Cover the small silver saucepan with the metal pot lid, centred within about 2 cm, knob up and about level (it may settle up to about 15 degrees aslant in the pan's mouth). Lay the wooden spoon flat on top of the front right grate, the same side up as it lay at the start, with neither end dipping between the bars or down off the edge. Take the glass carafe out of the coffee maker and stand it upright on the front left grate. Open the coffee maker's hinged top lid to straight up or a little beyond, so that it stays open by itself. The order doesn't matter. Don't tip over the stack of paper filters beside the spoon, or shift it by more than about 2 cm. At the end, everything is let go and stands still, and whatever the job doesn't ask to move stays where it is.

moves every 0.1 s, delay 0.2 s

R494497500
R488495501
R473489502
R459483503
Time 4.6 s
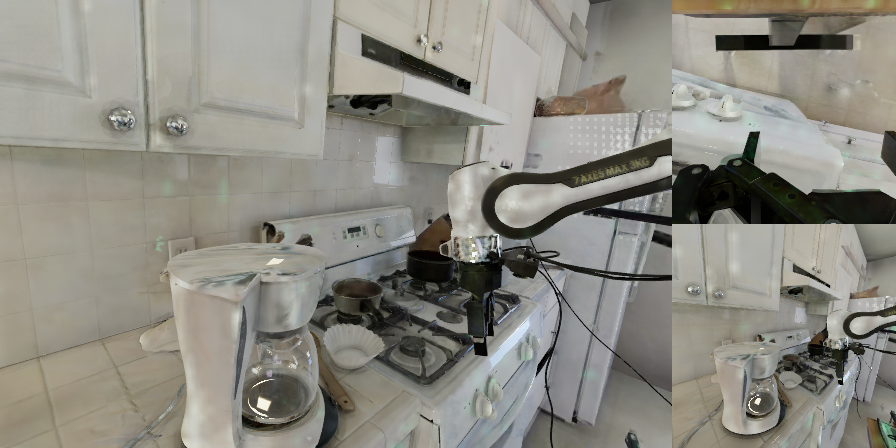C513 R583593392518597484447496415088e666497337

R440476504
R427472504
R422473504499502500500
R423475504500504501500
R428479505506508507500
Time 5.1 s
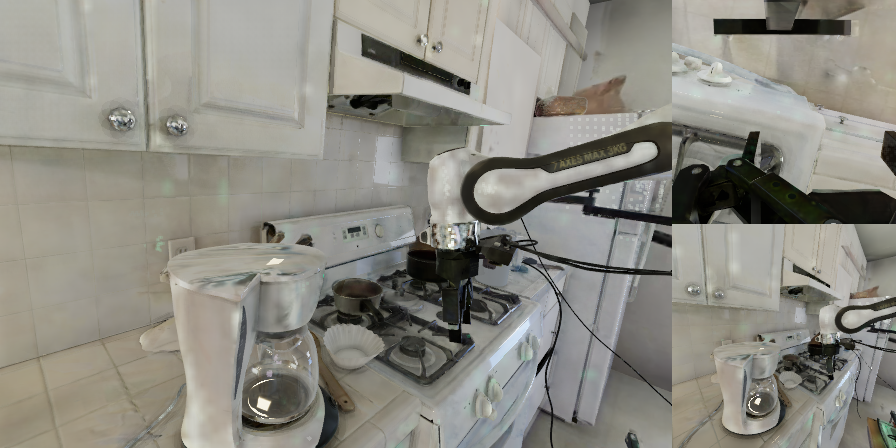C513 R568587393515598487449497414088e659495341

R433480505511512512500
R435481504516515518500
R439481504519516520500
R445483504520515520500
R451486505520515520500
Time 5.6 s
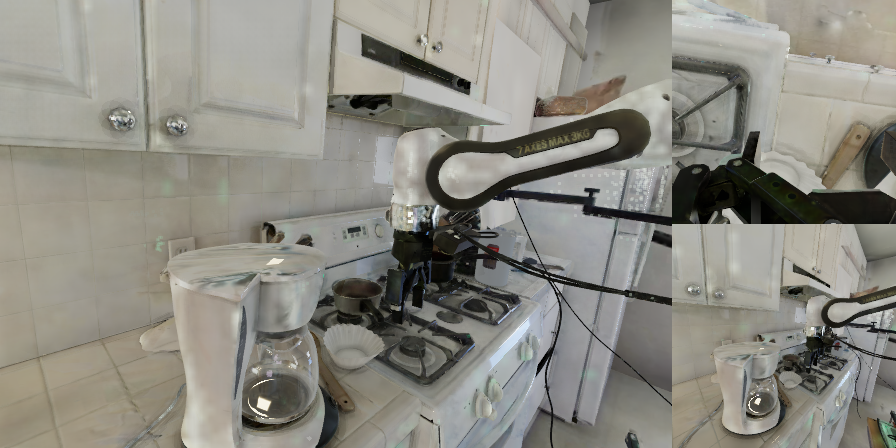C513 R542581395501600497440498420088e648495346

R464490504517512516500
R475492503513510513500
R489494503508506508500
R497495504505504505500
R503496504504503502500
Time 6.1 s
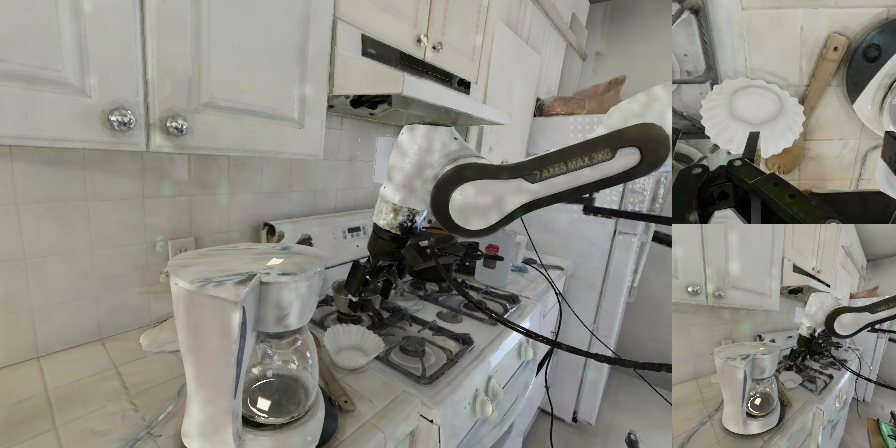C513 R524577396482597518429500430088e647495344

R504496504503502501500
R505496503503501501500
R505496503
R504497502
R504498501
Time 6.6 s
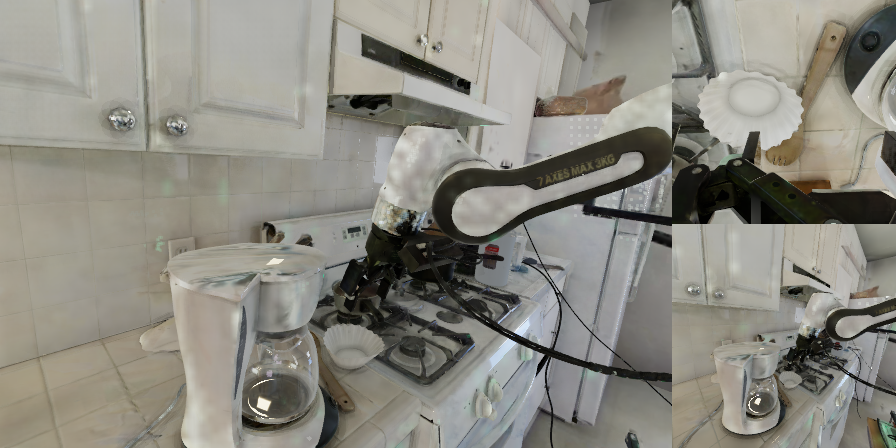C513 R523576397480596521427500431088e648495343

R502499500
hold
hold
hold
hold
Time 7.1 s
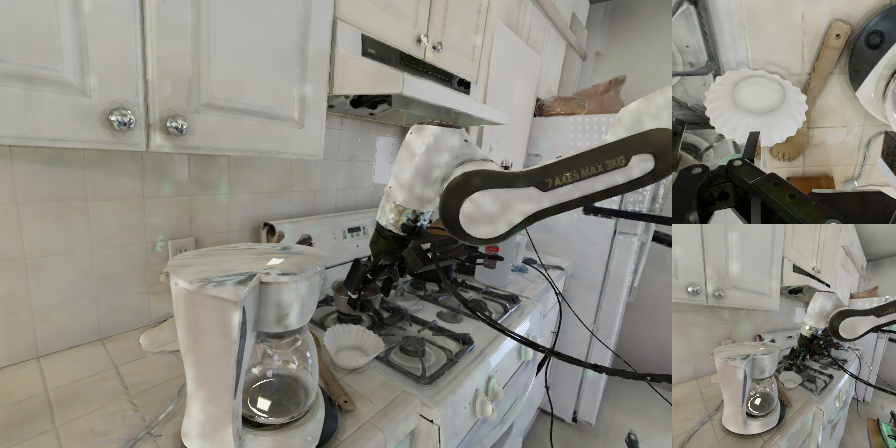C513 R524576397479595523427500432088e649495342

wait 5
R497507500498502500495
R496514499497505499495
R492531498493509498481
R489545497490513498485
R484561495487518497468
R481572493484522497479
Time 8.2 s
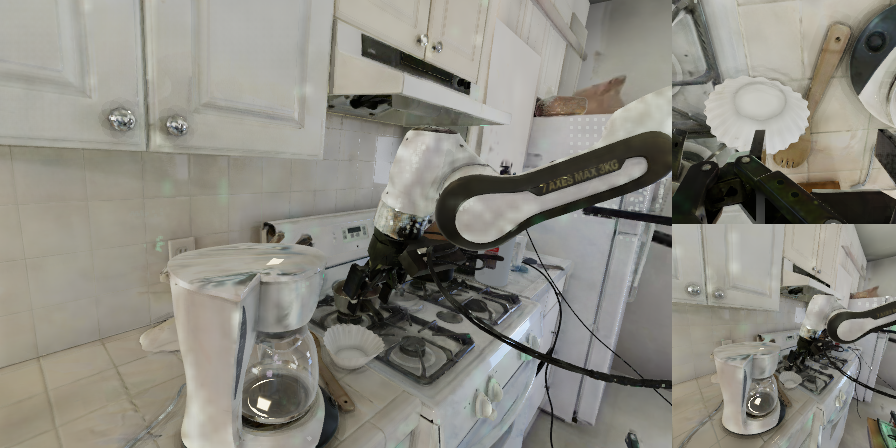C513 R524580397481596522423500436075e647495344

R477575493485519497475
R473574495487515498484
R473564497491509499494
R473554498494505500500
R477542499496503500500
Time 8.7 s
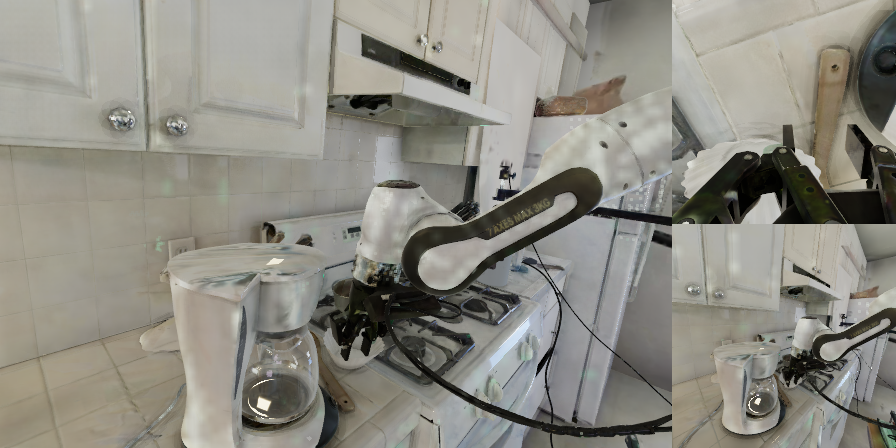C513 R520605396488599512412495453043e633497352

R482533500497502500500
R486524500
R489520501
R492512501
R493506501
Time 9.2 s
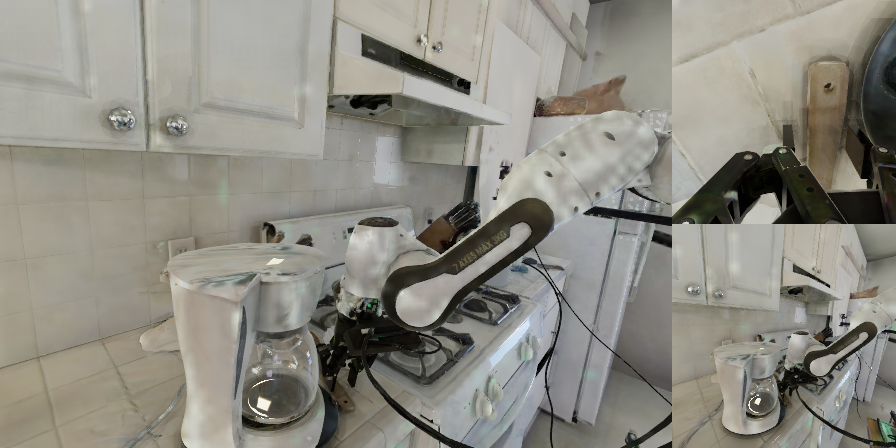C513 R514621395489599508410493457043e622501358

R494502501
R494500501
R495500501
R495500501
R496501500
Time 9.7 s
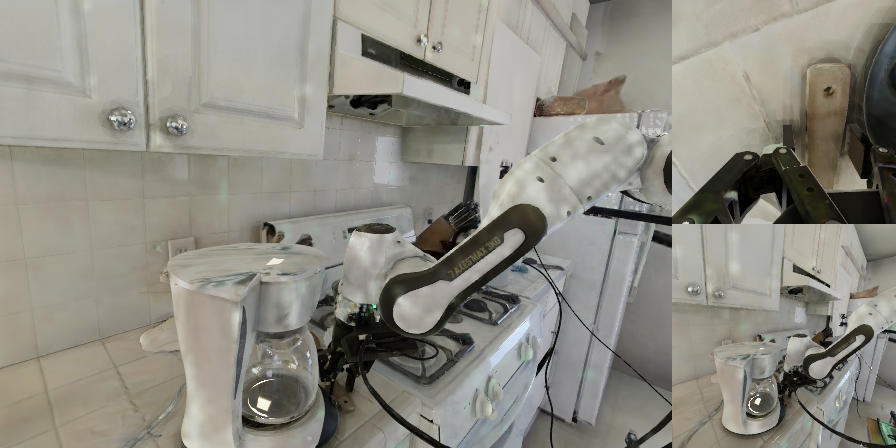C513 R514623395488599508410493457043e621502359

R497501500
hold
hold
hold
R501500498
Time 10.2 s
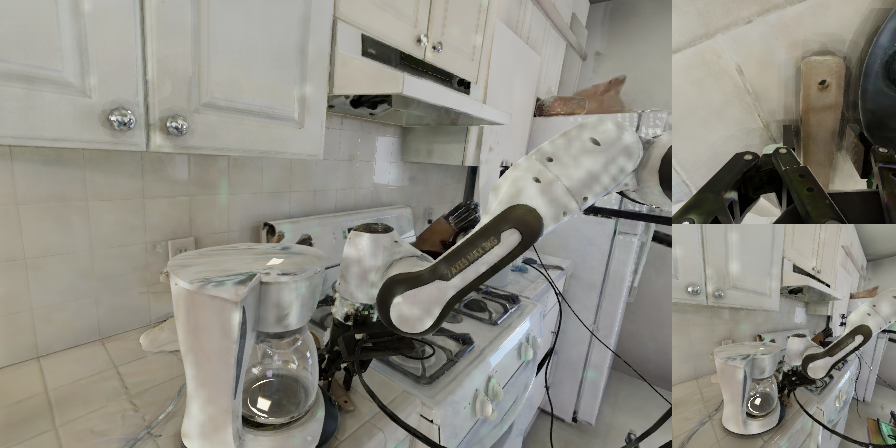C513 R512623396488599508410493457043e620502360

R501500498
R501500498
R501500498
R501500498
R501500498
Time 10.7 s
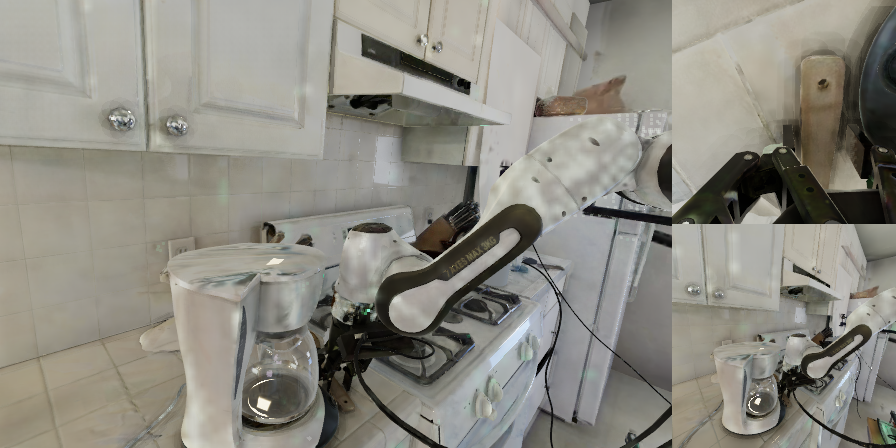C513 R512623396489599508410493457043e620502360

R501500498500500500460
R501500498500500500460
R501500499500500500460
R502500502500500500471
R503500504500501500474
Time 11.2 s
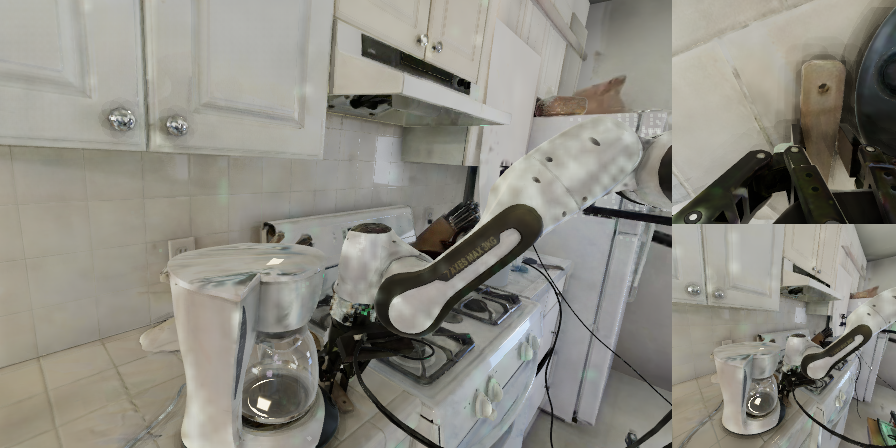C513 R512623395489599508410493457028e619502360

R503500504500501500474
R503500504500501500474
R503500504
R503500504
R502500503
hold
R500495499500495500490
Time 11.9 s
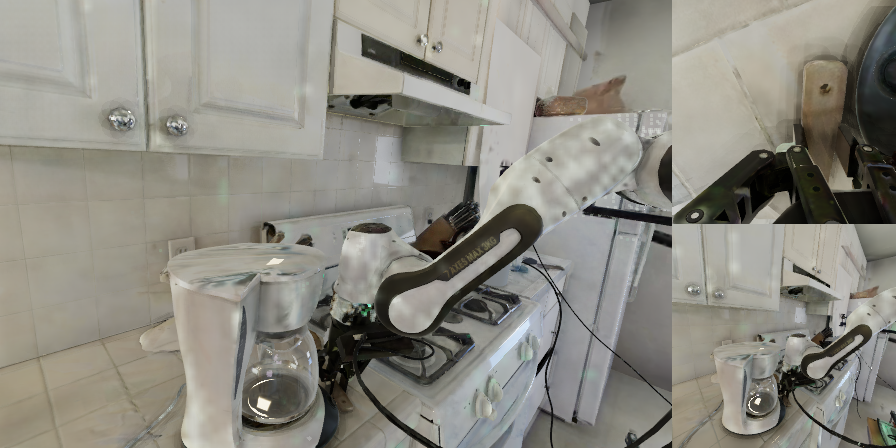C513 R512623395489599508410493458027e619502360

R498489497500491500490
R497475496500484500490
R496461494500479500490
R501439494499483501490
R507422493499489502490
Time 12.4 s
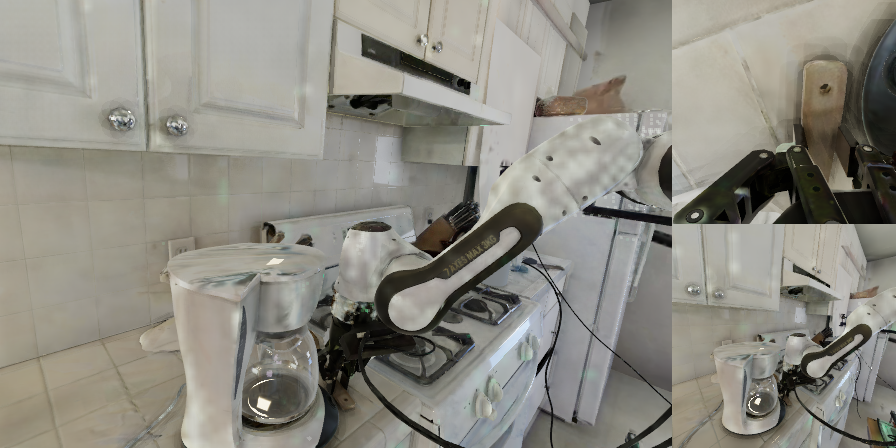C513 R513621396489599508413495451027e621502359

R529426507499501502490
R549436520500511502490
R566455533500519501490
R577472541500524501490
R581482544499527502490
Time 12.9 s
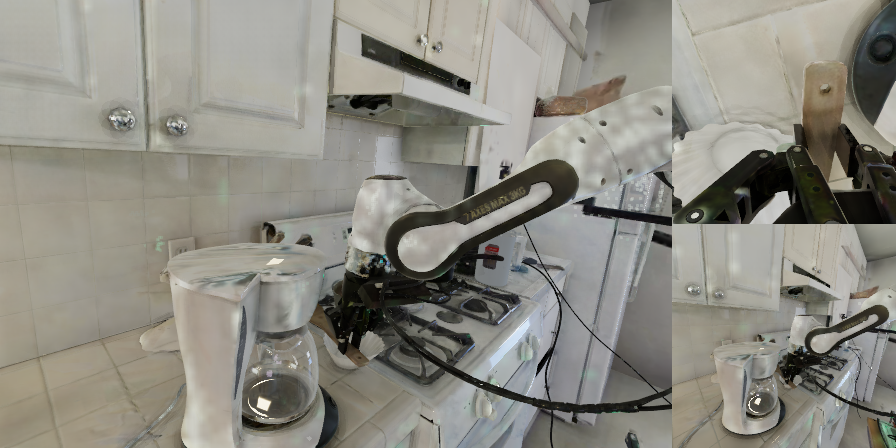C513 R520599400489599507414495449027e632497353

R580486543499528502490
R578488544499528503490
R575489545500528503490
R571492547500526502490
R569495550501524502490
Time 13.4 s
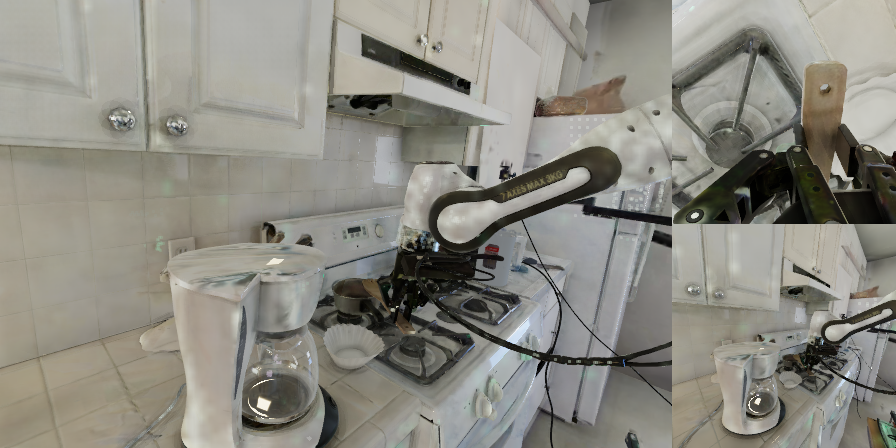C513 R549594421493599510402495481027e646495347

R566498554501523501490
R565501558502522501490
R563503561502522500490
R561504564503521500490
R558505567503521500490
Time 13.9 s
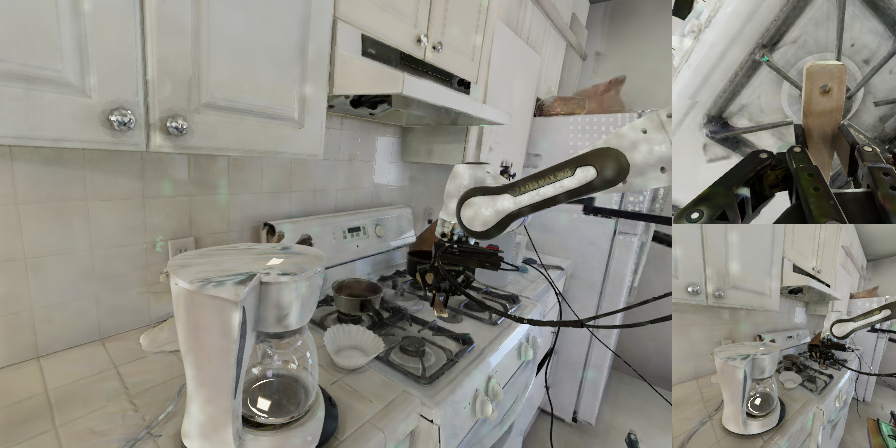C513 R576593441495599511401494512027e652495345

R555505570503521500490
R554505574503522500490
R553505577503522499490
R554506579503521499490
R554506580503521499490
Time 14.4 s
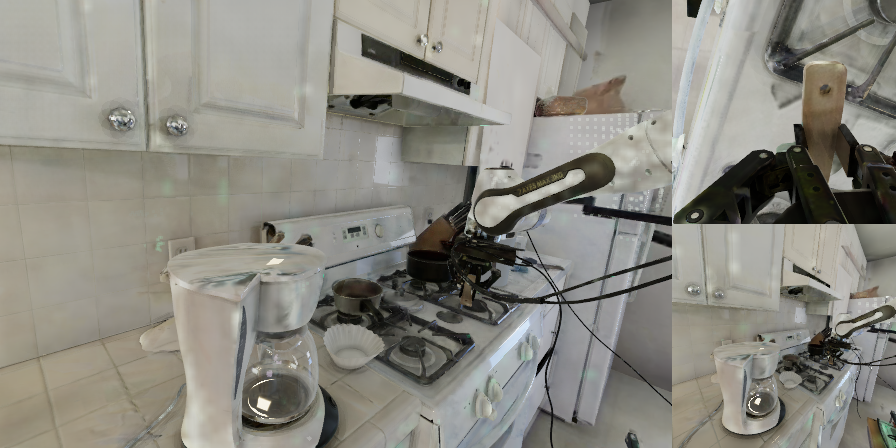C513 R602596463498599512409494540027e651495351

R549505575503520499490
R543505570502518499490
R530503557502514500490
R519502547502511500490
R505500532501507501490
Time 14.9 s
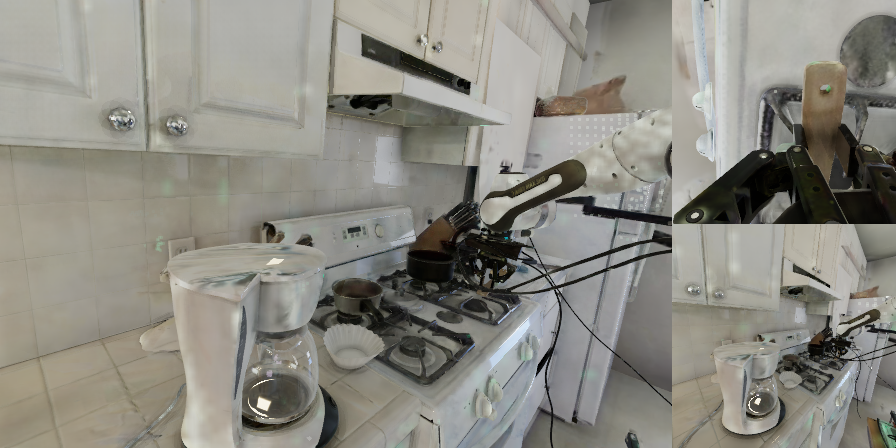C513 R625598485503599513422495562027e647497364

R497498521501504501490
R492497514
R492496509
R492496507
R492496507
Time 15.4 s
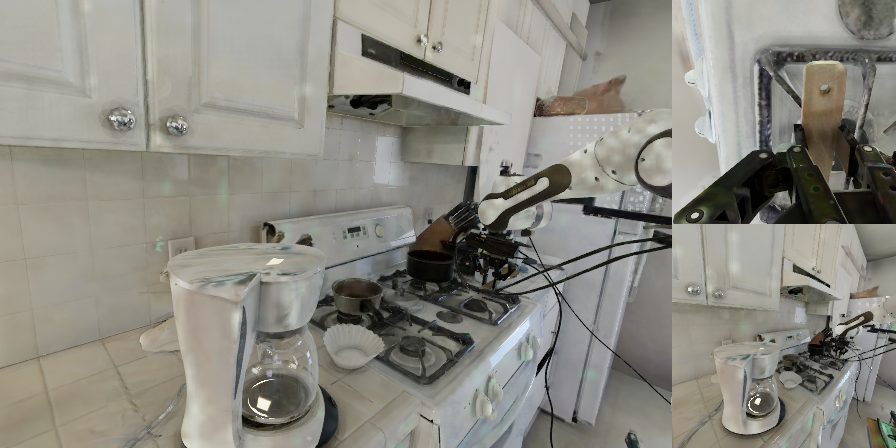C513 R630600493506599514426495568027e645499371

R493497506
R494498504
R495500502
R497501500
hold
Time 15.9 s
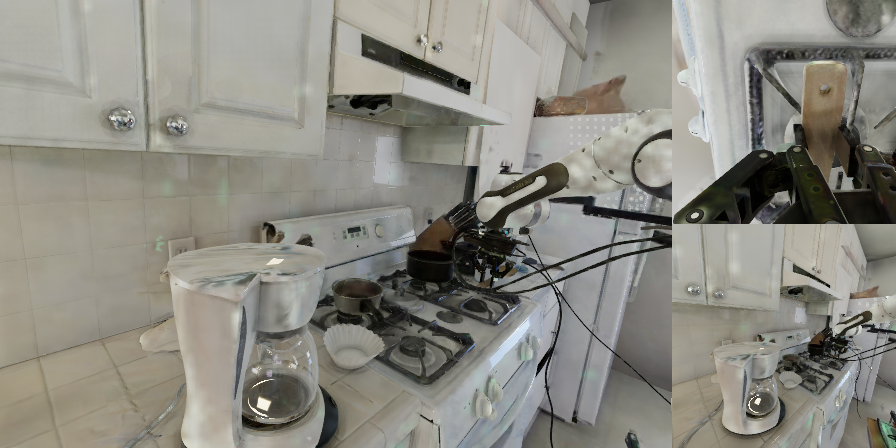C513 R629598495504599514427493568027e644499372

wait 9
R501505499
R500510500
R500523500
R499533501
R498533503
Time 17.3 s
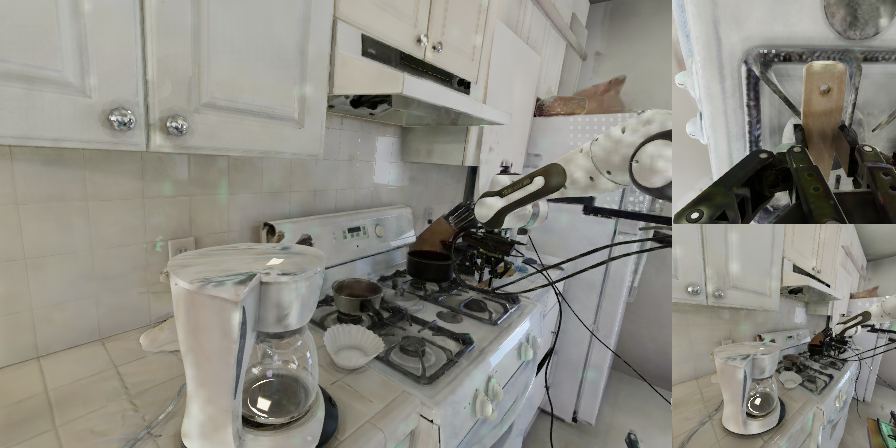C513 R628599495504599514427494568027e644500373

R498533505
R498528505
R498522505
R499519504
R499516503
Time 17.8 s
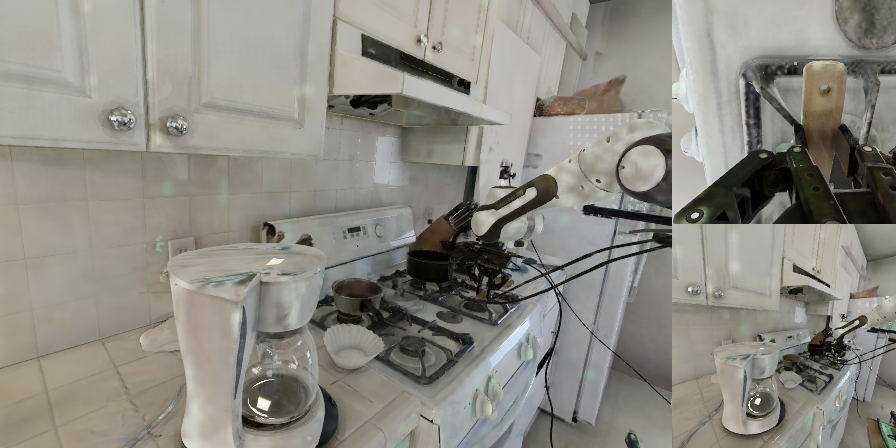C513 R628609495505599512427495568027e642501377

R499515503
R499513503
R499513503
R499513503
R499514502
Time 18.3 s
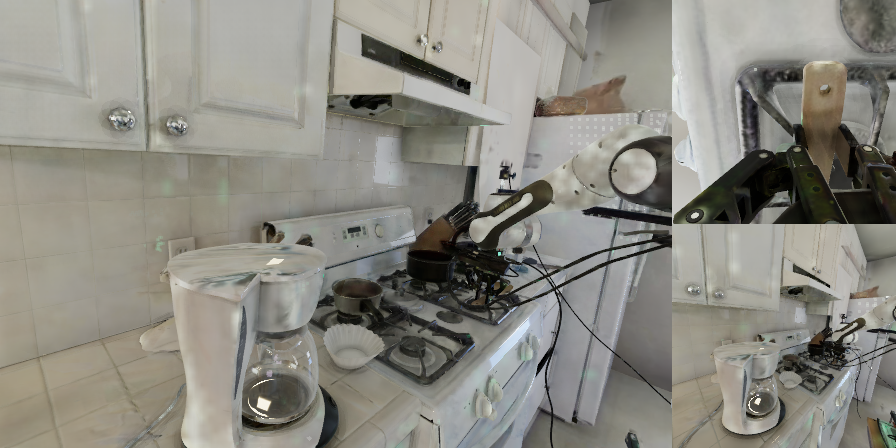C513 R628614495505599512427495569027e641502379

R499511502
R499509502
R499506502
R499505502502498501516
R499504502502498501516
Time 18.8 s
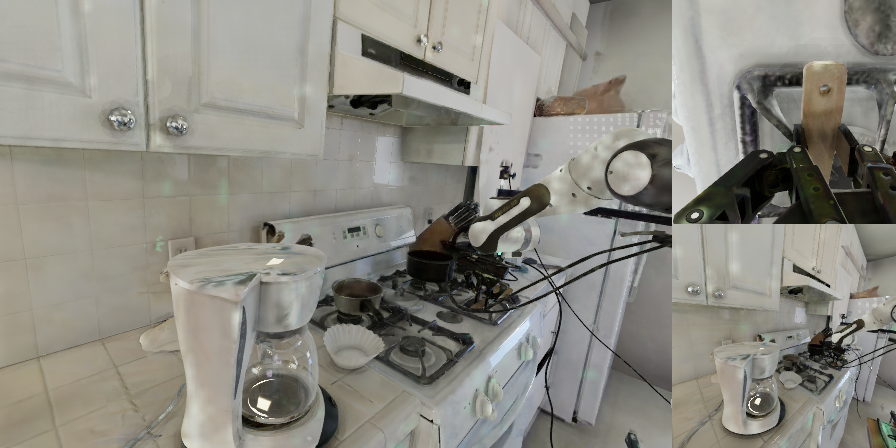C513 R628616495505599512428495569027e640503380

R499504502502498501516
R499504501502498501508
R500504500
R500502500
hold
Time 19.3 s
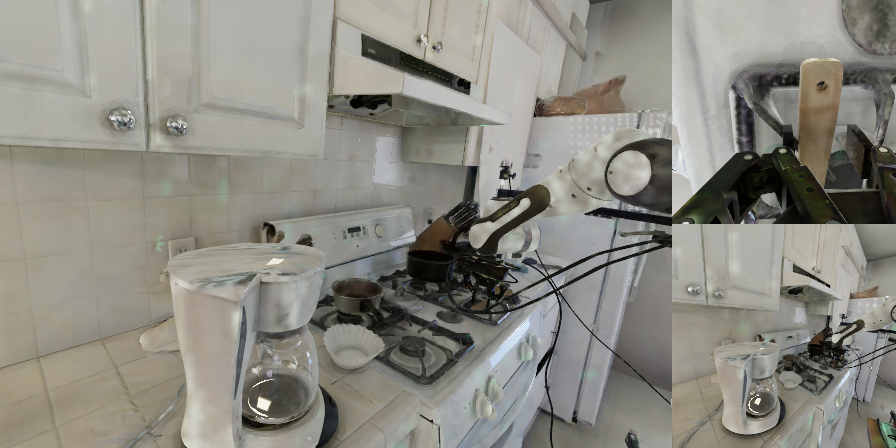C513 R628617496504599514427493568043e640503380

hold
hold
hold
hold
hold
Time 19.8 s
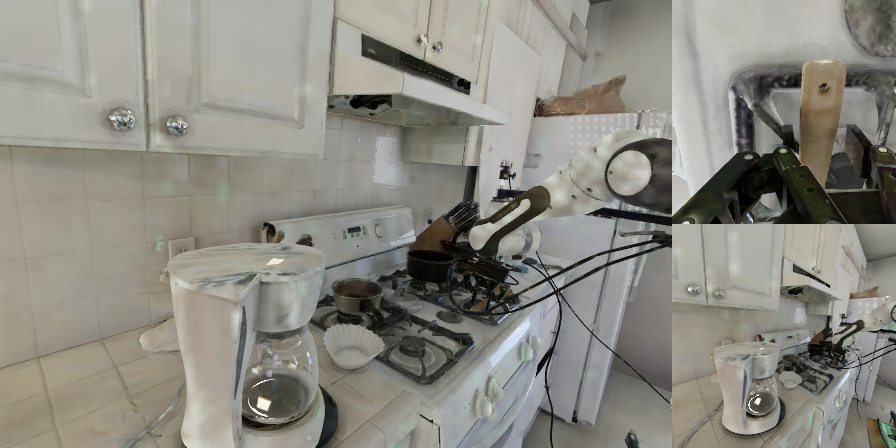C513 R628618496504599514426493567042e641503379

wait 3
R500492500
R500484500
R495467501
R491451500
R482449498500490498500
R475452498501479497500
R466464497502470496500
R461474498502465495500
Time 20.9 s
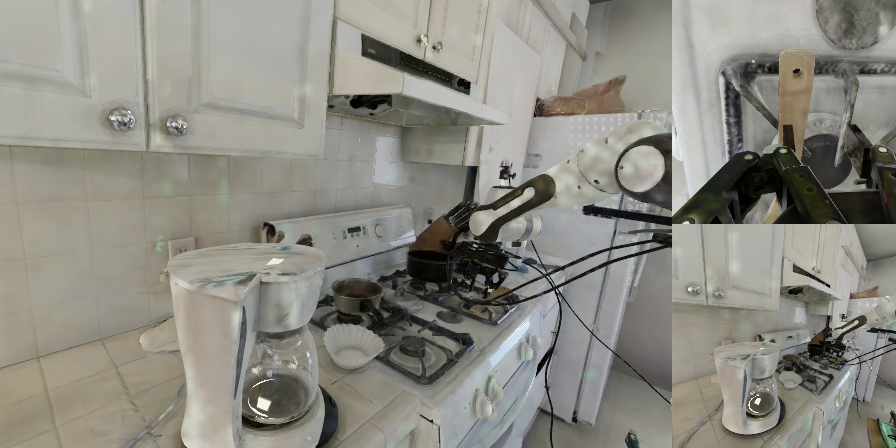C513 R624606498501599517423490564042e642501376

R457480499502463494500
R454483500502463494500
R453483501502462495505
R452483502502462495505
R452483504502462496505
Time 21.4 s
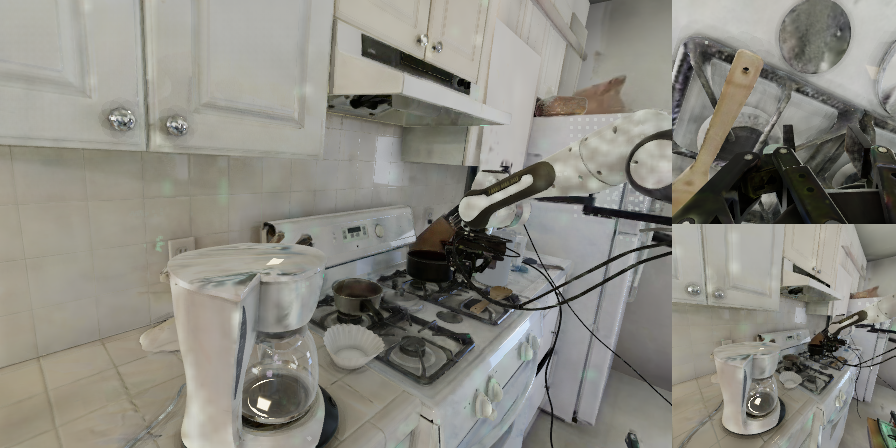C513 R608596498496597522403491524043e641500373

R451484505502462496500
R451485507502462496500
R450487508502462496500
R450488508503463496500
R450488509503463496500
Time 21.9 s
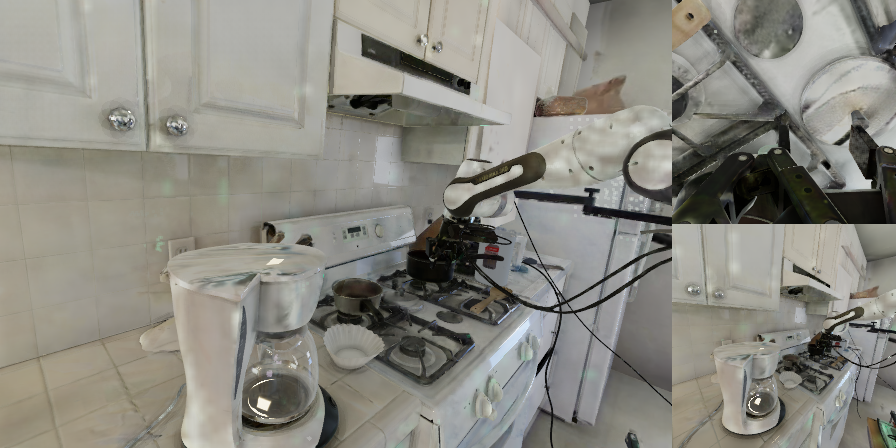C513 R589588498488596524403494475048e638501374

R458491508502469496500
R466493508501475496500
R479497507500484497500
R489500506499491497500
R495502505498496498500
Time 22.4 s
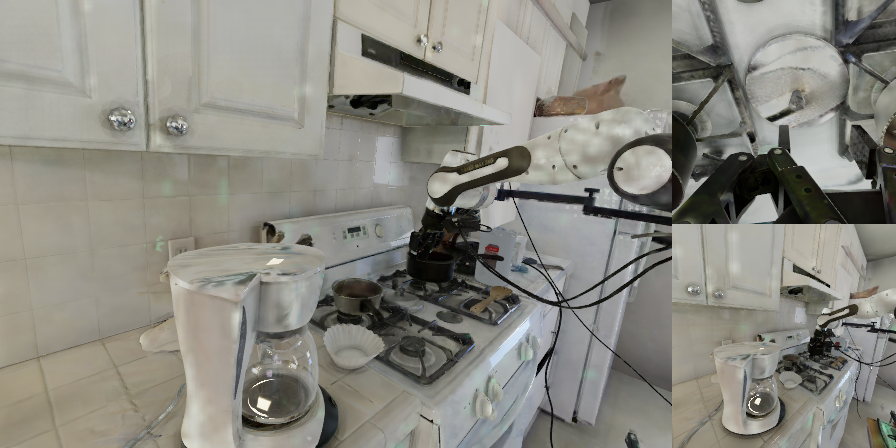C513 R573583500481596523421499439048e635503377

R497503503498499498500
R498503502
R499503502
R499502502
R499501502
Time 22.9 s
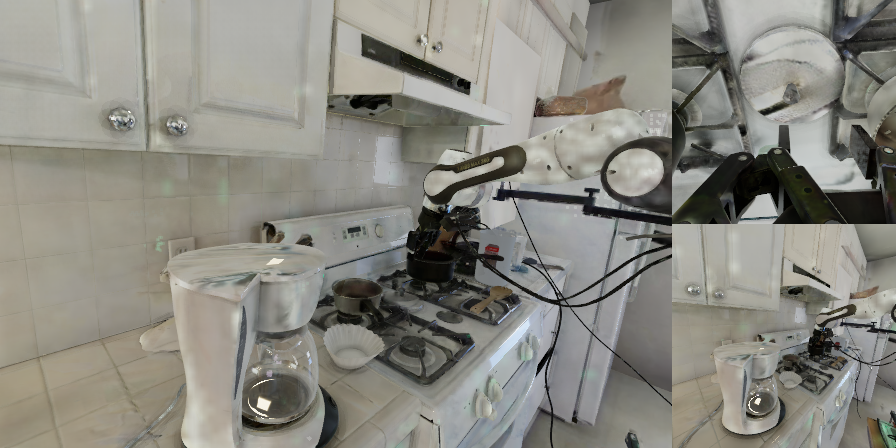C513 R572583501481596522424500435048e634504379

R500501502
hold
hold
hold
hold
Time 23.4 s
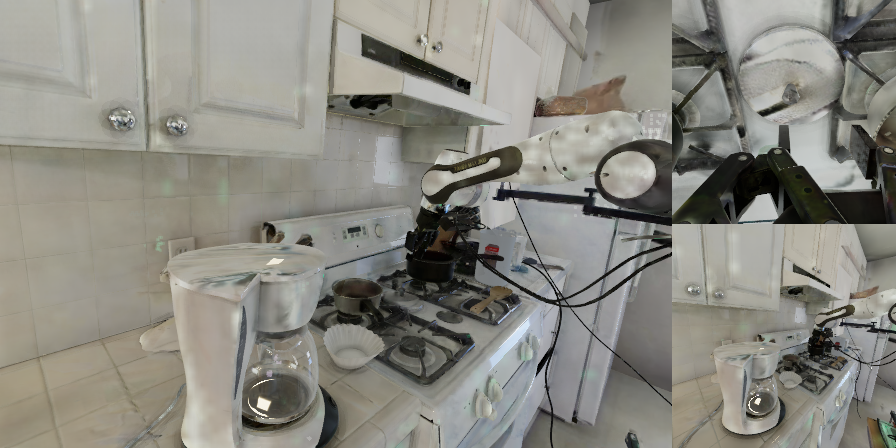C513 R571584501482596520424500434048e633505380

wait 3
R499505502
R498510504
R496524511499503499500
R493535518499504499500
R489551527499507499500
R486561535499508499500
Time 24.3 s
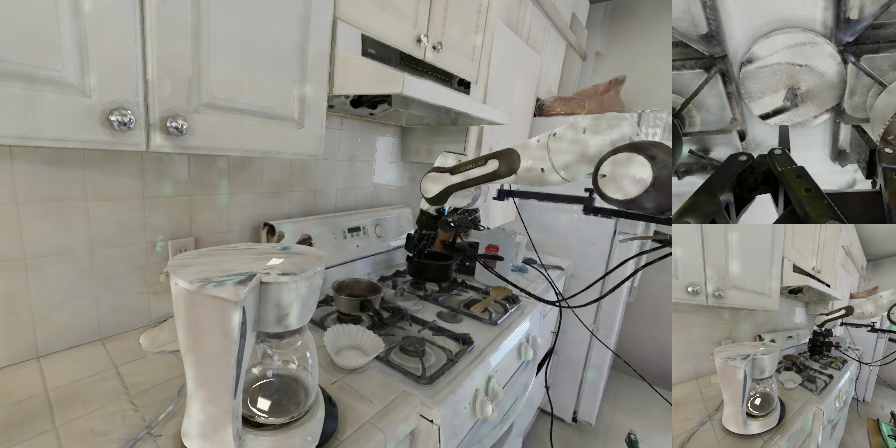C513 R571587502483597519424500435048e632506382

R486563532500507499500
R488560528501505499500
R491548521502503500500
R494536514502502501500
R496525510502502501500
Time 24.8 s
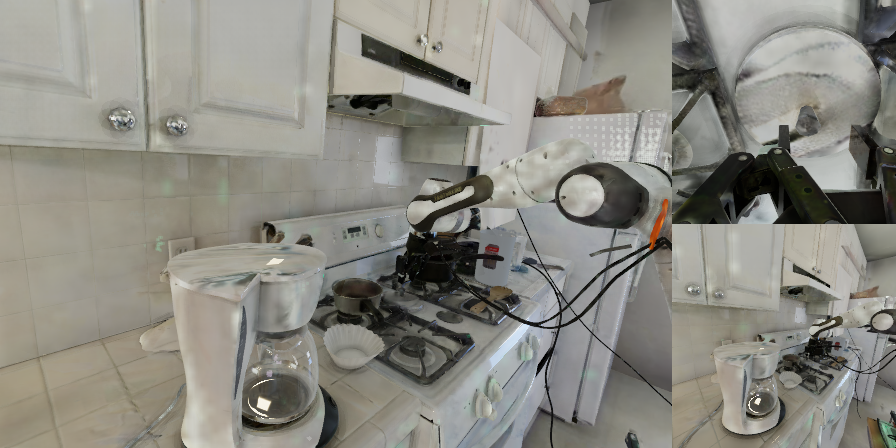C513 R568608509487598517420499440048e626514392

R497517507502502502500
R497510506502502502500
R497505505502502502500
R497502504502502502500
R497501504502502502500
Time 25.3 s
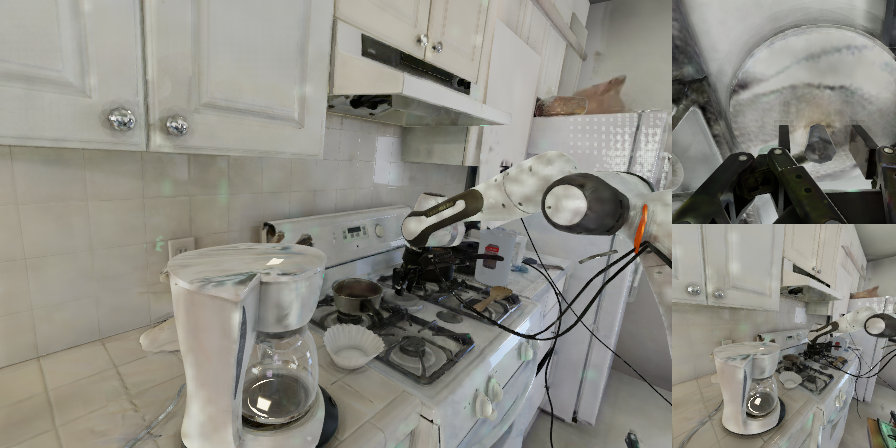C513 R568617511487598517420500440048e623518395

R497501504502502502500
R497501504502501502500
R498501502
R499502501
R499502499
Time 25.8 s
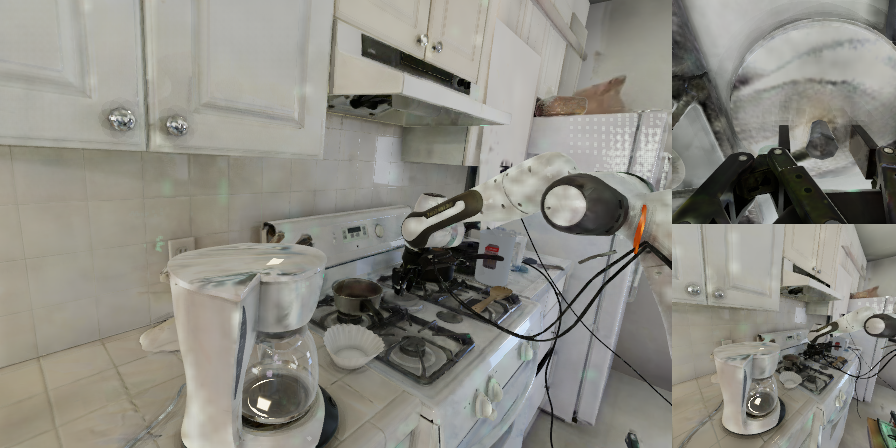C513 R567617512487597519419501441048e623518396

R500501498
R500501498
R500500498
R500499498
R500499498
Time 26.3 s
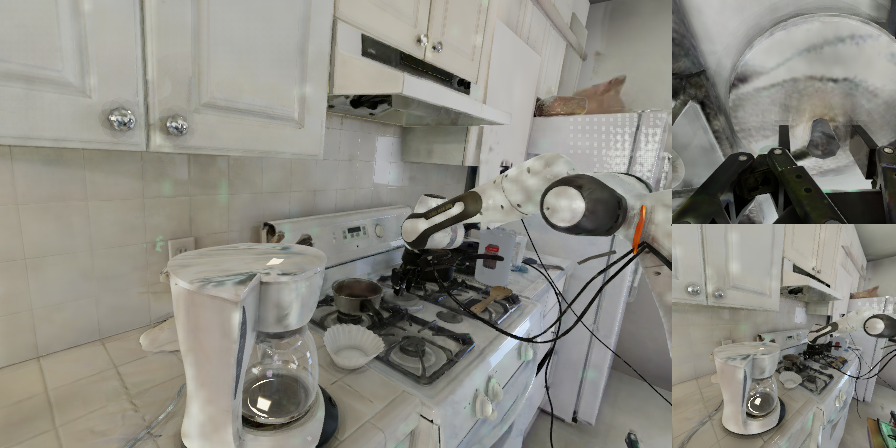C513 R567618512486597520419500441048e623518396

R500499498
R500499498
R500499498
R500498498500500500460
R501498499500500500460
R501498499500500500460
R501498499500500500466
R501499499500500500476
R501499499500500500476
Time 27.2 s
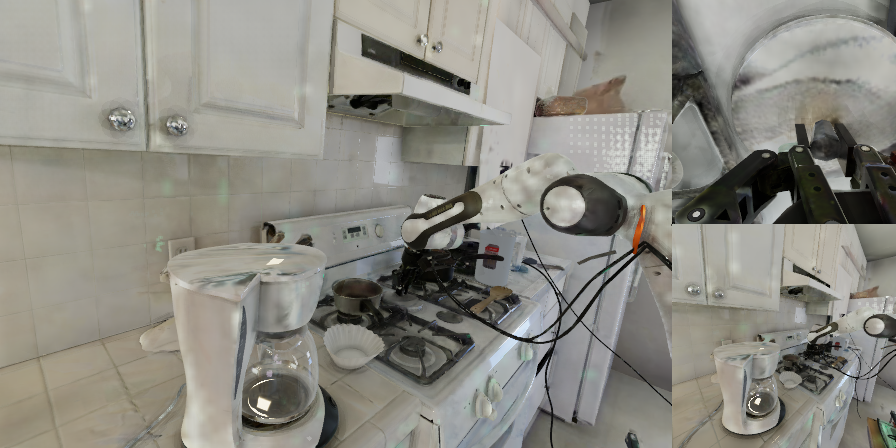C513 R567618512486597520419500441024e623518396

R501499499500500500476
hold
hold
hold
hold
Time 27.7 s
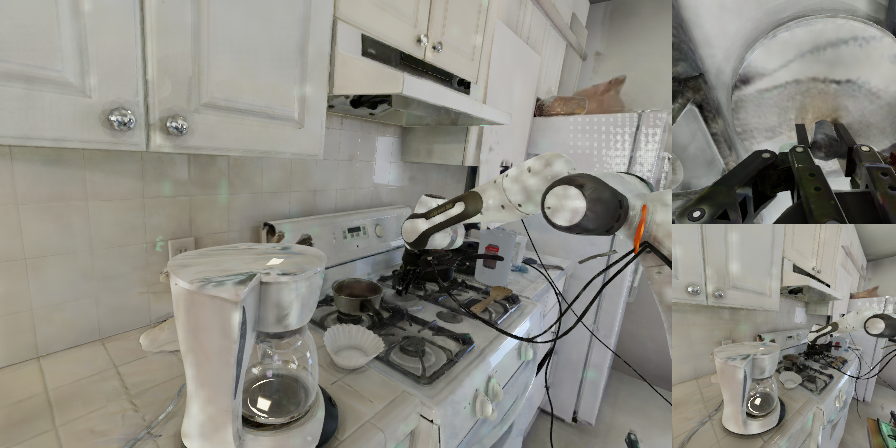C513 R567618511486597519419500441024e623518395

R500493501
R501486501
R501470502
R502457502
R503442502
R504431503
R495433498
R485439493
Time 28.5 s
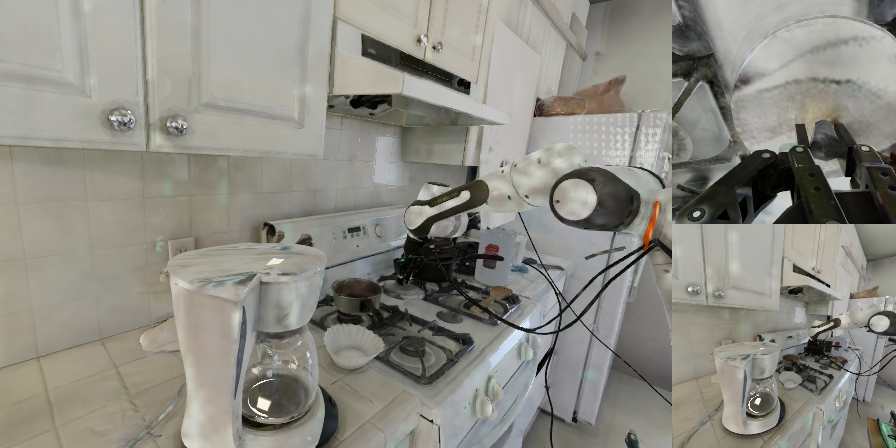C513 R567605512484597521419499441024e625515393

R469463484499501497490
R455484477500501496490
R446501473500501495490
R443509472500501494490
R444510473500501495490
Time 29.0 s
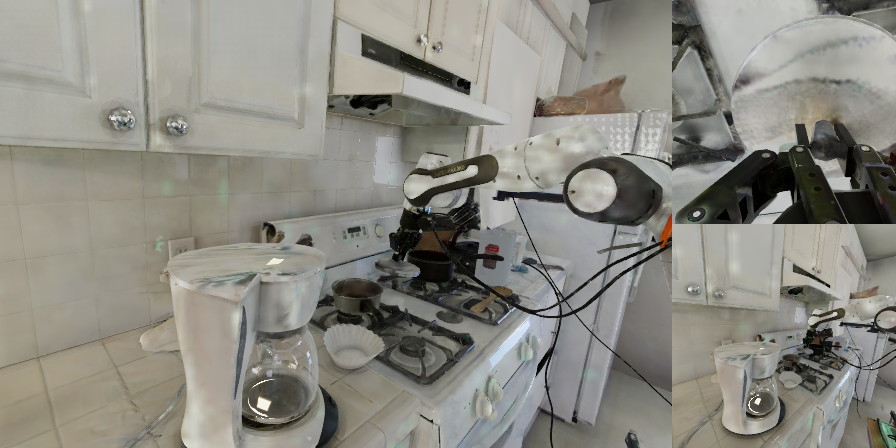C513 R558587506483596520420498441024e625511387

R446510476501501495490
R449509480501502495490
R451508484502502495490
R460506491502502496490
R469506496502502496490
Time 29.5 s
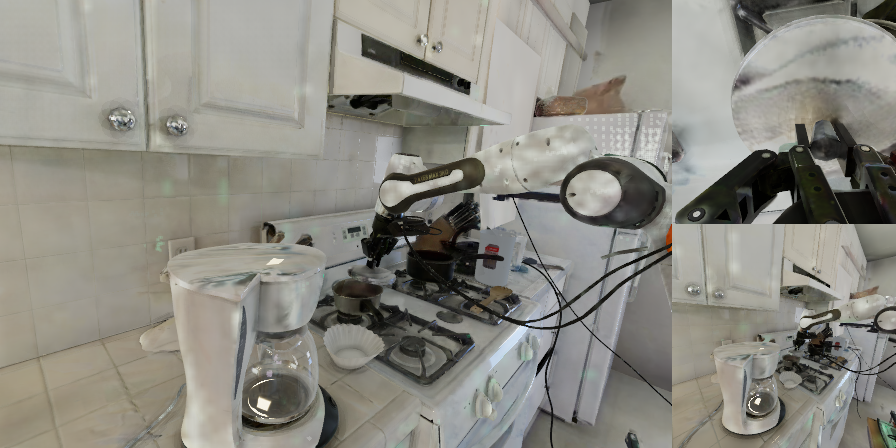C513 R536589492484597520420499440024e619512384

R483504503502502496490
R492503508501502496490
R497502511501501496490
R499502511501501496490
R500503511501501496490
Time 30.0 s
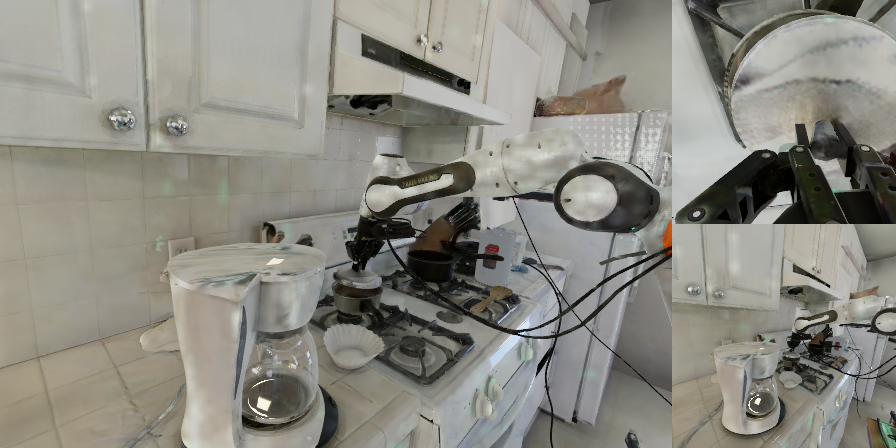C513 R527590487485597521420500440024e615514384

R500503510501501496490
R499502510501501497490
R497499509
R497496507
R498494504
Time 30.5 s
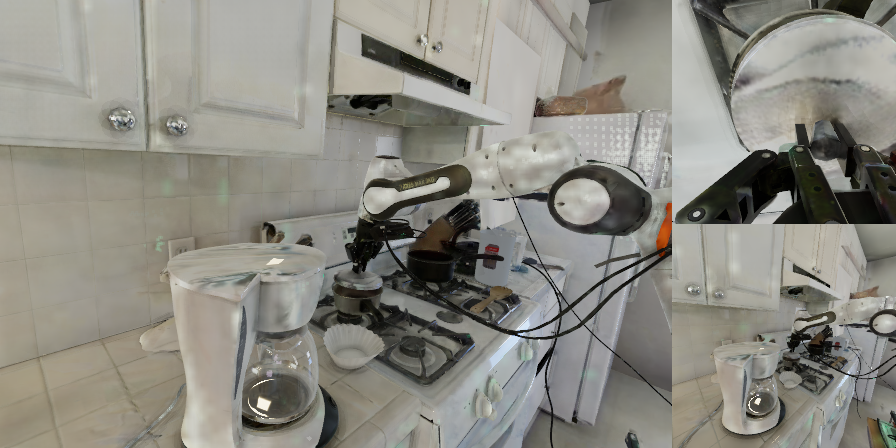C513 R527592489488597521419503441024e614515385

R499495501
R500497498
R500499497
R501500497
R501501497
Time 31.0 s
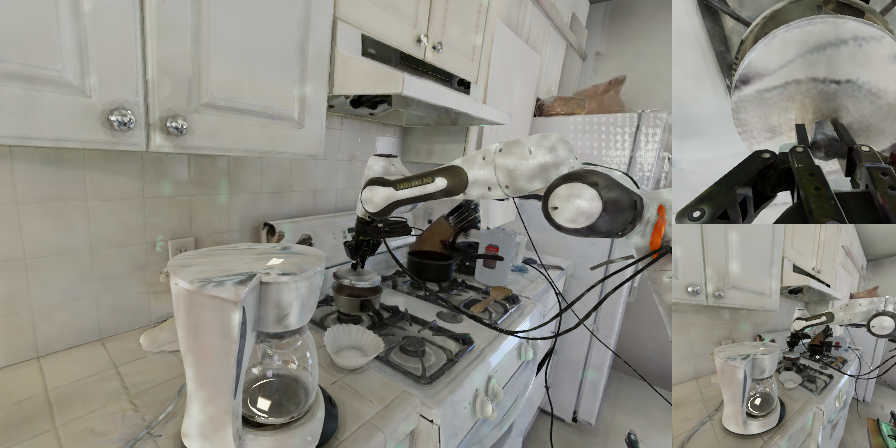C513 R526590491488597522419503441024e613517386

R502501498
R502501498
R502501498
R502501498
R502501497
R501500498
R501499498
R501498498
R501498499
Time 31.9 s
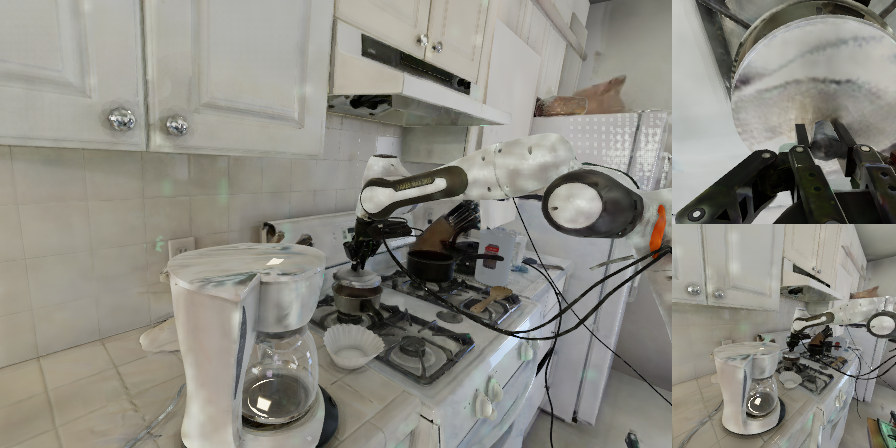C513 R526591490489597522419504441024e613516386

R501502499
R500507499
R499511499
R498512500
R497512501
R497510503
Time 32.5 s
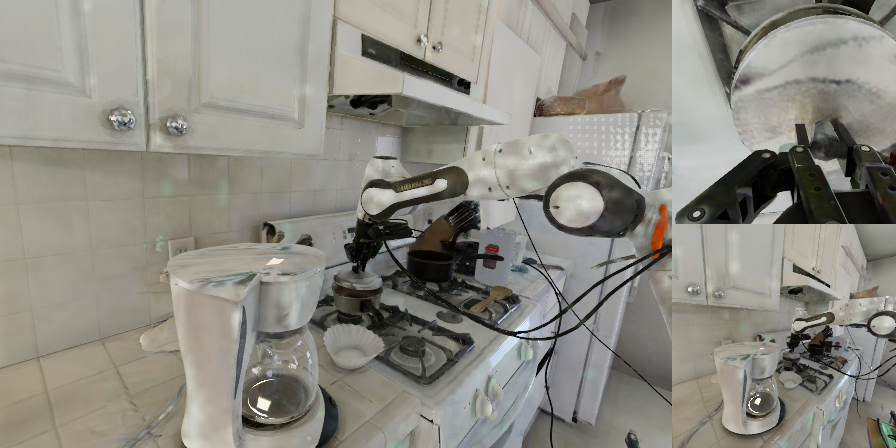C513 R527592489489597521419504441024e613516386

R497510503
R496510504
R496510504
R496507504
R495505504
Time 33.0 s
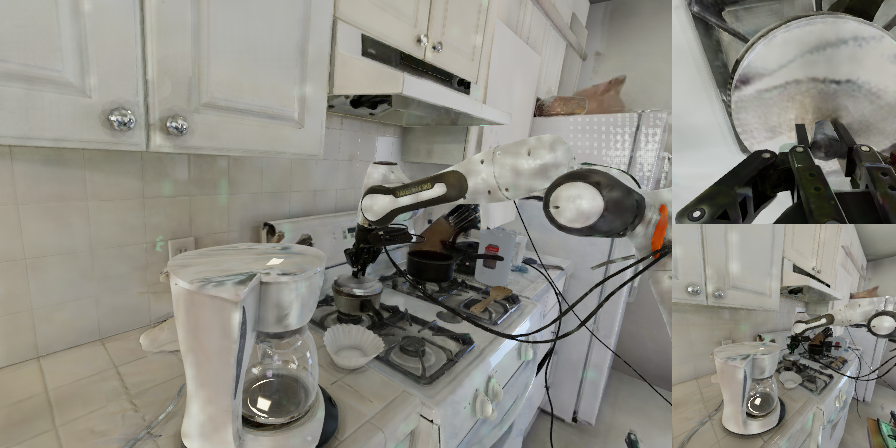C513 R527596489489597521419504441024e613516386

R495503505501500501520
R495502505501500501520
R495502505501500501520
R495502505501500501512
R496503505
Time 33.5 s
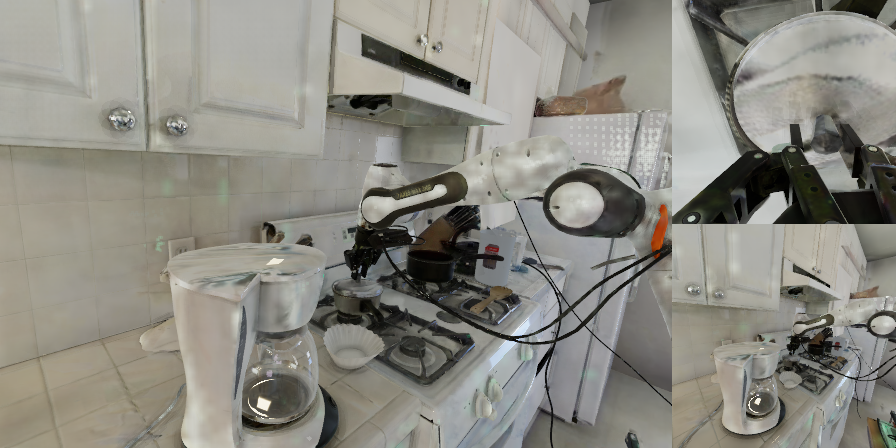C513 R527597488489597521419504441037e613516386

R496503504
R497503504
R497503503
R498502503
R498500502
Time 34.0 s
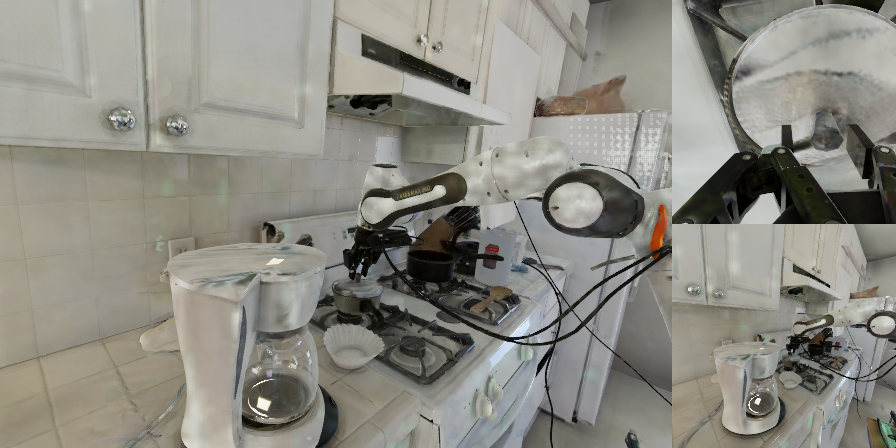C513 R527597489489597521419504441044e612516386

R498499502
R499498501
hold
hold
hold
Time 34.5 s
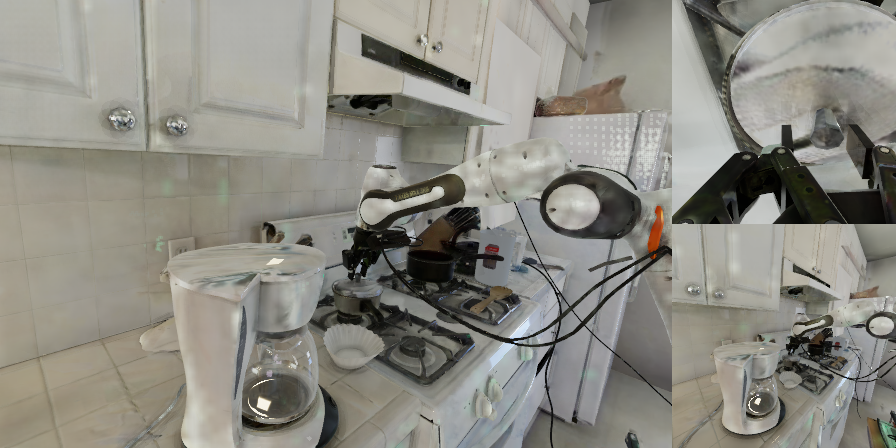C513 R526597490488597522419504441044e612517386

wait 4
R502494498
R503487497
R507471491
R511456486
R518447465503494505495
R523443445506488510495
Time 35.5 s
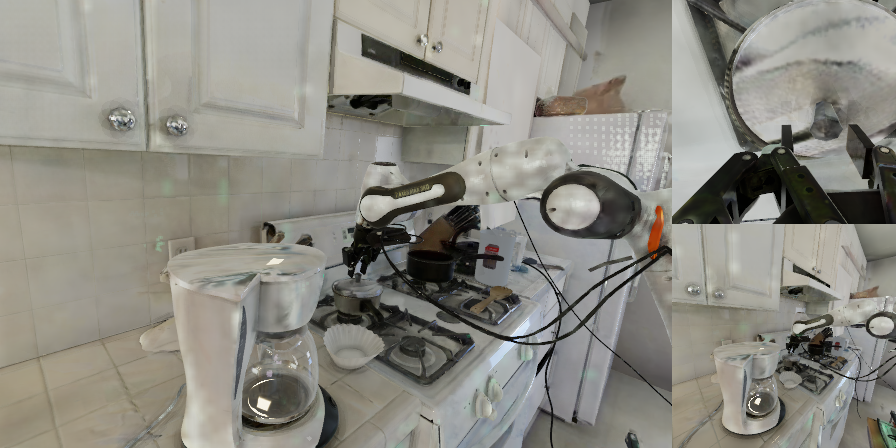C513 R526594490488597522419504441044e613516385

R529451422508481515490
R535462403509477518494
R541471393510475519489
R547479388511474519494
R550485386512474518489
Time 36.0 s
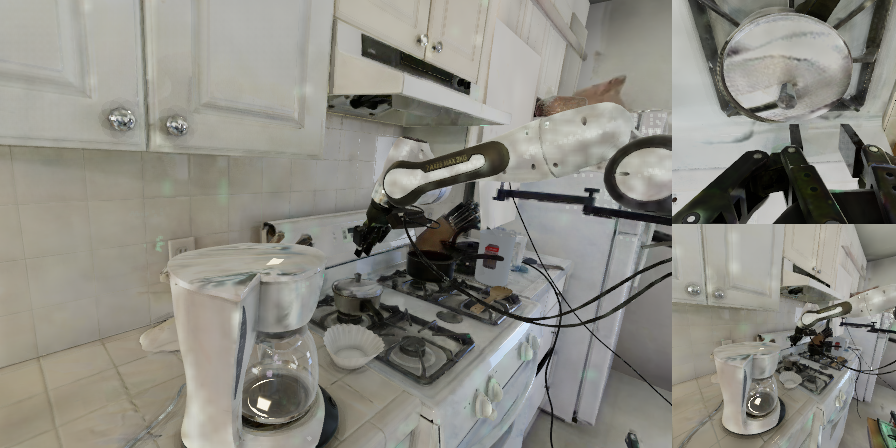C513 R528574476470592527429498430033e627503370

R549485389513475519494
R544482392514475520489
R539480394515475520494
R530481395514474521489
R522482395514474521494
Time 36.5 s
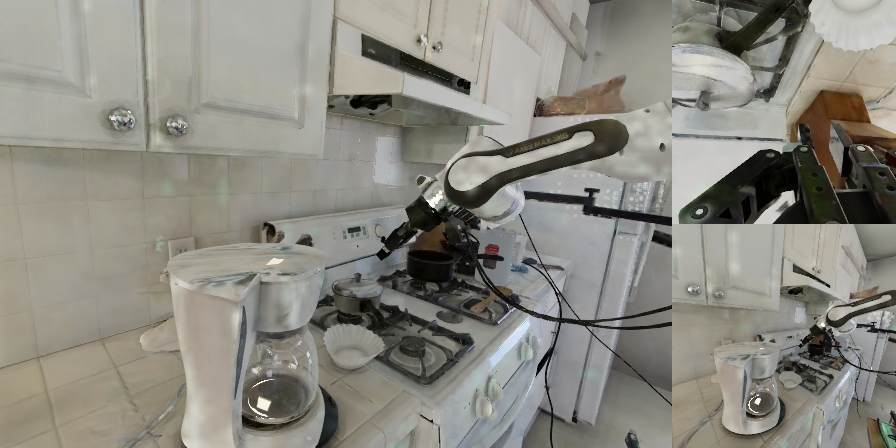C513 R537564441442578524455494411017e656495345

R510485396510475519493
R501487399507476517500
R490490404504477515500
R481492409503477514500
R473494415503478514500
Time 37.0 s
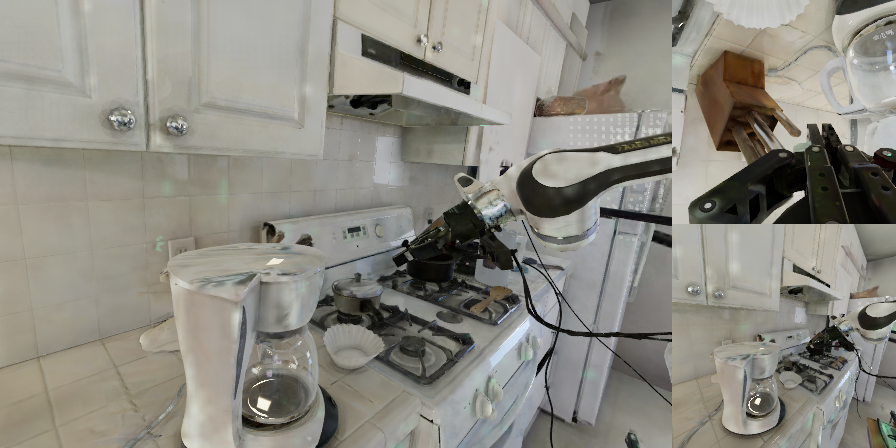C513 R537556404420560510486497401006e684502340

R468496419503479513500
R469498428503482512490
R472500437503484510494
R479501455503488508495
R483501468503491506500
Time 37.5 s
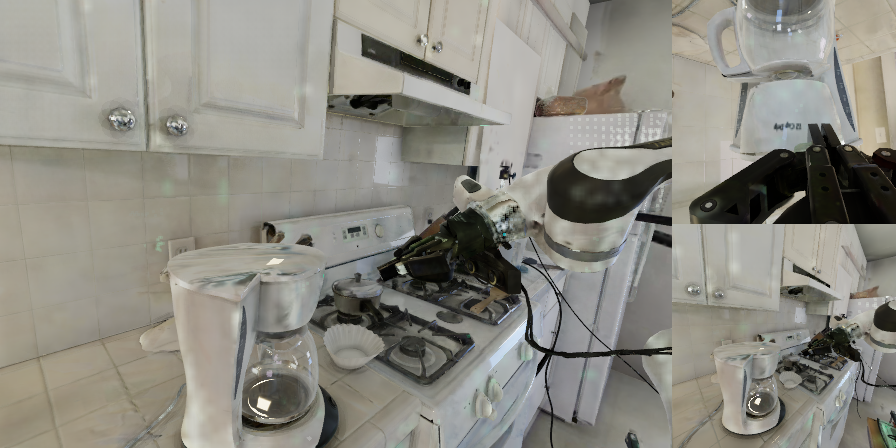C513 R525551371412546486513497401003e690506358

R490500486503495504500
R495501496503498503500
R499501503503500502500
R501502505503500502500
R501503504503500501500
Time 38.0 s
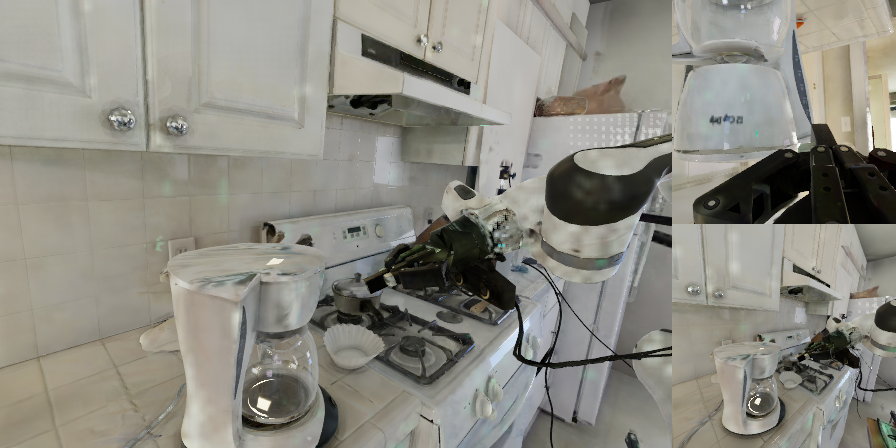C513 R519551360412541477524497403000e684506371

R502503504503500501500e500500499
R502503502
R501502501
hold
hold
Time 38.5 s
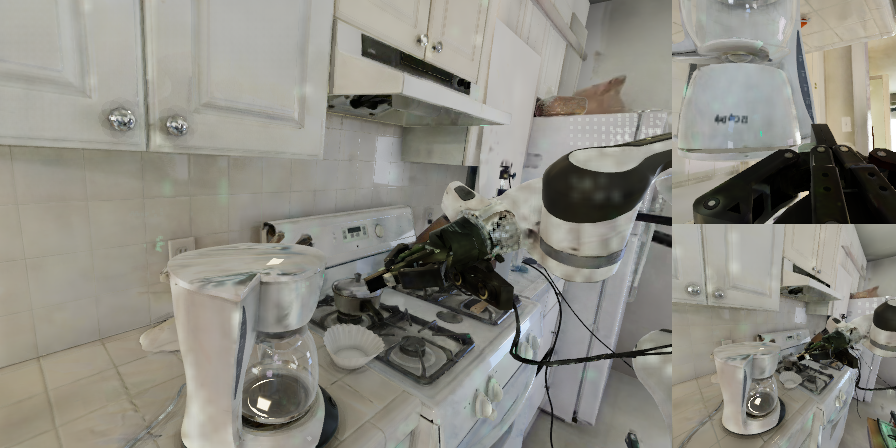C513 R519551361411541478524499403000e684506371

hold
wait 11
R498500505
R496501510500499501500
R489502520499498501500
R482503530499496502500
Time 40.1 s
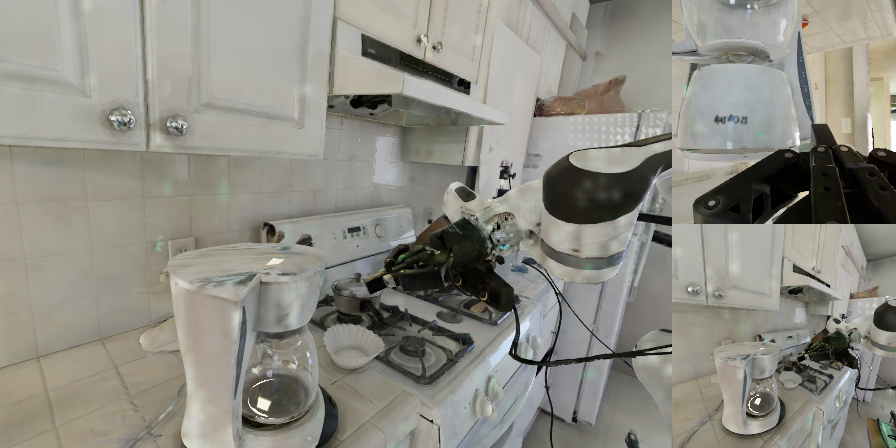C513 R519551361411541478524500403000e683506372

R476501533499495503500
R473500531499494503500
R474499526499493503500
R479498517500494502500
R480497512501495501500
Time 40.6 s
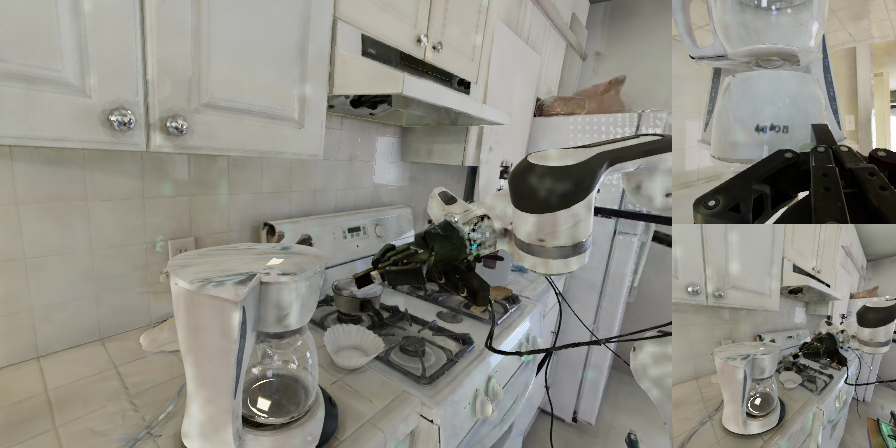C513 R515554371411539477525500403000e679508379

R481497508501496501500
R481498507501496500500
R481499506501496500500
R483499507501496500500
R483499506501497500500
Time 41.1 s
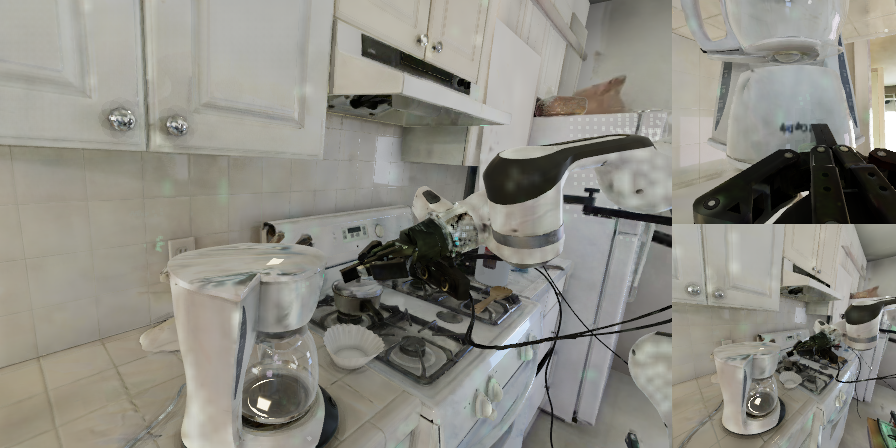C513 R510554376411537474527499404000e675508384

R484498505501497500500
R484498503501497500500
R486498502501497500500
R489499502501497501500
R491499502501497501500
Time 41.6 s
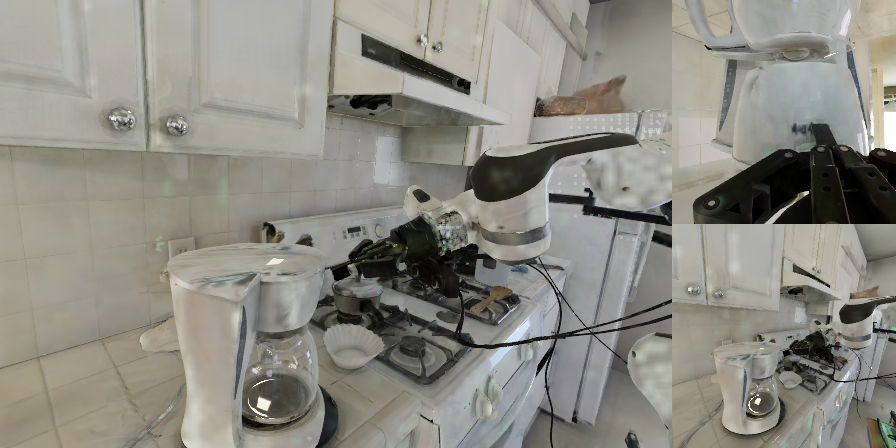C513 R506554377411538474528499404000e671508385

R493499502501497501500
R494498503
R494497502
R495498502
R497499501
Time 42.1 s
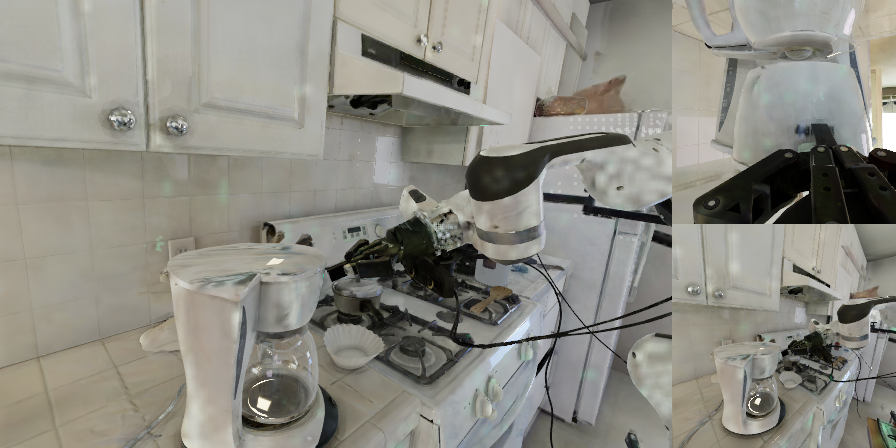C513 R505554377411538473529500404000e670508386

hold
hold
hold
hold
hold
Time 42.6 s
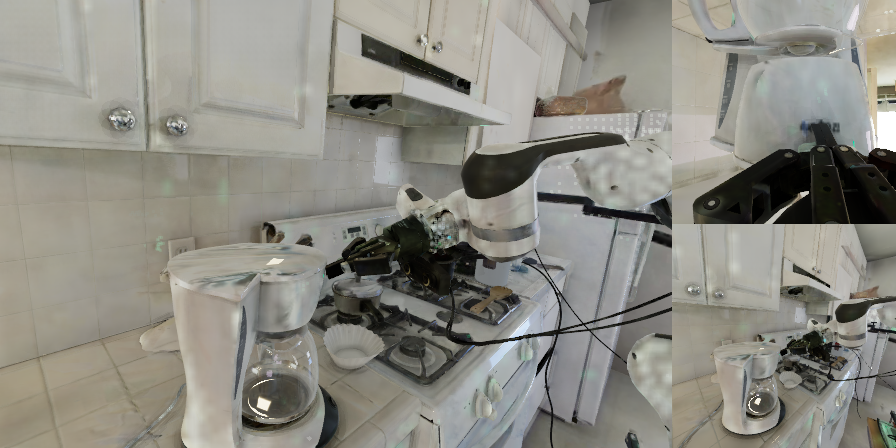C513 R504553378411537472531501405000e669508386

hold
R500497499
R499493499
R498489499
R497485499
R497482499
R496479499
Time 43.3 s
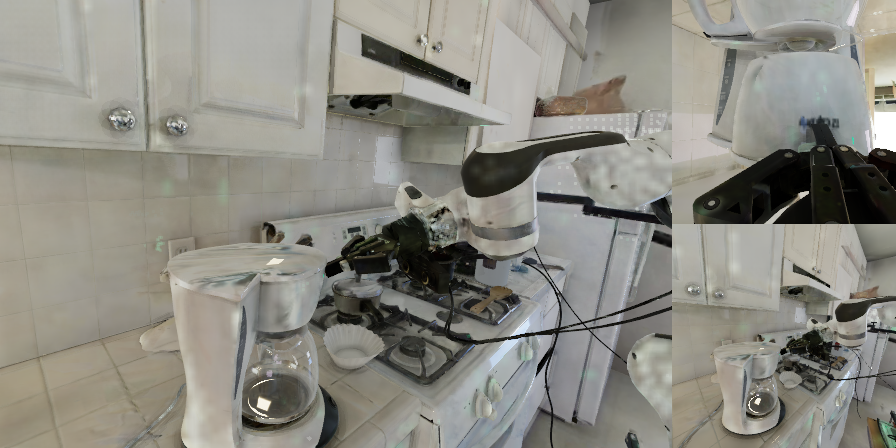C513 R503552377412537471532501405000e669508386

R494474498
R491472498
R488470497
R486469497
R481464497499502498500
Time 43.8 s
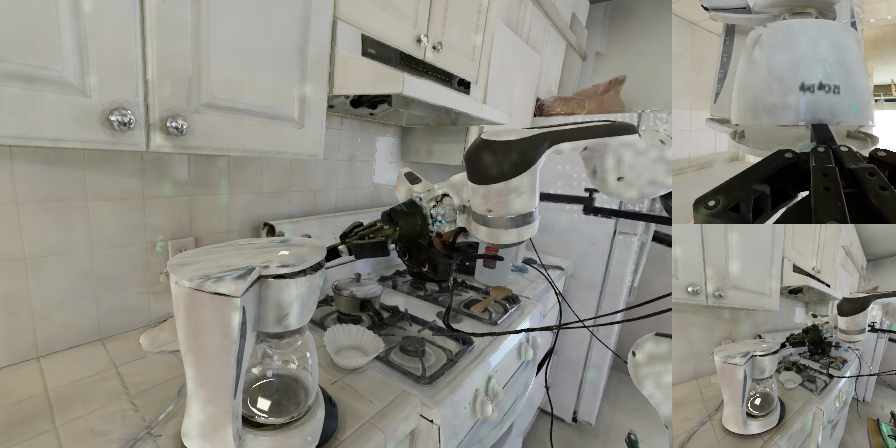C513 R502545377412536471532502405000e668505382

R478460496499502498500
R471455495499502500500
R465453494498502501500
R455452491498503503500
R446452489497502505500
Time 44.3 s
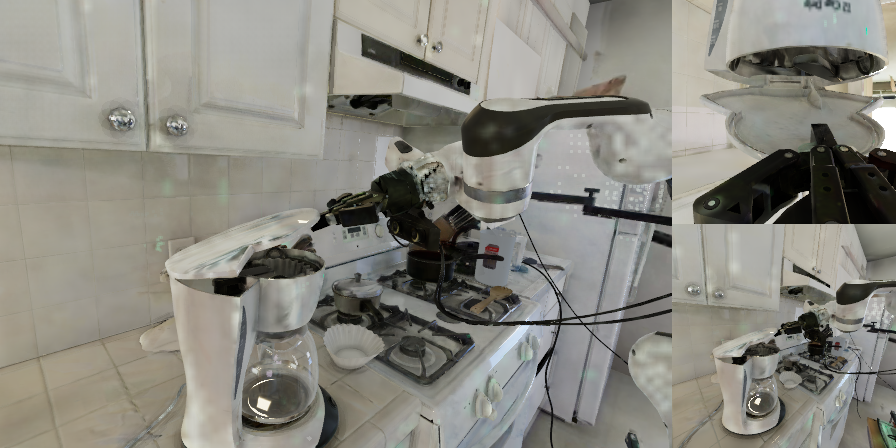C513 R495531375411536470533501405000e663502376

R437456486496502506500
R430461485496502506500
R430467486497502506500
R431472487499502506500
R444477491500503505500
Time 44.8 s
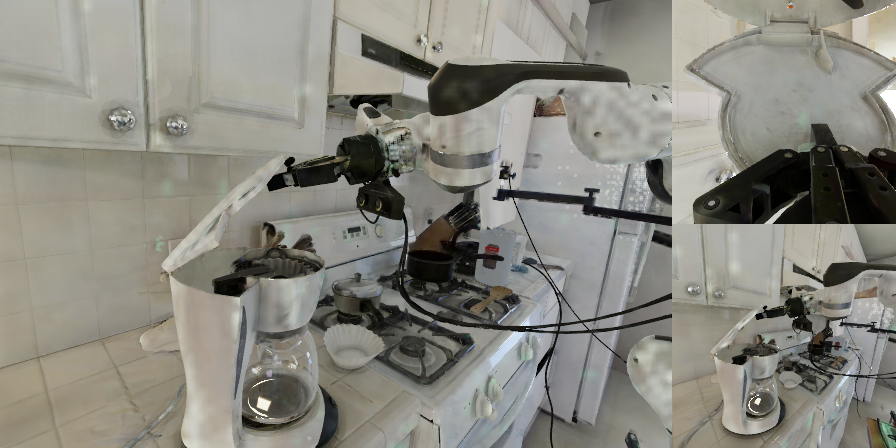C513 R478517370410529469532499405000e648499369

R455481494502503504500
R471485497503504503500
R482491500503503502500
R491496502501503501500
R496498504
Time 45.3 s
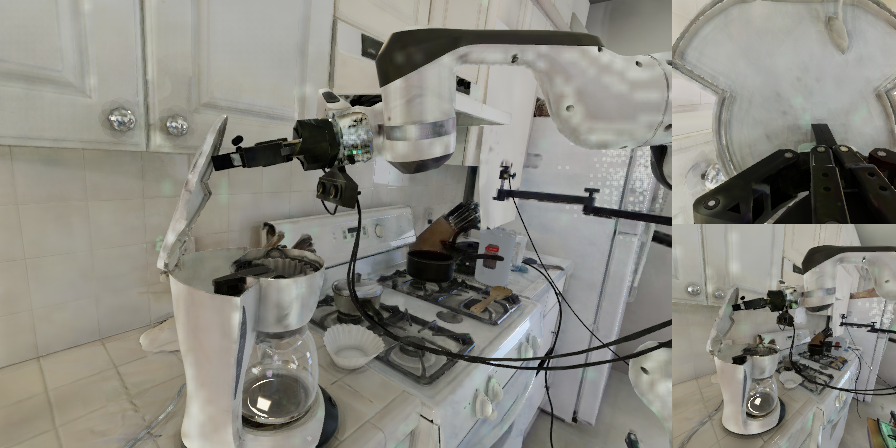C513 R461511366408525468533500405000e630497351

R499499506497502501500
R500499506497501501500
R500500505
R500500502
hold
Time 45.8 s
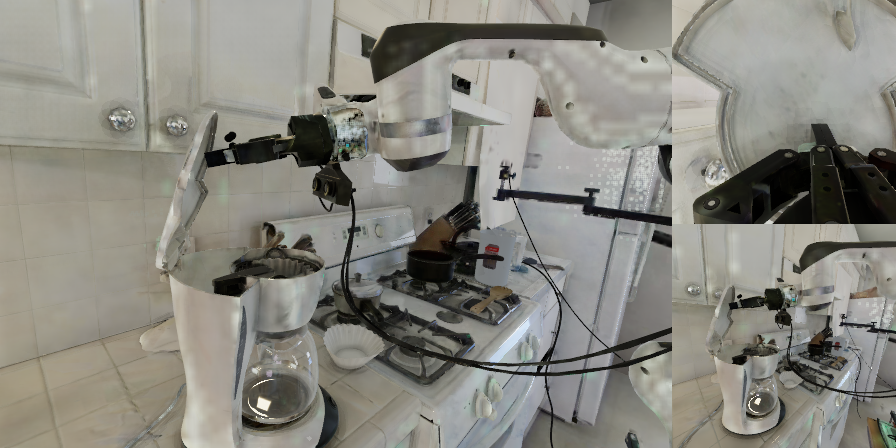C513 R459510366408525470531501405000e627498346

hold
hold
hold
hold
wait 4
R494500499
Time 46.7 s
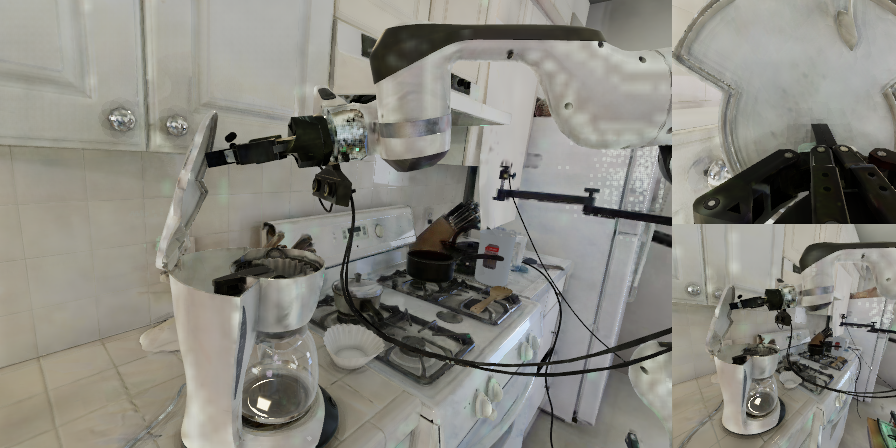C513 R459510367408524470531501405001e627498346

R488499498499500501500
R476500495
R464502493500501501500
R457504491501502501500
R453508490502502501500
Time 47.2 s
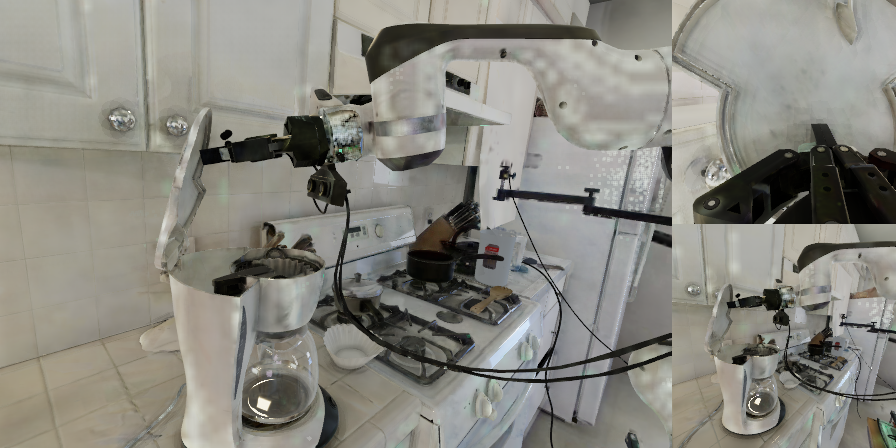C513 R457509366408522468532499405001e623500342

R458509492502502500500
R464507494
R471502496
R476498497
R484495498
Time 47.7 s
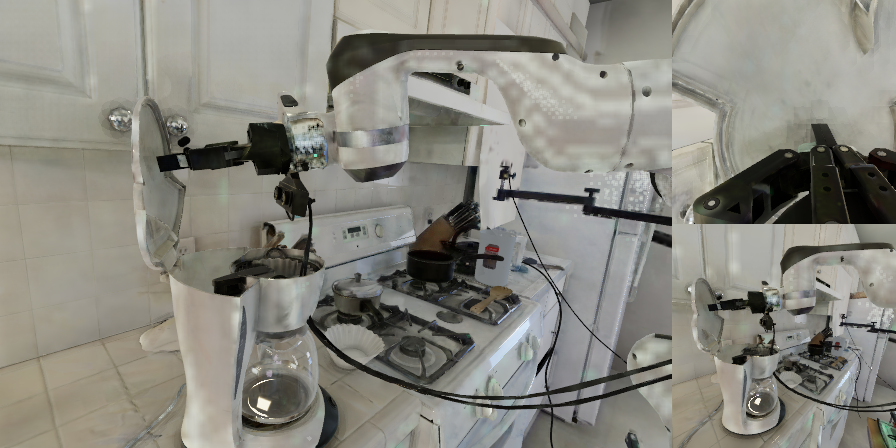C513 R444513363407521469532501405000e609507333

R490494499
R495493500
R497492500
R499493499
R499494499
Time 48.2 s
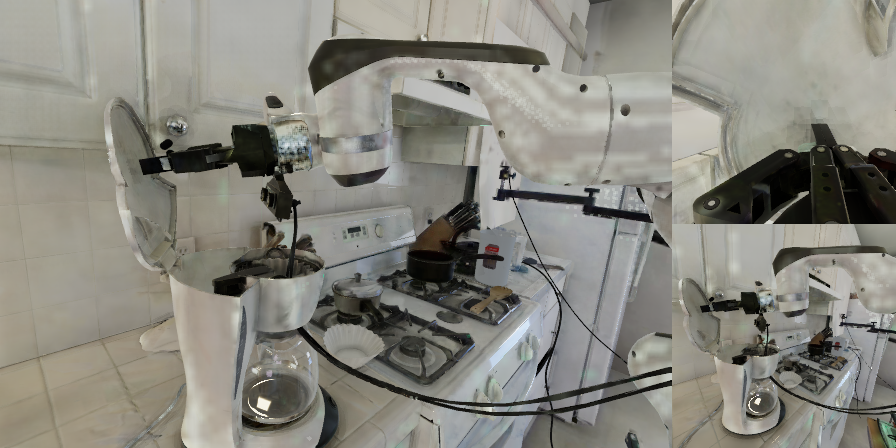C513 R439513362407521470531502405000e604511332

R499497499
hold
hold
R500502501
R501502500
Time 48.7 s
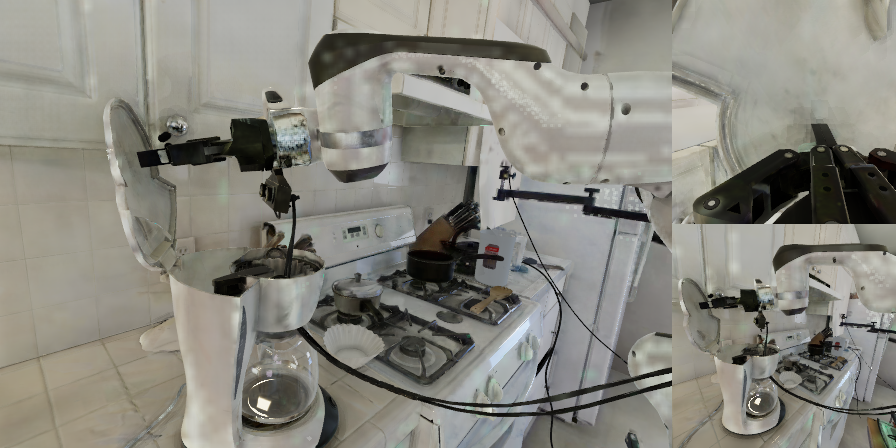C513 R438511362407520470531500405000e604511332

hold
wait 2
R509503503501501499500
R517504505
R535508511501502498500
R553512517500503497500
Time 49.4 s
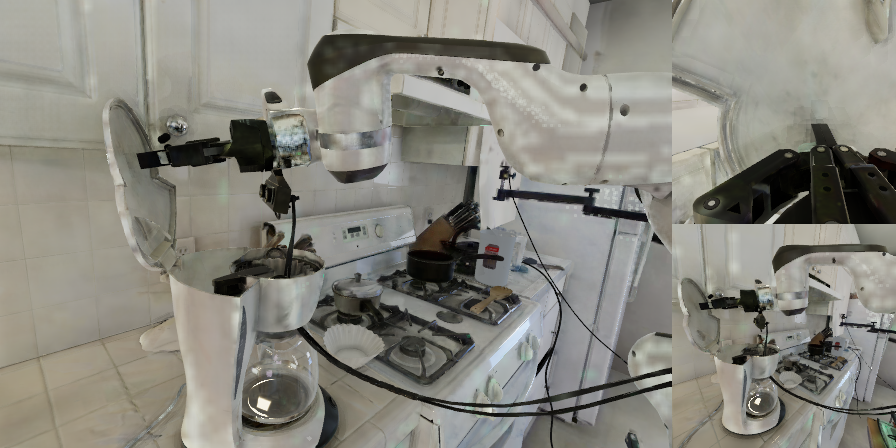C513 R438512362407521470531500405000e605510332

R574516521500503497500
R583520521499502496500
R574524511497499497500
R579532507495496497500
R586534509493496497500
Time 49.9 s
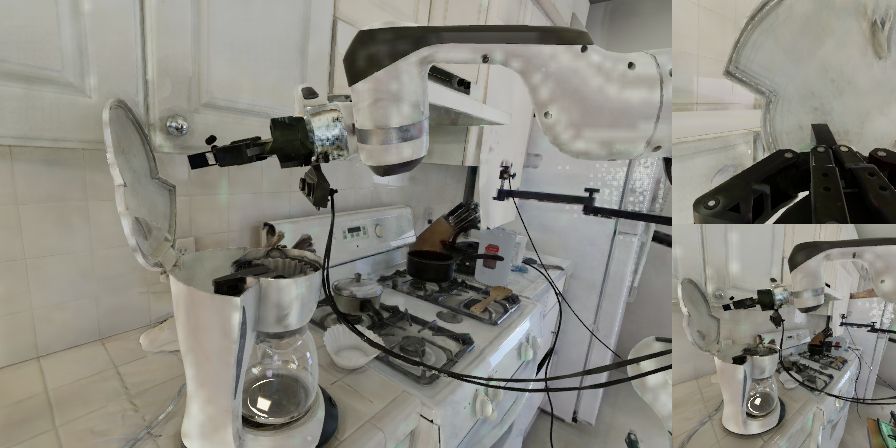C513 R454512372405527482520506402000e620502339

R596532510494496497500
R603525511495496499500
R600534514497498498500
R593548516499499496500
R575569518500500493517
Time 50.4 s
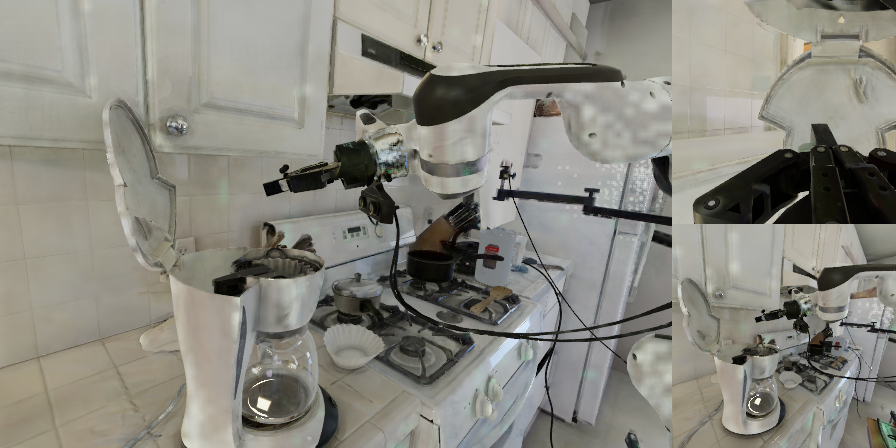C513 R480521383407533484517502402001e648497366

R559583519501500490517
R539594519501500489527
R525599520503499489517
R506600520503499489525
R493599519503499490519
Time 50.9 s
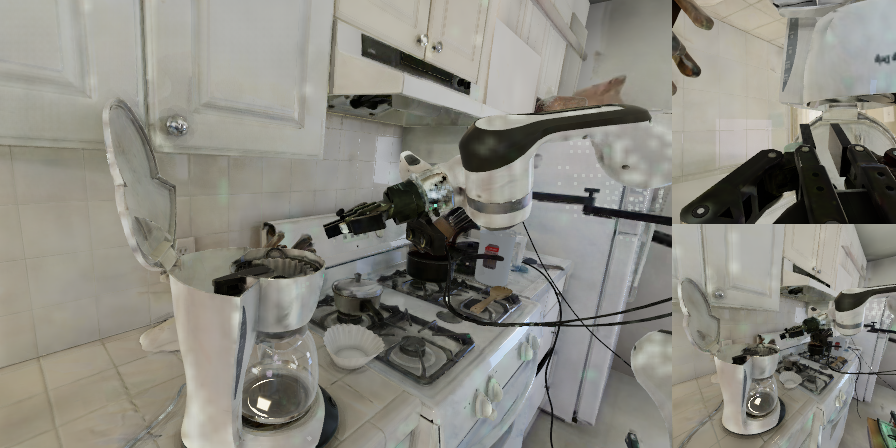C513 R503543394410541486514499401021e667501373

R469591512503498490510
R453582507503497491500
R456556502504498494500
R453542501505498495500
R453535501505498495500
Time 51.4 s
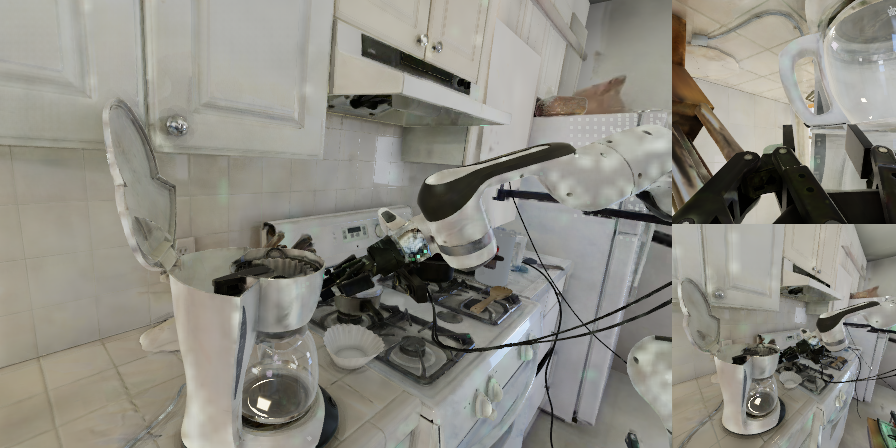C513 R499575402416552485516497401043e654504383

R459532501504498496500
R466529500503498496500e457510504
R480521498503498497500
R490516497
R496514496
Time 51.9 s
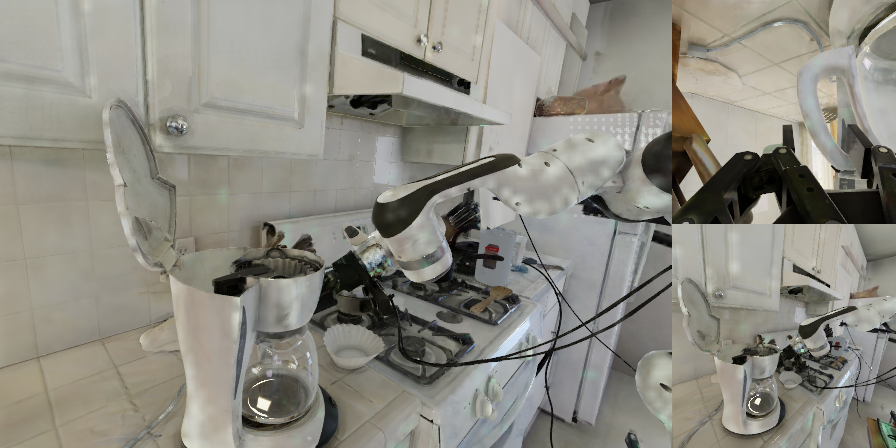C513 R484585404418556485517499401043e636507385

R498514495
R499514493
R499514492
R499512492
R500509494
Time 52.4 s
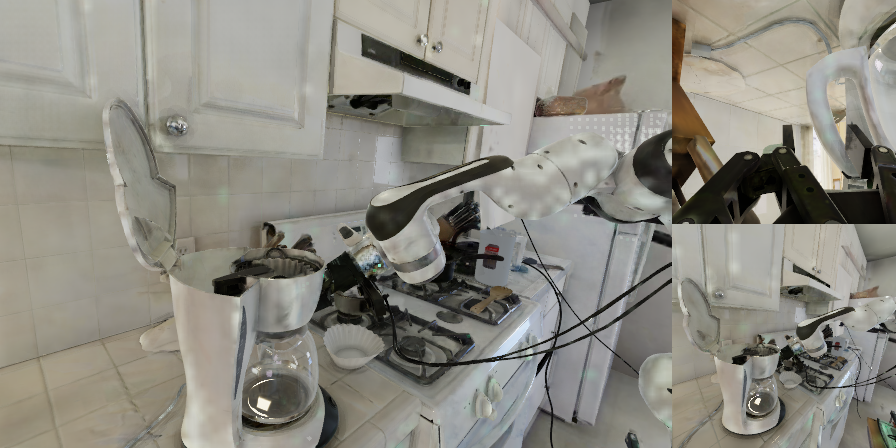C513 R482586405419557486518501402043e633507386

R501506498
R502504500
R502503501
R502502501
hold
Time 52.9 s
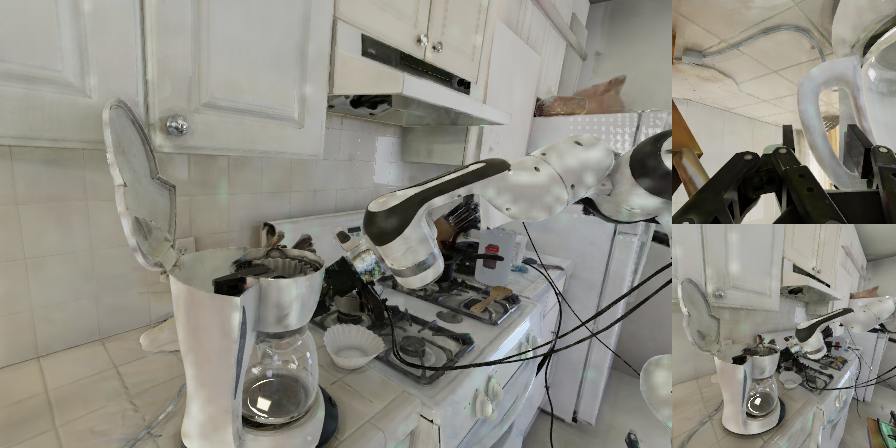C513 R482588403420558485518500402043e632508386

hold
hold
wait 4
R500498499
R500499498
hold
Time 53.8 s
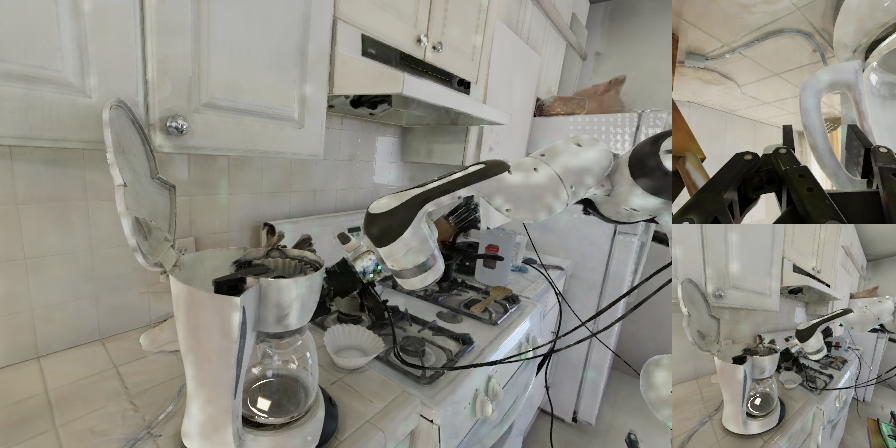C513 R482589403420558486518500402043e632508386

hold
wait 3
R494502500
R489504498
R482507497
R478508497
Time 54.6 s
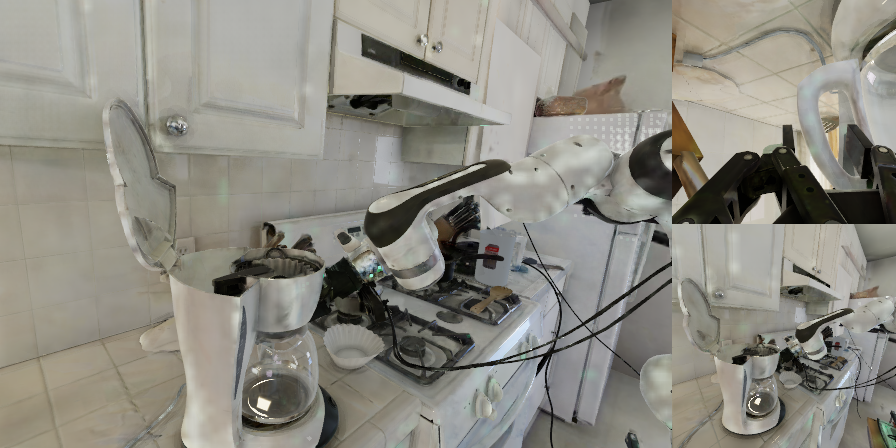C513 R482589403420558485518500402043e632508386

R476507498
R477504500
R479502502
R483500504
R484499504
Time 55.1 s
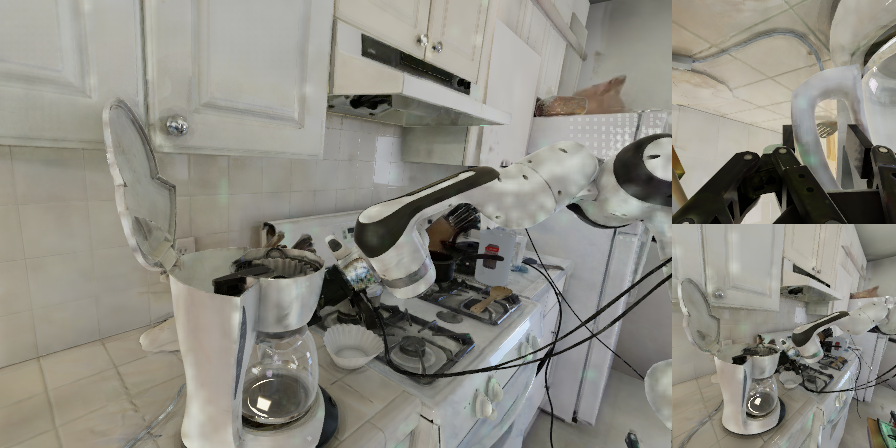C513 R478592400420559485519501402043e627510388

R484499504
R483500503
R483500503
R486499502
R488498502
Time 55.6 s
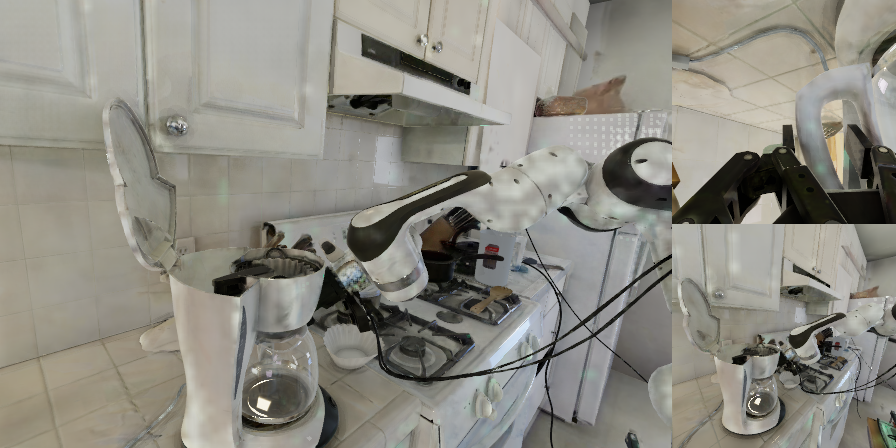C513 R474594400420558485519501402043e625512389

R490497502
R491496503
R492496503
R492496503
R493496502
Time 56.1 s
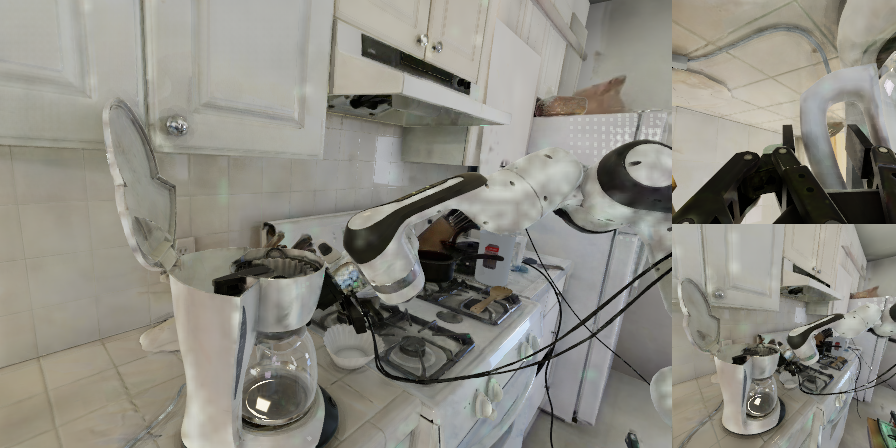C513 R473594400420558485519500402043e623513389

R495497502
R498498502
hold
hold
hold
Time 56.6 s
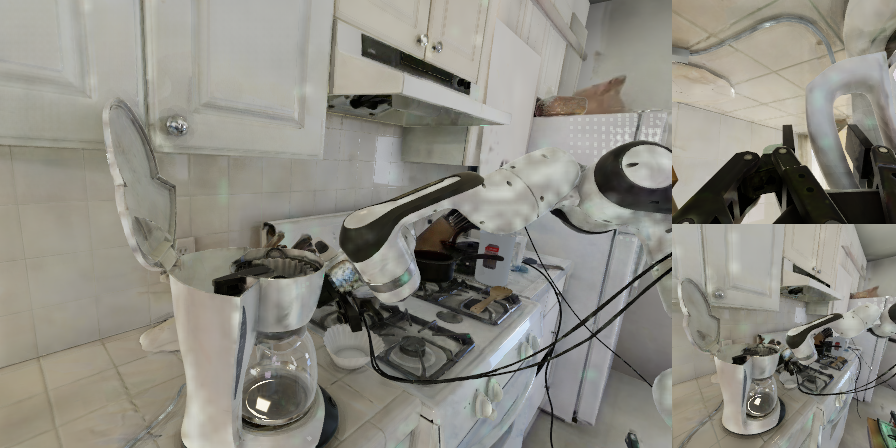C513 R471593401420558485518501402043e622513389

hold
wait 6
R501500499499500500460
R501500499499500500460
R501500499499500500460
R501500499500500500471
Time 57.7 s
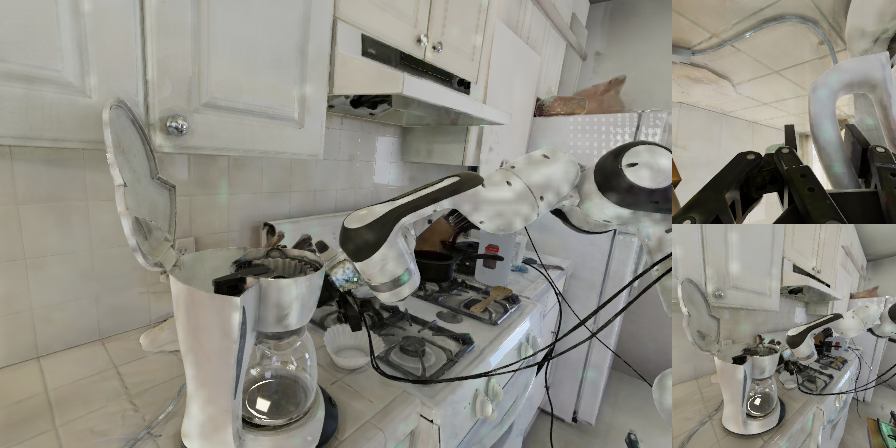C513 R471593401420558486518500402035e622513389

R501500499500500500471
R501500499500500500471
hold
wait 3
R504498499
R508496498
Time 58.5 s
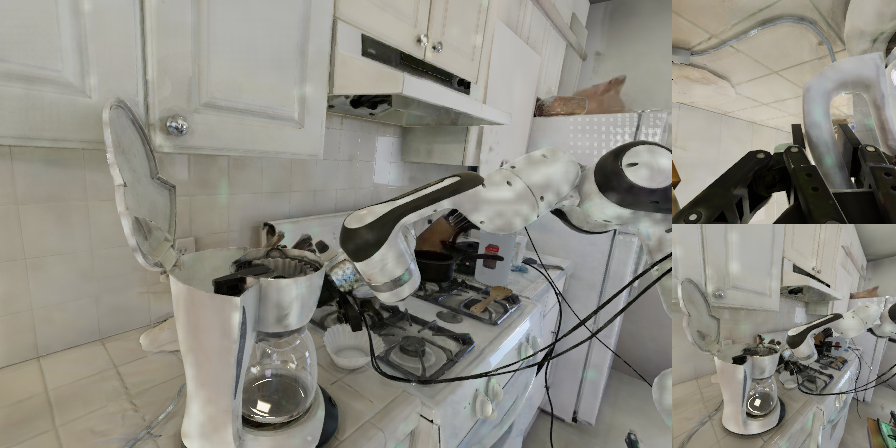C513 R471593401420558485518500402030e622513389

R519496498500501500490
R529495497500502501490
R540495498501504501490
R548495498502505501490
R552496497502505500490
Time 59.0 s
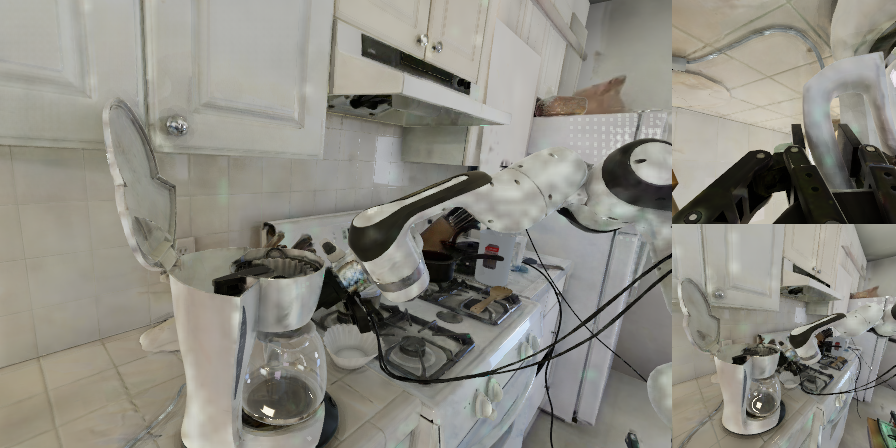C513 R476593400420557484518498402030e627512390

R554498496502505500490
R554498499502506500490
R554497502502506500490
R555492516501509500490
R556486530501512501490
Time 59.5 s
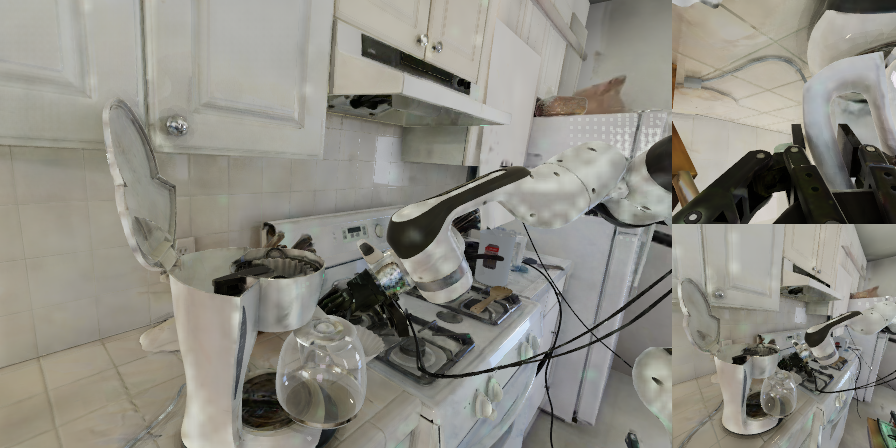C513 R495592399419558490512499401030e643508389

R558481544500514501490e555492480
R559479551500516501490
R559480554499516501490
R559482553499516501490
R557487553498514501490
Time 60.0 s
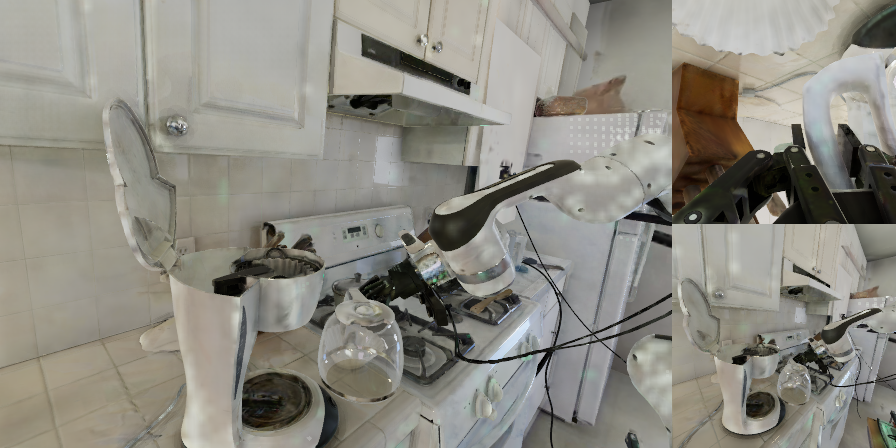C513 R516586412419558504497502400030e661504382

R556490554498513501490
R555495555497513501490
R554497556497512501490
R552500556497512502490
R551501557498512502490
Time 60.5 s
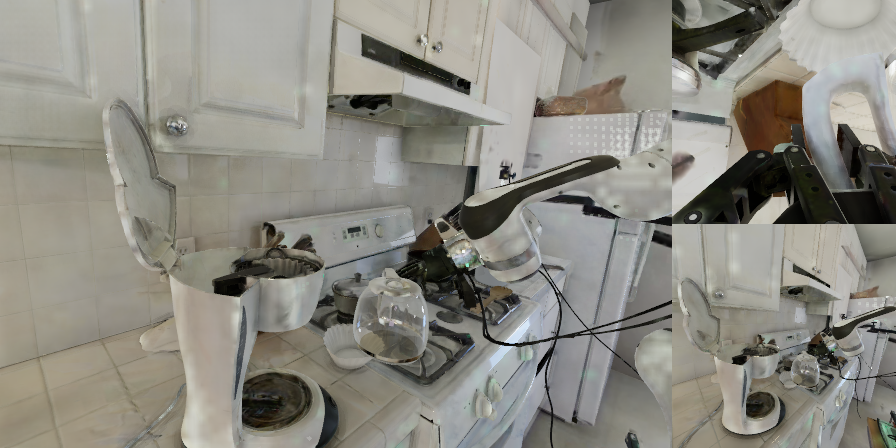C513 R538583435421558520478503403030e674502371

R549505556498511502490
R548509555498511502490
R545513553498513503490
R542515551499515503490
R538517548500517503490
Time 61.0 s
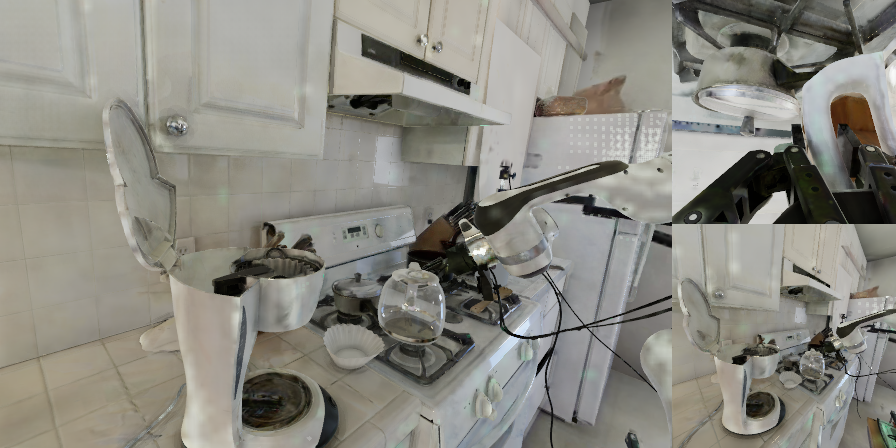C513 R559586456426559532461501408030e680504368

R534520544501518503490
R524517534500514503490
R517514527500511503490
R508507518500506503490
R502502513500504502490
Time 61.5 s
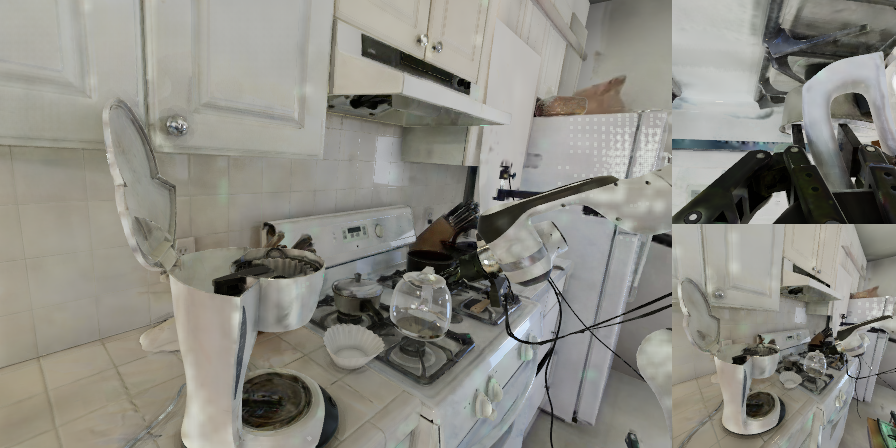C513 R574594471434559547443501418030e684508375

R498499509
R497497508
R498498508
R498498507
R498499506
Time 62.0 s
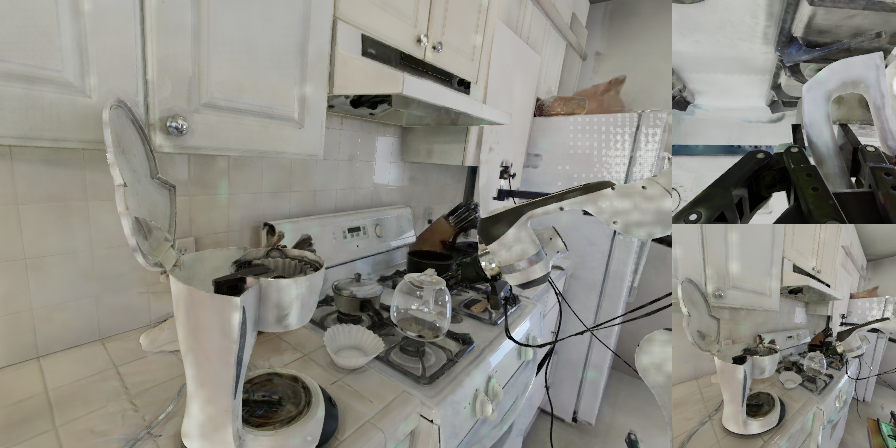C513 R576595473435559548440500420030e686511379

R499499504
R500499502
R500499501
hold
hold
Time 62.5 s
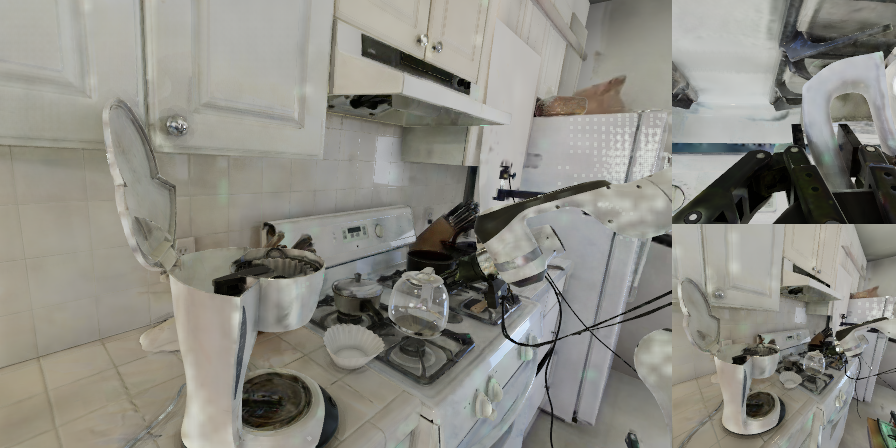C513 R576595475435558550439500421030e685511380

hold
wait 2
R500505500e505506506
R501509500e507510510
R500512500
R500512501
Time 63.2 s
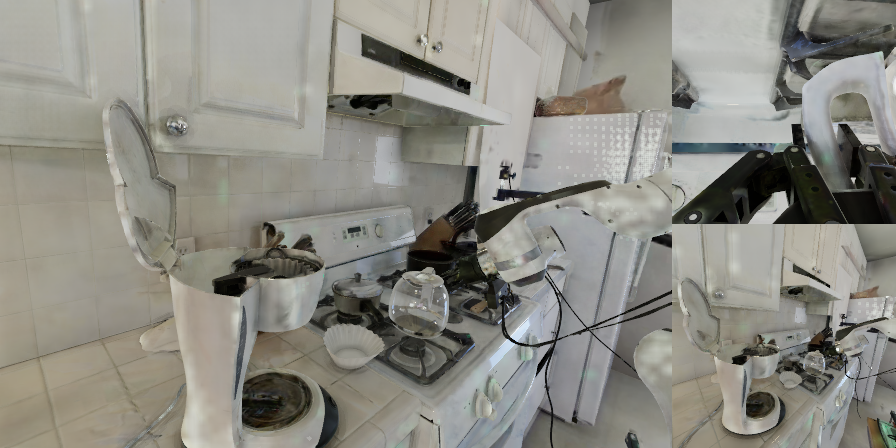C513 R576596475436558550439500421030e686512381

R500511501
R500509501
R499508502
R499507502
R499506502
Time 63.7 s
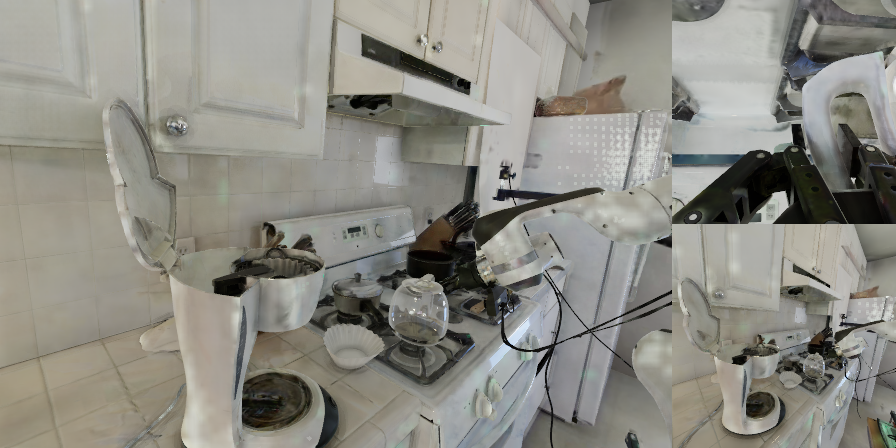C513 R576601475436559549439500421030e688516386

R498502502
R499501501e503503501
hold
hold
R500502499
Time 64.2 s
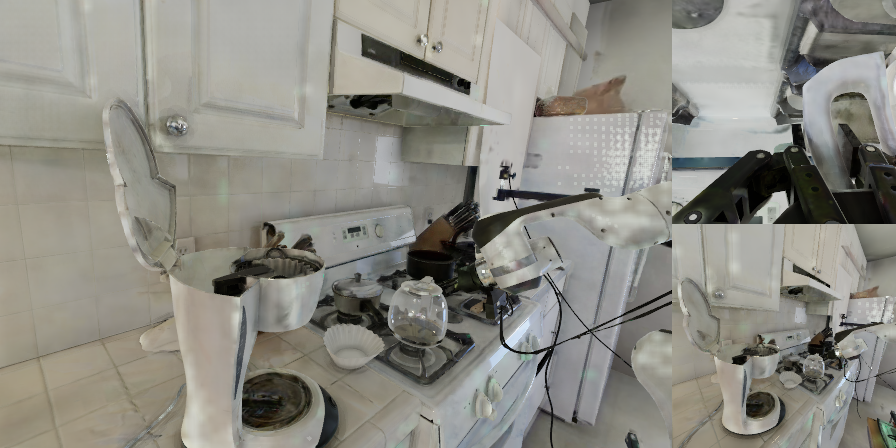C513 R576602475435558549439499421030e690519389

R500502498
R500502498
R500503497
R501503497
R501503497
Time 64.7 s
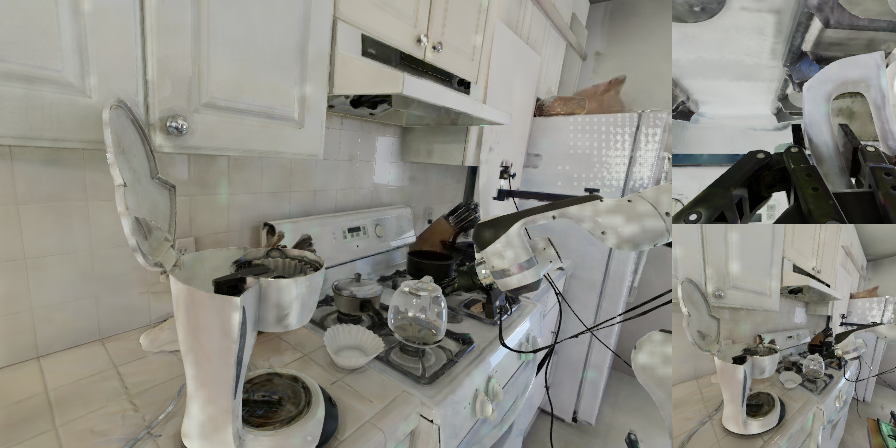C513 R576602476435557550439500421030e690519389

R501502497
R502502498
R502502498
R502502498500500499514
R502502498500500499511
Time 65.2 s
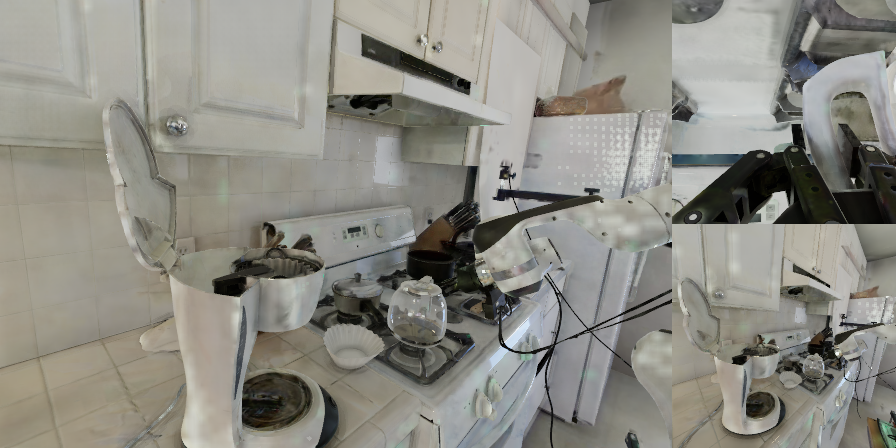C513 R576602476435557550439500421030e690519389

R502502498500500499511
R502501499500500500505
R501499502
R501497503
R500497503
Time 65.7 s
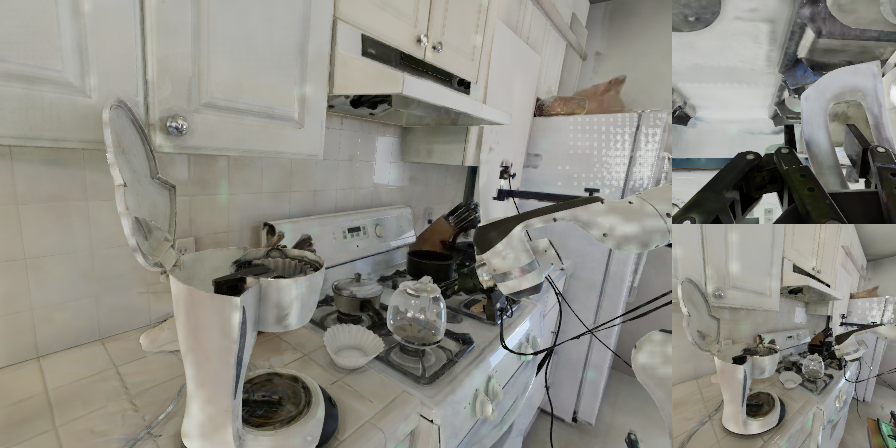C513 R576603474435558549439499420041e690519388

R500497503
R499497502
R499497502
R499498502
R504494498
R508490495
R517483488
R523481481
R533476478499499499519
R540473478498500498519
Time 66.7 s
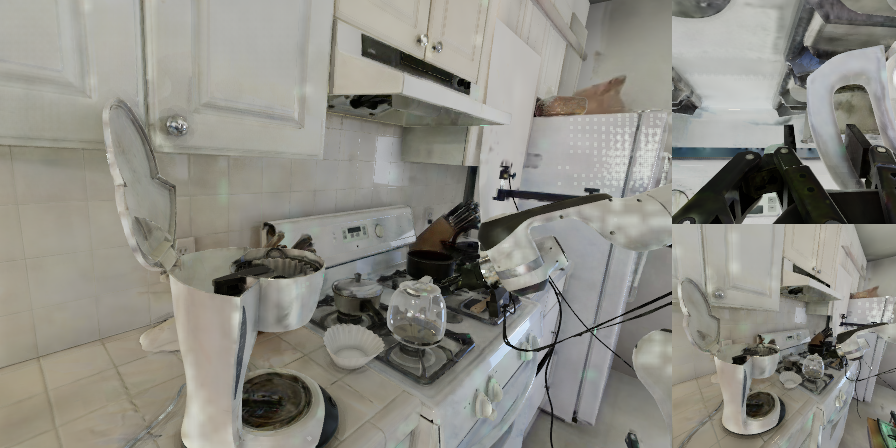C513 R578599474434556551439500421041e692517383

R545470481498500497536
R547472481498500496527
R538482484497501496526
R529490486497501497515
R515498490497500498506
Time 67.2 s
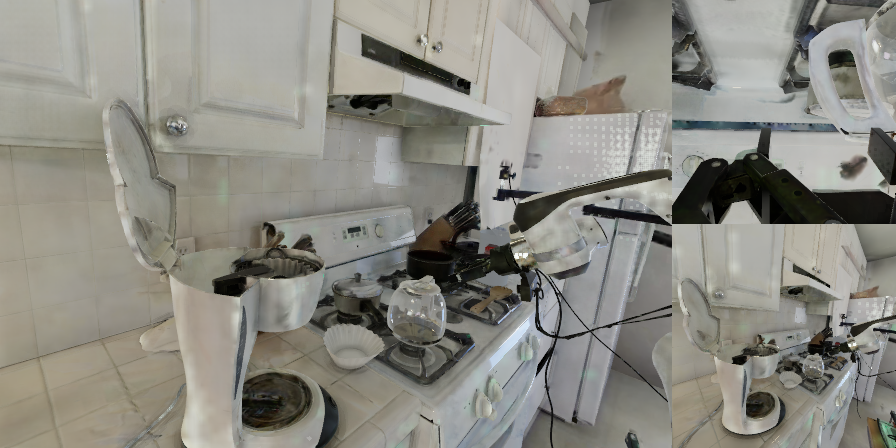C513 R593583469434555551440501420078e693507356

R505502492
R500503494
R498504495
R498503496
R498503496
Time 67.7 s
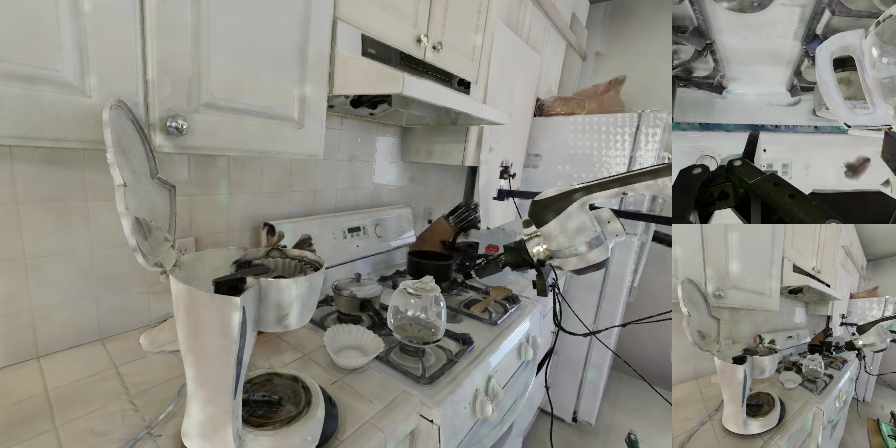C513 R599581467435557551439501421088e689504343

R499502497
R500501498
hold
hold
hold
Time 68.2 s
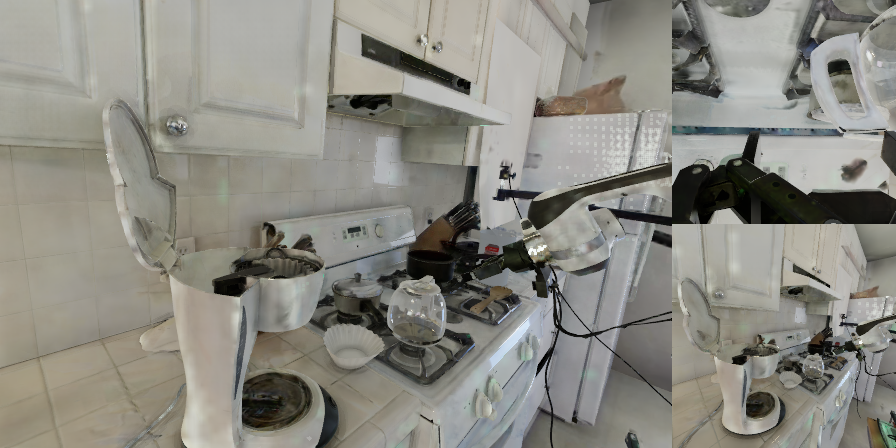C513 R598582466435558550439500420088e688504343

hold
hold
hold
hold
hold
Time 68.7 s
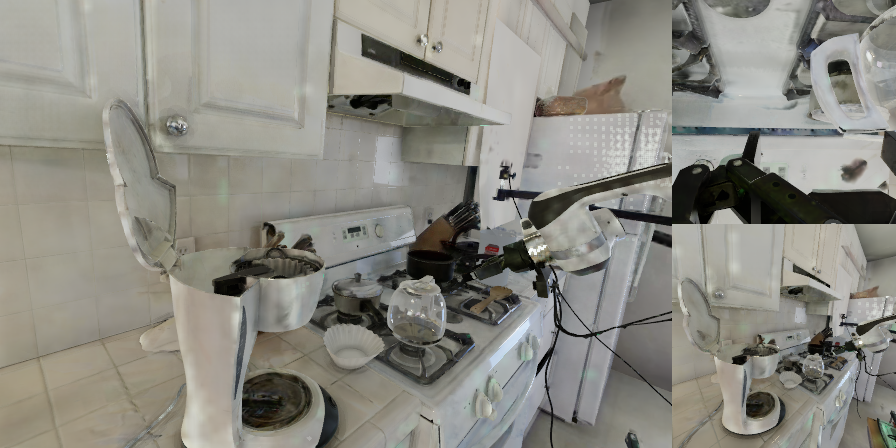C513 R598582466435558550439500420088e688504343

hold
hold
hold
hold
hold
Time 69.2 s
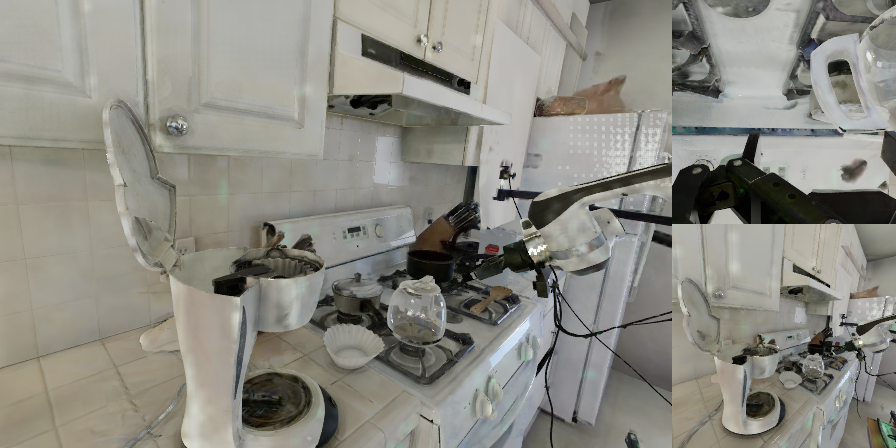C513 R598582466435558550439500420088e688504343

hold
hold
hold
hold
hold
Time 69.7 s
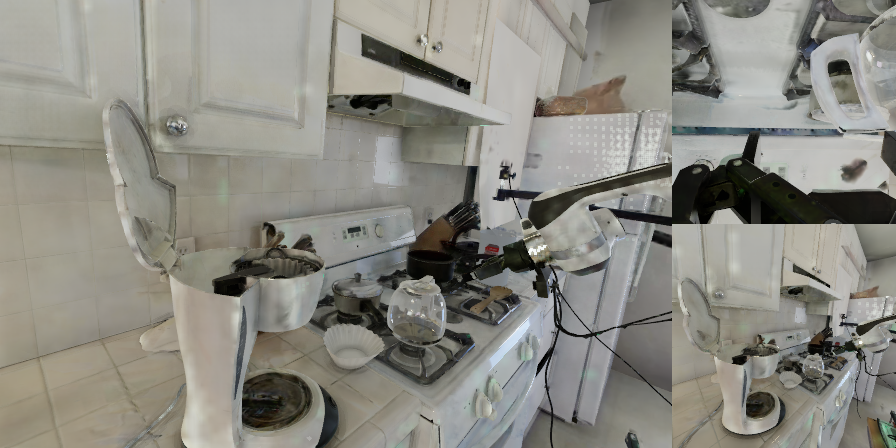C513 R598582466435558550439500420088e688504343

done
